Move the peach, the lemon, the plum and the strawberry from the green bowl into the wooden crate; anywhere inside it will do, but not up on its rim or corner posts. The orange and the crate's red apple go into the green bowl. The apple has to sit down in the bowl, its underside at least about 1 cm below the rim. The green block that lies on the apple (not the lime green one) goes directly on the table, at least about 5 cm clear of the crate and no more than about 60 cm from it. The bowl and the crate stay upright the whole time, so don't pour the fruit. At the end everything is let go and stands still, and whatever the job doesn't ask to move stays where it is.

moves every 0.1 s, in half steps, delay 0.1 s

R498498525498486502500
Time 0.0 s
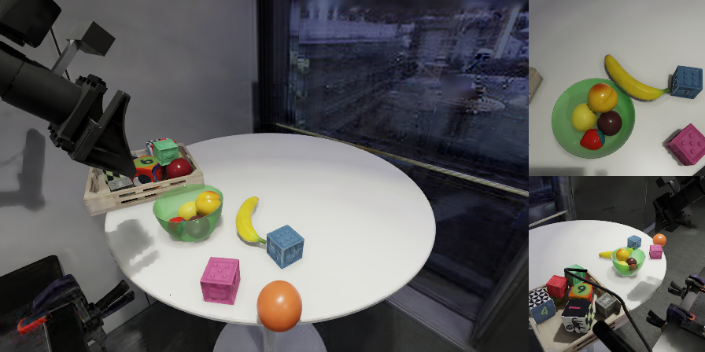C529 R443548341551569551570502429074

R498494549496474503500
R496498572495460505500
R488514585491450510500
R482524588492446512500
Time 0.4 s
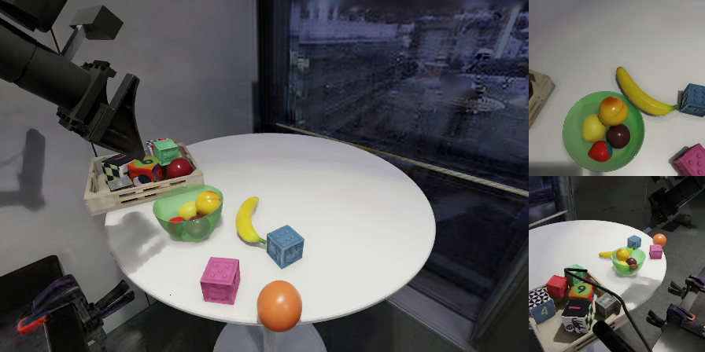C529 R444544350544569558579501439074

R479522593493444509500
R475520591495442509500
R473520592497442509500
R471524590499442508500
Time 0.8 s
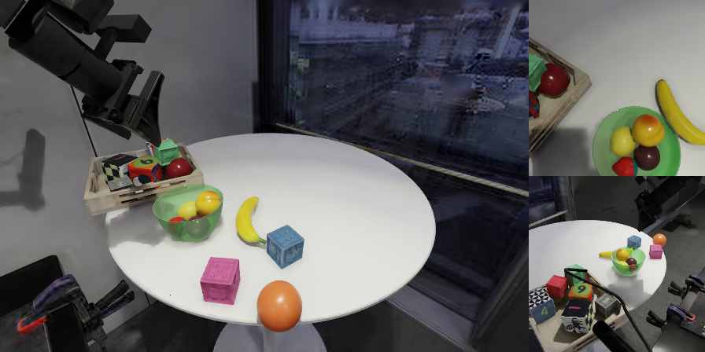C529 R442544365525571566592503462074

R468530589499442508500
R466534587499444508500
R464536587501444508500
R462538586503444508500
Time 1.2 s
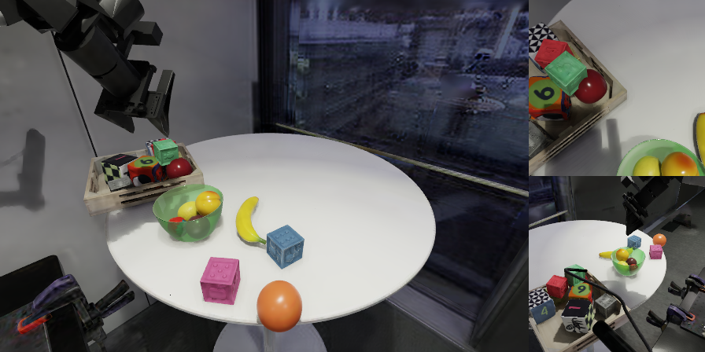C529 R438546379505570571599506488074

R459538582505444507500
R455542581506446509500
R453544579508446509500
R448548578508446509500
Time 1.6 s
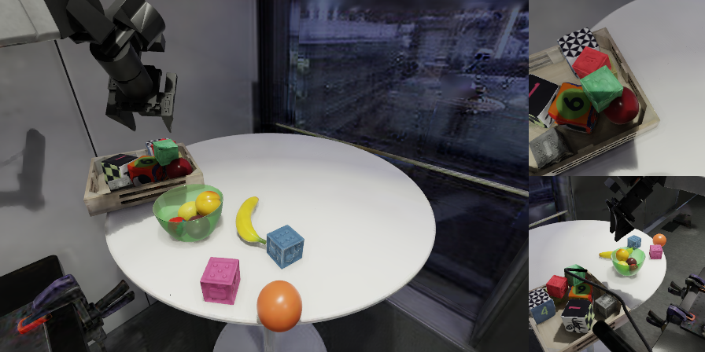C529 R432549392485567573599508514074

R448550574510448510500
R462542551506462509500
R463540543506466509500
R464538541505468507500
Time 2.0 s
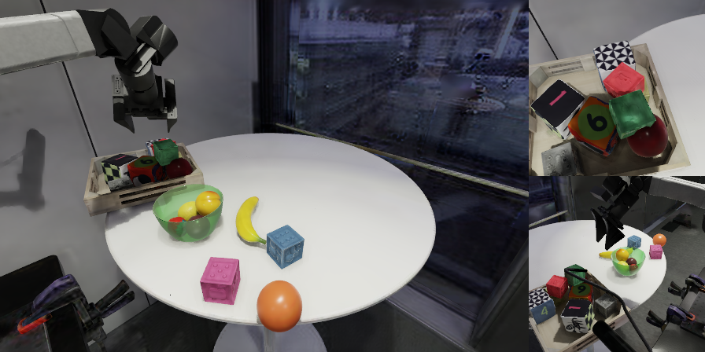C529 R427553401468563571594509534074

R462540541507468507500
R469542530501476508500
R474542525502478510500
R479538522501482508500
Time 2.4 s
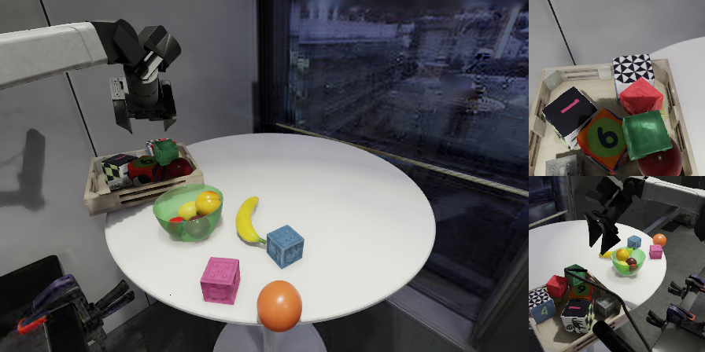C529 R422555406459559570589508546074

R479538520501482508500
R477538518499484508500
R477538518497484509500
R478540516497486509500
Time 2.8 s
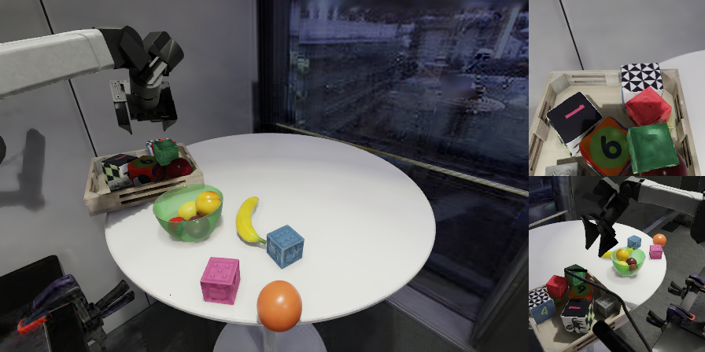C529 R420556409453556568585508552074

R481540517499486506500
R483540517497488507500
R488538514497490507500
R489538508495492507500
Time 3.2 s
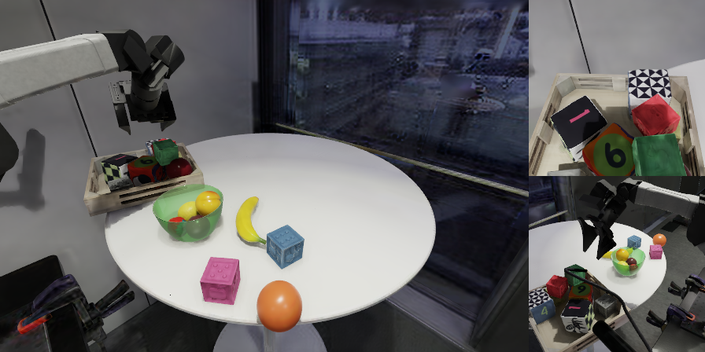C529 R418557411450554567583507556074

R492536503495494507500
R494534503493496505500
R494534503493496505500
R494534503493496505500
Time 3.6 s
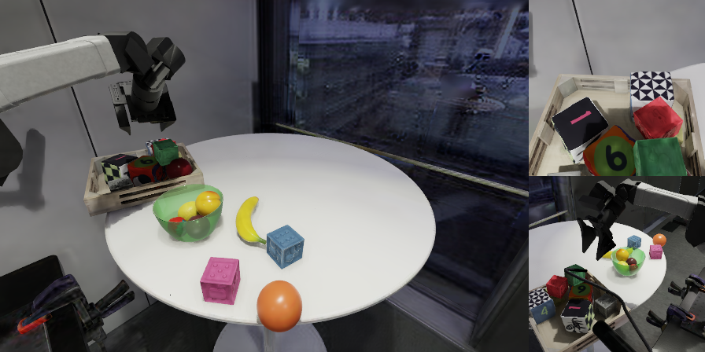C529 R418557411449554567582508557074

R494532503495498505500
R496520501
R496510499
R495506497
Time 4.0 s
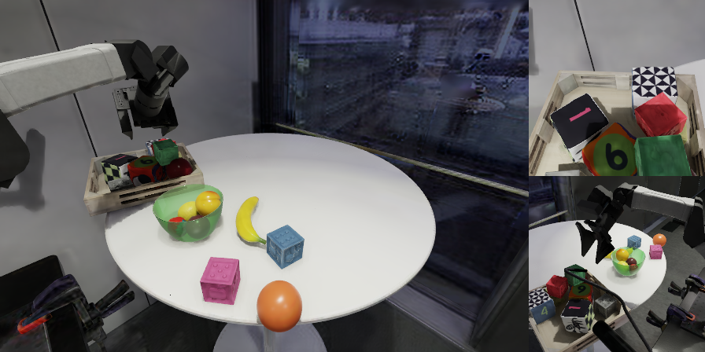C529 R418560412447554566581509557074

R497506496
R497506496
hold
R500494500
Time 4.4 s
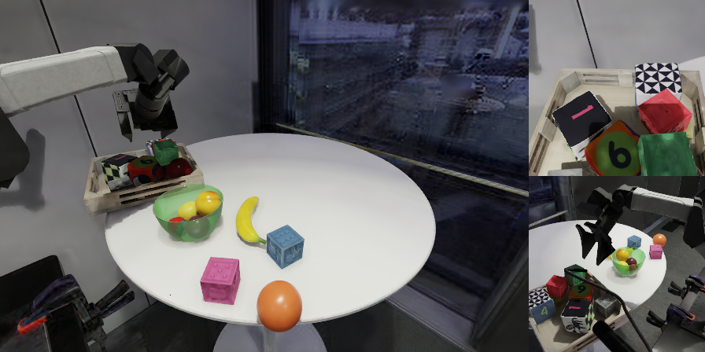C529 R417562411446555564581512557074

R500492500
R500492500
R500492498
R500490498
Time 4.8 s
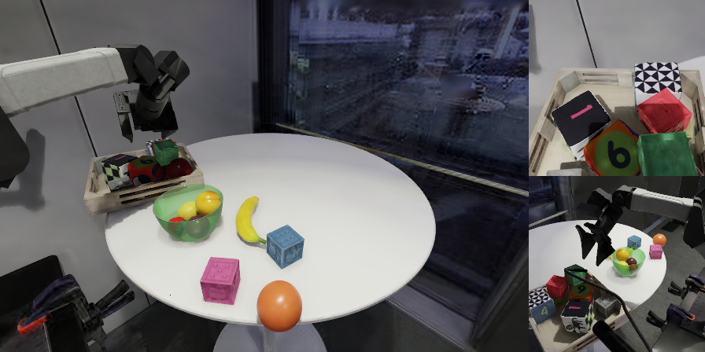C529 R417562411447555565581511557074

R500490498
R500490498
R500490498
R500490498
R500490498
R500492498
R500494500
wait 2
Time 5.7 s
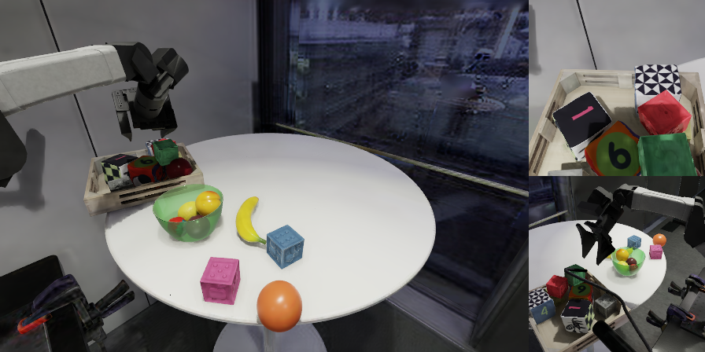C529 R417561411447554565581511558074

hold
R508510525505500491500
R514520548511502482500
R520530572516502475500
R523548577514504475500
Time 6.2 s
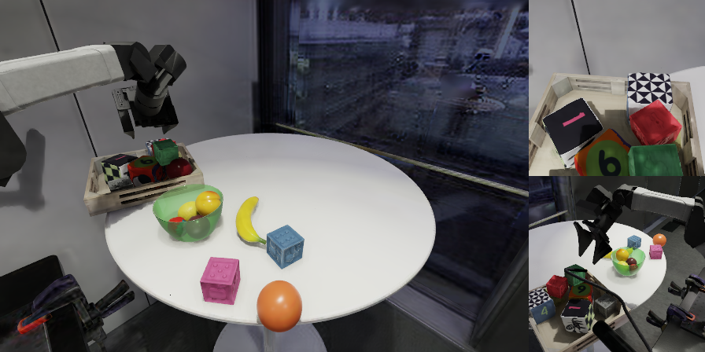C529 R418559417451552570581498558074

R521556551502506486500
R523578539494506491500
R524588534491506493500
R524590534491506495500
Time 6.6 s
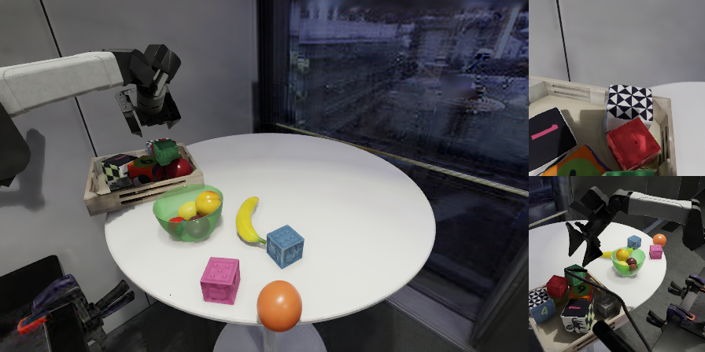C529 R419562424456552573581489557074

R516580524489504498500
R511574516490502500500
R510566512490502500500
R510566510490502502500
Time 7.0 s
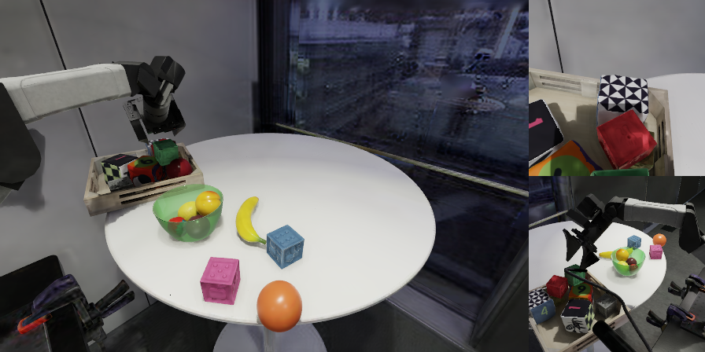C529 R420567426457553573582489557074

R510574509488502502500
R510574509486502502500
R507578507487502504500
R507580507487502504500
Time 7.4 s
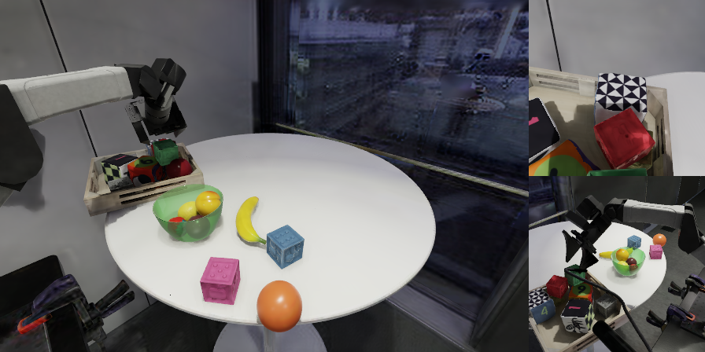C529 R421570427457554572582490556074

R507572505487502504500
R507568503487502504500
R507568503487500504500
R507562503489502504500
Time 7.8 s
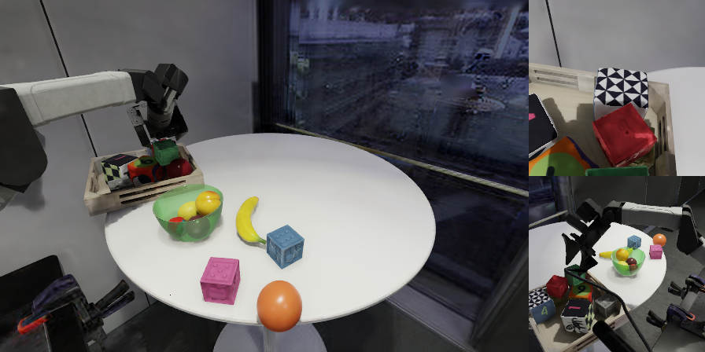C529 R421573427457555571582492557074

R507552505492500501500
R507542505494500501500
R507544503492500501500
R507540503492500501460
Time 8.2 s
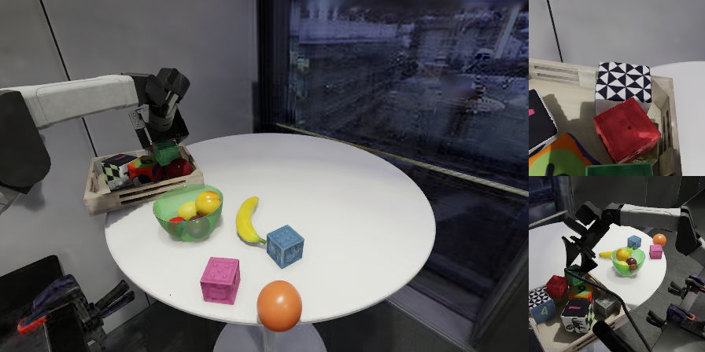C529 R421576427456556570582493557074

R505528503496500501460
R505506503500500498460
R504502501502502498460
R506500501502502498460
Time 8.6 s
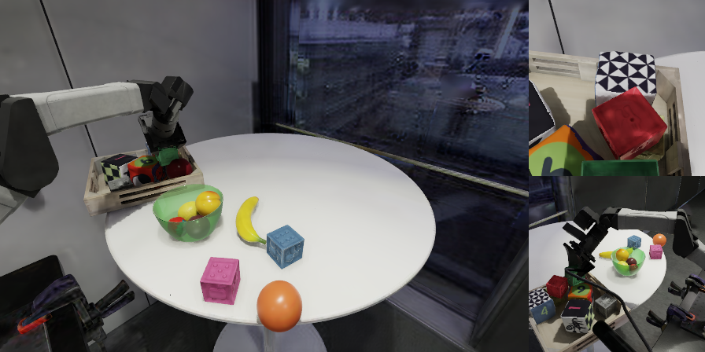C529 R421579428456557569582495557044

R504504499500502498460
R497504494
R497504494
R499504494
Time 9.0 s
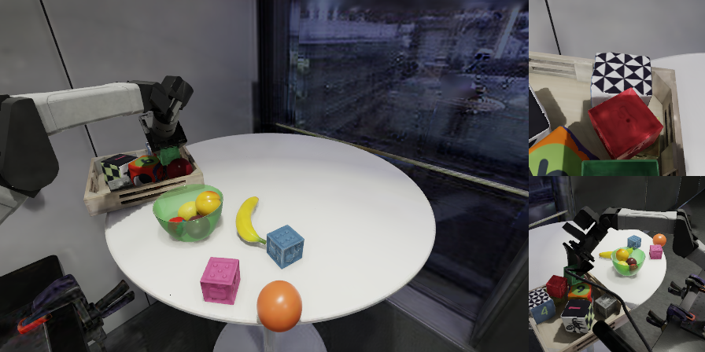C529 R421579428456557570582494557044

R501502496
R501502496
hold
hold
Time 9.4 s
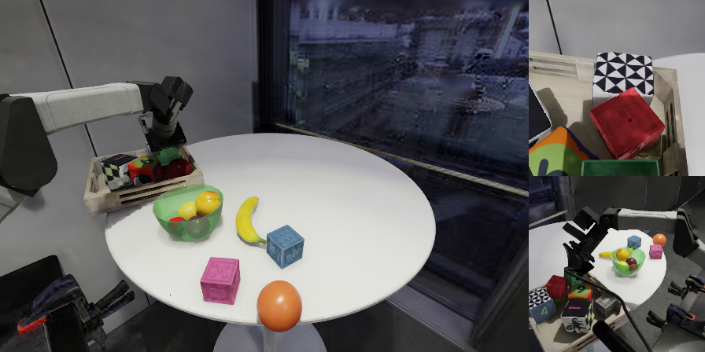C529 R421579428456557569582495557043

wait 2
R500466498506500497490
R499434496511500494490
R500402488513510492490
R499370480516520489490
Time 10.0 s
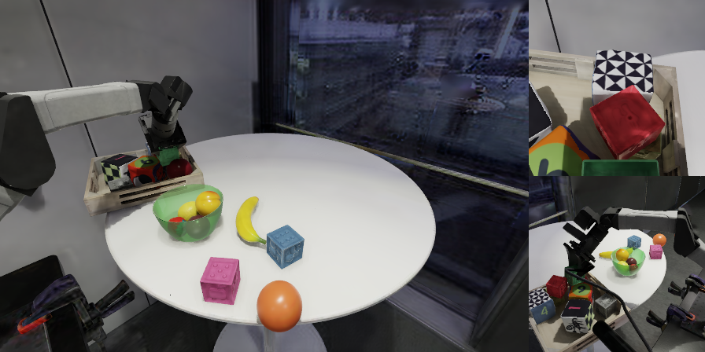C529 R422579426458559569583494555043

R501376471514532489490
R499394468509540494490
R493434461502546502490
R495472458497550507490
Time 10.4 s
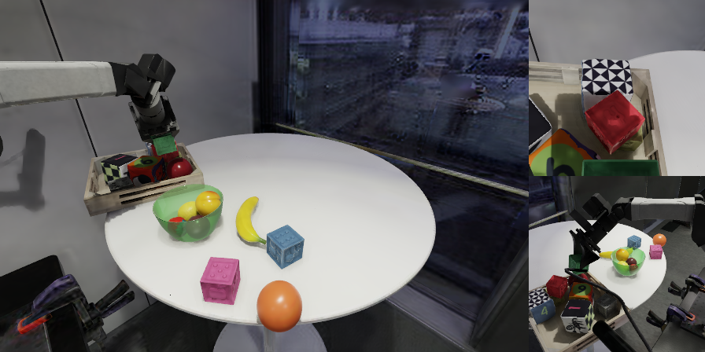C529 R423567421476558578591486539043

R498494450495552509490
R501492445499554508490
R500482441506554509490
R500472441510554509490
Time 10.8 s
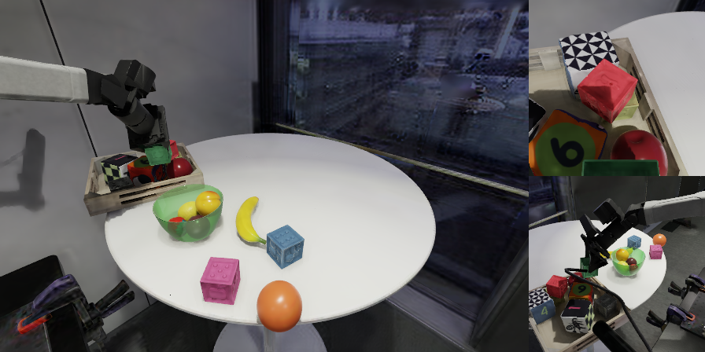C529 R423574411496563577598489513043

R498472438514554508490
R495480436515552508490
R495488434516552509490
R497492434518550509490
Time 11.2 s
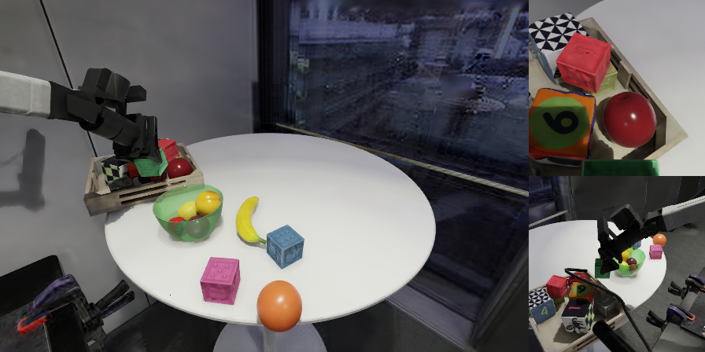C529 R422576399517561577599490487043

R499492435520548511490
R497492436522546510490
R498494438524544508490
R496496440524540508490
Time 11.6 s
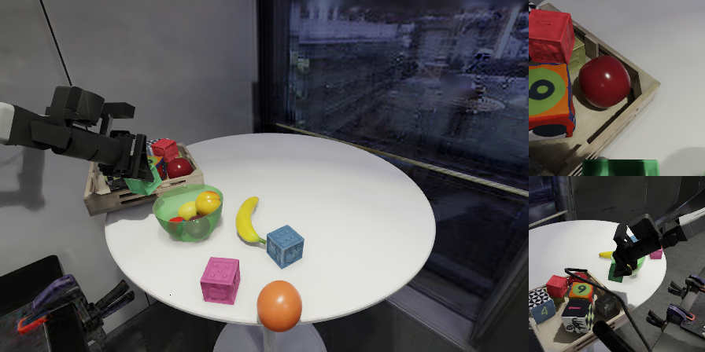C529 R422581386534557574592494462043

R497506444520538509490
R498512450518534509490
R498500474515524508490
R497502484513518506490
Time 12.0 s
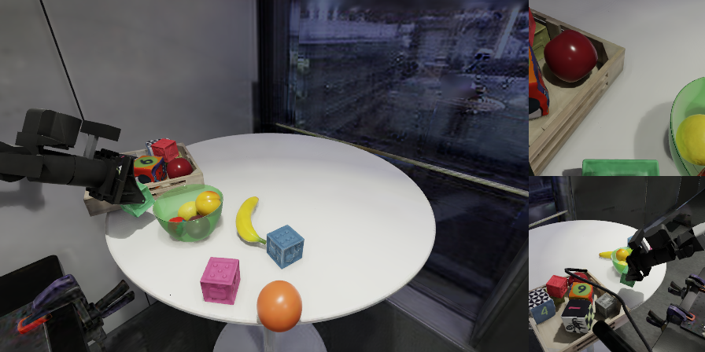C529 R422588374547556568584497445042

R497500492513514506490
R494504491511512506490
R494494501511506504490
R493490509511502504490
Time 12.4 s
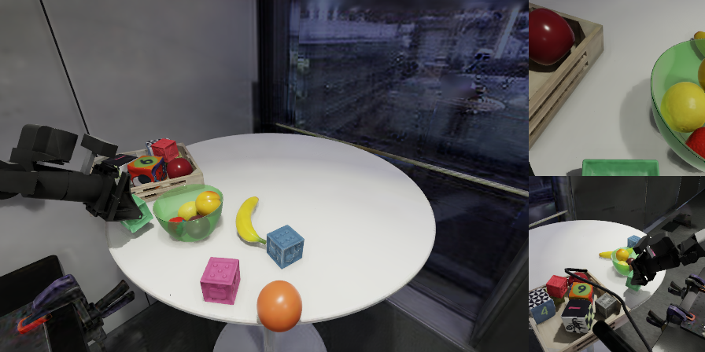C529 R422593369551557564579498439042

R494490515509500505490
R492494515507498505490
R492498515505498505490
R492502515503498506490
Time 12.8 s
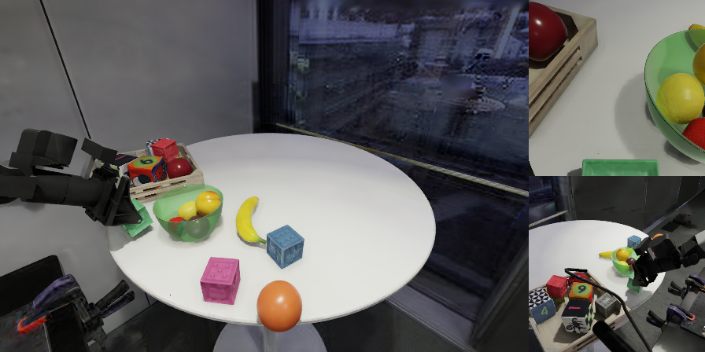C529 R422594369552557563578498437042

R492508515
R492512514501498506490
R490510514
R491502516503496506490
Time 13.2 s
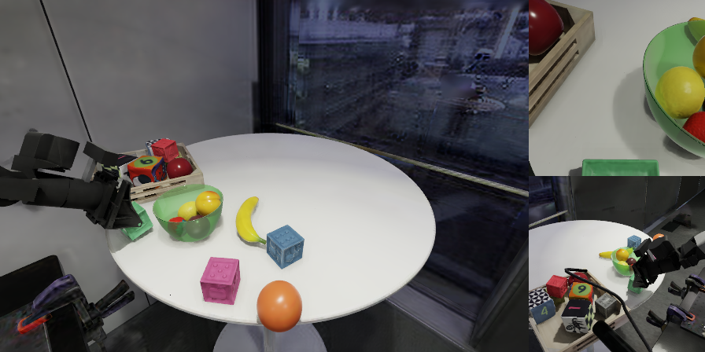C529 R422596368552559562577497437042

R491498518505496503490
R493496519505496503490
R493496517505496503490
R493494519505496505490
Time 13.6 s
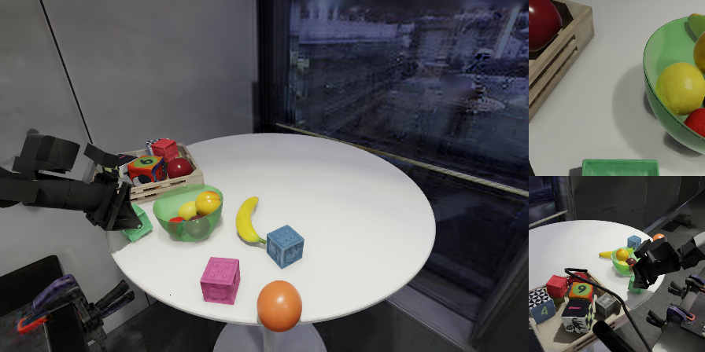C529 R422597368552559561577497437042

R493494519505496505490
R493492519507496503490
R493490519507496503490
R495490517505496503490
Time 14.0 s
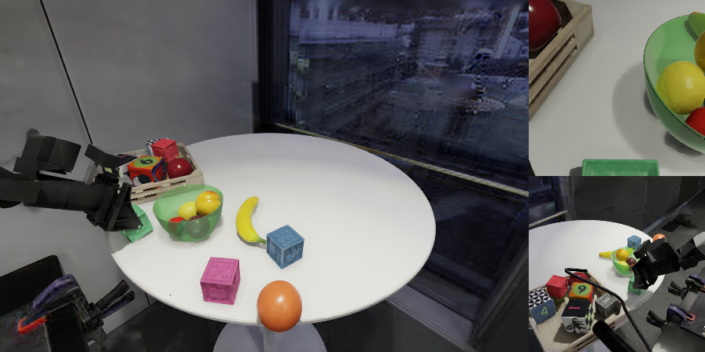C529 R422597368552559562577498437042

R496490513
R498490512
R499490508
R501492506
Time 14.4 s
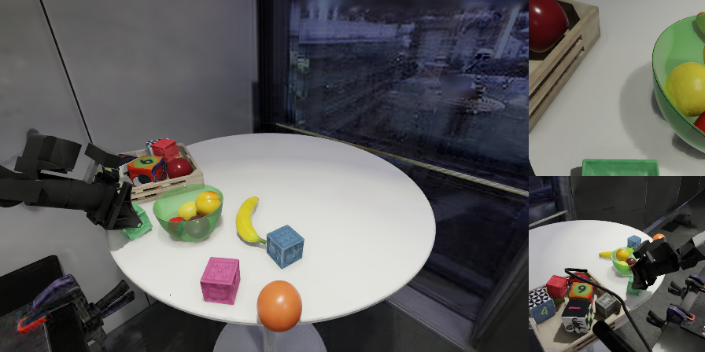C529 R421597370550559563578500438042

R502494502
R502496500
hold
hold
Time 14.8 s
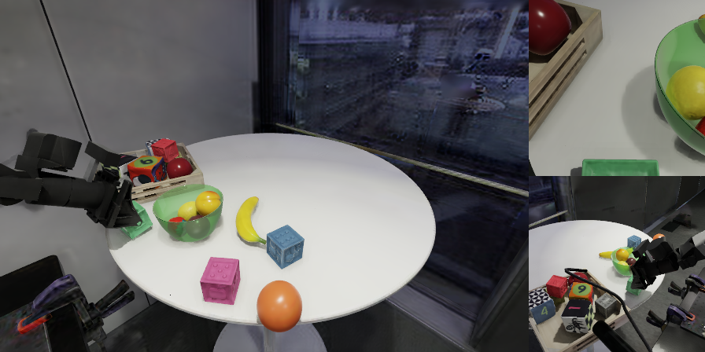C529 R421597370550559563578500438042

R502496500
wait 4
R502498500502500498527
R502498500502500498527
R502498500500500498526
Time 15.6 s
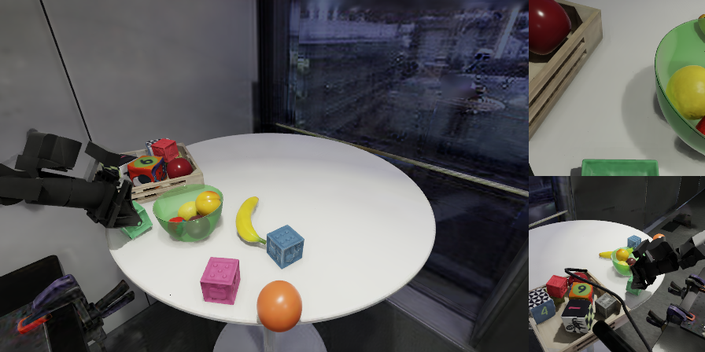C529 R421596370550559564578500438066

R502500498500500500505
hold
hold
hold
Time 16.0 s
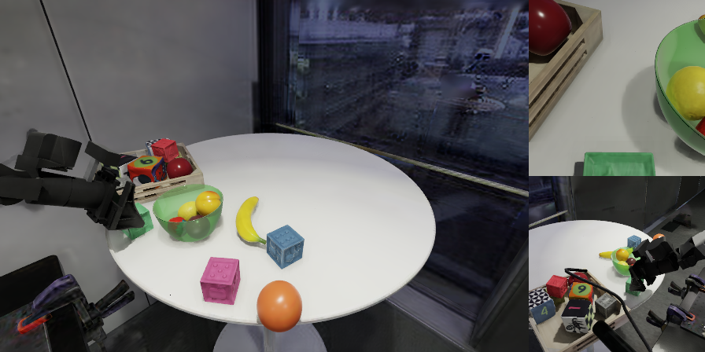C529 R421596370550559564578500438068

hold
R502466502510500496500
R503432508521500492500
R512390508529504491500
R521372505529506491500
R545384501518514497500
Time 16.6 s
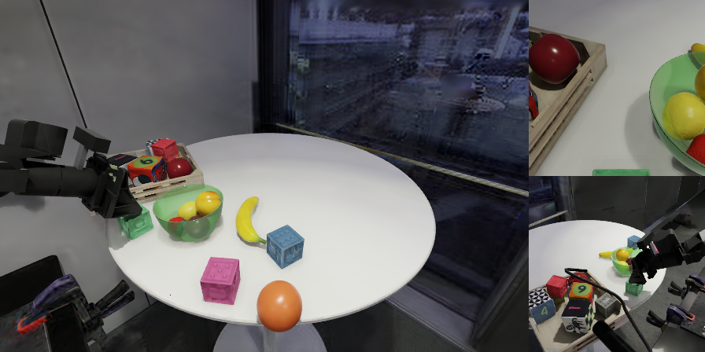C529 R421582372552548570579505438068

R567398501509522503500
R583436496496526511506
R584464494489528516506
R584498492481528521500
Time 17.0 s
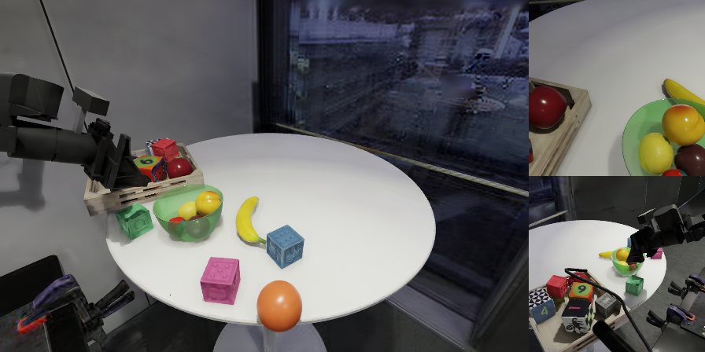C529 R433566371560549563570506429075

R581520488476528524500
R556520493485518519500
R550518494489518516500
R543522489487516518500
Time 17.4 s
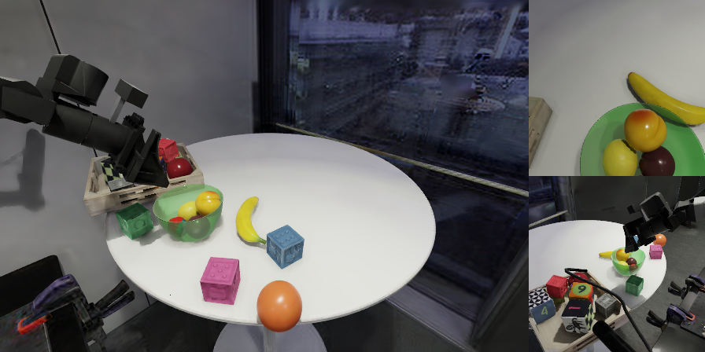C529 R444568368561562549561503420074

R549526488485518519500
R535524492491512516500
R527522493492510514500
R521522494492510514500
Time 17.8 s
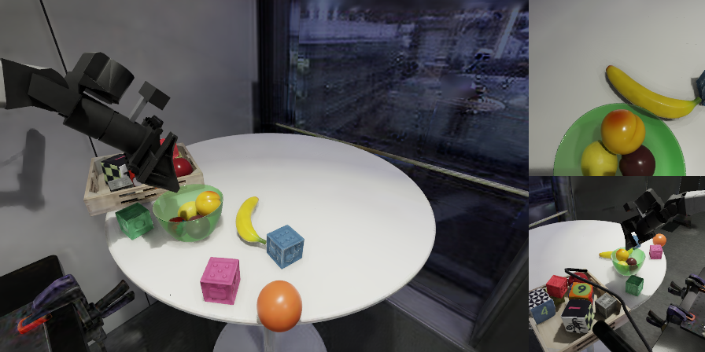C529 R450569365561569539554501416074

R523522494492510514500
R521524492494510513500
R521524492494510513500
R519522493494508513500
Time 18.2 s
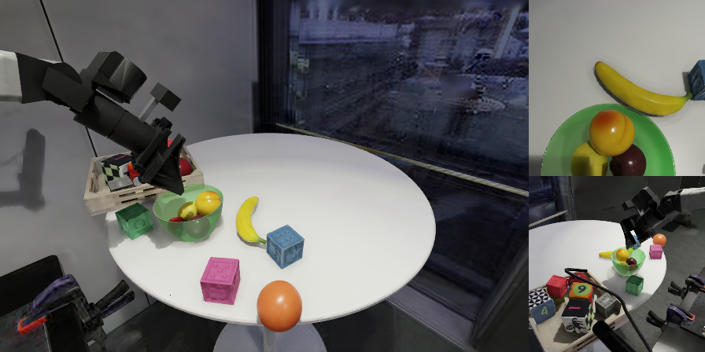C529 R453570364560573534551500414074

R519524495494508513500
R517524495496508511500
R512522498498506511500
R506522499497504509500
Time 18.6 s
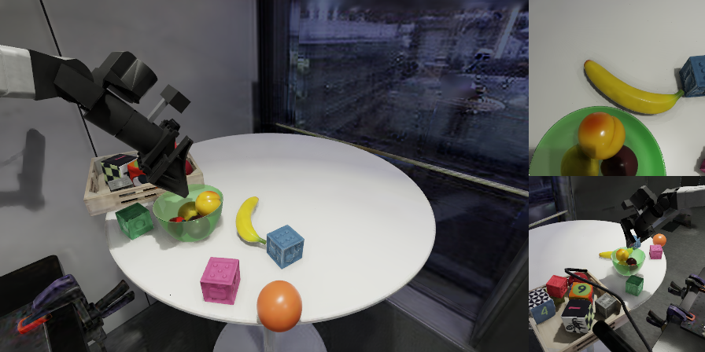C529 R455571363559575531548499412074

R502520502499502508500
R502520502499502508500
R502520502499502508500
R502520502499502508500
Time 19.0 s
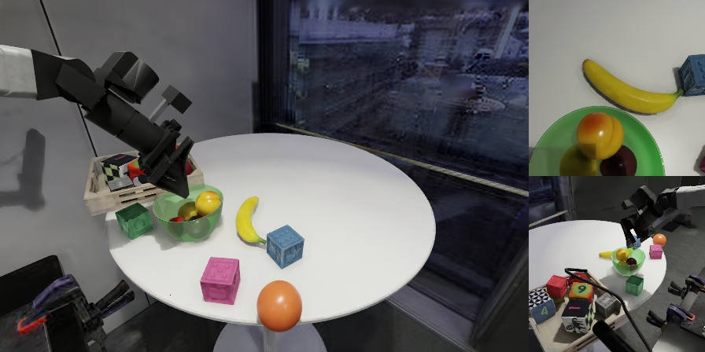C529 R455571363558575531548499412074

R502518500499502506500
R500510500
hold
hold
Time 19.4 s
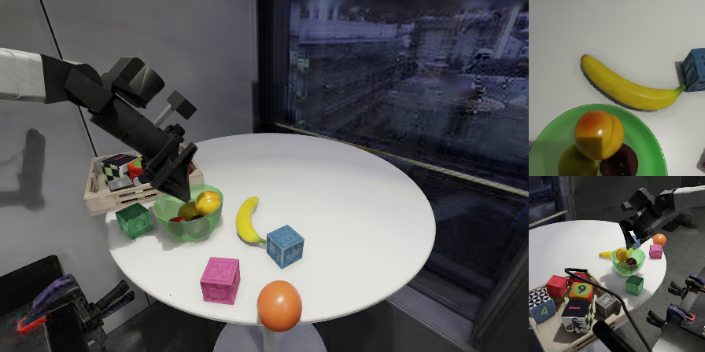C529 R456573363556577530547500412074

hold
hold
R517504517503500495500
R533510537510502490500
R545518549514502487500
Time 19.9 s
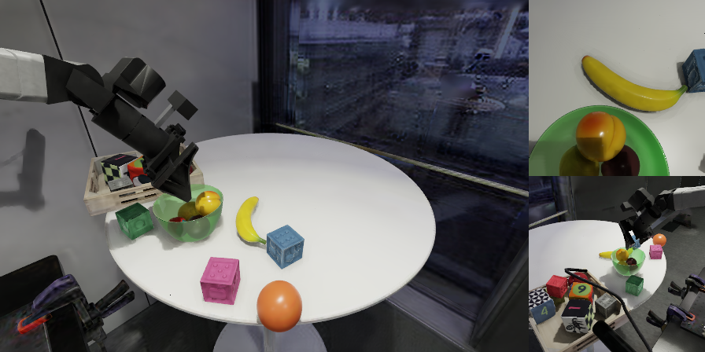C529 R458573366558575533547502412074

R543524548512502490500
R527520528505502495500
R519530517
R517532515
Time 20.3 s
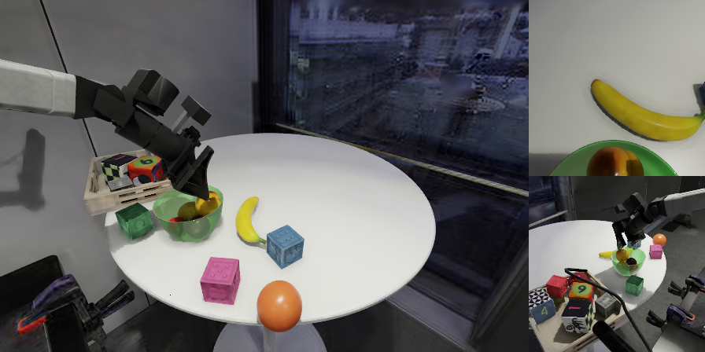C529 R463578372561571536547505412074

R517536515500500498500
R507532505
R502532500494500503500
R502526498494500503500
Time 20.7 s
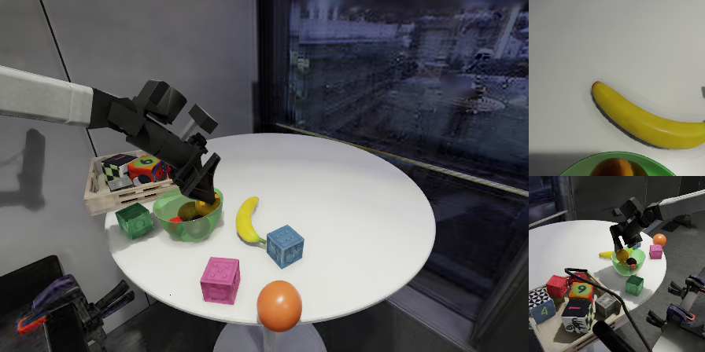C529 R465582374561571535546505412074

R500528498494500503500
R500526498
R500522498496500501500
R500522498496500503500
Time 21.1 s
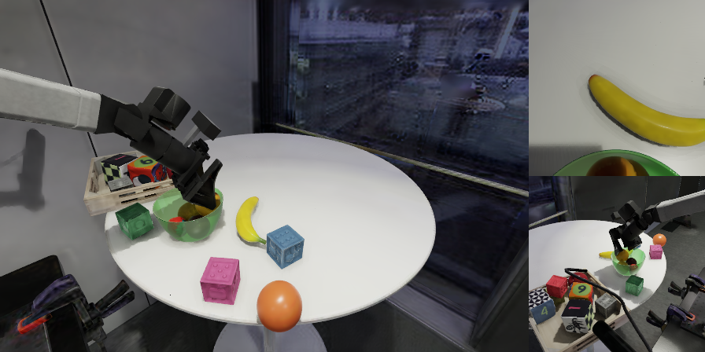C529 R465585374559573534546503411074

R500526498494500503500
R500524498
R500516498
R500506498
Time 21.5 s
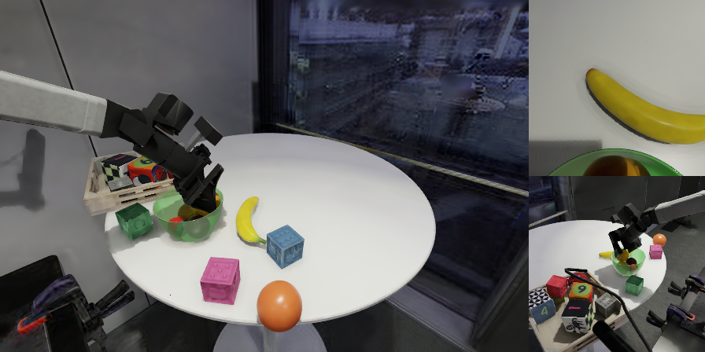C529 R465588374558574532546502411074

R500504498
R500504498
R500504500
R500504500
R500504498498500500460
R500504498498500500460
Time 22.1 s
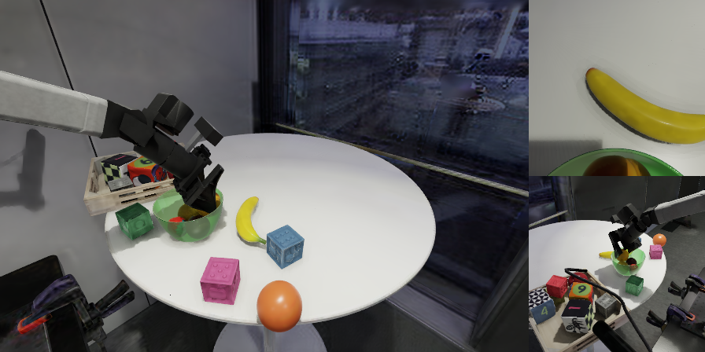C529 R465588374558574532546502411060

R500504500498500498460
R500504498498500500460
R500504498498500500460
R500504498498500500460
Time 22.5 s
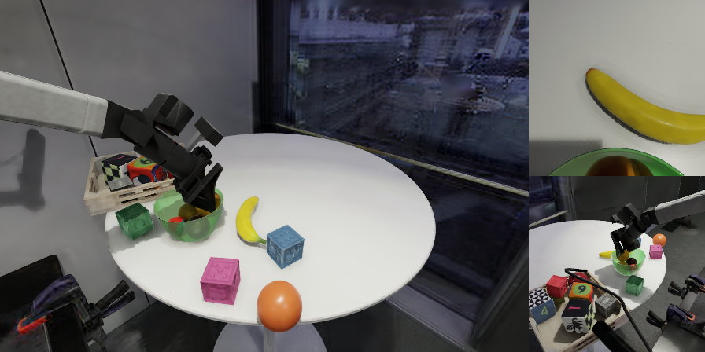C529 R465588374558574532546502411055

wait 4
R500468502505500495490
R501434504512498490490
R493392519519494481490
R486348537526488473490
R489356532524490476490
R478356552522482476490
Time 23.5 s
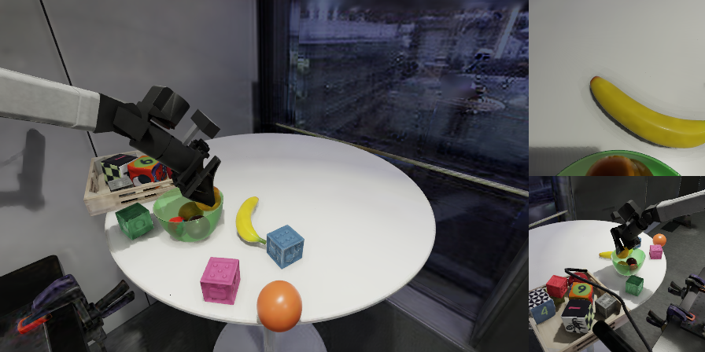C529 R464579376562569538548504413055

R468372564518478477490
R458394574512474478490
R451410579509472480490
R456426574505474483490
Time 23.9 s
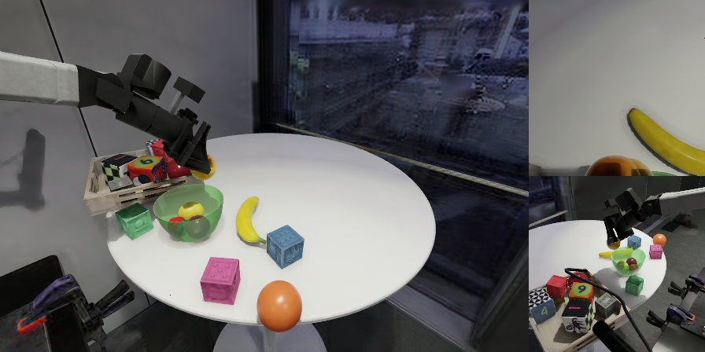C529 R459566388562561549559505419055

R457450572501476484490
R455472570496476487490
R453482569494476487490
R449478570496476487490
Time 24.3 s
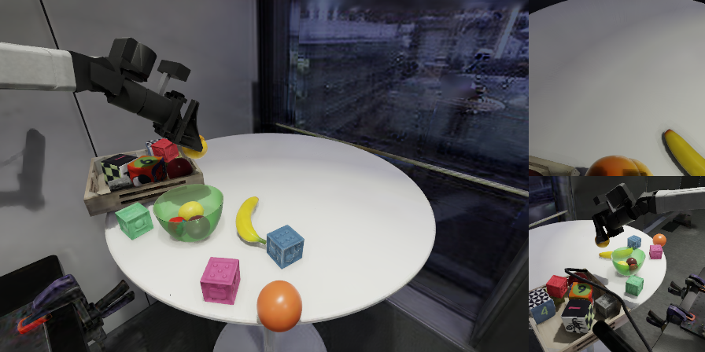C529 R452562400559558557569501428055

R449472568500476486490
R447468568500476486490
R444470566500476486490
R442472565500476486490
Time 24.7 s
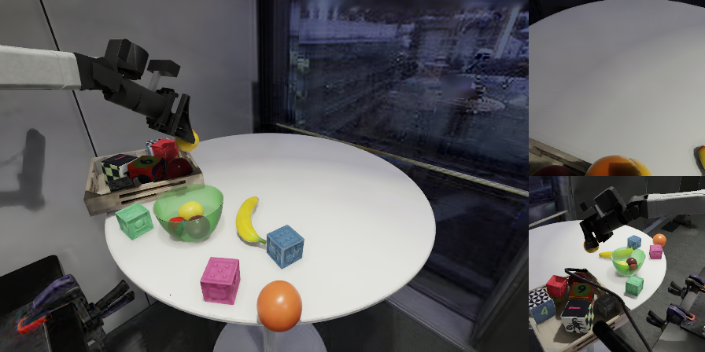C529 R444561412554555563577496437055

R437476561500476486490
R435476560500478486490
R435476558500478488490
R432478556500478488490
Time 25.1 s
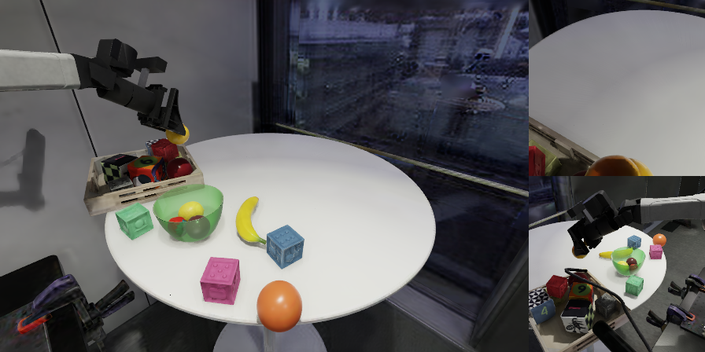C529 R434561422549554569584491447055

R432478554500478486490
R430480552500478486490
R427480549500478486490
R425480547502478488490
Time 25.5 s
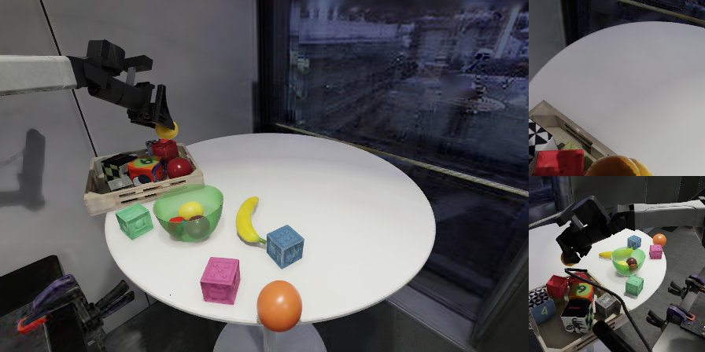C529 R422561431544552573589486457055

R424480545502478488490
R424482541502478488490
R422484540502478488490
R419488538500478486490
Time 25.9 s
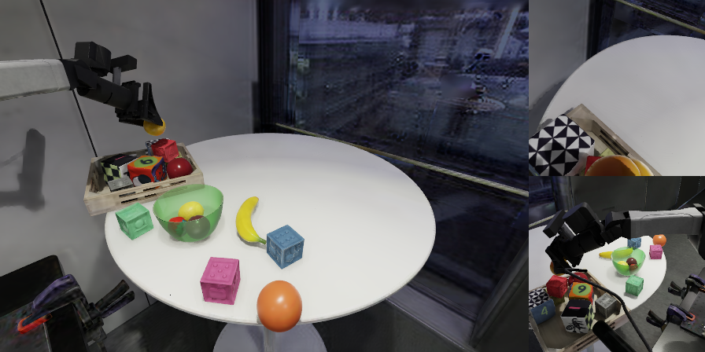C529 R410561439538550578593481467055

R419490536500478486490
R419494534500478488490
R418498530500480488490
R422508529500480488490
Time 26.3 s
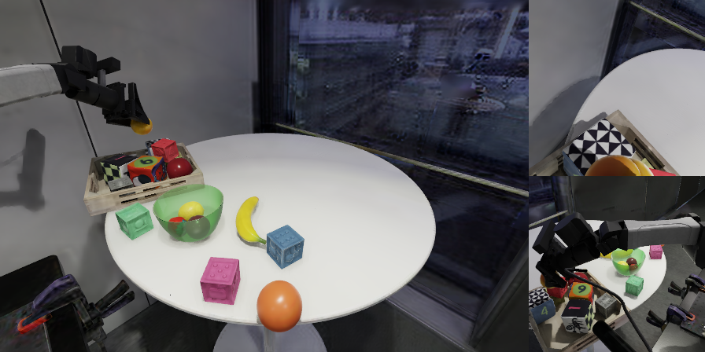C529 R397563445531549581595476478055

R423516527498480488490
R439532523494484489490
R450544519492488491490
R475556508489492494490
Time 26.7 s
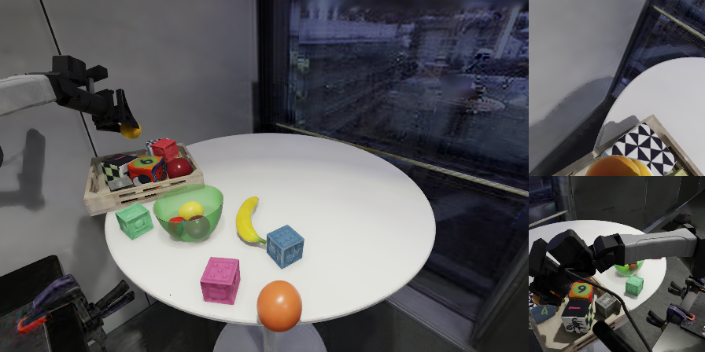C529 R386570449526551582595471488055

R492564501487496494490
R498538498491498495490
R497538494491498497490
R499542492489498498490
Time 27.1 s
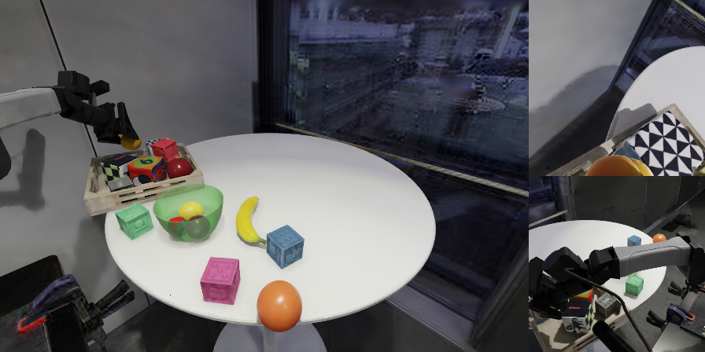C529 R385579449526555579595469491055

R500548490488498498490
R500542490489498498490
R500534490491498497490
R499524492493498497490
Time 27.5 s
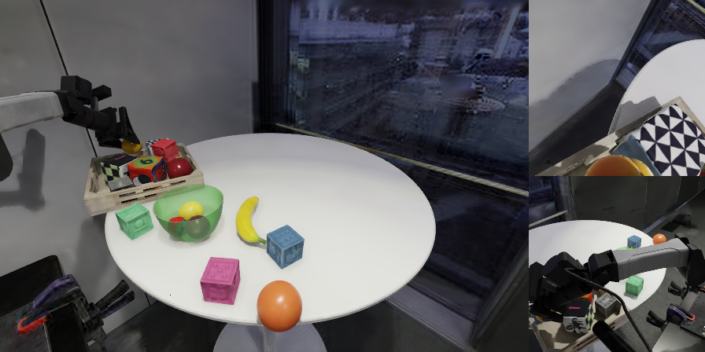C529 R385583448526558577595468492055

R499512496
R500508498
R500506498
R499520496496500499490
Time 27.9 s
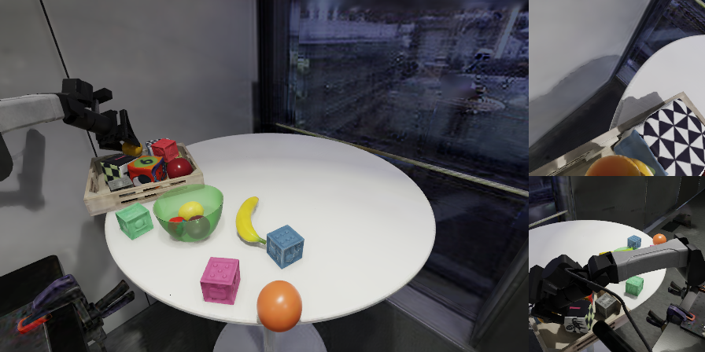C529 R385584448526558577594468492055

R499530496494500499490
R499532496492500499490
R498532498494500499490
R498526498
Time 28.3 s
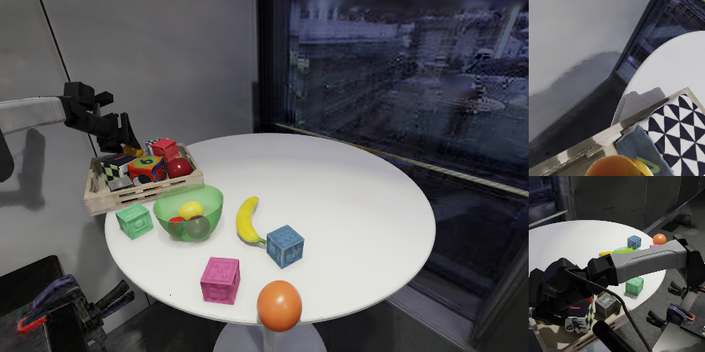C529 R385589448526561575594467494055

R498516500496500501490
R498514498
R498516500
R498506502
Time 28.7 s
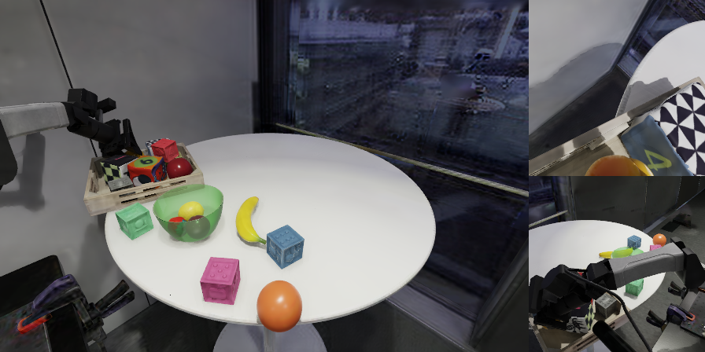C529 R385592447526562574594467494055

R498504500
R498506498
R498504498
hold
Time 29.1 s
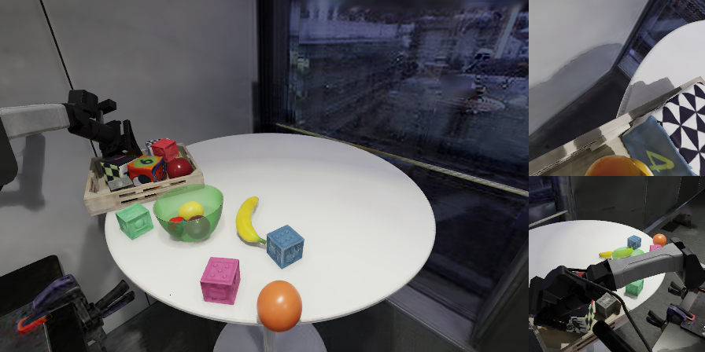C529 R385592447526562574594467494055

hold
R498500498498500500516
R498500498498500500516
R498498500500500500515
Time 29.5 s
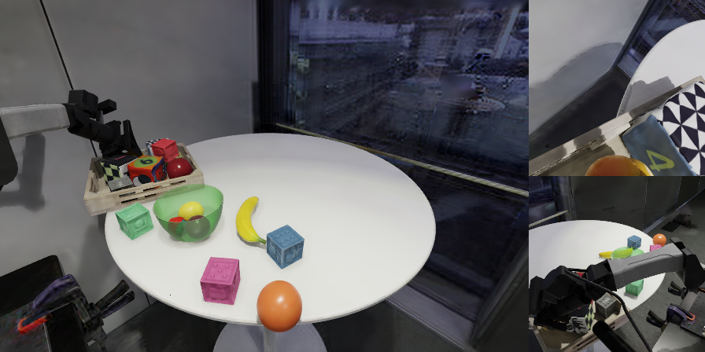C529 R385593447526563573594467495072

R499494504
R499490504
R499492504
R499490504
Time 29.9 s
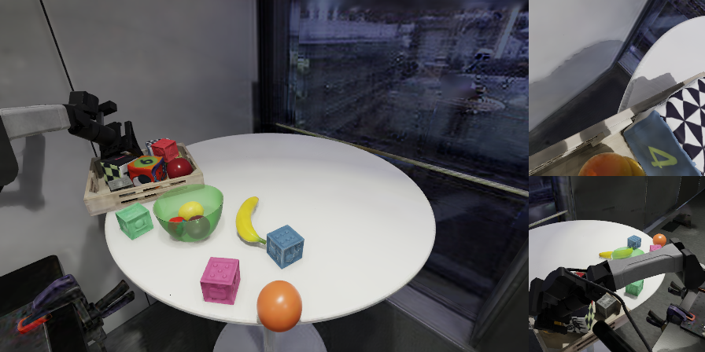C529 R385594447526563573594467495070

R499456504508500501500
R499422506514500502500
R512382500518500501500
R523342492523500502500
R521350490523500502500
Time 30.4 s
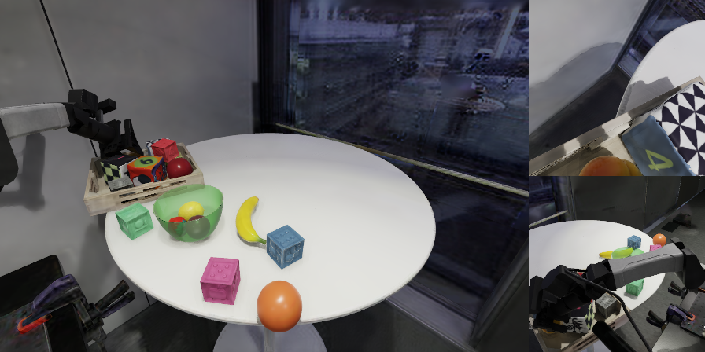C529 R386589446527562574594467494070

R542340485525500504500
R560348474519500503500
R574384459509498503500
R581420450498498502500
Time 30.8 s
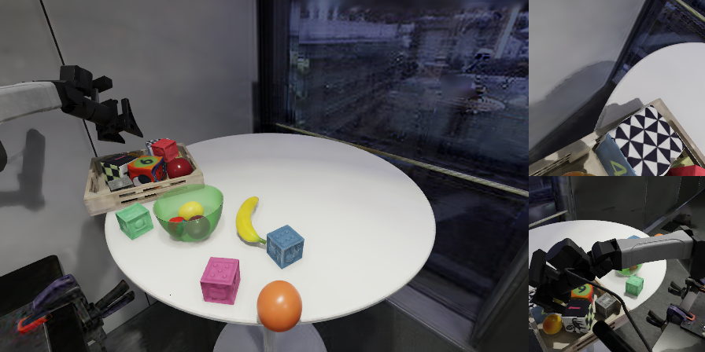C529 R393571445527555579594469489070

R578452444492496503500
R572470443489494504500
R565478440487494506500
R561476439489494506500
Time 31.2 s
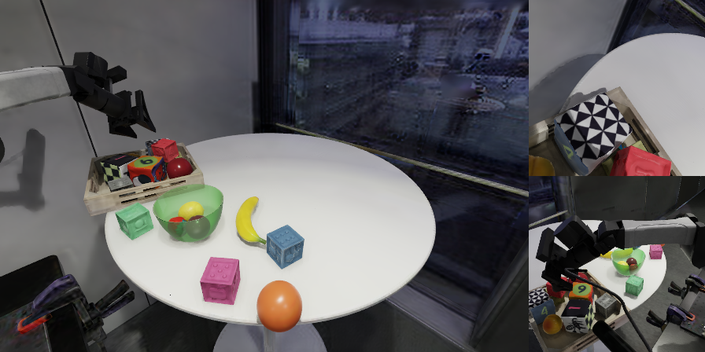C529 R407569438528561574595470490070

R560472435491494506500
R557470431491494508500
R557470429491494508500
R555474428491494508500
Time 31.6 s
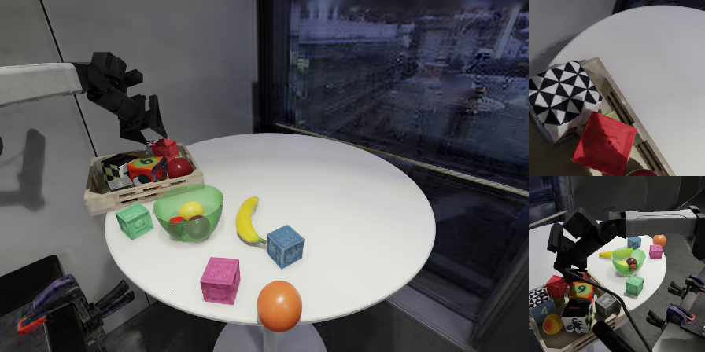C529 R418571429526568569596472491070

R550476427490494510500
R548480423490494510500
R544478424492494512500
R541478420494494511500
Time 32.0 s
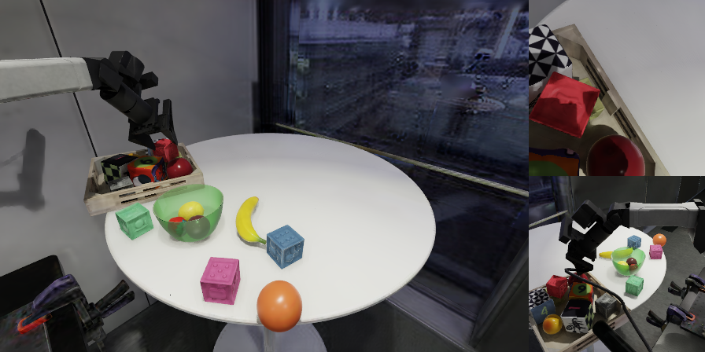C529 R428572419523575563597477492070

R539476416494494513500
R534476415494494513500
R530476414494494515500
R528478414496494515500
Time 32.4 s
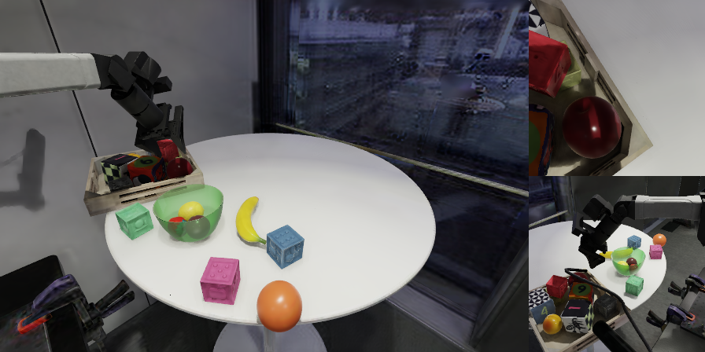C529 R436573407518580558598483492070

R523478411496496515500
R519478410497496517500
R515478408497496517500
R511478411499496518500
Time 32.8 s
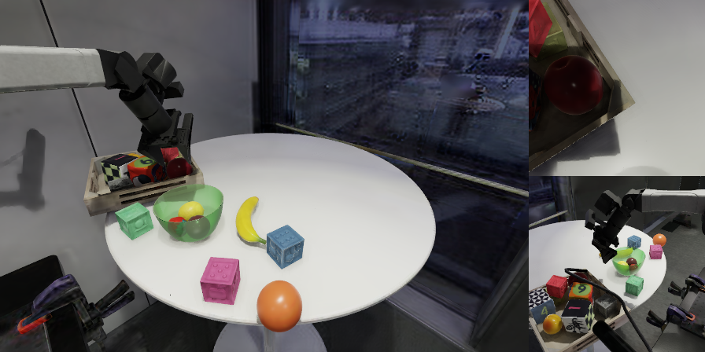C529 R442574394512584553599491491070

R507480408501496518500
R503480408501498518500
R495478434502496514500
R490480443504496513500
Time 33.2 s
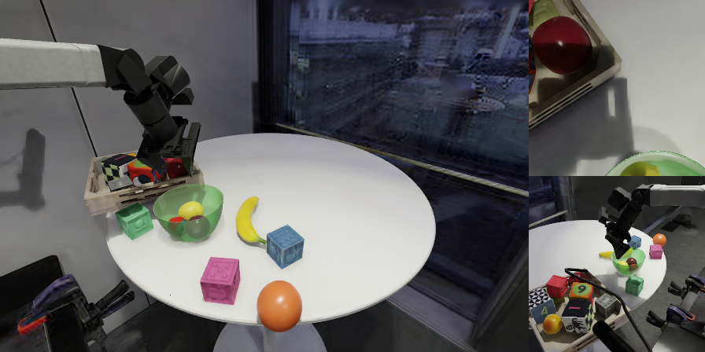C529 R446574381505586550599500489070

R487486445504496513500
R486488440502498514500
R490484451502498510500
R487488462502498510500
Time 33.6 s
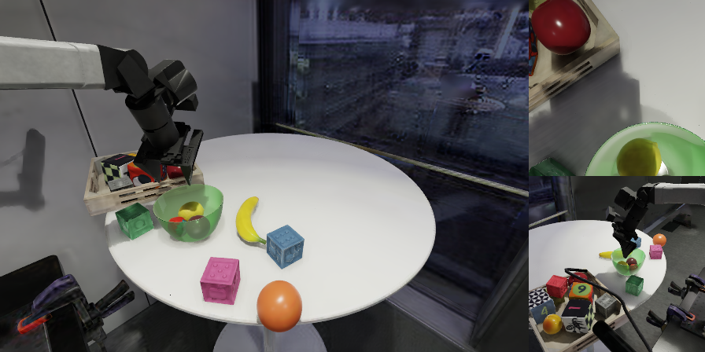C529 R446575374500587549599507488070

R485494470502496510500
R487498472502498510500
R487502472501498508500
R487504472499498508500
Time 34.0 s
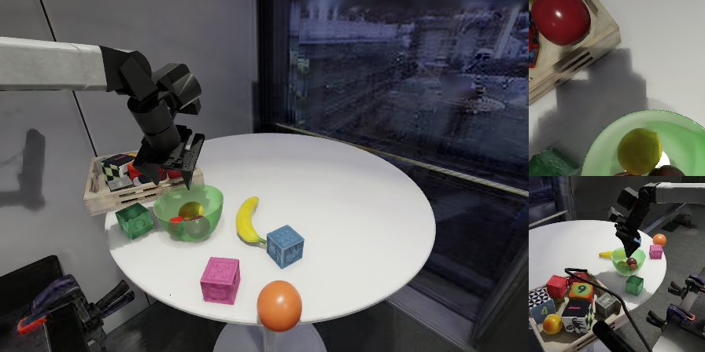C529 R446576372497587549599510488070

R487504472499498508500
R489502473499498508500
R487504474499498508500
R488502478499498506500
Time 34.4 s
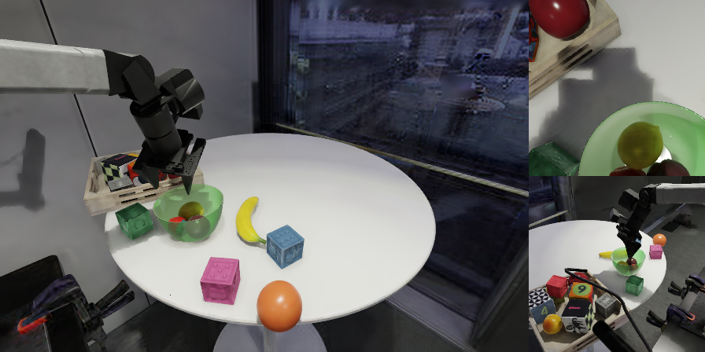C529 R446577370495588548599512488070

R487502482499498506500
R487500484
R487500484
R489500486
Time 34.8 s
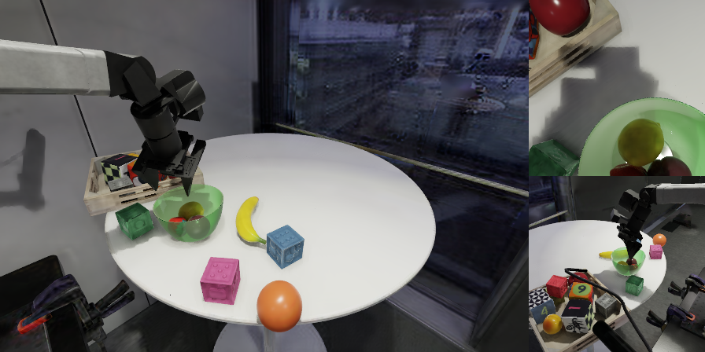C529 R446578370494588548599513488070

R489500486
R490498488
R492494491
R495488495
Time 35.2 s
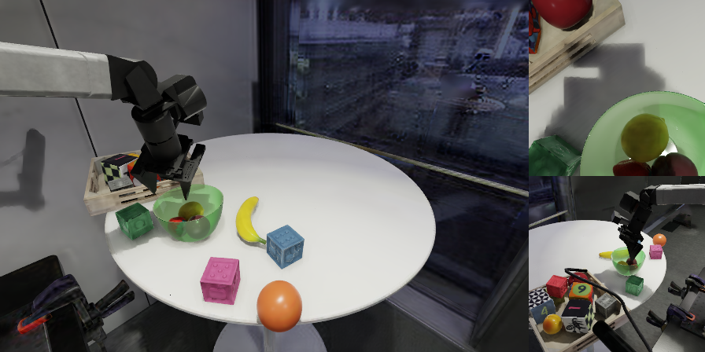C529 R445579368491588546598516489070

R498484498
R500486500
R500494500
hold
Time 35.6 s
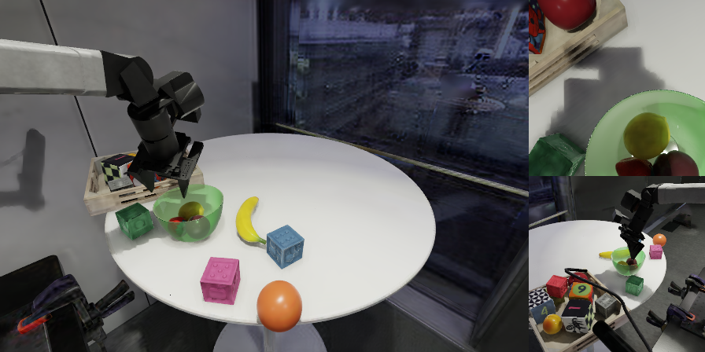C529 R444577368492588548598515489070

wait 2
R515514516505496495500
R529526530509492492500
R537542540511490492500
R538560542509488494500
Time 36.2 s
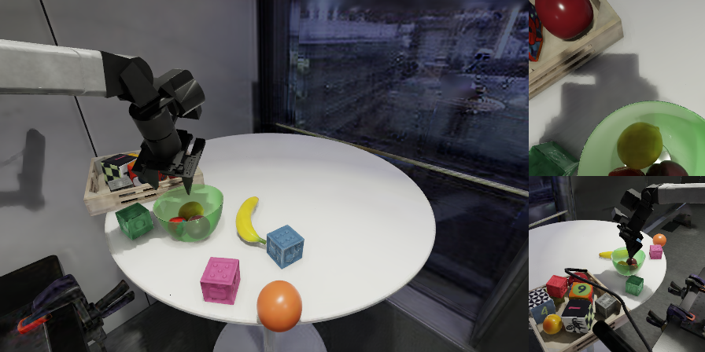C529 R448577372496585553599510492070

R528584532500490502500
R516592520493492507500
R508588511490494510500
R505566507493496507500
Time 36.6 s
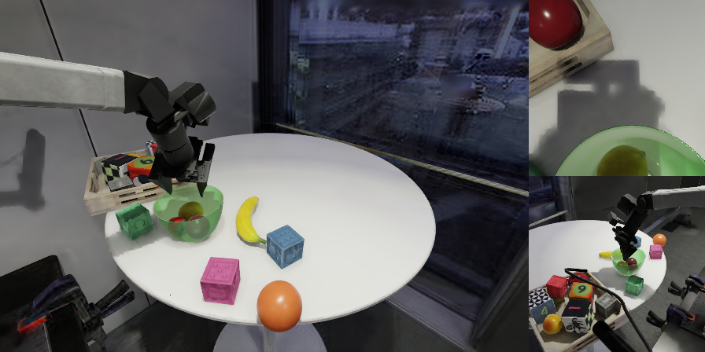C529 R451585375494584554600509497070

R503556506493496507500
R503552504493498507500
R500556502491498508500
R502558502491500508500
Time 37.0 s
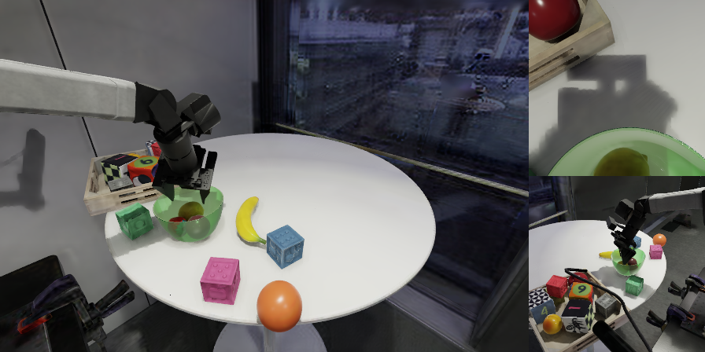C529 R451589376492585553599511498070

R502554502491500508500
R500554502491500508500
R500554502491500508500
R502548502493500507500
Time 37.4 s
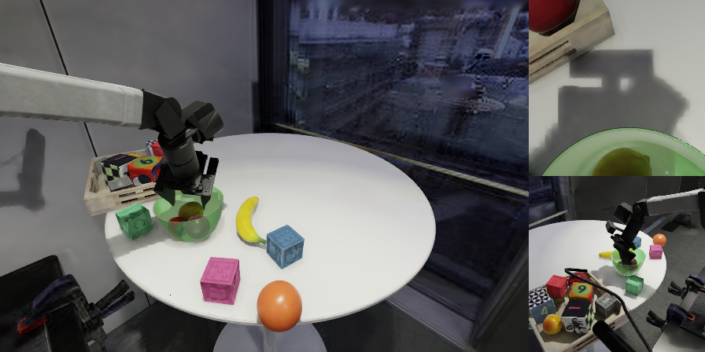C529 R451592375490586551599513497070

R502542502495500505500
R502536502495500505500
R502536502495500505500
R502536502495500505500
R502536502495500505500
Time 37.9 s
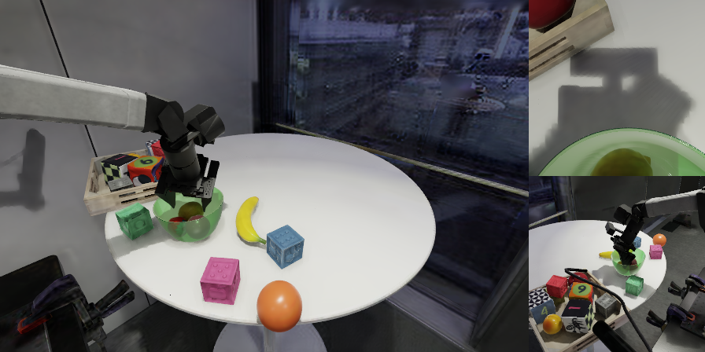C529 R451594375489586550599514497070

R502528502
R503512504500500500460
R505500505502500498460
R503496504502500500460
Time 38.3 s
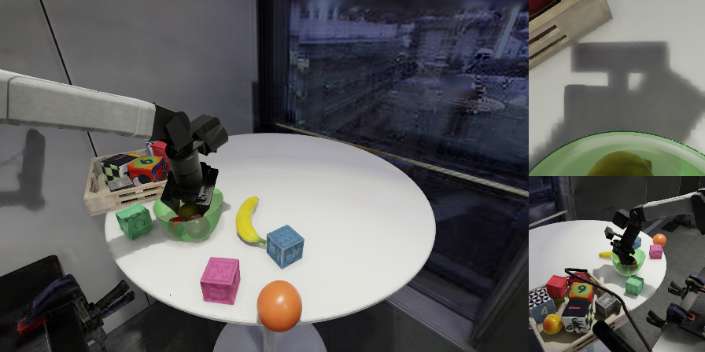C529 R451598375488587548599515497051

R500496500500500500460
R500496500500500500460
R500496500500500500460
hold
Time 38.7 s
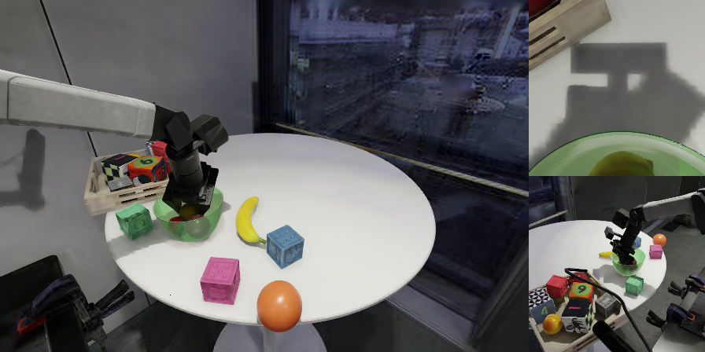C529 R451598375488587548599516497050

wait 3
R500496502
R502496502
R502496502
R502496502
R503498504
hold
hold
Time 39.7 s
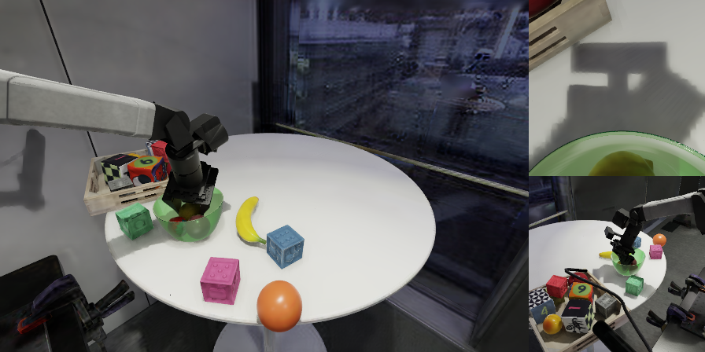C529 R451597375488587548599515497050

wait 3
R503466504507500493490
R505432505512500488490
R503386508521498480490
R502342510530498471490
R501358508526498475490
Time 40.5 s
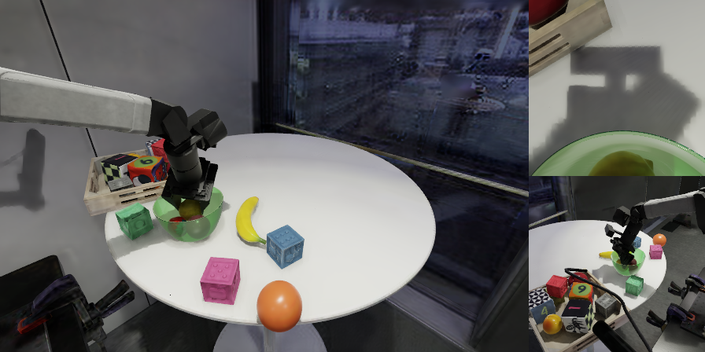C529 R452590376492585553599511498050

R488364524528492473490
R472380541524486474490
R459408560520480476490
R450420575518476477490
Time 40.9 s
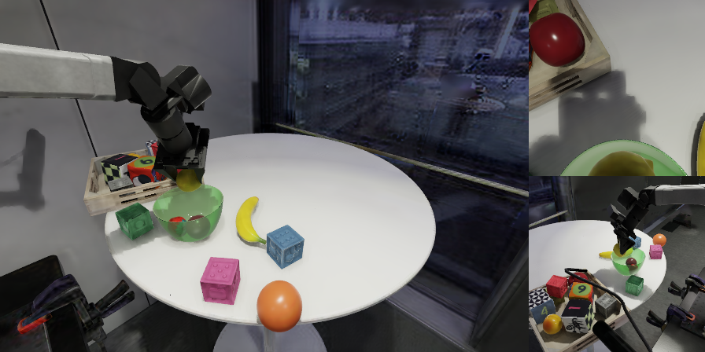C529 R451573381499578562600500503050

R450432573516478477490
R453450573515478479490
R457468570511480482490
R457482570508480485490
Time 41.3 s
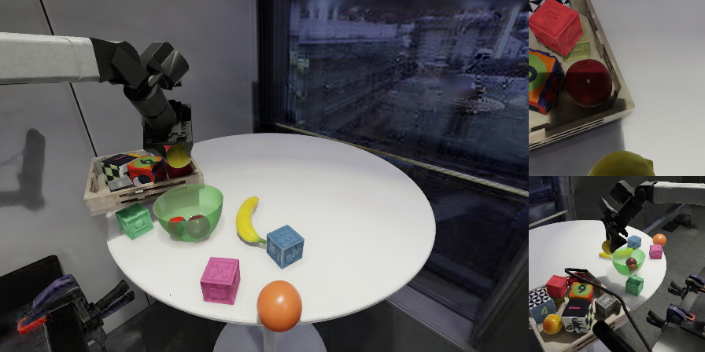C529 R443565394497573569598490516050

R455498570504482485490
R451508569502482488490
R449506568504482487490
R446500566506482485490
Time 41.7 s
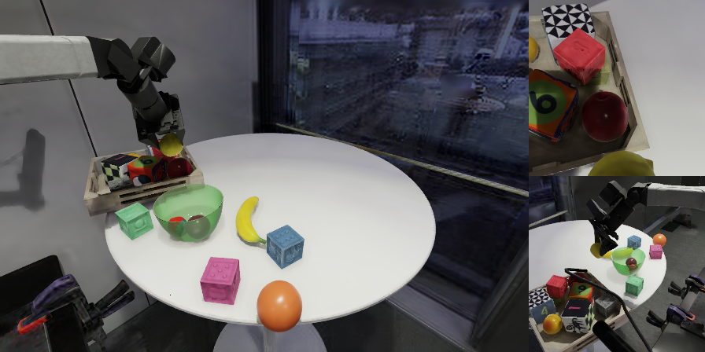C529 R434565405492571570595484527050

R444498564506482485490
R442498563506482487490
R442500563506482487490
R439504559506482487490
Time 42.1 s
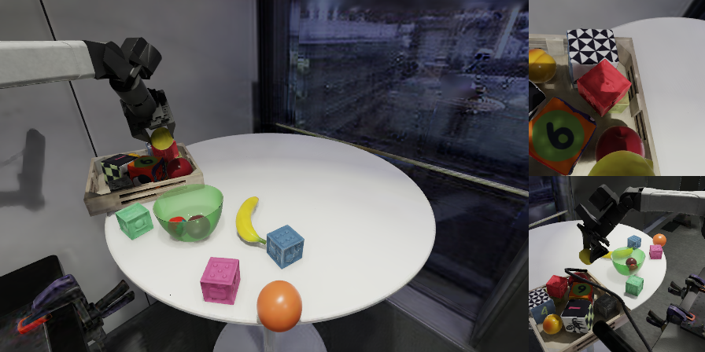C529 R424564415488569571591478536050

R437504557506482487490
R434502556506482489490
R432502554508484488490
R429502550508484488490
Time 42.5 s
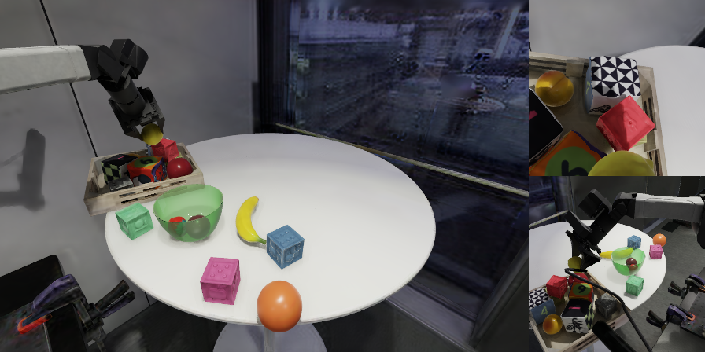C529 R414564425483567573585473545050

R427504547506484489490
R427504547506484489490
R426506545508484488490
R426506543508484488490
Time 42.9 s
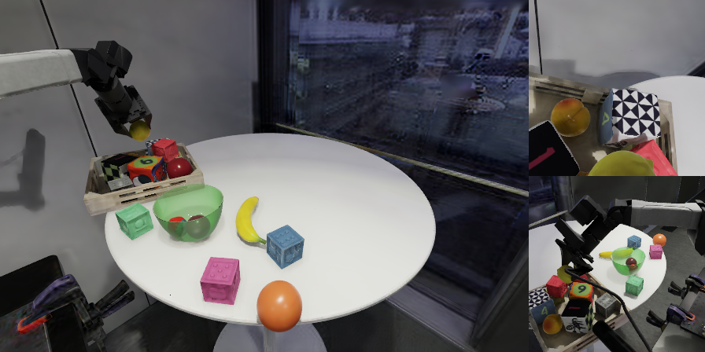C529 R401564432478564573579468552050

R423506539506484489490
R421504538507484491490
R419508534507484491490
R418510530507486491490
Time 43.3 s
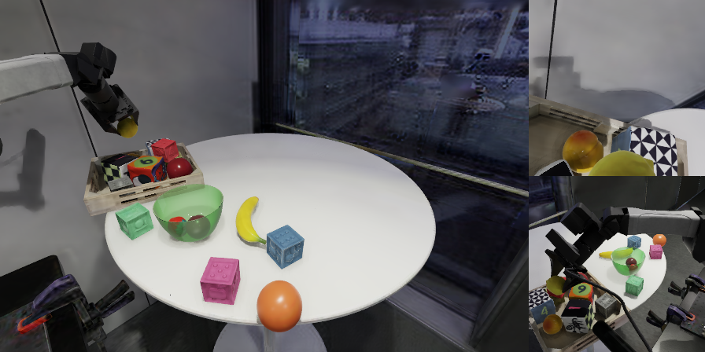C529 R388564438473562574572462558050

R418514530507486491490
R418516530507486491490
R423528527505486491490
R427538525503488491490
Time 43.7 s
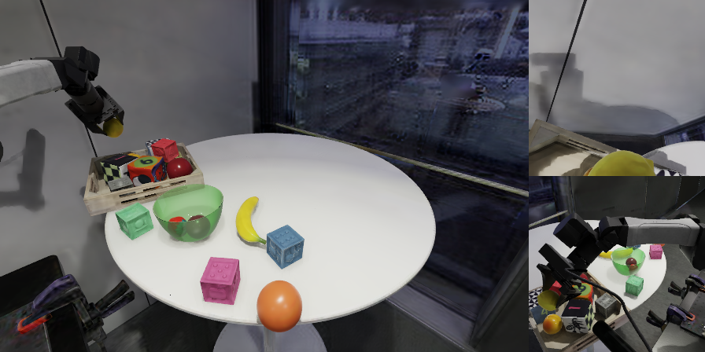C529 R375566442468560573565459563050

R456562516495494493490
R481578507487498494490
R500586500483502495490
R507584495483502495490
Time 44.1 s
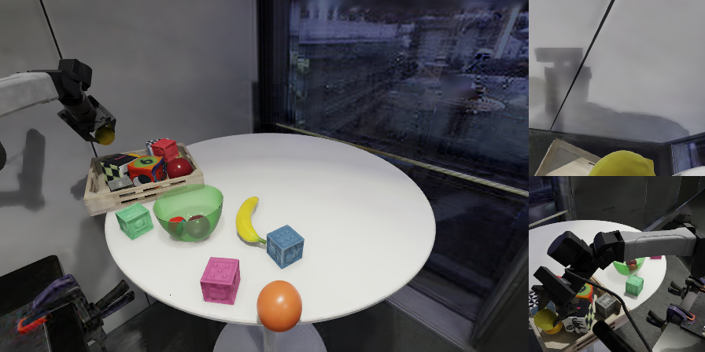C529 R368576444465564568562461568050

R509560494489502496490
R509540492491502495490
R509534492493504495490
R507530493493504497490
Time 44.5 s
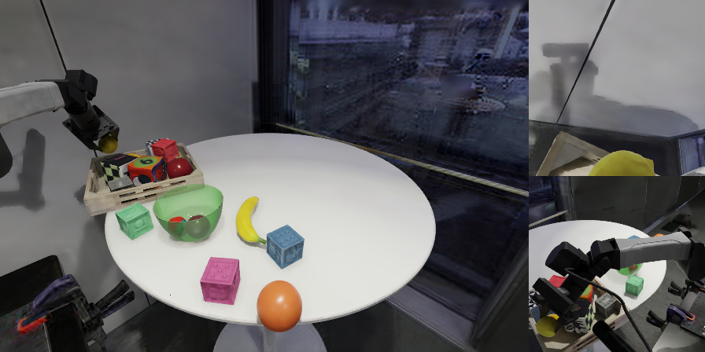C529 R368580444466566567561462569050

R509530492493504497490
R507524493493502497490
R507522493493502497490
R505536493491502497490
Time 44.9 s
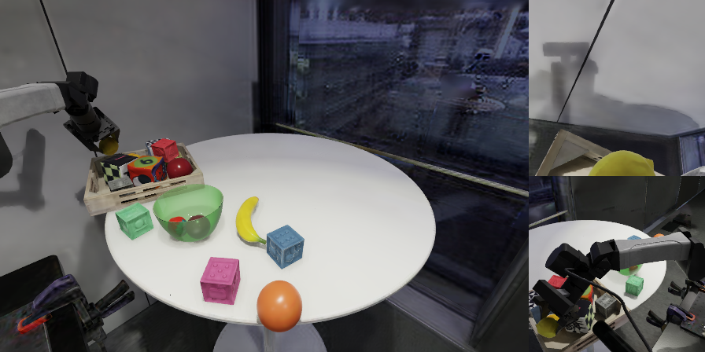C529 R368582444466567567561462569050

R505548493489502498490
R505552495489502498490
R503550495489502498490
R502546498492500499490
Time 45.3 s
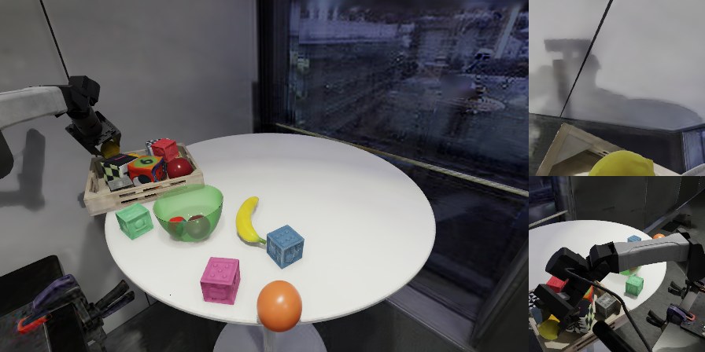C529 R369586443467569564562464570050

R502542498492500499490
R499538496492500499490
R500536498494500499490
R500532498494500499490
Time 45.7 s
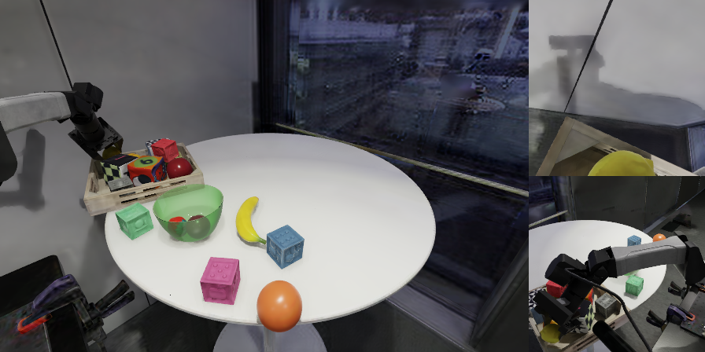C529 R369590443468571562562466571050

R500528498
R500524498
R500524498
R500524498
R500524498
R500524498
R500524498
R500524498
R500522498
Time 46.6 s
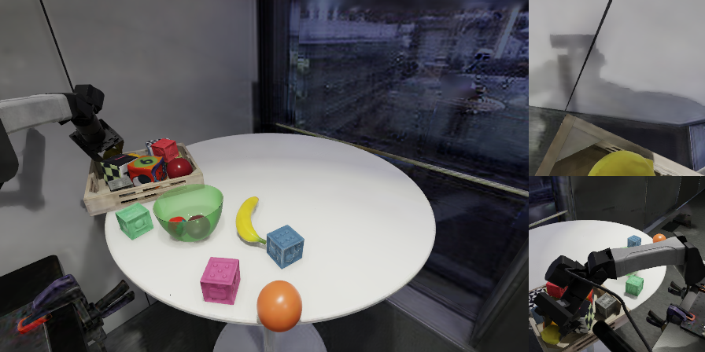C529 R369593442468572562562467571050

R498508498
R498486500
R498476502
R498476502
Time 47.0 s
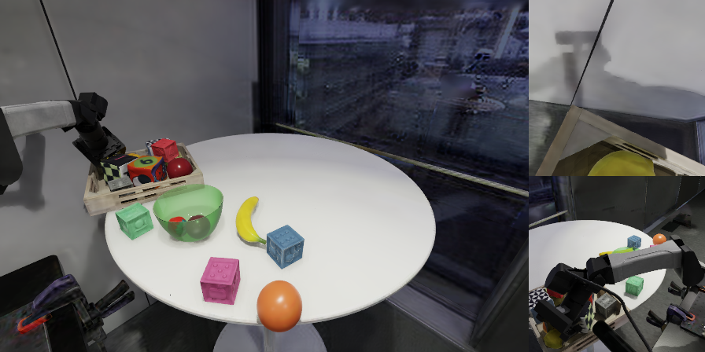C529 R369597442468574560562468572050

R498478502
R498476502
R498478502
R498478502
R498478502
R498478502
R498480502
R498480502
R498480502
R498480502
R498484502
R498490502
R498494502
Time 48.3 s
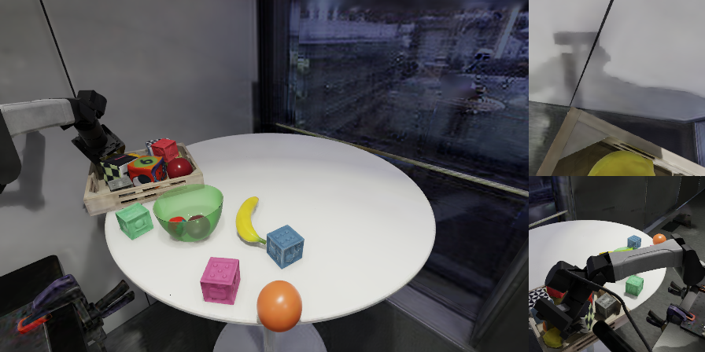C529 R369595442468573560562468572050

R498496502
hold
hold
hold
R498498502500500502516
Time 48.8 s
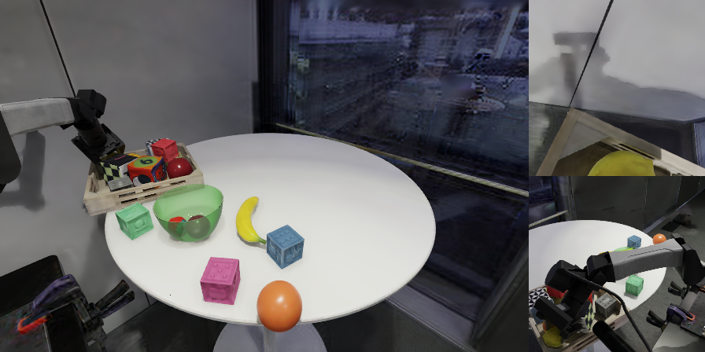C529 R369595442468573560562468572050

R500498502500500502516
R500498502500500502515
R498504500
R500506498
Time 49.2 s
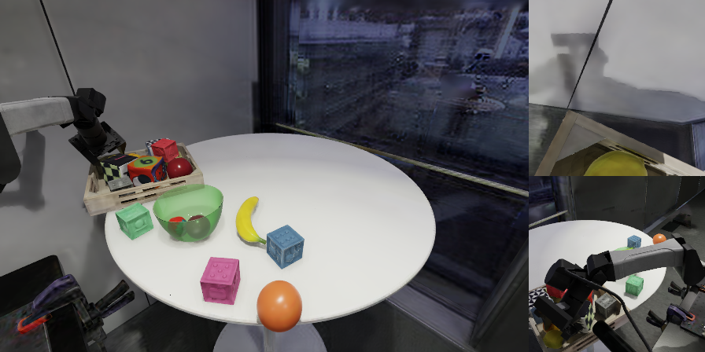C529 R369594442468572561562467571064

R500508498
R500510498
R500476498504500501500
R500442500510500500500
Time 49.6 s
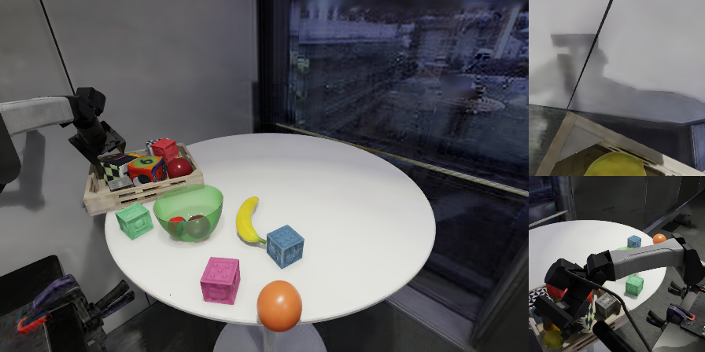C529 R369593443468572561562467571064

R513398494514506502500
R524366488519514503500
R549372478512526508500
R571400466504538510500
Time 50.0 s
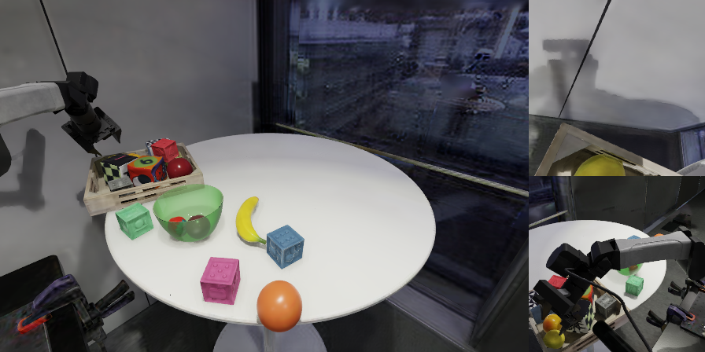C529 R370574442468565569564461566064

R589452461490546512500
R596494457482552513500
R594522456476554516500
R589528452476554516500
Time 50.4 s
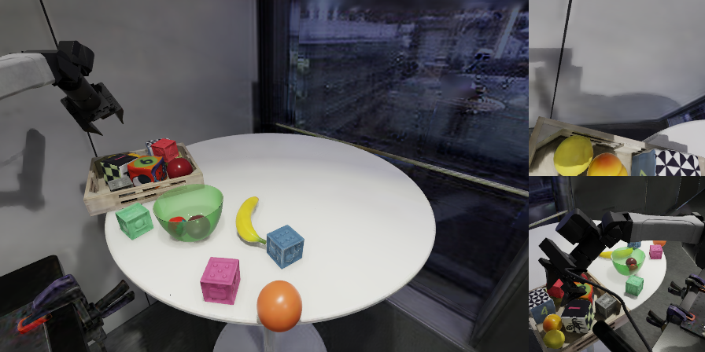C529 R383564437479565573579467552064

R584528447476556516500
R582524448478556516500
R582524446478558516500
R580526444480558516500
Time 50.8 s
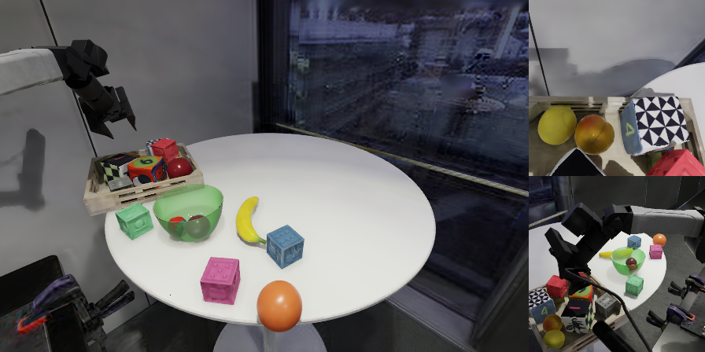C529 R394565430491571570592479533064

R579528442480558514500
R577528438480558514500
R575526439482558513500
R573524437482558513500
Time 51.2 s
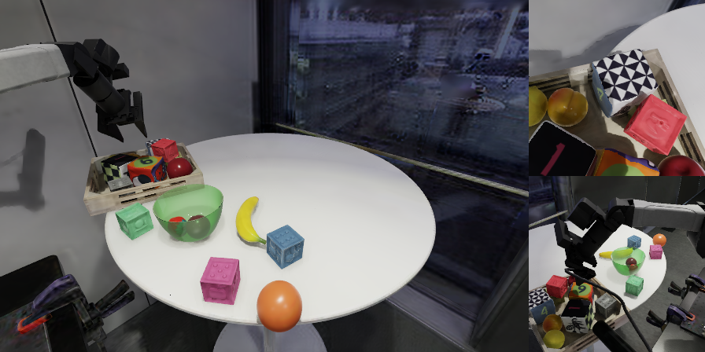C529 R405567422504576565599487509064

R572524435484560513500
R570522435486560511500
R568522432486560511500
R565520430486560511500
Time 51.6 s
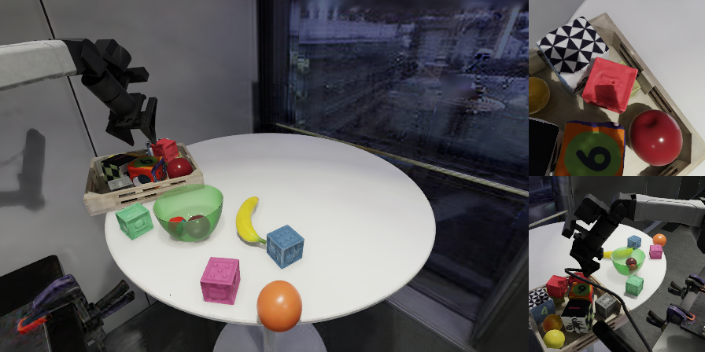C529 R416568413516581557598493483064

R563520430487560508500
R563520430487560508500
R561520429487560508500
R559520427489562506500
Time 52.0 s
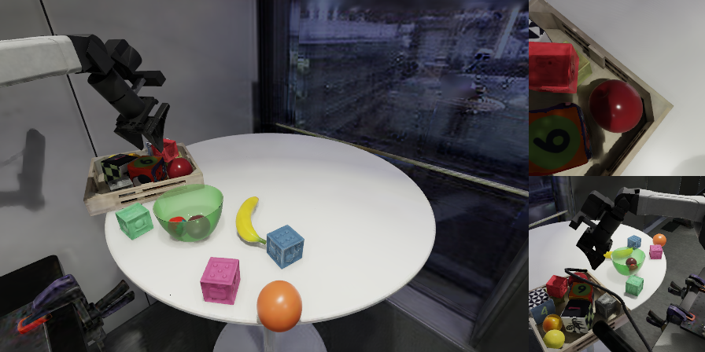C529 R425568403526585547590496457064

R559518427491562506500
R554516424490562504500
R554514424490562504500
R554514422490562502500
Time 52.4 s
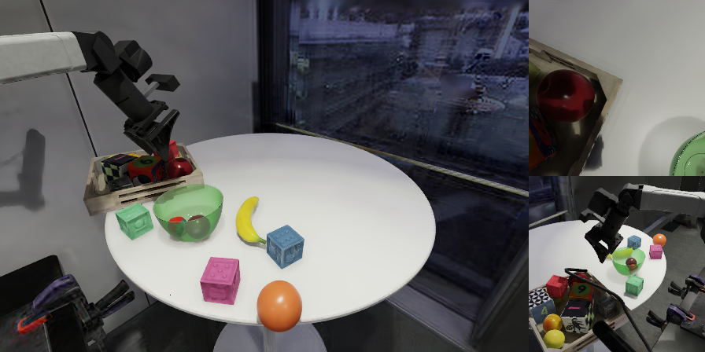C529 R433568393535587535575497434064

R552514424492560501500
R550514423492560499500
R547514421492560499500
R547512419493562497500
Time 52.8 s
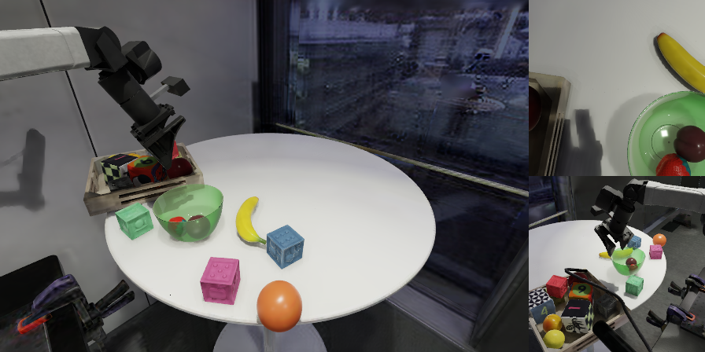C529 R440568382542588521553495416064

R545514419493562495500
R545516417493562495500
R543520418491560493500
R543522416489560494500
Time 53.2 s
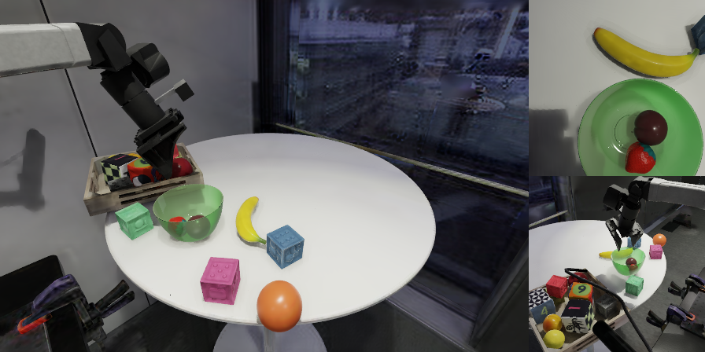C529 R446568371547588507527493404064

R540532422487556494500
R535536431487550494500
R528538440487542494500
R517532459489530496500
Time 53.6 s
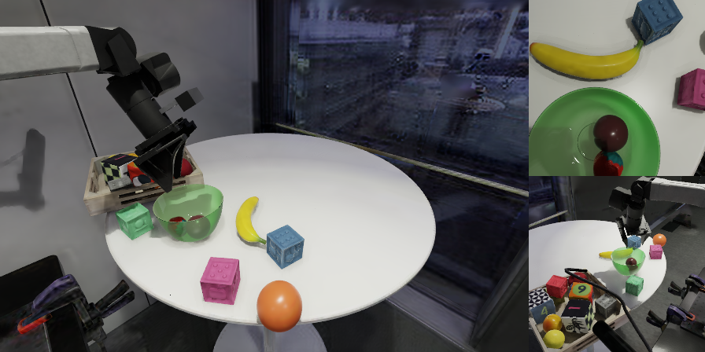C529 R452570362549587492503489401064

R511538470488520500500
R508542474486514502500
R508550474484512503500
R508556474483510505500
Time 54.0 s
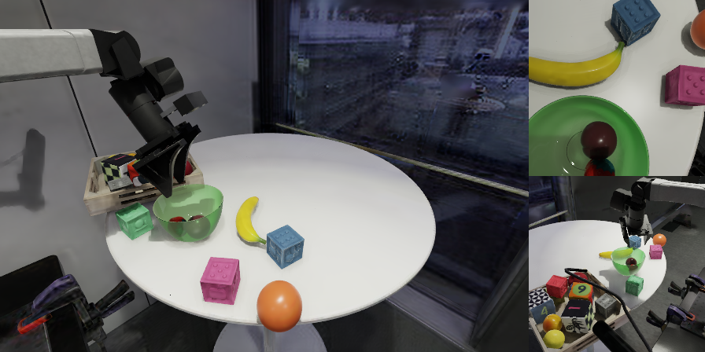C529 R453570360549586488496488401064

R508558476481510505500
R508560478481510505500
R508566478481510507500
R509564480481508507500
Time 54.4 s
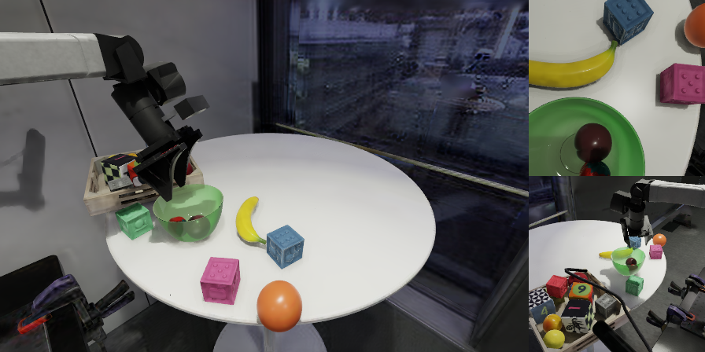C529 R453573359548586485494486401064

R507558481483508507500
R505552481485506505500
R503548483485506505500
R503546481485504505500
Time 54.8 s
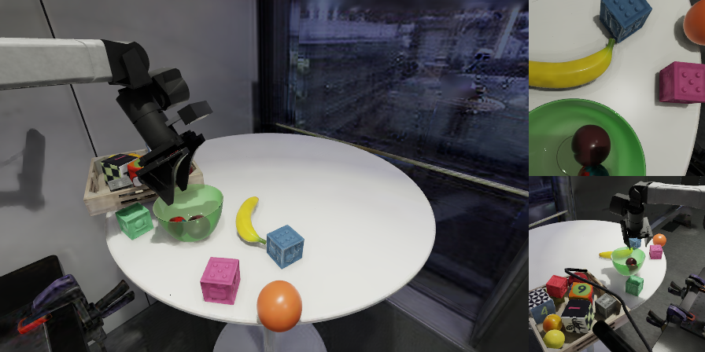C529 R453574358547586484493485401064

R503546483485504505500
R503546483485504505500
R504540485487504504500
R502528489492504503500
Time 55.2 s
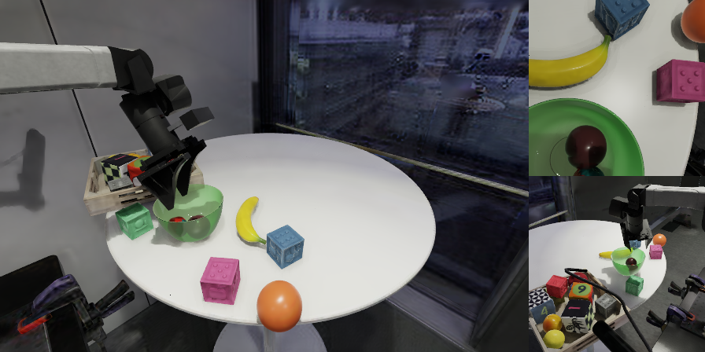C529 R454578357546586479492480402064

R501510496
hold
hold
hold
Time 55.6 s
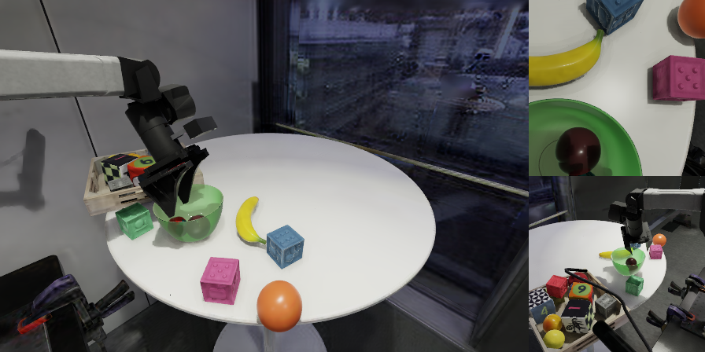C529 R454580356545586477491478403064

R513508516506500497500
R524516532511500492500
R531530541513502492500
R531542539509502494500
R523550527
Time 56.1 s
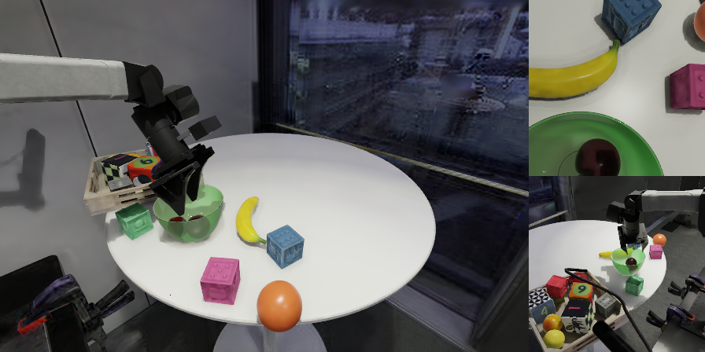C529 R458584362549585482490485402064

R515550516498502502500
R505542505495500505500
R503528504
R503522504
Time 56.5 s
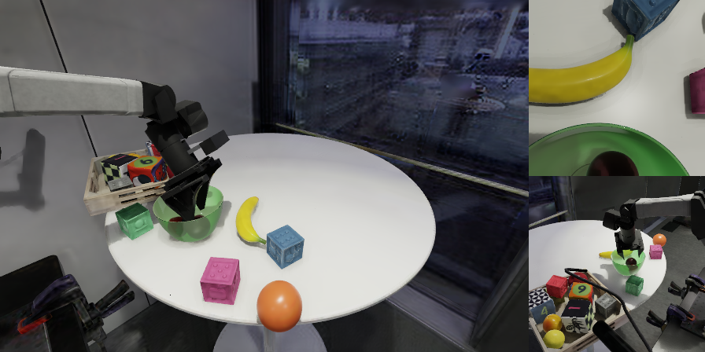C529 R460592364548586480489483402064

R503518504498500502500
R500520500
R500522498495500505500
R500520500
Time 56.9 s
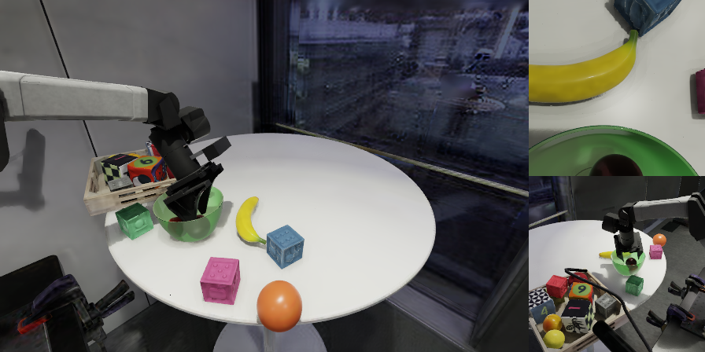C529 R460594364547586479489482402064

R500520500497500505500
R500518500
R500512502
R500506502
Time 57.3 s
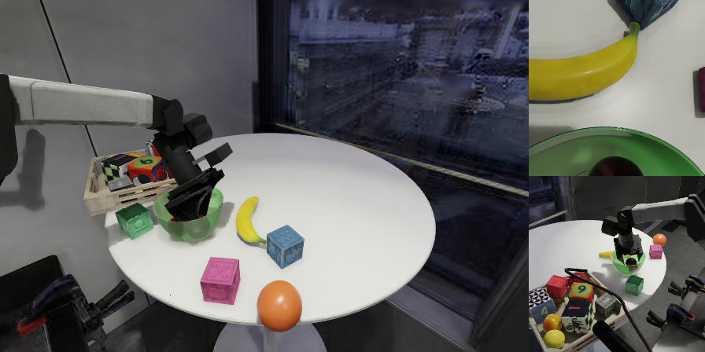C529 R460597363546586477489480403064

R498506502
R498506502
R498506502
R498506502
R498506502498500502460
R498506502498500502460
R498504502500500502460
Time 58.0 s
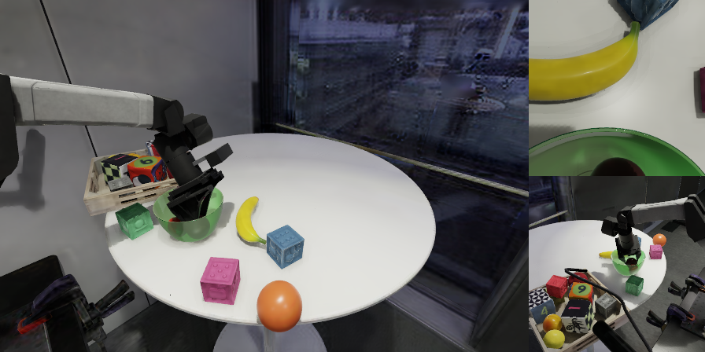C529 R460597363546586477489480403045

R500502502500500502460
R500502502500500502460
R498502502500500502460
hold
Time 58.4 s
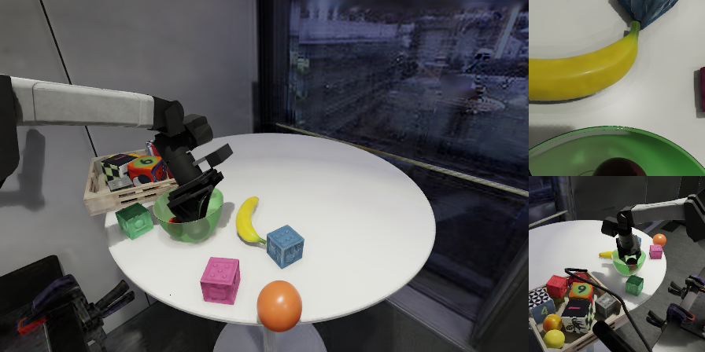C529 R460597363546586477489479403044

hold
hold
hold
R501468506507500495490
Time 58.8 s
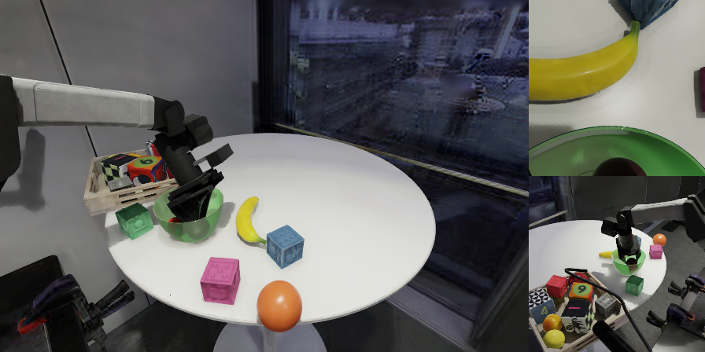C529 R460597363545586477489479403044

R503434508514500489490
R497388517526496483490
R490344524536494476490
R492352522532494476490
R475352533534490474490
R453372546532484474490
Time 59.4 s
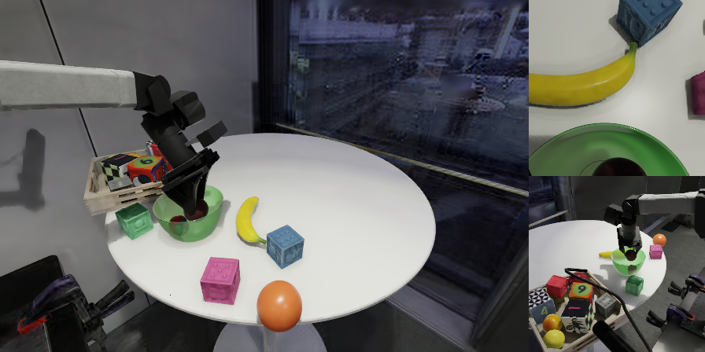C529 R460582365552585488489493401044

R437394559531478479490
R426408555527478481490
R429430547522478486490
R430448542516480489490
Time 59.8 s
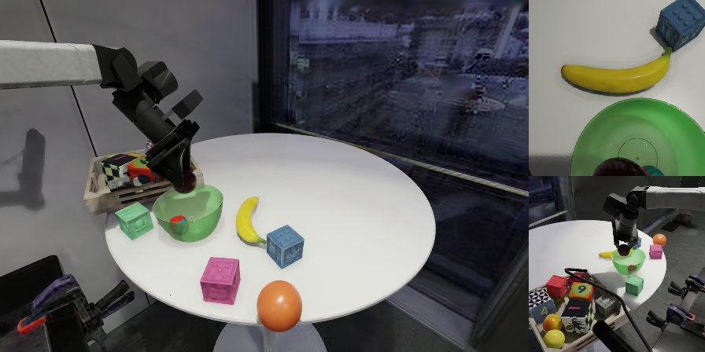C529 R450573377558581506501506400044

R426458543514480489490
R424460543514480489490
R422458540517480491490
R423454535517480491490
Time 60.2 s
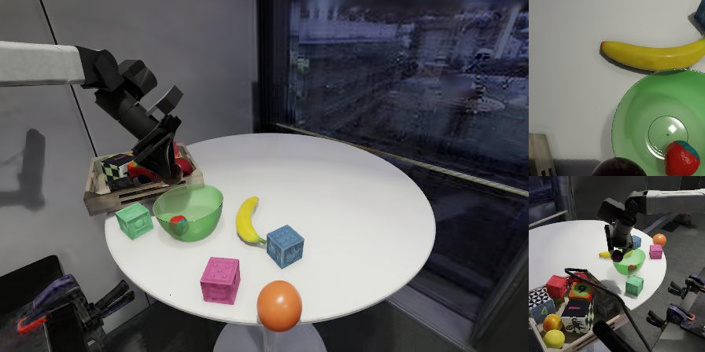C529 R439574386558580515513509401044

R422450533517480491490
R421450534519480491490
R418452530519480493490
R419454524517480493490
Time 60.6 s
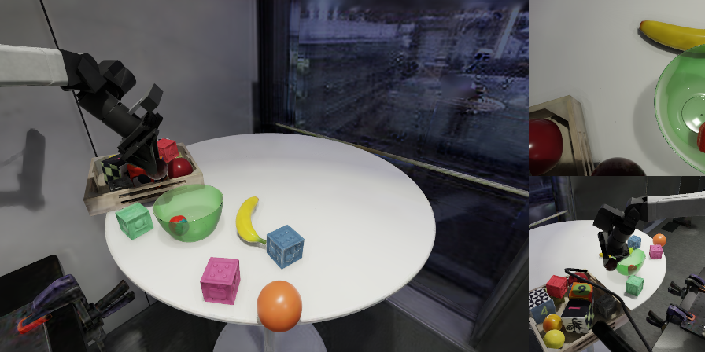C529 R426574394557578525525513404044

R419454522517480493490
R417454522517480495490
R414454519517480495490
R414454517519480495490
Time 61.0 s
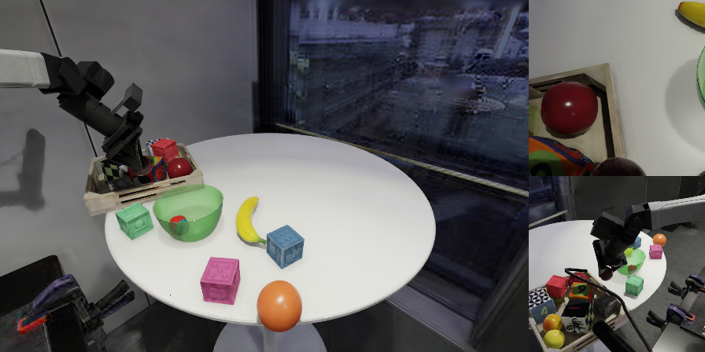C529 R413575400554577535536517408044

R415454512519480495490
R415452510518482497490
R414452506518482497490
R414452506520482497490
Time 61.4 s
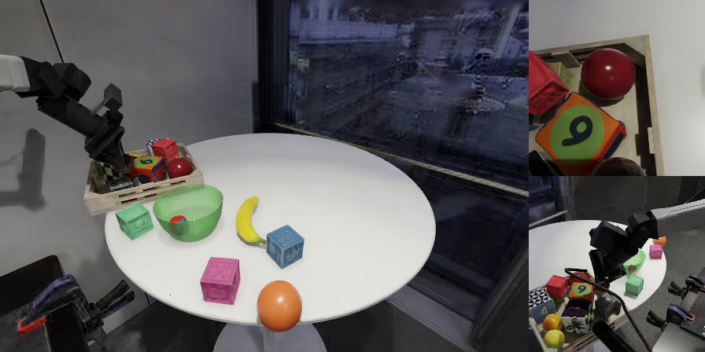C529 R400575404550575544546520413044

R413460503518482499490
R415464500516482499490
R433480499510486498490
R447496497506488499490
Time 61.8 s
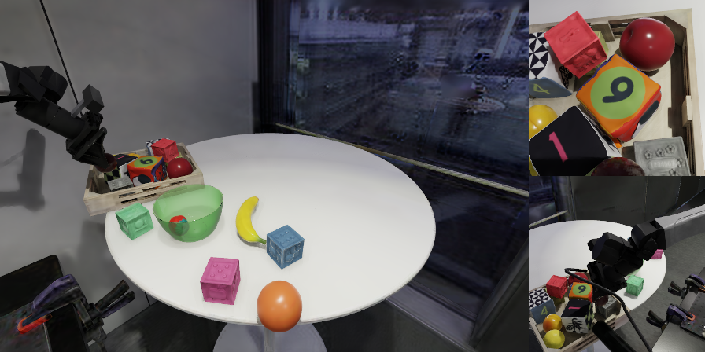C529 R386577406544574551555523420044

R471492495506494497490
R486492492
R494486491
R495484493
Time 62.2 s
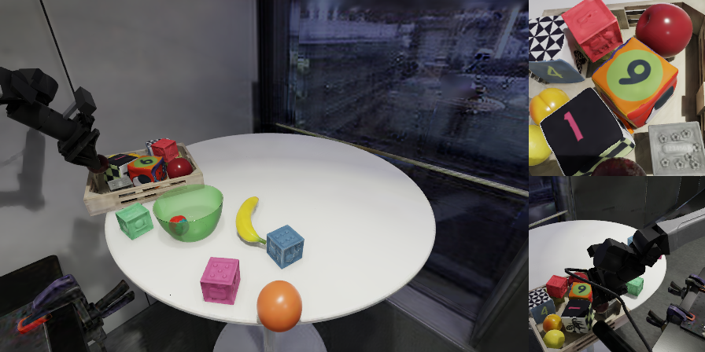C529 R383578407543573553557524421044

R495484493
R495484493
R497504494499500496490
R499522496495500497490
R504534499493502497490
R506546497489502496490
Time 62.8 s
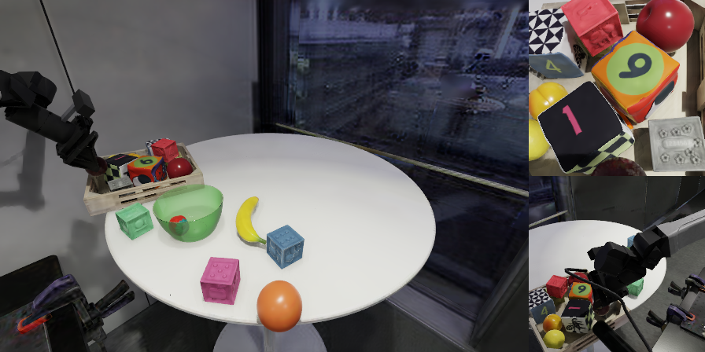C529 R382580406543574552557523421044

R506554497487502496490
R504546497489502496490
R504538497491500497490
R504532497493500497490
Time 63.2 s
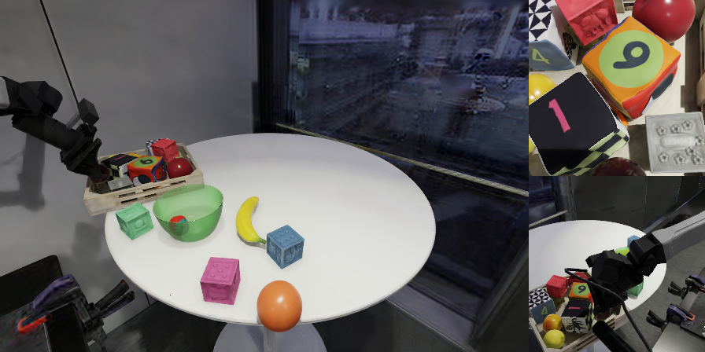C529 R382585406543576549557518420044

R504532497493500497490
R504534497491500497490
R504536497489500498490
R504534497491500497490
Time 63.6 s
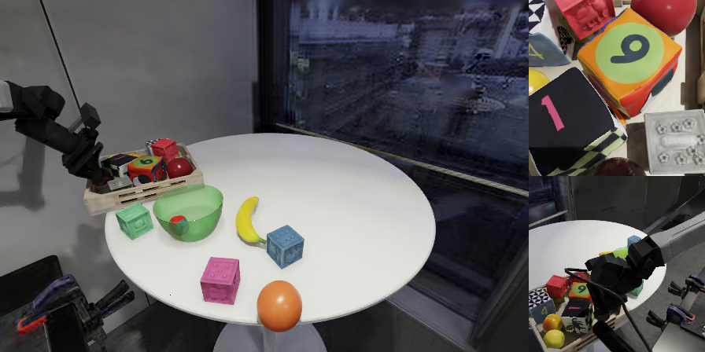C529 R382589406544577547557516420044

R504528497491500497490
R504520497493500497490
R504516499
R504512499
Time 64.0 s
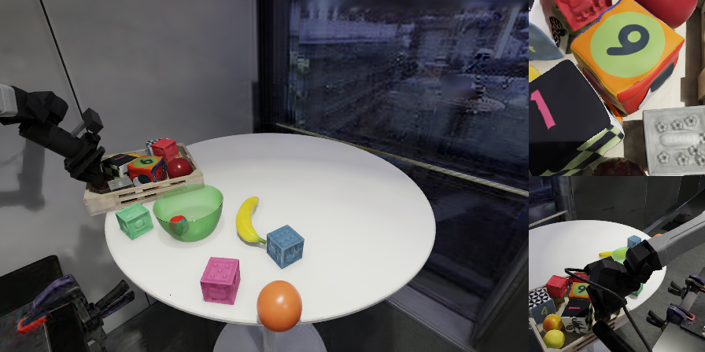C529 R382591406544578546558515420044

R504510499
R504508499
R504508499
R504506499
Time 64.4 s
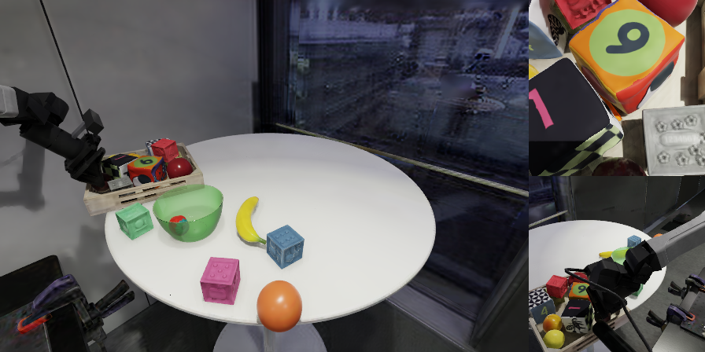C529 R382592405544578545558514419044

hold
R503496504
R501494504
R501494504
R501494504
R501494504
R499494504
R499494504
R500496502
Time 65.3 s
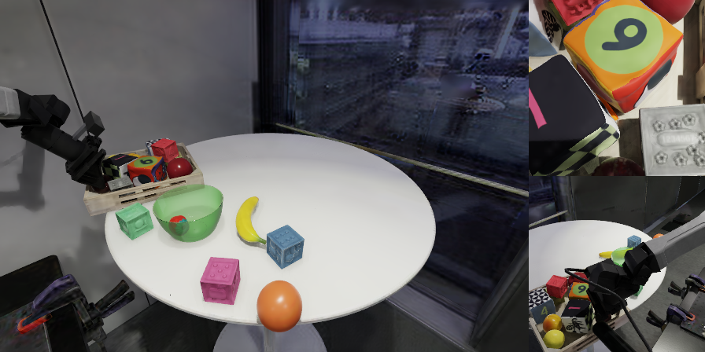C529 R382592405545578544557513419044

R500498500
hold
hold
R500500500500500500517
R500500500500500500517
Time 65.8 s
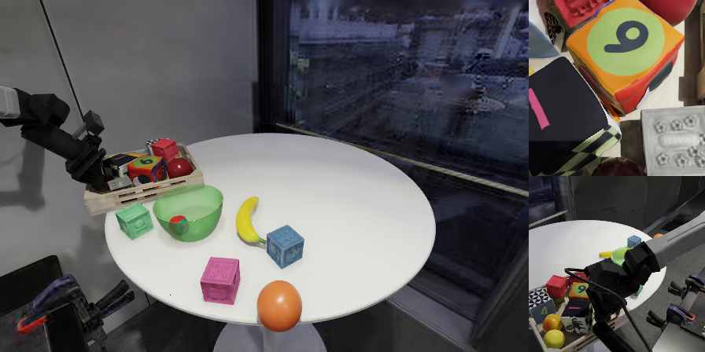C529 R382592406545578544558513419045

R500500500500502500516
hold
hold
hold
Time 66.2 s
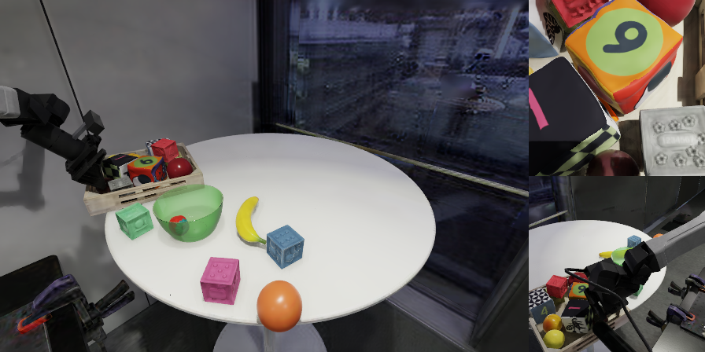C529 R382592405545578544558512419060

R500468502509500503500
R502436502515500504500
R523400494519500503500
R540366485523500504500
R557366476517500505500
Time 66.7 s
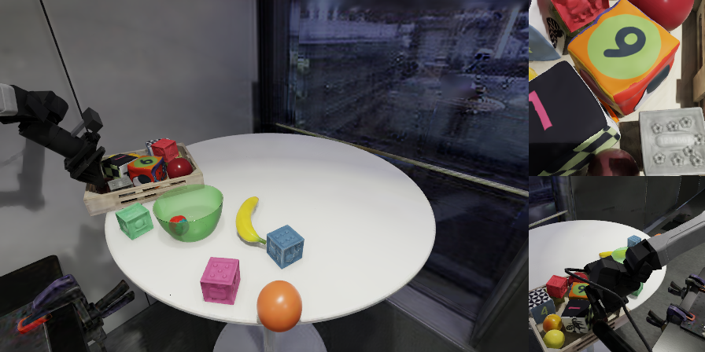C529 R384586405545577546558515420060

R572388470511500506500
R573428465501498506500
R568456460493496505500
R564468457489494508500
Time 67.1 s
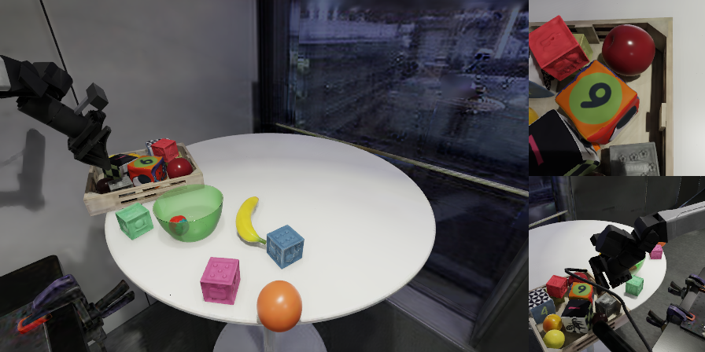C529 R397575399546578544554514417060

R562466457489492508500
R562466457490492510500
R559468455491492510500
R557472454492492512500
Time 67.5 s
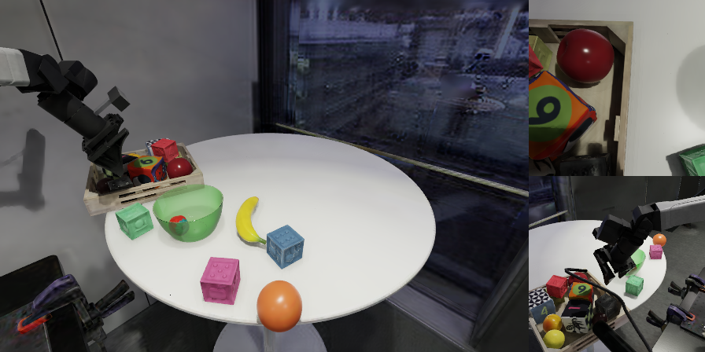C529 R409575392543584534554507416060

R554476448490492512500
R554472446490492514500
R552472447492494514500
R550474445492494515500
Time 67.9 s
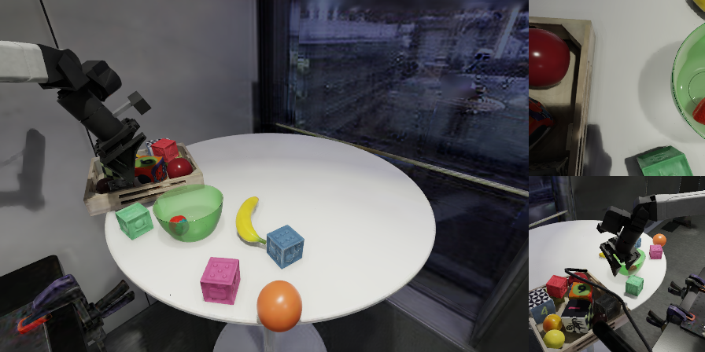C529 R419575382538589524553501415060

R547478443492494515500
R545478442493492517500
R543480440493492517500
R538480439493492519500
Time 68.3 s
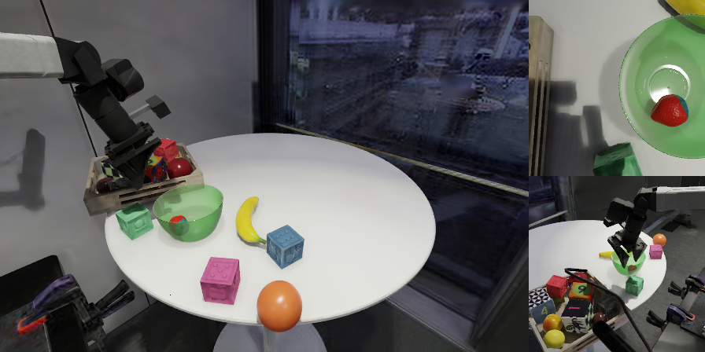C529 R428574371530594516552497415060

R536482439495494521500
R522486462501494516500
R517492467501494516500
R510496466499492516500
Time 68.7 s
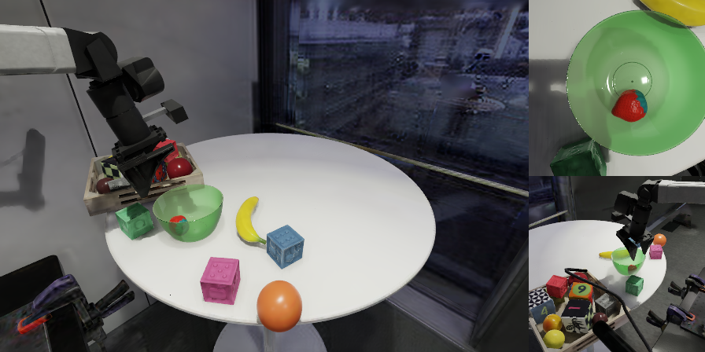C529 R434573362523597511552497415060

R514498463499494516500
R514500473500496512500
R509506482498496512500
R504512487498496514500
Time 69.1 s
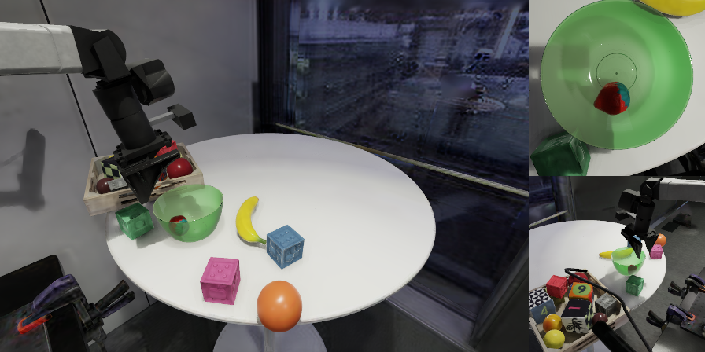C529 R436572357517598508553498415060

R504516489498498514500
R504516489498498512500
R502514489498498511500
R503512491498498511500
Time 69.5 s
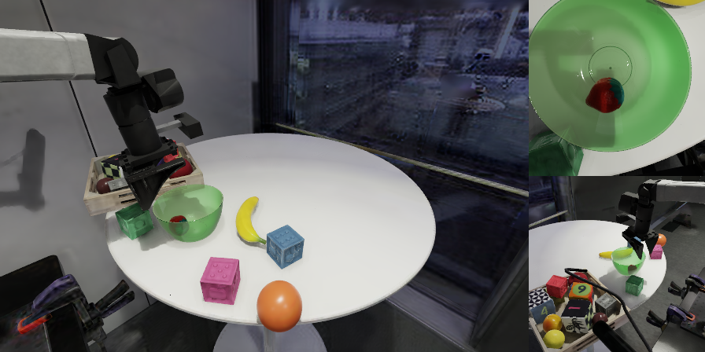C529 R437575355512599505554498416060

R504512489498500511500
R505508493499500508500
R501504496501500508500
R500500500503500506500
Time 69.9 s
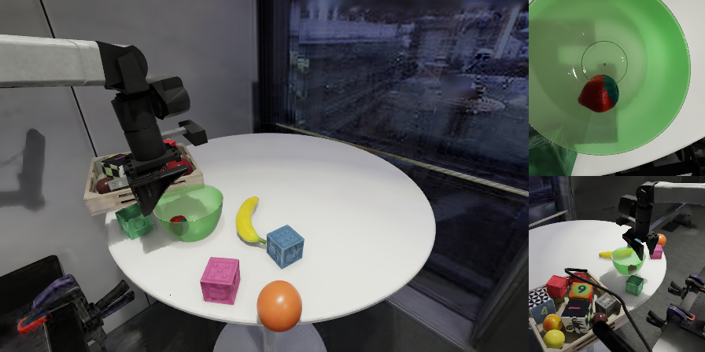C529 R438577353509600502554497416060

R498498500505500503500
hold
hold
hold
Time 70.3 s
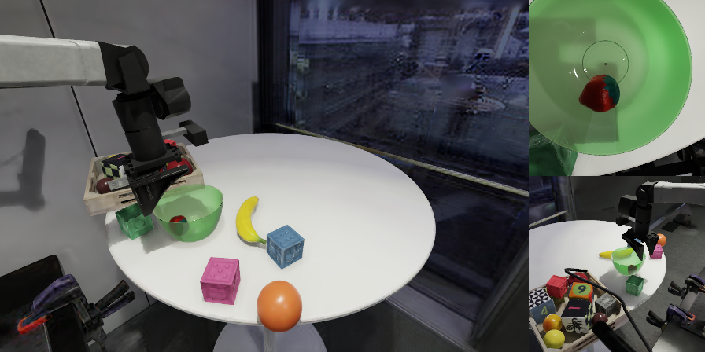C529 R438577354508600503554498416060

hold
hold
hold
hold
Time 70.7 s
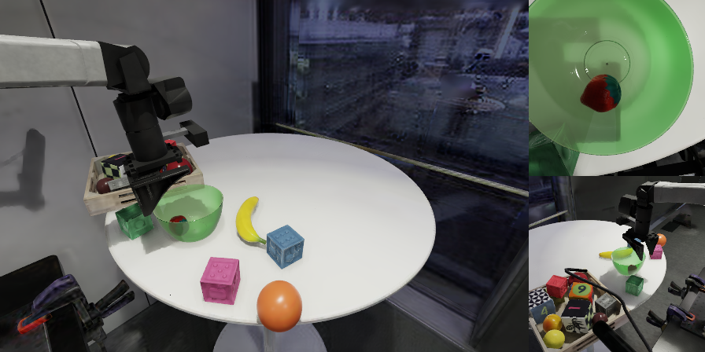C529 R438577354507600504554500416060

R499500496
R499500496
R499500496
R499498496
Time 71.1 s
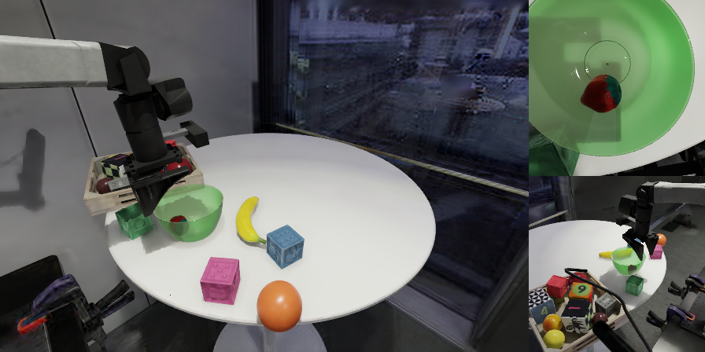C529 R438577354507600504554500416060

R500498498
R500494498
R500494500
R500494500
R500496500
hold
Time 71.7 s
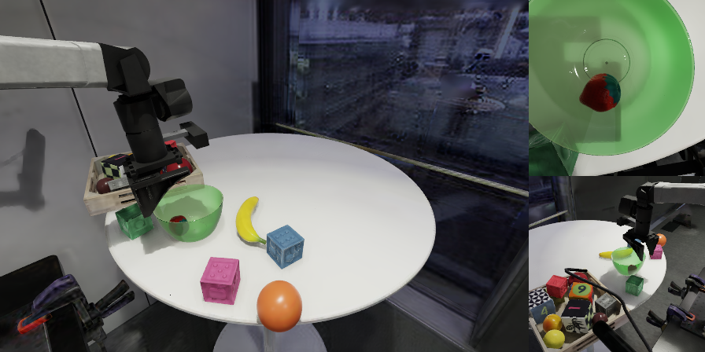C529 R437577353507600504554500416060

hold
hold
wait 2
R513512516506494499500
R525524530512490498500
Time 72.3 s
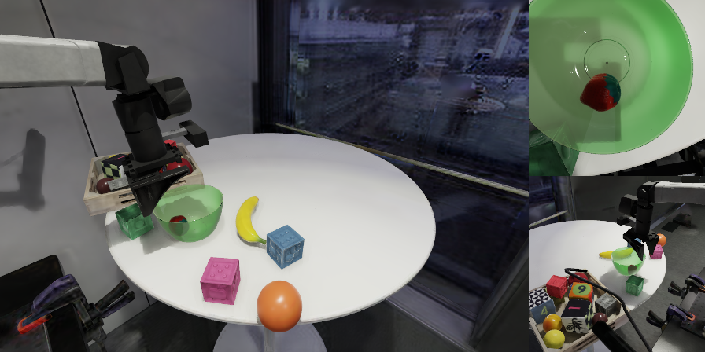C529 R438577354508600506554500416060

R533534541514486498500
R534546543512482500500
R531562541509482503500
R529576540505480505500
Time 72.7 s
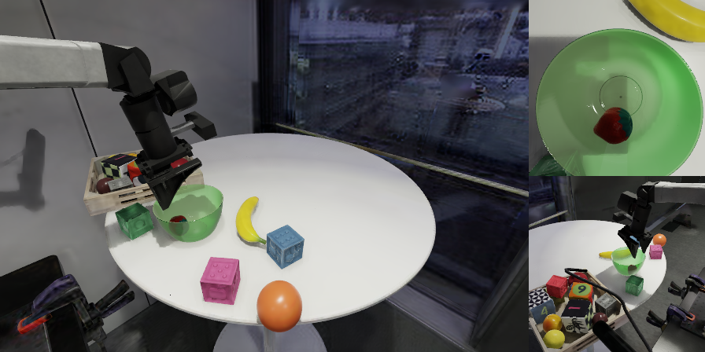C529 R445579362514597519560507420060

R517584526496484511500
R506586513491488516500
R501582506489492516500
R501560506492496512500
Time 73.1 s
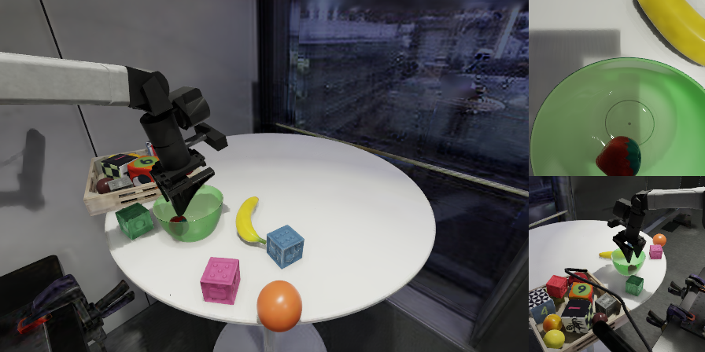C529 R447588365510598519565508424060

R501550504493498509500
R498548502493498509500
R496552501492498512500
R495558497490498512500
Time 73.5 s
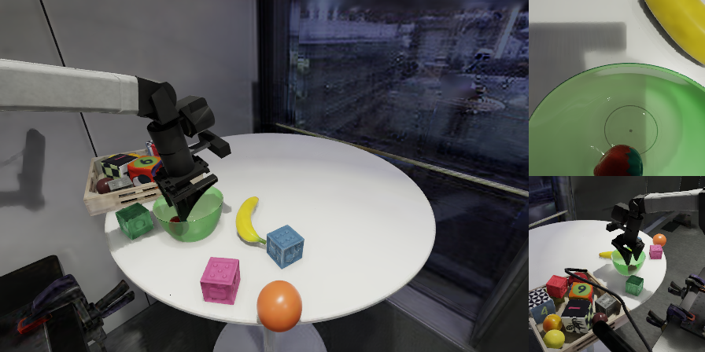C529 R448590366509598519565509425060

R495556497490498512500
R495554497490500512500
R495554495490500512500
R495550497490500510500
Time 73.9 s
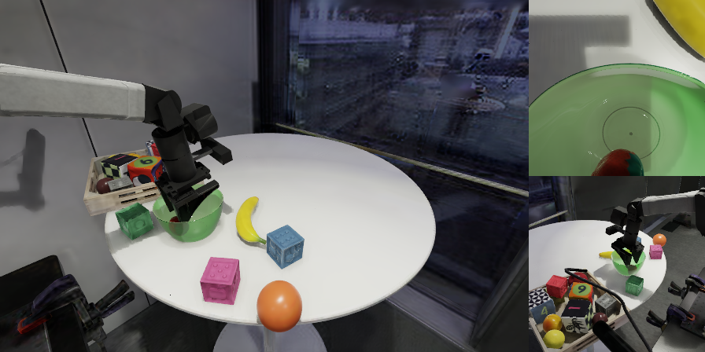C529 R448594366506598517565508425060

R495542497491500510500
R495538497493500507500
R496534499493500507500
R495534497493500507500
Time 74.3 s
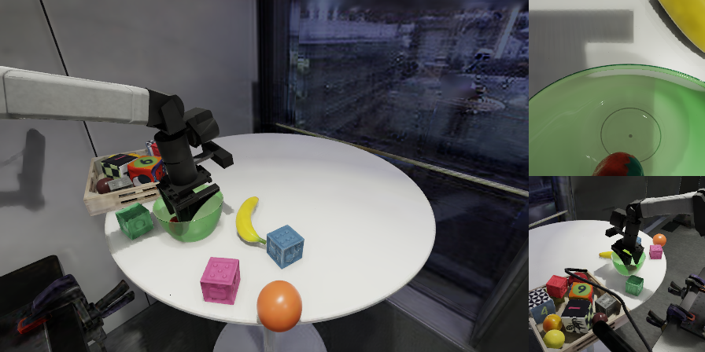C529 R447595366506599516565508425060

R495534497493500507500
R496528499493500507500
R496518499497500505460
R498504502500500502460
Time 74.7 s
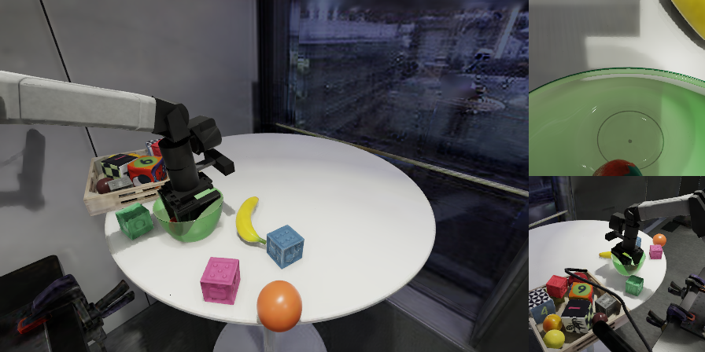C529 R447600365502599512565508424047

R500496502502500500460
R502496502502500500460
R502496502502500500460
R502496502502500500460
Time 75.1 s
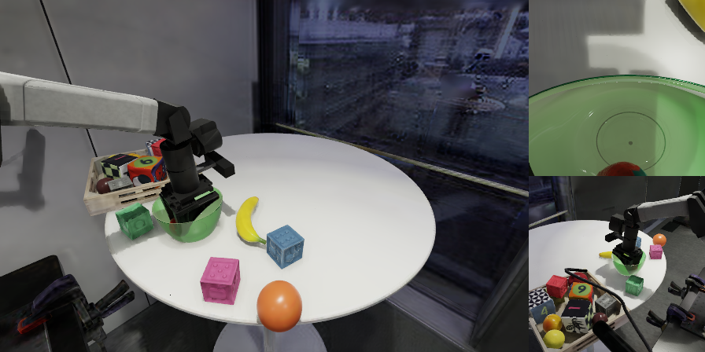C529 R447600365502599512565508424043

R502496502
R500496502
R502496502
R500496502
R502496502
R500496502
R500496502
R500496502
R502496502
R502496502
R500496502
R500496502
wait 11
R505462505507500493490
R507428507514500485490
R505382517524500476490
R500348526531500468490
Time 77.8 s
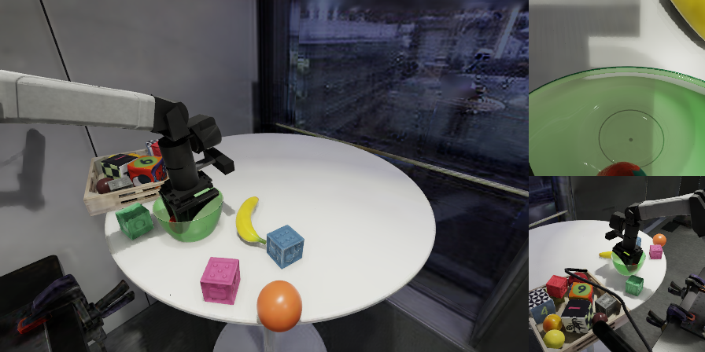C529 R447593366506598518565510425043

R489356544529502465490
R477380559525504465490
R465426569515508471490
R463460567508512478490
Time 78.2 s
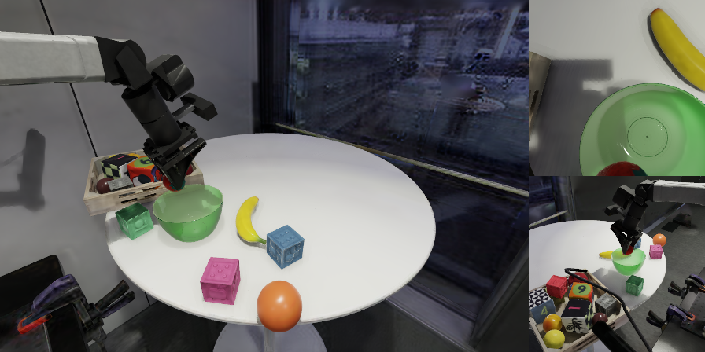C529 R444571375522591535569511429043

R466484565505516481490
R471492568503518481490
R469504568501518484490
R465518571502518486490
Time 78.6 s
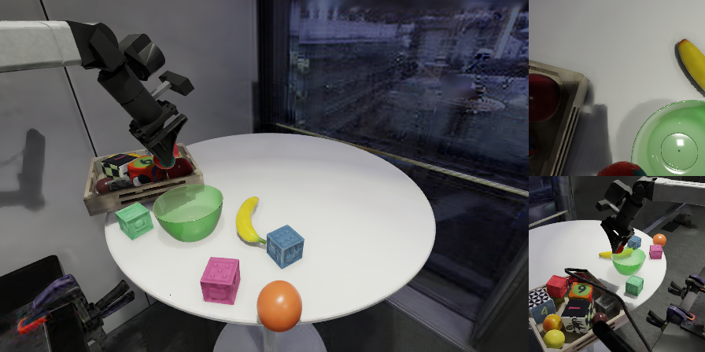C529 R437564387533586540569508428043

R463534567500518488490
R460538566500518490490
R458532564502516489490
R456528564504516487490
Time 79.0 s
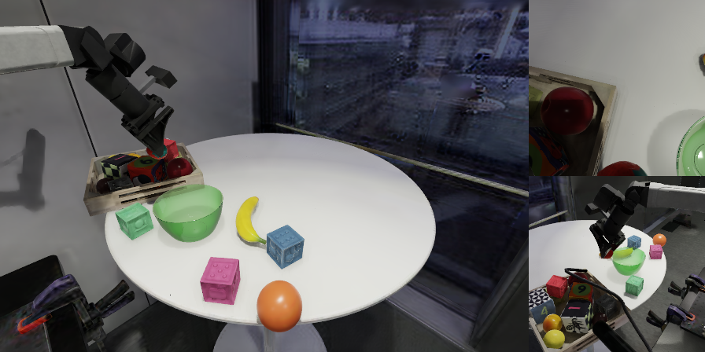C529 R428565398539582542567507426043

R452524563506516487490
R450526563506516489490
R447528560506516489490
R447530558509516490490
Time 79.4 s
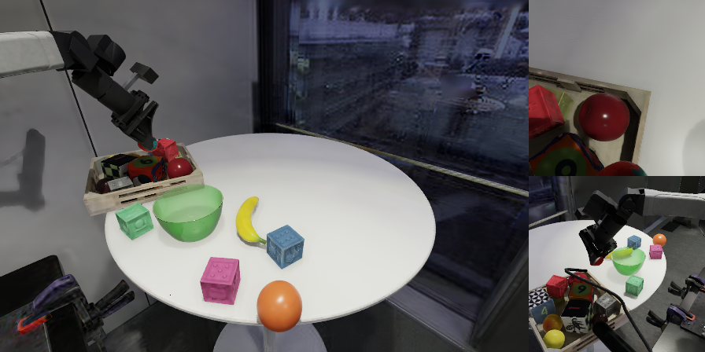C529 R418564409544577546565508425043

R444530554509516490490
R442528552509516490490
R440526551510516490490
R437528549511516492490
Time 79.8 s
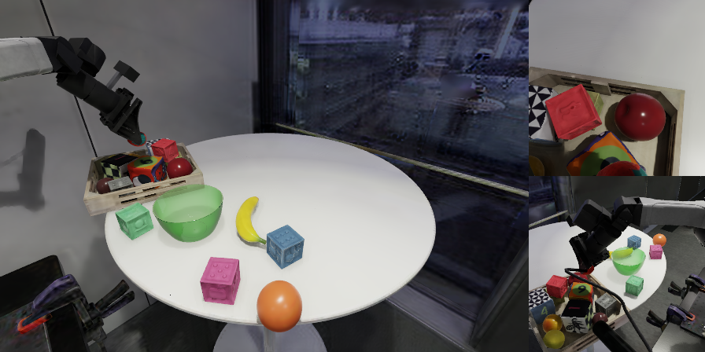C529 R407564417549571551564510424043

R437528545513514492490
R436528543513514492490
R433530538513514492490
R431530538513514494490
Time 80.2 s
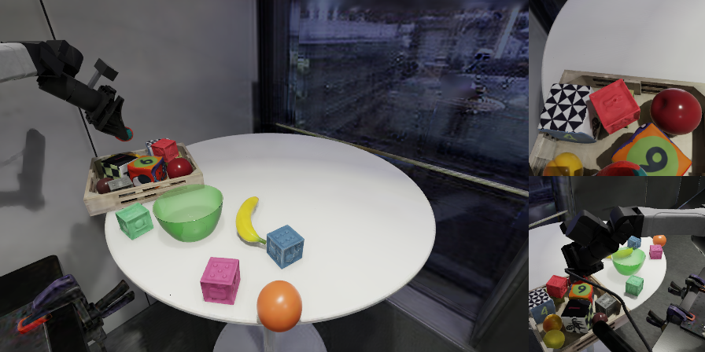C529 R394563424552564556563516424043

R429532536513514494490
R429532534513512496490
R426534531513512496490
R426536529513512496490
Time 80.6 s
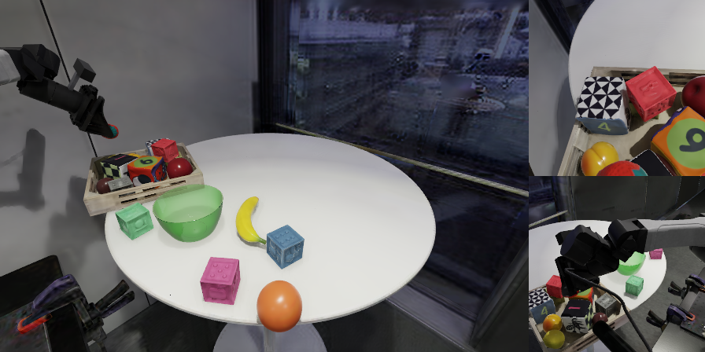C529 R381563429554559561562521424043

R425544527513512494490
R427552525511512494490
R454578516501512494490
R481600509490512491490
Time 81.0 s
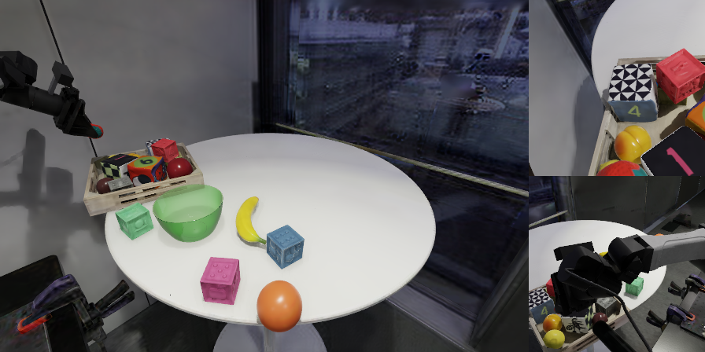C529 R367566432555553564562526426043

R502614500484510491490
R518614497480510491490
R519596491482508491490
R517580491485508492490
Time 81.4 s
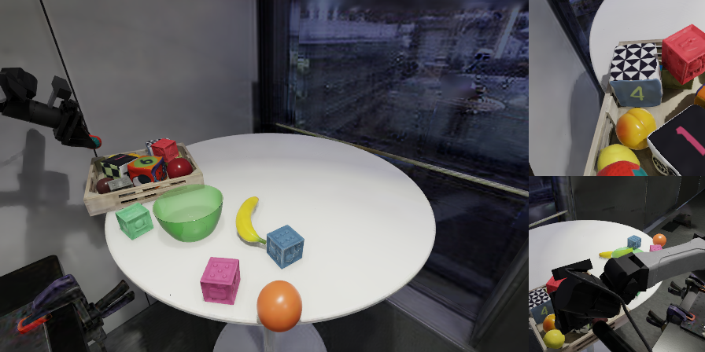C529 R365575433557555562561522424043

R517570491486508492490
R517562493489508494490
R515562493489508494490
R515562493487506494490
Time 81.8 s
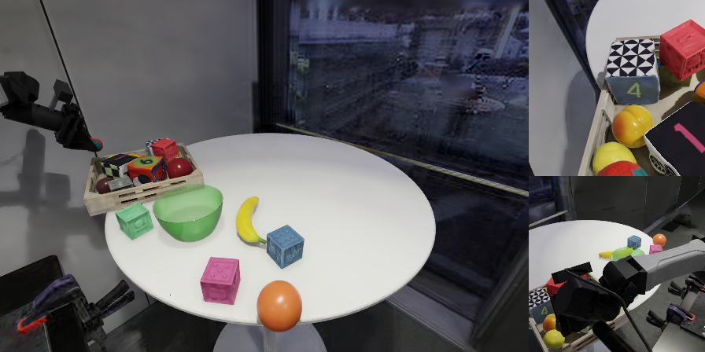C529 R366576433557555561561521424043

R515562493487506494490
R513570494487506494490
R509562494489504496490
R505546495491502495490
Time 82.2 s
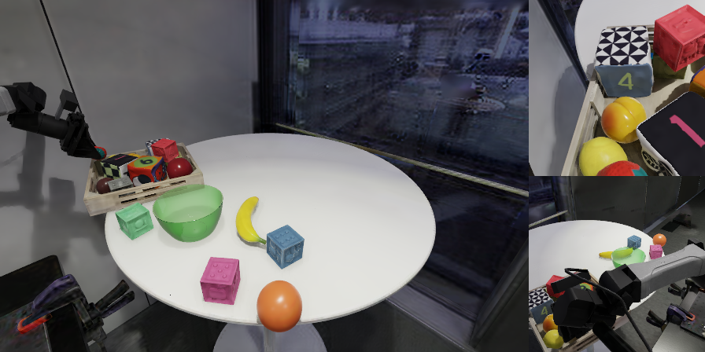C529 R367585432560557556560515421043

R504534497493502497490
R502528500
R500524500496500499490
R502520500
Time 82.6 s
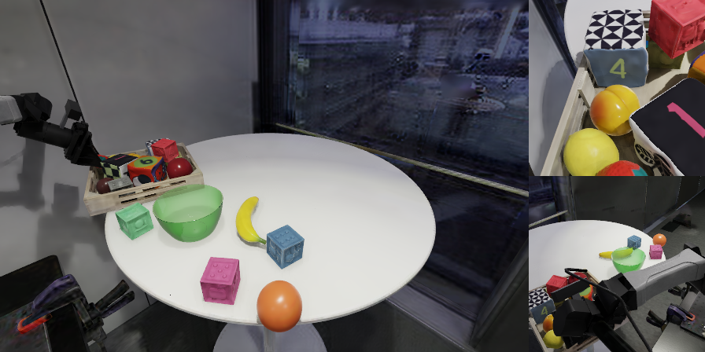C529 R368590431561558554559511420043

R500520500496500499490
R502522498
R502522498
R500510500
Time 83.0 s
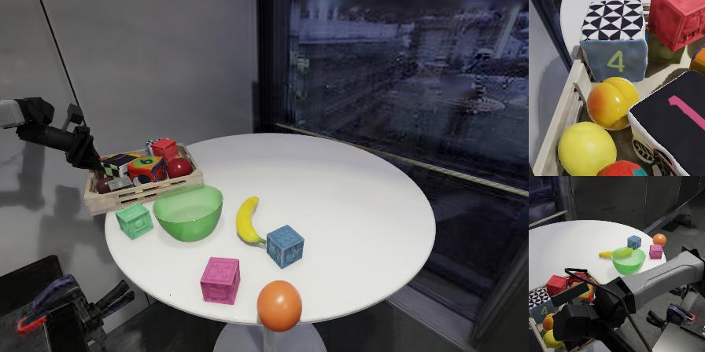C529 R368593431561559553559510420043

R500504500
hold
hold
R500502500498500500516
R500502500498500500516
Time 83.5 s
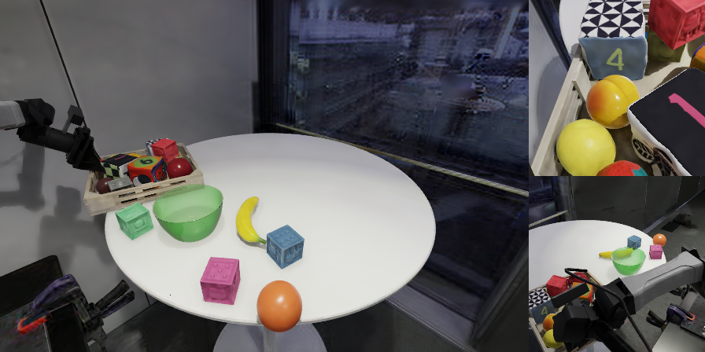C529 R368593431561559553559509420043

R500502502500500500515
R497496507
R495498505
R494498503
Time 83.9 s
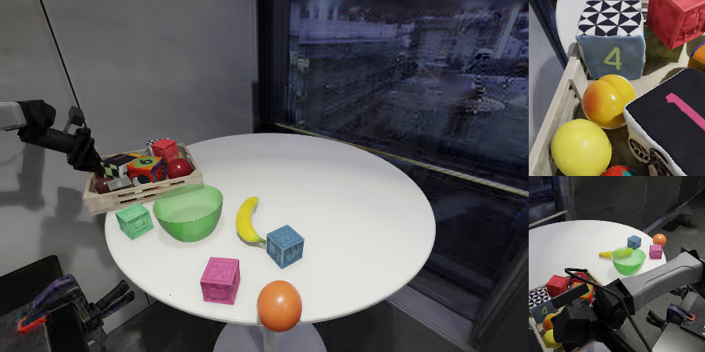C529 R368594431562559552559508420056

R496496503
R494496503
R495462505509498503500
R495426505515498506500
R496380501521498507500
R499334496528500509500
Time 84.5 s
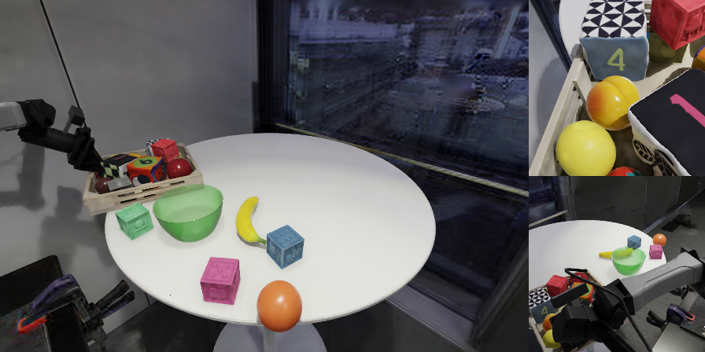C529 R368593432561558553559510420056

R499340496528500507500
R517320495532500509500
R536320486530502509500
R534358486523502506500
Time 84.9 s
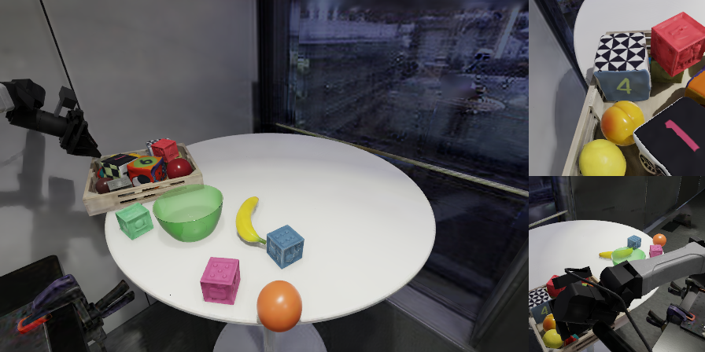C529 R369575432559555559558521422056

R554390481515504504500
R567418478504502501500
R577432475498502500500
R588444471494502499500
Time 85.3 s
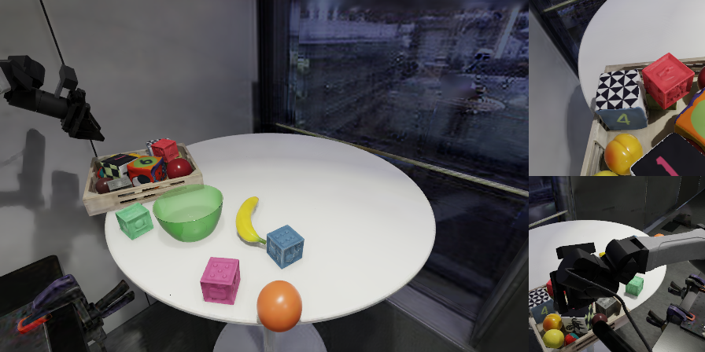C529 R378566431561554558555525420056

R590444471496502499500
R584442472496500499500
R581448464491500497500
R581460462489498498500
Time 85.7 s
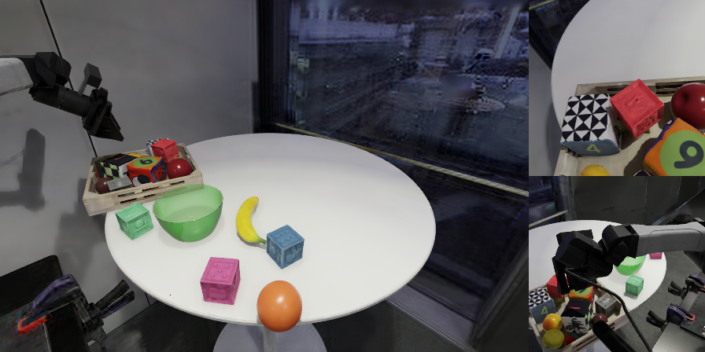C529 R394566429563557552551520416056

R577462465490498500500
R578462460490498500500
R578462456490500500500
R576462457490498500500
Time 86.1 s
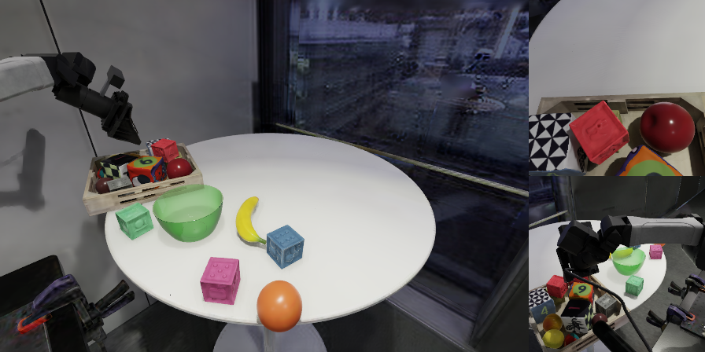C529 R408568425564562546548514414056

R573462453490498502500
R573460451490498502500
R573460449492498501500
R573456449492498501500
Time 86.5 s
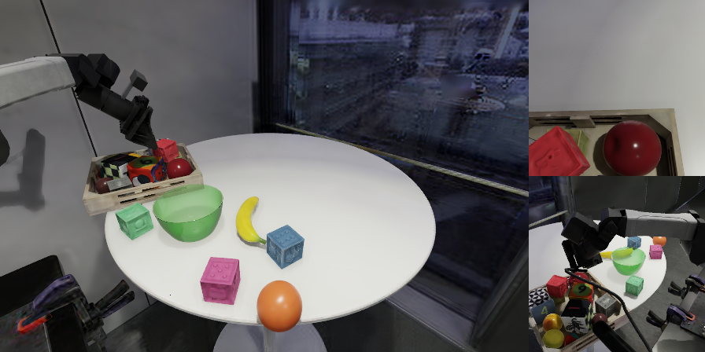C529 R422570420564567538546508411056

R570458446492498501500
R566460444492498501500
R565458442492498503500
R564460436490498504500
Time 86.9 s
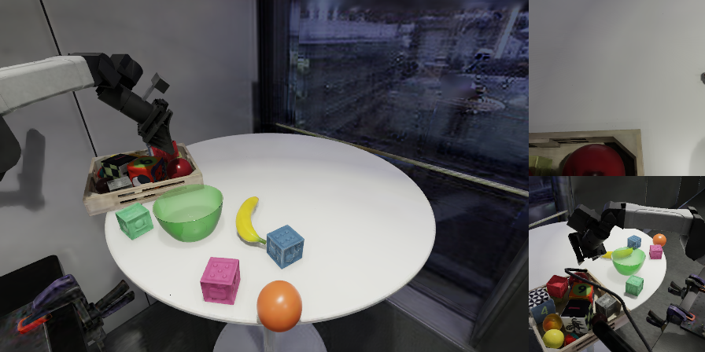C529 R435572413563571532543503410056

R563460439492498503500
R563456441494498503500
R560456437494496503500
R559454439496496503500
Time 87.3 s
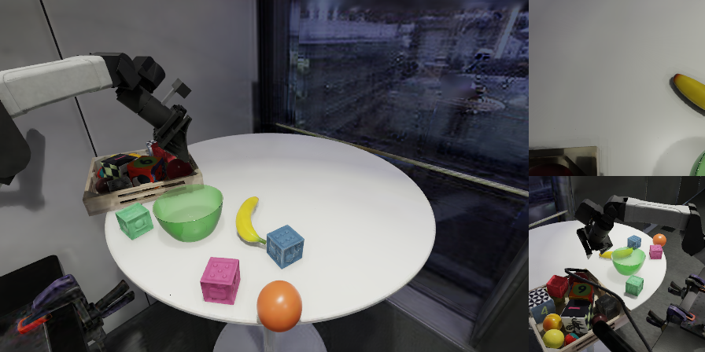C529 R447574404560576525540498408056

R556454436496496503518
R553456430494496503518
R549456429495496505506
R548460425493496505500
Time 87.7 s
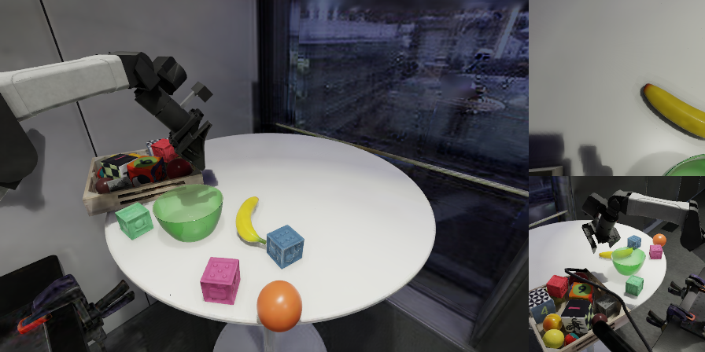C529 R458574395558579520538496408075

R548464423493498505500
R547460427495498505500
R544460426497496505500
R545458428499496504500
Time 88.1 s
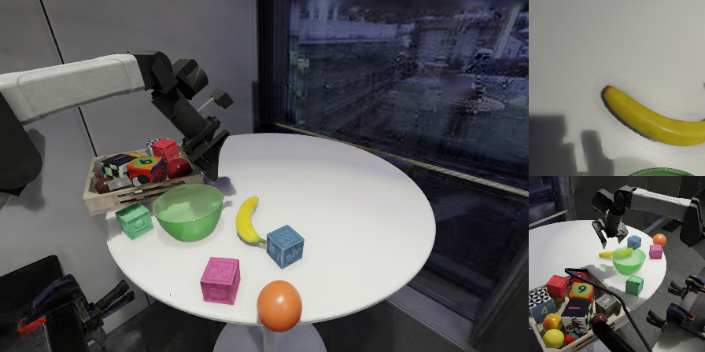C529 R468576383553583513535492407074

R543460428499496504500
R538460423499496506500
R533460421499496506500
R531458422499496506500
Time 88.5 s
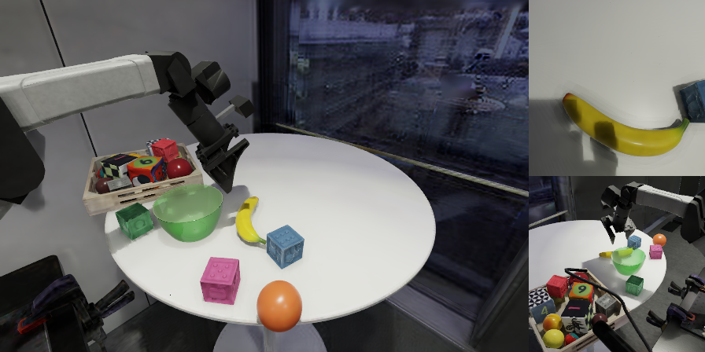C529 R477577372549587510533492406074

R529458418499496506500
R529456420501496504500
R529454420501496504500
R522456417501496504500
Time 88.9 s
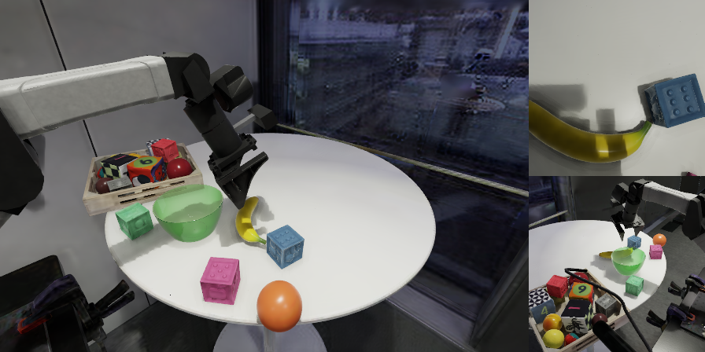C529 R484578359543590506531492405074

R522454417503496504500
R521454417503496504500
R516456414503496506500
R514456414503496504500
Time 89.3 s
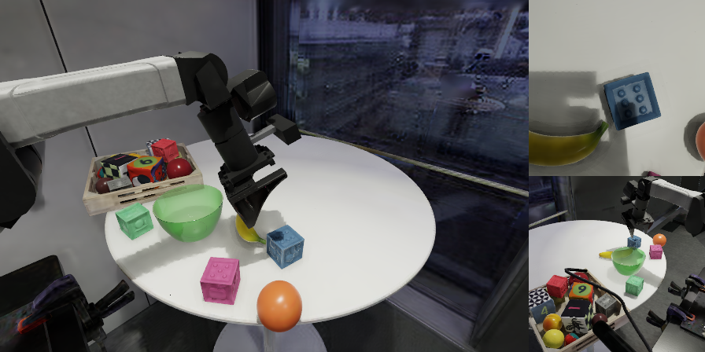C529 R489578345537593504529492405074

R514454416505494503500
R508454415505494503500
R506454416505496503500
R504452418506496501500
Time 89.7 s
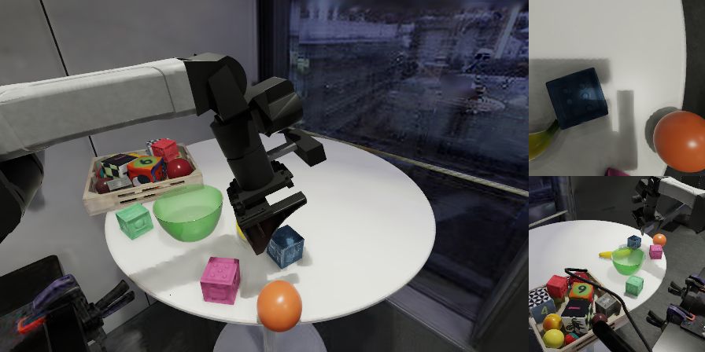C529 R494579331532595504527495404074

R497452446506494499500
R494454452506494499500
R490458455504494499500
R493458457506494499500
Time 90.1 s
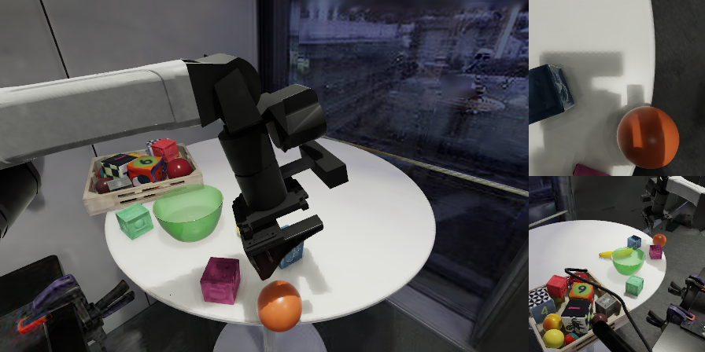C529 R495579322528596505525498403074

R493458461504494497500
R491466469502494498500
R493474481502494498500
R490478488502494500500
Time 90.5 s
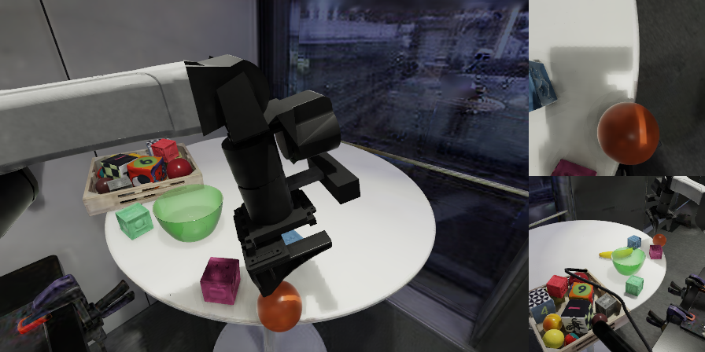C529 R496579316526597506525499403074

R489484486
R491488483500496502500
R489492482
R491494483499496504500
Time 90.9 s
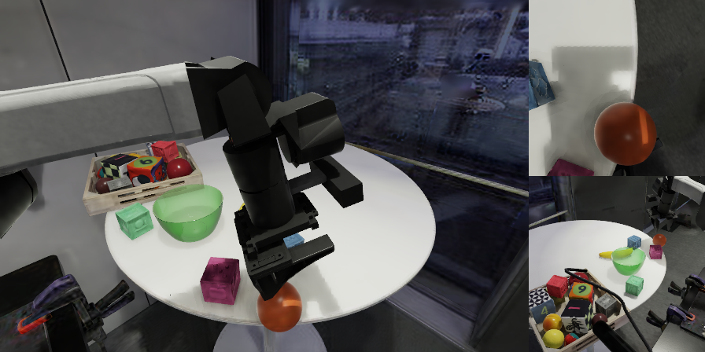C529 R496579315525597507525500403074

R489498484
R492496489
R495498493
R493496495
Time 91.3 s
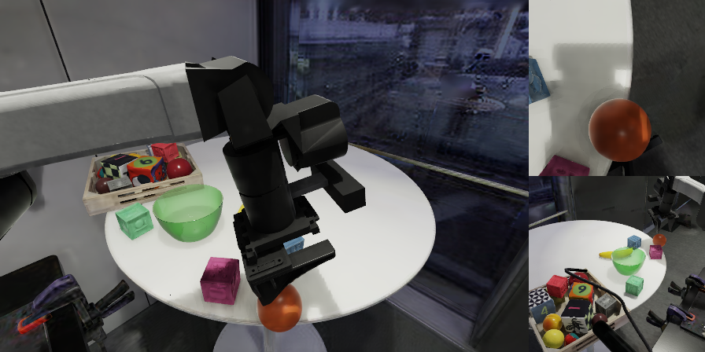C529 R496579314524597507525500403074

R493496495
R493498495
R493498495
R493498495
R493498495
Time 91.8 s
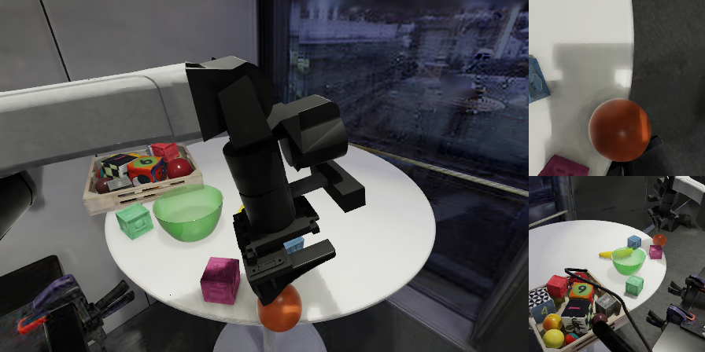C529 R496580313523597507527500404074

R495496495
R497492496
R500488498
R500486500
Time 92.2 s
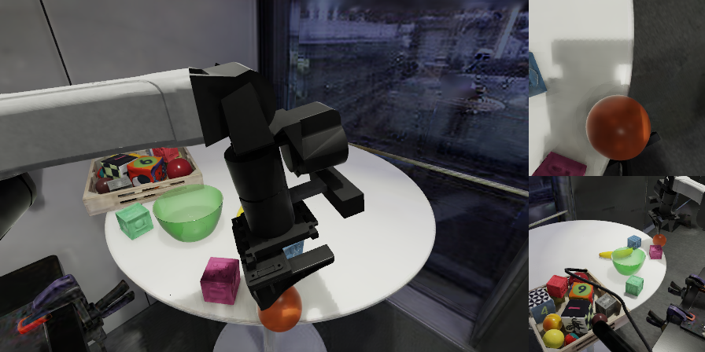C529 R495580313522597506527500404074

R498488502
R500488502
R500488500
R500490500
R500492502
R500494500
R500498502
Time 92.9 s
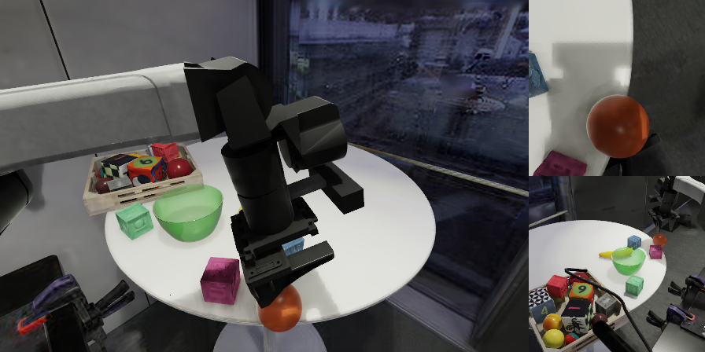C529 R495579313523597507527500404074

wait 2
R521510507503502493500
R544520511504502487500
R547538512505502491500
R532556507
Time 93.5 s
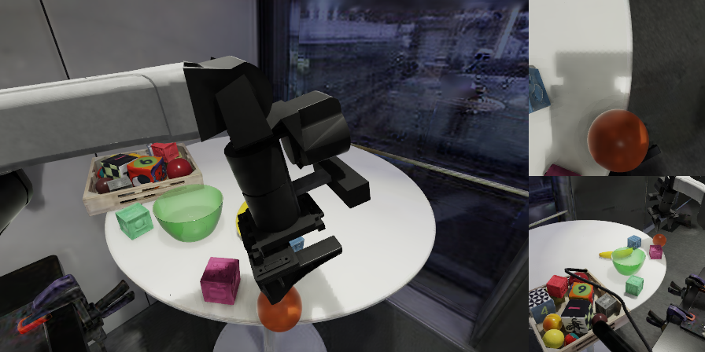C529 R500579314530595509527500404074

R523570504499502506500
R514570502498502511500
R504578497497502517500
R502580498495502517500
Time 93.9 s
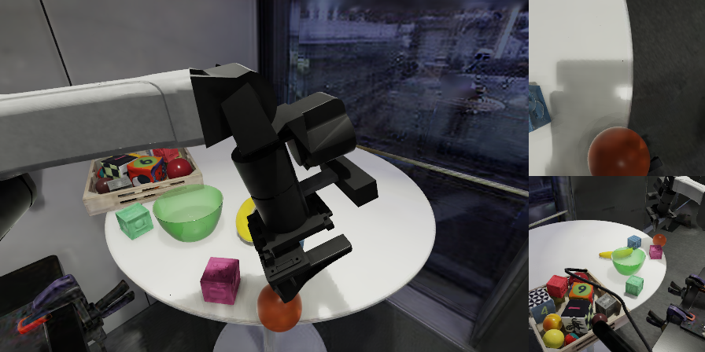C529 R503581315532594510527501404074

R502576498497502517500
R500572498496502515500
R500568498496502515500
R499566496496502515500
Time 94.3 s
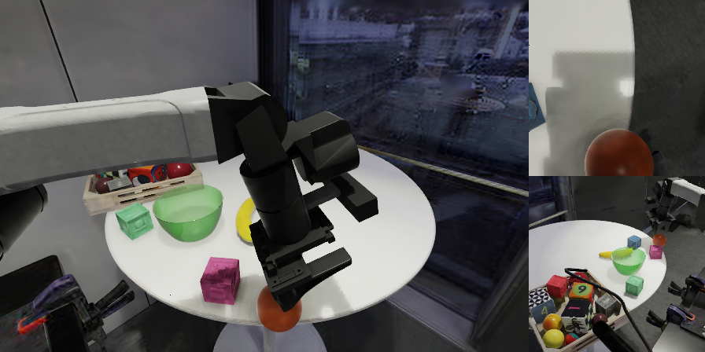C529 R503585315529595509527501404074

R499572496497502517500
R499568496496502515500
R500558498496502513500
R500546498497502509500
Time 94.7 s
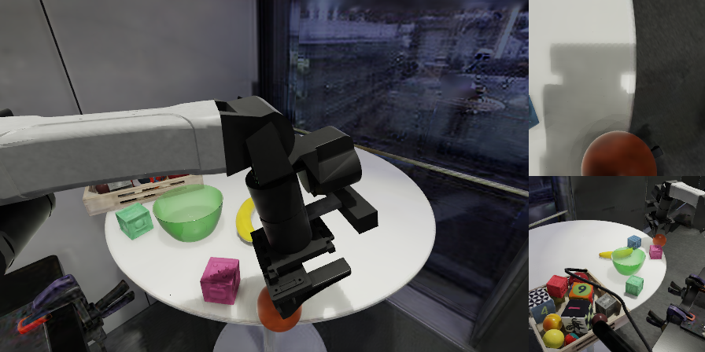C529 R502589315526596508527501404074

R502542498497502509500
R500544498497502509500
R500544498497502509500
R500544498497502509500
R500542498497502509500
R498534498497502509500
R500516498
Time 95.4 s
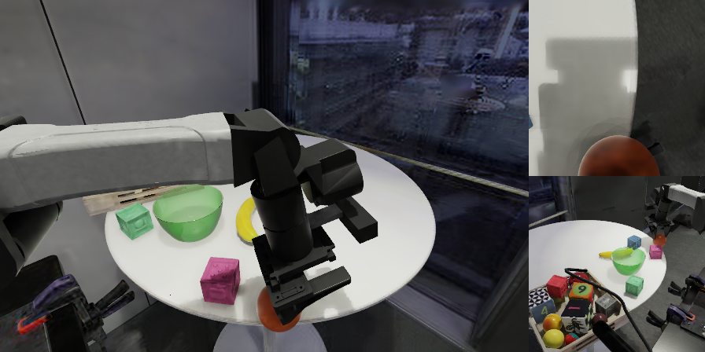C529 R502594315522597507527501404074

hold
R504488499
R506484499
R504488499
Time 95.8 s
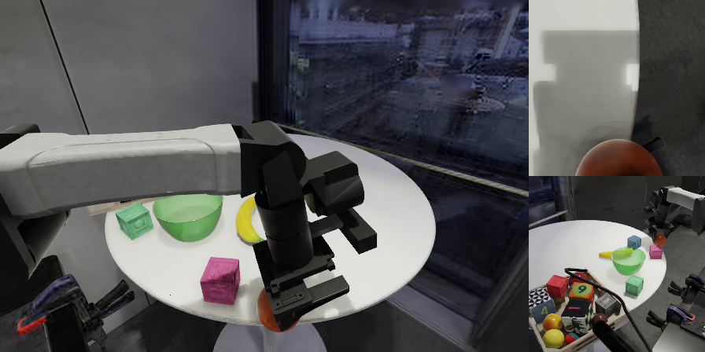C529 R502595315521598507526501404074

R502492498
R502494500
hold
hold
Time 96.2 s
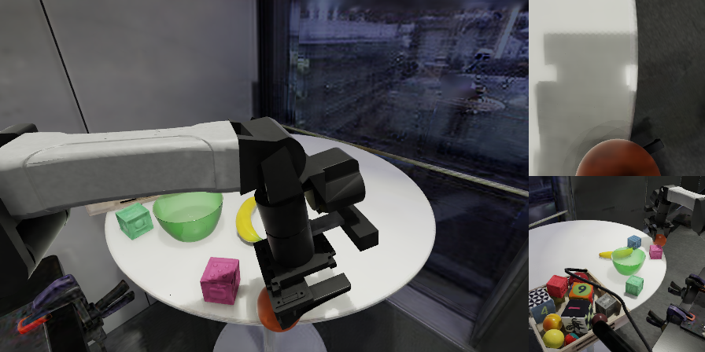C529 R502594315522597507526501403074

hold
R500498500500498500460
R500498500500498500460
R500500500500498500460
R500502500500498500460
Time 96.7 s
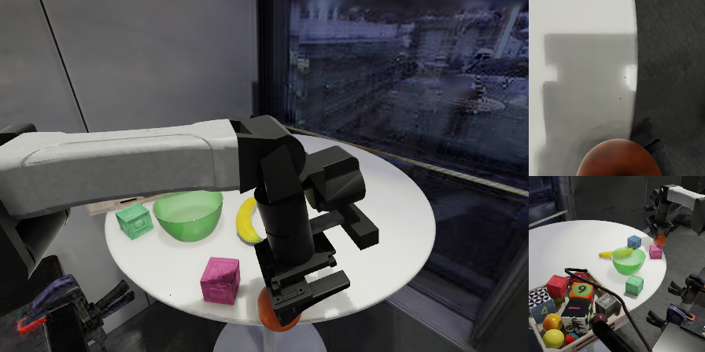C529 R502594315522597507526501403063

R500502500500498500460
R500502500500500500460
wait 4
R500468500503500491490
R502432502503500483490
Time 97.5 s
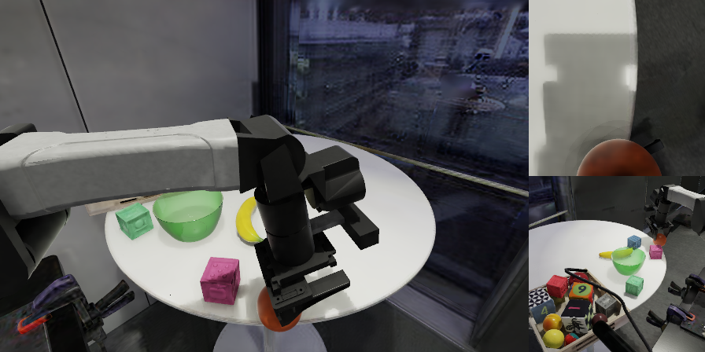C529 R503594315523597507526501403063

R491386510506496477490
R487340520509494468490
R471332545510488466490
R460344566511482468490
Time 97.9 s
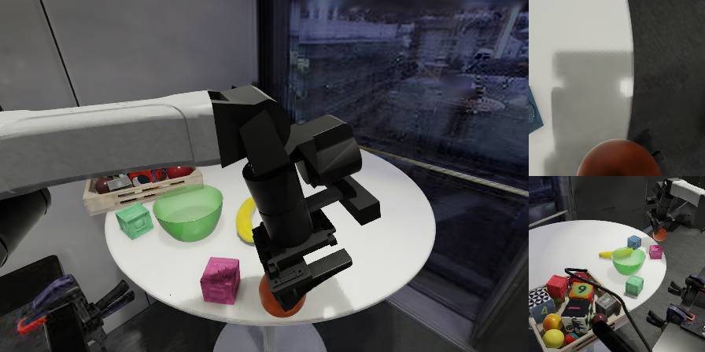C529 R503579315533594510527501404063

R451382583508478476490
R448420588506476485490
R447452580503478493490
R446464574501478496490
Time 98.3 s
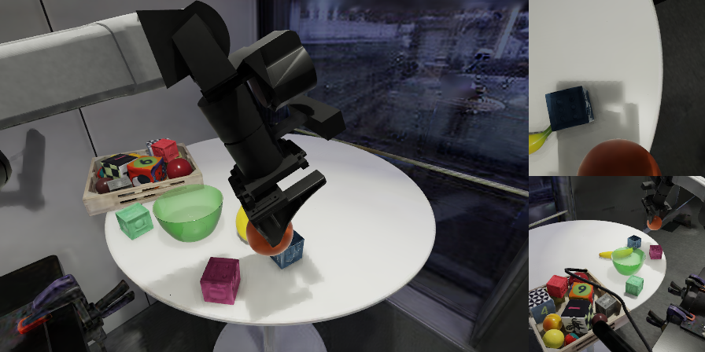C529 R497566329540590518538501408063

R443462572501478496490
R439462573501476496490
R433462574501476496490
R433464572501476496490
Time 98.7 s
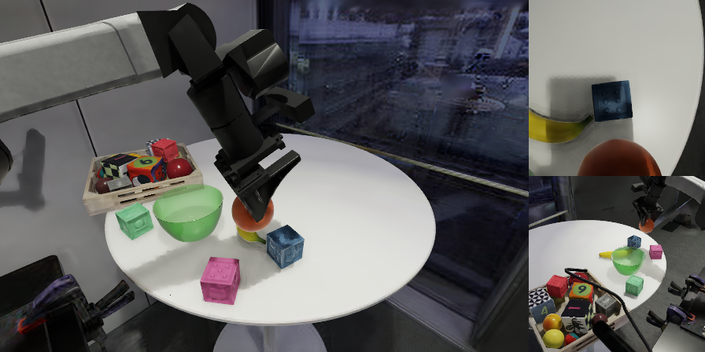C529 R489566342538590522549501413063

R430466567500476498490
R427468563500476498490
R429470563500476498490
R430468565501476496490
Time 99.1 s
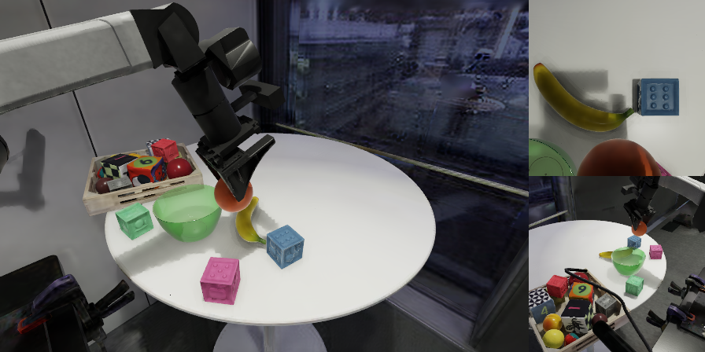C529 R480565353533591526559501419063

R427470561501476496490
R427472561502476498490
R426484555498476500490
R428496553496478503490
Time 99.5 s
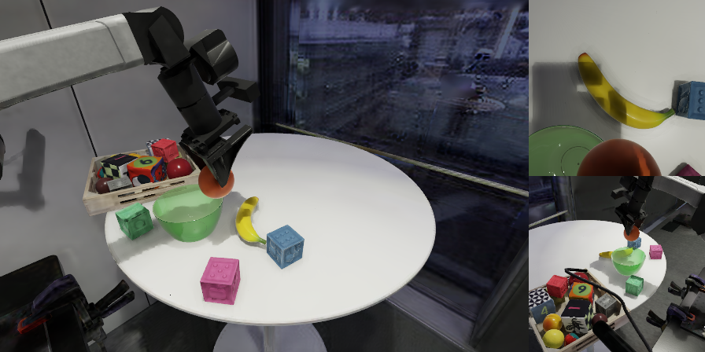C529 R469565363528592528568501427063

R438514551494480503490
R445534546491480508490
R457562536486484513490
R466586528480488516490
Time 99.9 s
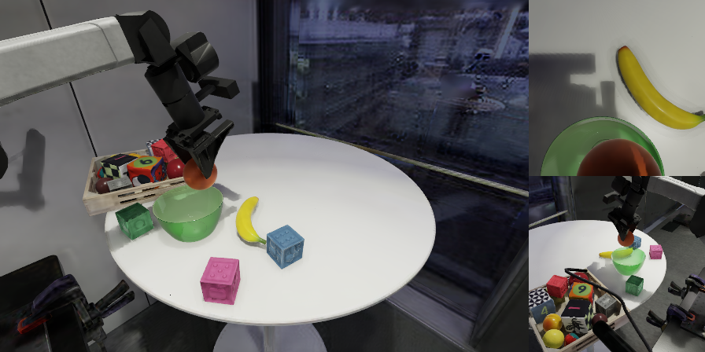C529 R460568371524593529575501434063

R479592518480492516490
R484580511482494513490
R487564506486496511490
R487542504489496508490
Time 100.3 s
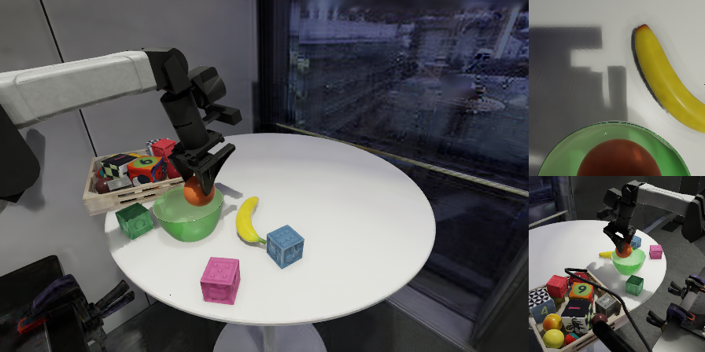C529 R459580373516596521576501435063

R488538502491496508490
R490532502493496505490
R490532504493496505490
R490536502493496505490
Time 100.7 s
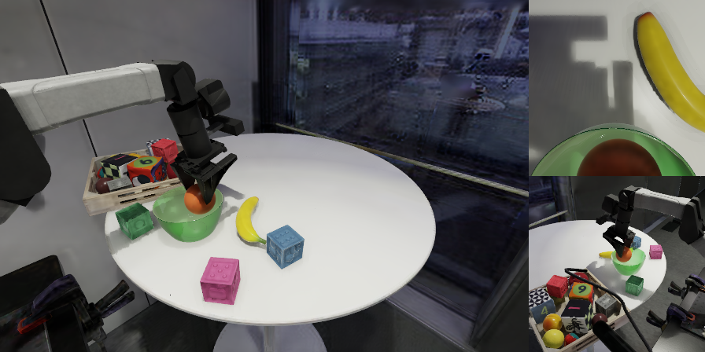C529 R459584373514597518576501435063

R492538501491496508490
R490538500491496508490
R490536502491496506490
R492528503495496505490
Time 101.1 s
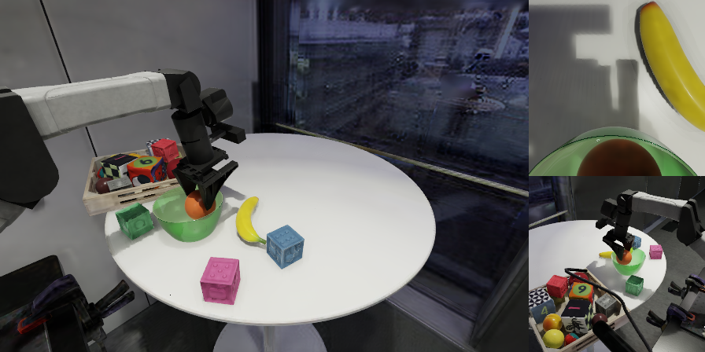C529 R459589372511598515576501435063

R494518503
R492516503
R492512503
R492512503
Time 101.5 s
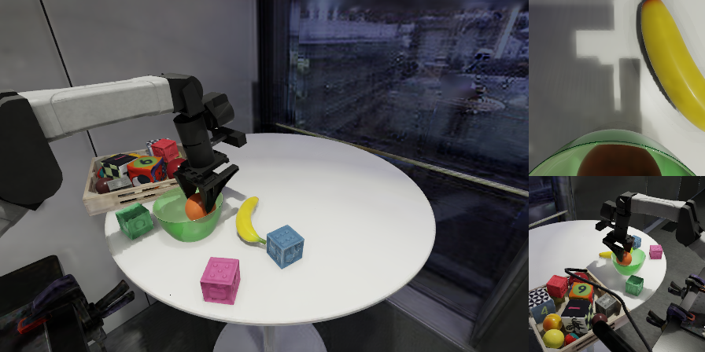C529 R459589372511598514577501436063

R490512504
R490512504
R494512503
R494512501
R494510501
R496504501
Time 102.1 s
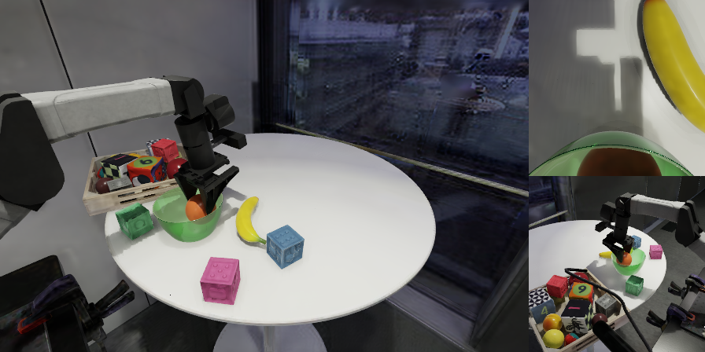C529 R458591372510599514577501436063

hold
hold
hold
hold
R498500500498500500514
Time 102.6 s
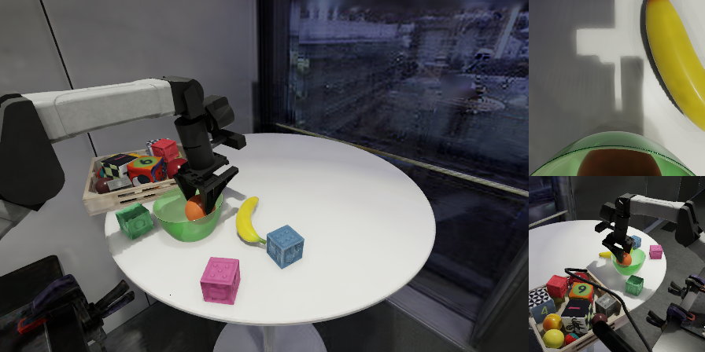C529 R458591372510599513577501437063

R498500500500500500512
R500498500500500500512
R500496500
R502496500
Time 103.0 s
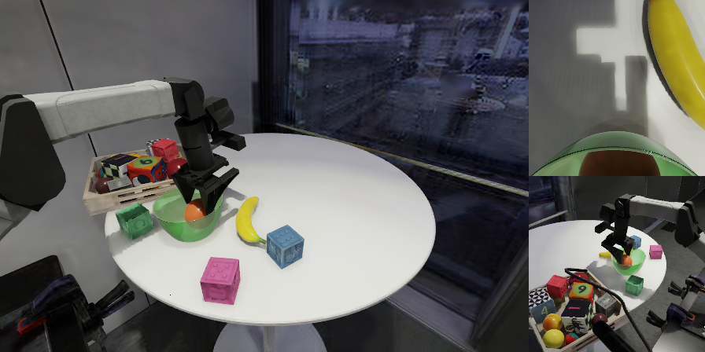C529 R458592372510599513577501437074

R502496500
R503462504507500493500
R501428506514500487500
R495398521528490483500
R490368536539480477500
R480370550543470479500
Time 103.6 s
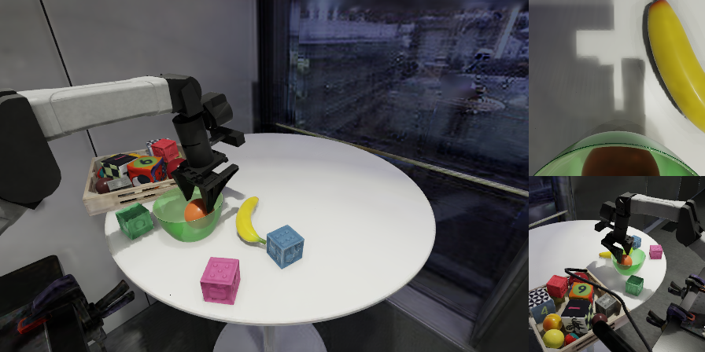C529 R458585375514597520579501439074

R469394558540462483500
R463434559533456490500
R459464560527454493500
R457476558527452493500
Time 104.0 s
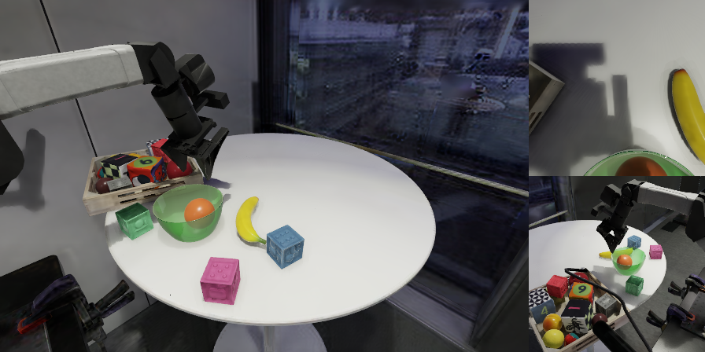C529 R455575386516590541590504456074

R455472558527450493500
R453464557529450491500
R453460561531448491500
R449466557531448491500
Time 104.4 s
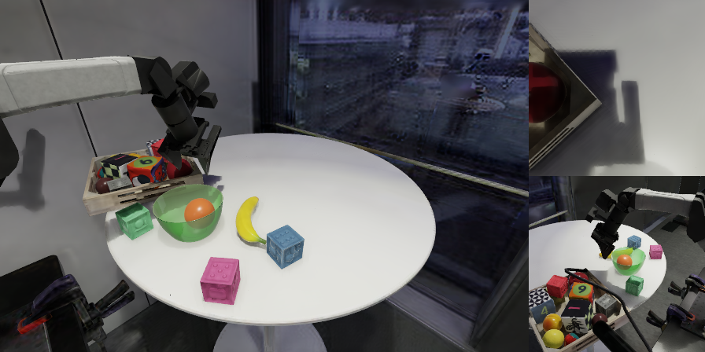C529 R450578397507584554598506480074

R447468556531450489500
R459468533521464492500
R460464527521466492500
R467458530523468492500
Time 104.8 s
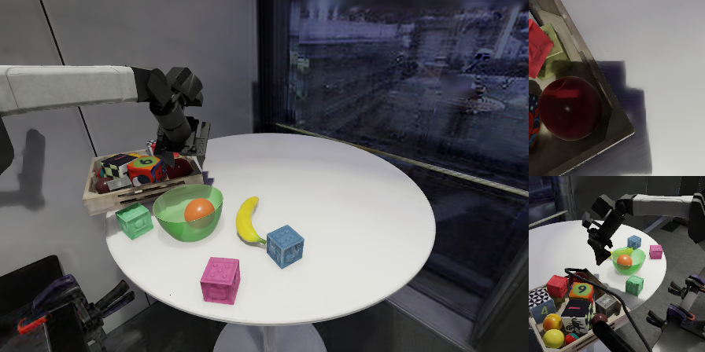C529 R444579405497578563600504501074

R468462528523470492500
R472460517517478493500
R472462513515480493500
R476458514517482493500
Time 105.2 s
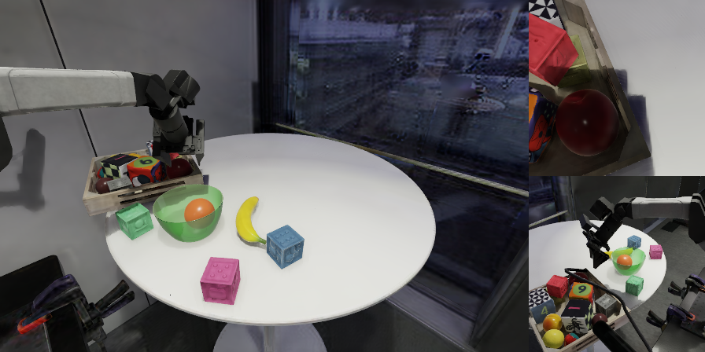C529 R440580409490574567599501513074

R478458514517482493500
R477456510515484493500
R478454512517484493500
R478454512517486493500
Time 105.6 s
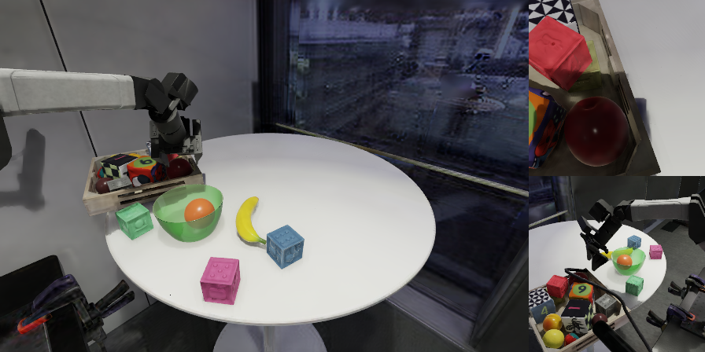C529 R438581412487571569598499520074

R479454510515486495500
R483454505513490496500
R488452502511492496500
R491454497510496496500
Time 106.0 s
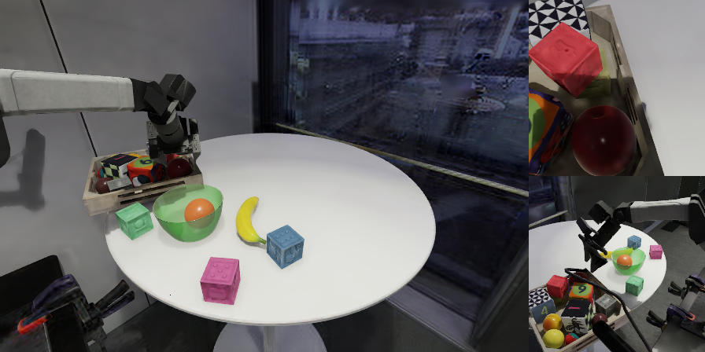C529 R437581413484569571597497524074

R491454497510496496500
R493454497510498496500
R493454497510498496500
R494458499508498497500
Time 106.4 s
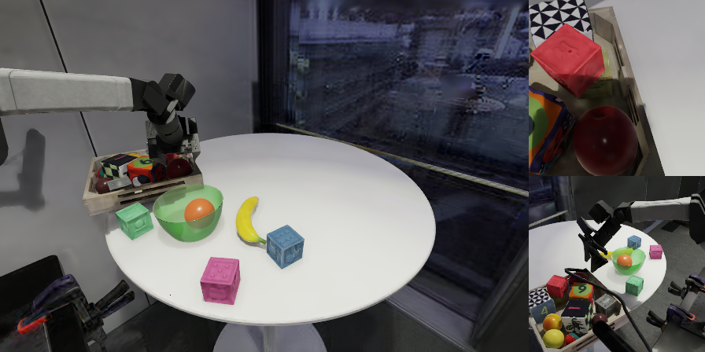C529 R436579413484568571597497525074

R496470501506498497500
R498490500
hold
R502506500
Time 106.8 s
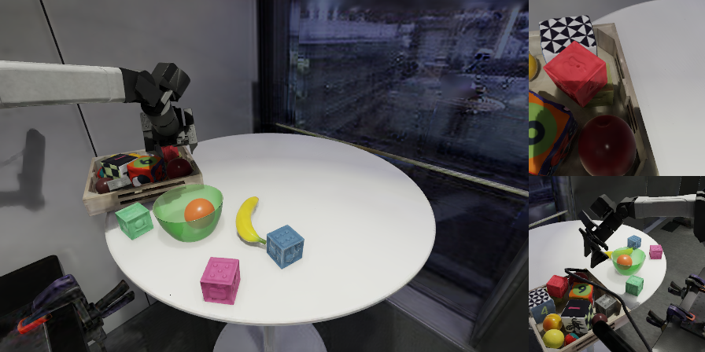C529 R435575413484566573596494526074

R502506500
R502504500
R502504500
R502504500
R502504500
R502504500
R500504500
R502504500
R502504500
R502504500
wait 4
R493512521499496496500
R487522541496492490500
R481536554496488487500
R475554559493488485500
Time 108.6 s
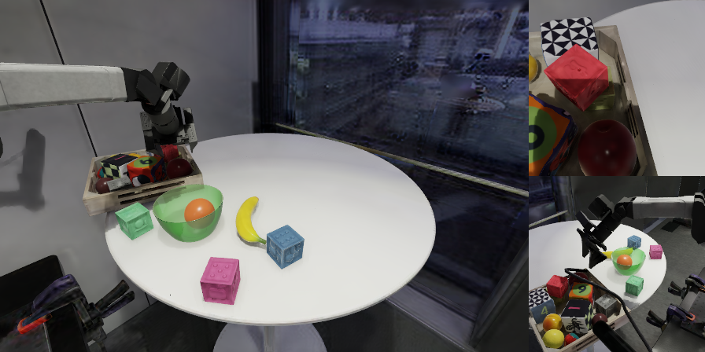C529 R434575417483567572595492530074

R485566541490492488500
R498564527488496492500
R507556515489500494500
R510534512495502495500
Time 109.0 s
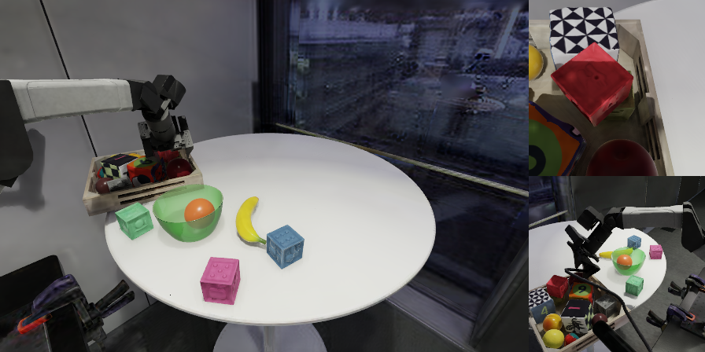C529 R429585422481571567593491536074

R511528506497502494500
R509526507497502496500
R509532505
R509536503494502499500
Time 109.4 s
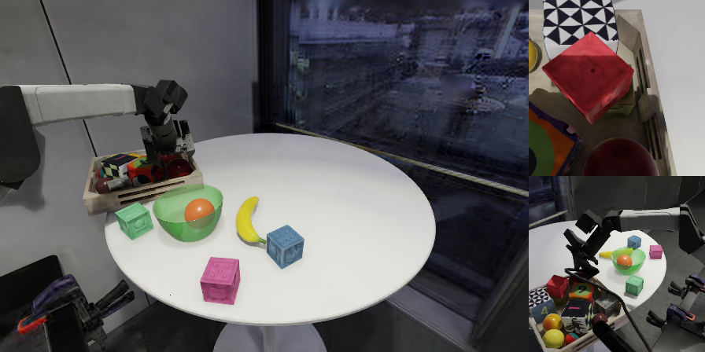C529 R429586423482572567593490536074

R506544501492502501500
R506548499490502502500
R506542501492502501500
R507528503
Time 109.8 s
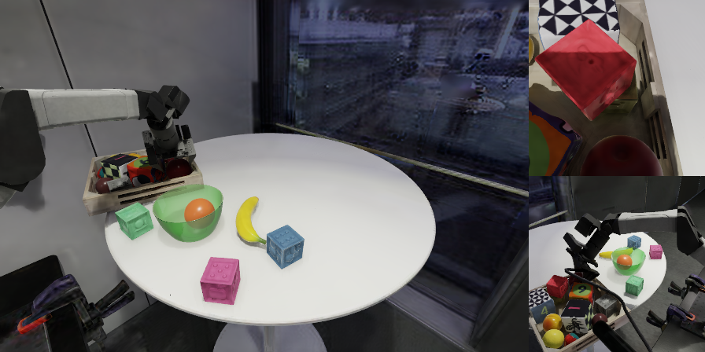C529 R429591422481574564593493536074

R507518505
R507512507
R507510507
R505512505
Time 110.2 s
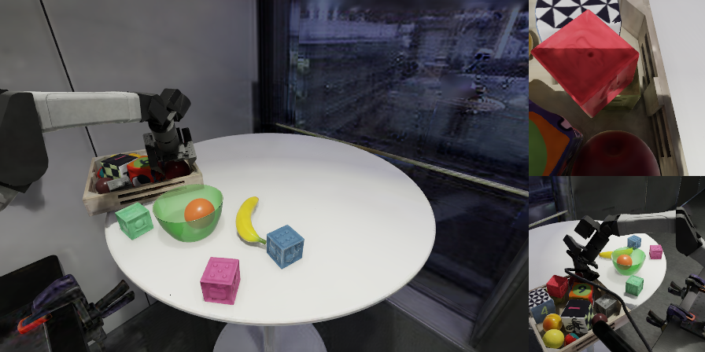C529 R429592422481574564593493536074

R505514503
R505514503
R505510503
R504504501
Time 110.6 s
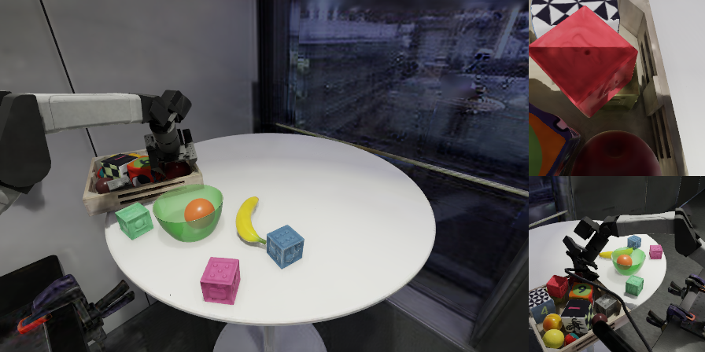C529 R430594423481575563593493536074

R502496502
R500494502
R500494502
R500494502
R500496502
R500496502
R500496500
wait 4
R500498500500500500460
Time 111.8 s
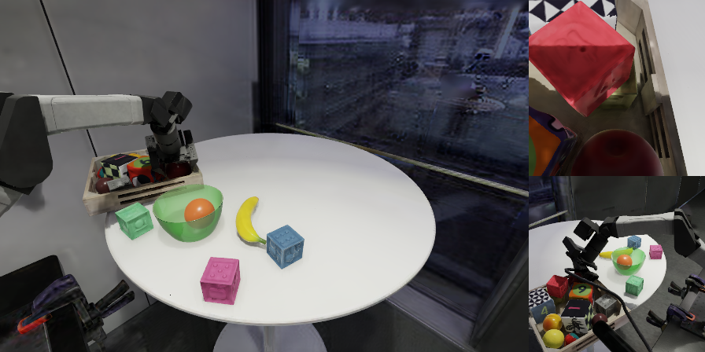C529 R430594423481575564593493536074

R500498498500500500460
R500498498500500500460
R498498500500500500460
R498498498500500500460
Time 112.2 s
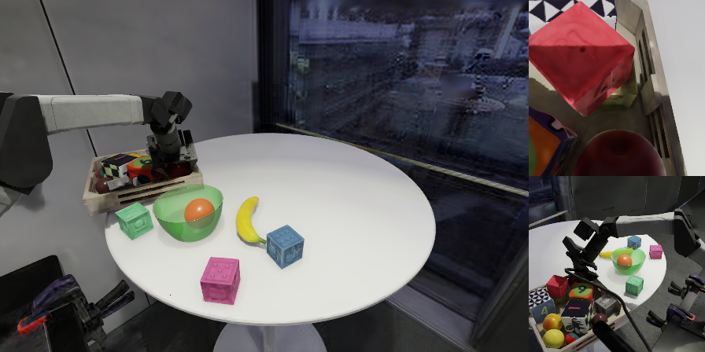C529 R430594423481575564593493536066

R500498498500500500460
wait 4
R500464500508500497490
R500428502513500494490
R498380498521500490490
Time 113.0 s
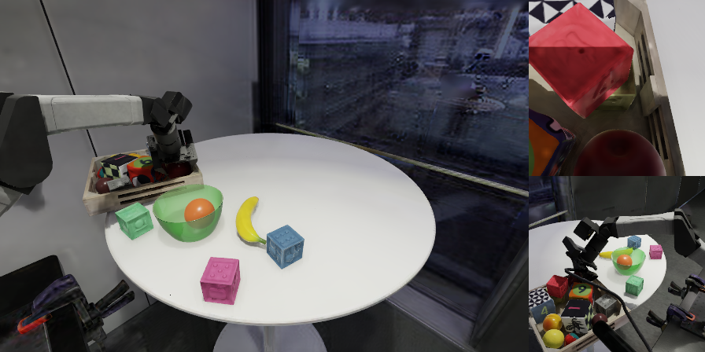C529 R430593423482574565593492536066

R497338496528500487490
R505324479526504487490
R510332462522508488490
R521384442505514493490
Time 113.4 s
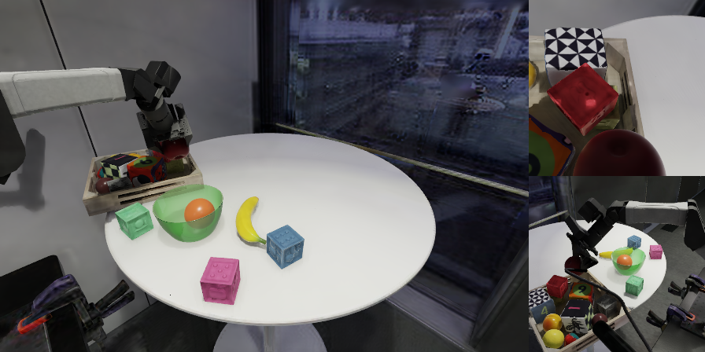C529 R430568422487565574592480533066

R536430427493522497490
R538468447492520499490
R543482444490522500490
R541488430484524503490
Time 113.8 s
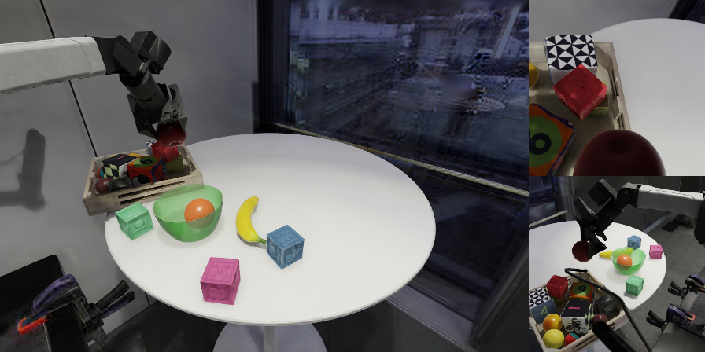C529 R434562413494569572594481527066

R541488416480526503490
R544488411478530504490
R542492410476530504490
R538496410476530504490
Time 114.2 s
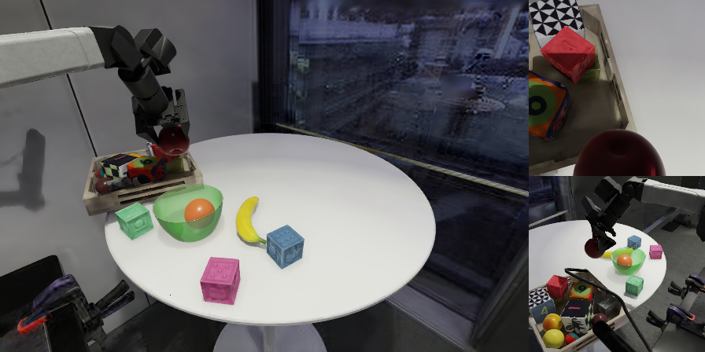C529 R439563399499579561598487517066

R536490413478530502490
R534482411480528501490
R529480408480528501490
R527480408480528501490
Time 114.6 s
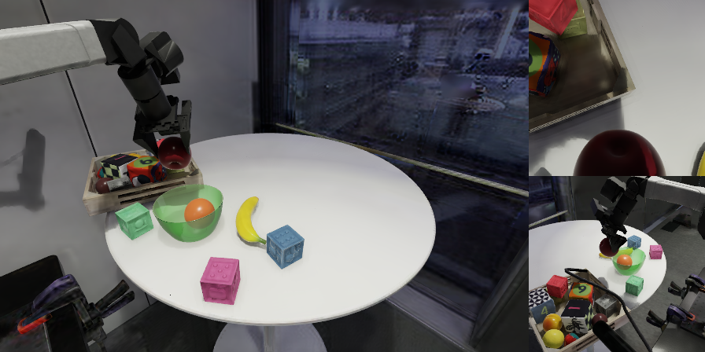C529 R444564386504587548599492506066

R523484407476528502490
R520490405474528502490
R521500411472526503490
R522508415472526505490
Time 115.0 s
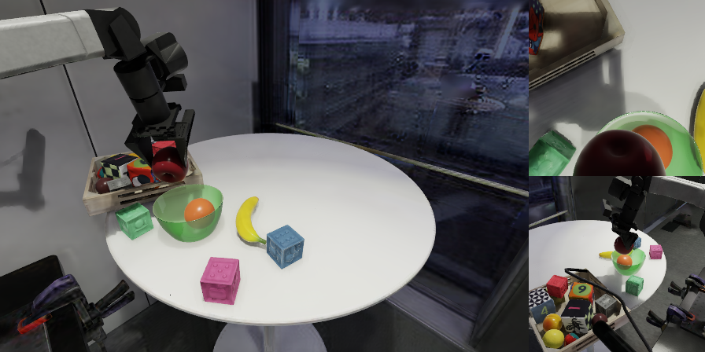C529 R445565371505594532600496496066

R517502442482520501490
R516520465484514503490
R510538478483510507490
R507552479480508512490
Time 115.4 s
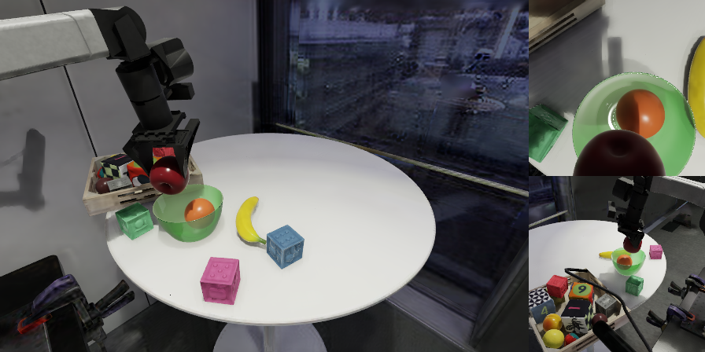C529 R447566364507597524599496489066

R508550485484508511490
R507552491486506511490
R505548493488506510490
R503550493486504511490
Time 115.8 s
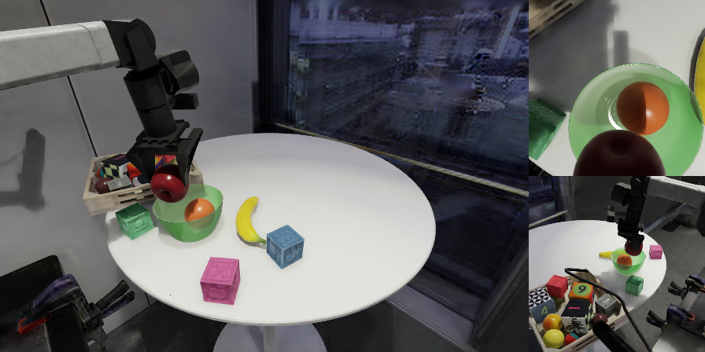C529 R448570363504598519599498489066

R501552496486504511490
R501548496488504510490
R501542494488504510490
R499540494490504510490
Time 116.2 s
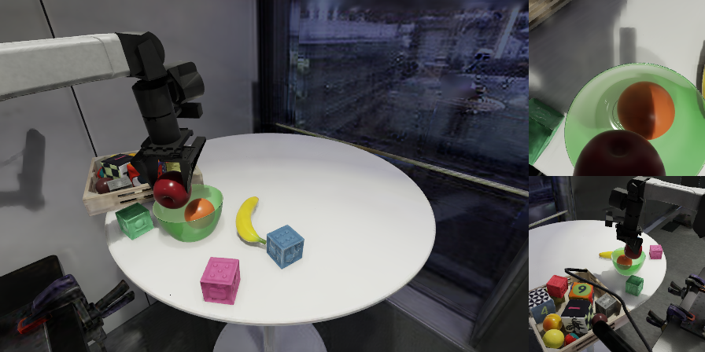C529 R448574363502599516599500489066

R499542496490504510490
R501536496491504508490
R499532496491504508490
R499528496493504505490
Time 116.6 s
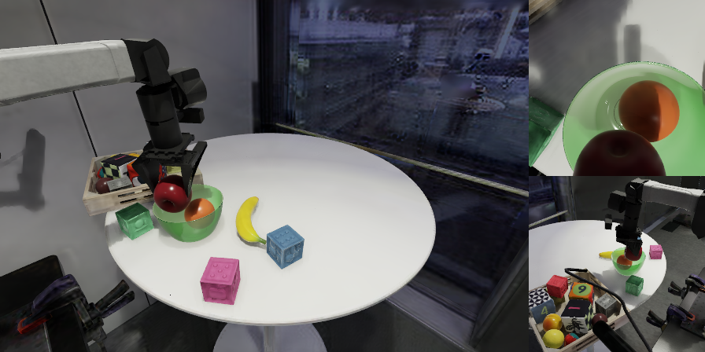C529 R448576363500599514599501489066

R499528496493504505490
R499526496493504505490
R499526496493504505490
R501524496493502505490
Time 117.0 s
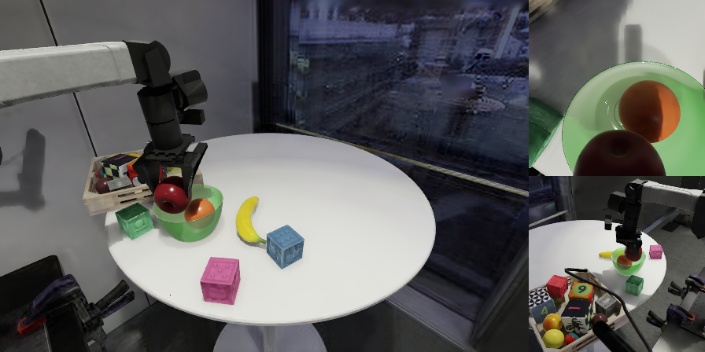C529 R448577363500599513599502488066

R499516496495502505490
R499506496
hold
R502496500
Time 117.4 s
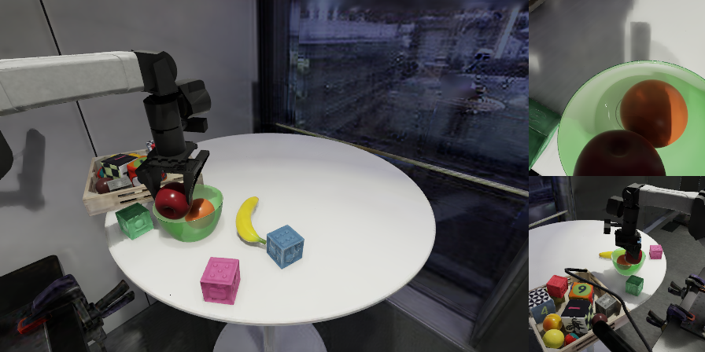C529 R448580363498599510599504487066

R502494500
R502496500
R504496501
R503496504
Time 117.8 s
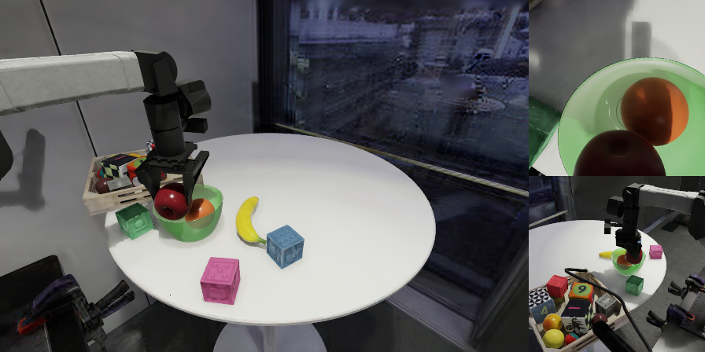C529 R448580362497599510599504487066

R503496504
R501496504
R503496504
R503496504
R502496502
R500500500
hold
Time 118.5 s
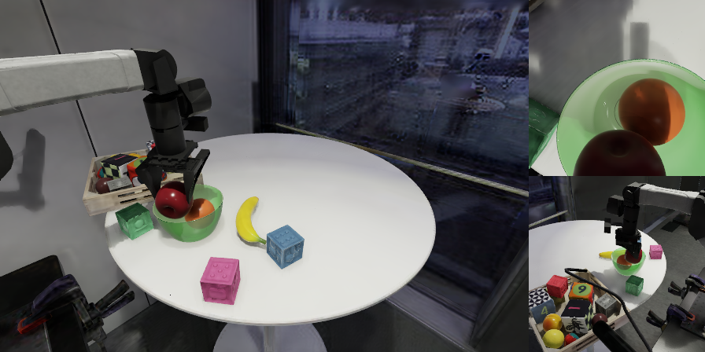C529 R448579362498599511599503487066

hold
R500500500500500500514
R500500500500500500509
R500500500500500500509
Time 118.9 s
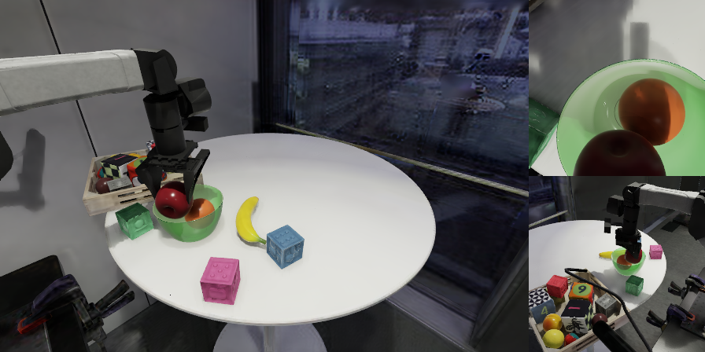C529 R448579362498599511599503487072

hold
hold
hold
hold
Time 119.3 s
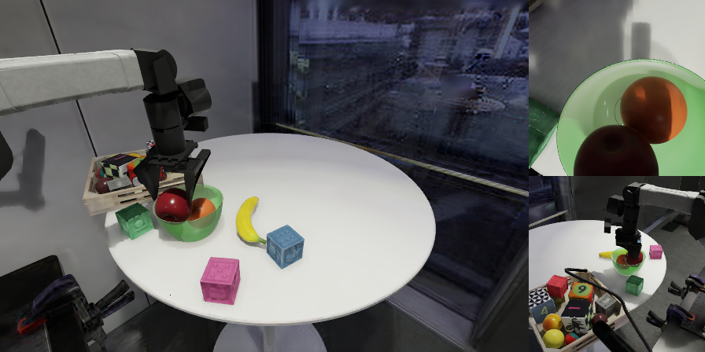C529 R448579362498599511599503487074

hold
R498472498505500495500
R497446496512500490500
R492406491521500482500
R487366486531500477500
R482344477534500472500
R477346471534500474500
R480400477521500482500
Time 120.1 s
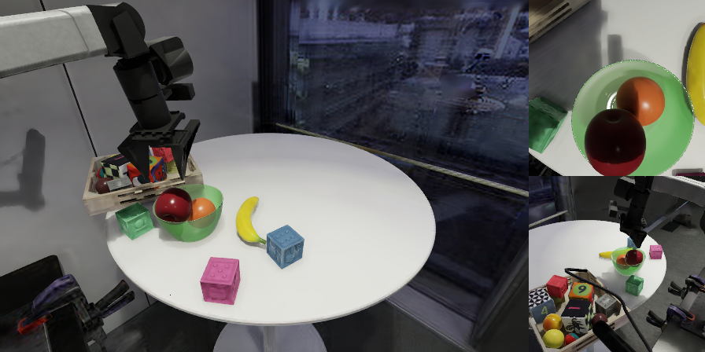C529 R447559361511596527599493486074

R487448486511500492500
R492480491
R495488495
R495488495
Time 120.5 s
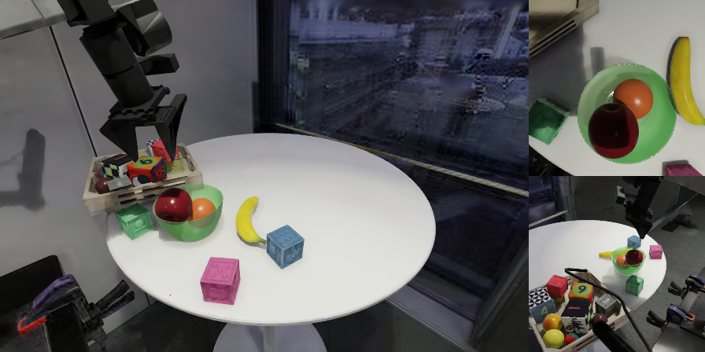C529 R446553359514594530599490486074

R495488495
R497488496
R497488496
R497488496
R498488498
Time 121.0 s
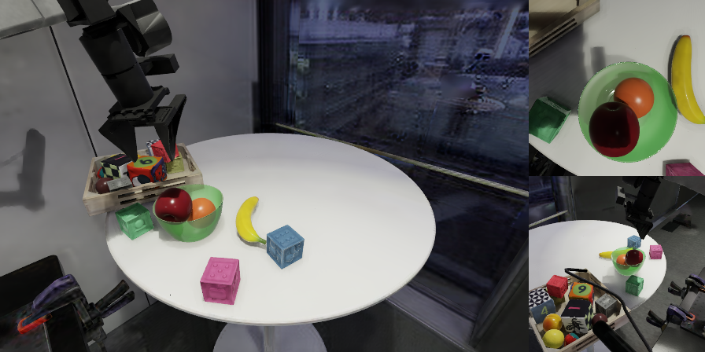C529 R445553359513594530599491486074

R498490498
R498492498
R500496500
hold
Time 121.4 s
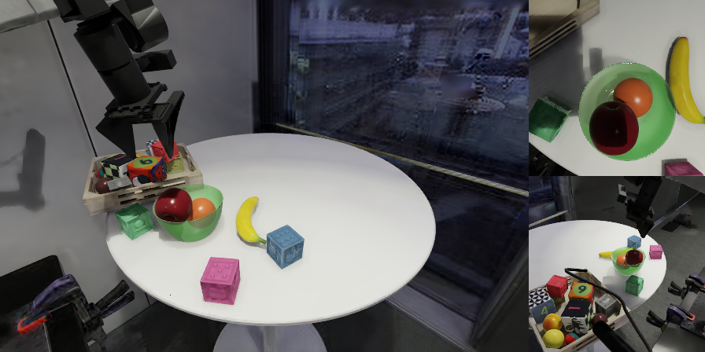C529 R445552359514594531598490486074

R500504502
R500504502
R500504502
hold
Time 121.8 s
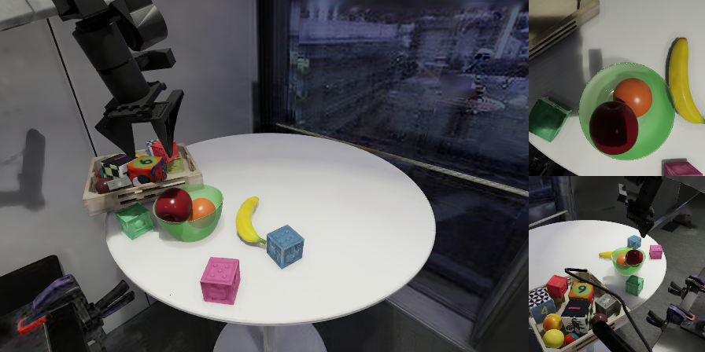C529 R445552359514594531598490486074

hold
hold
hold
hold
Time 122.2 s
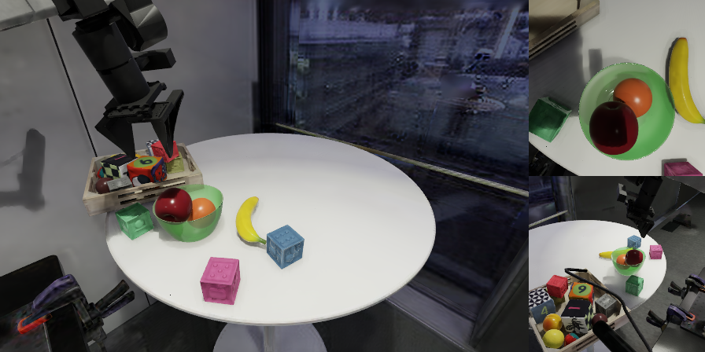C529 R445552359514594531598490486074

hold
hold
hold
hold
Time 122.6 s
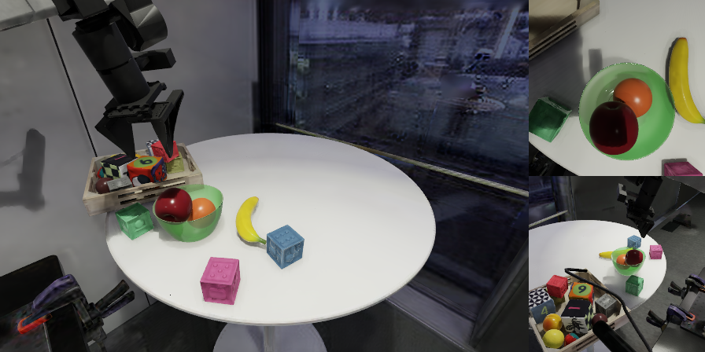C529 R445552359514594531598490486074

done
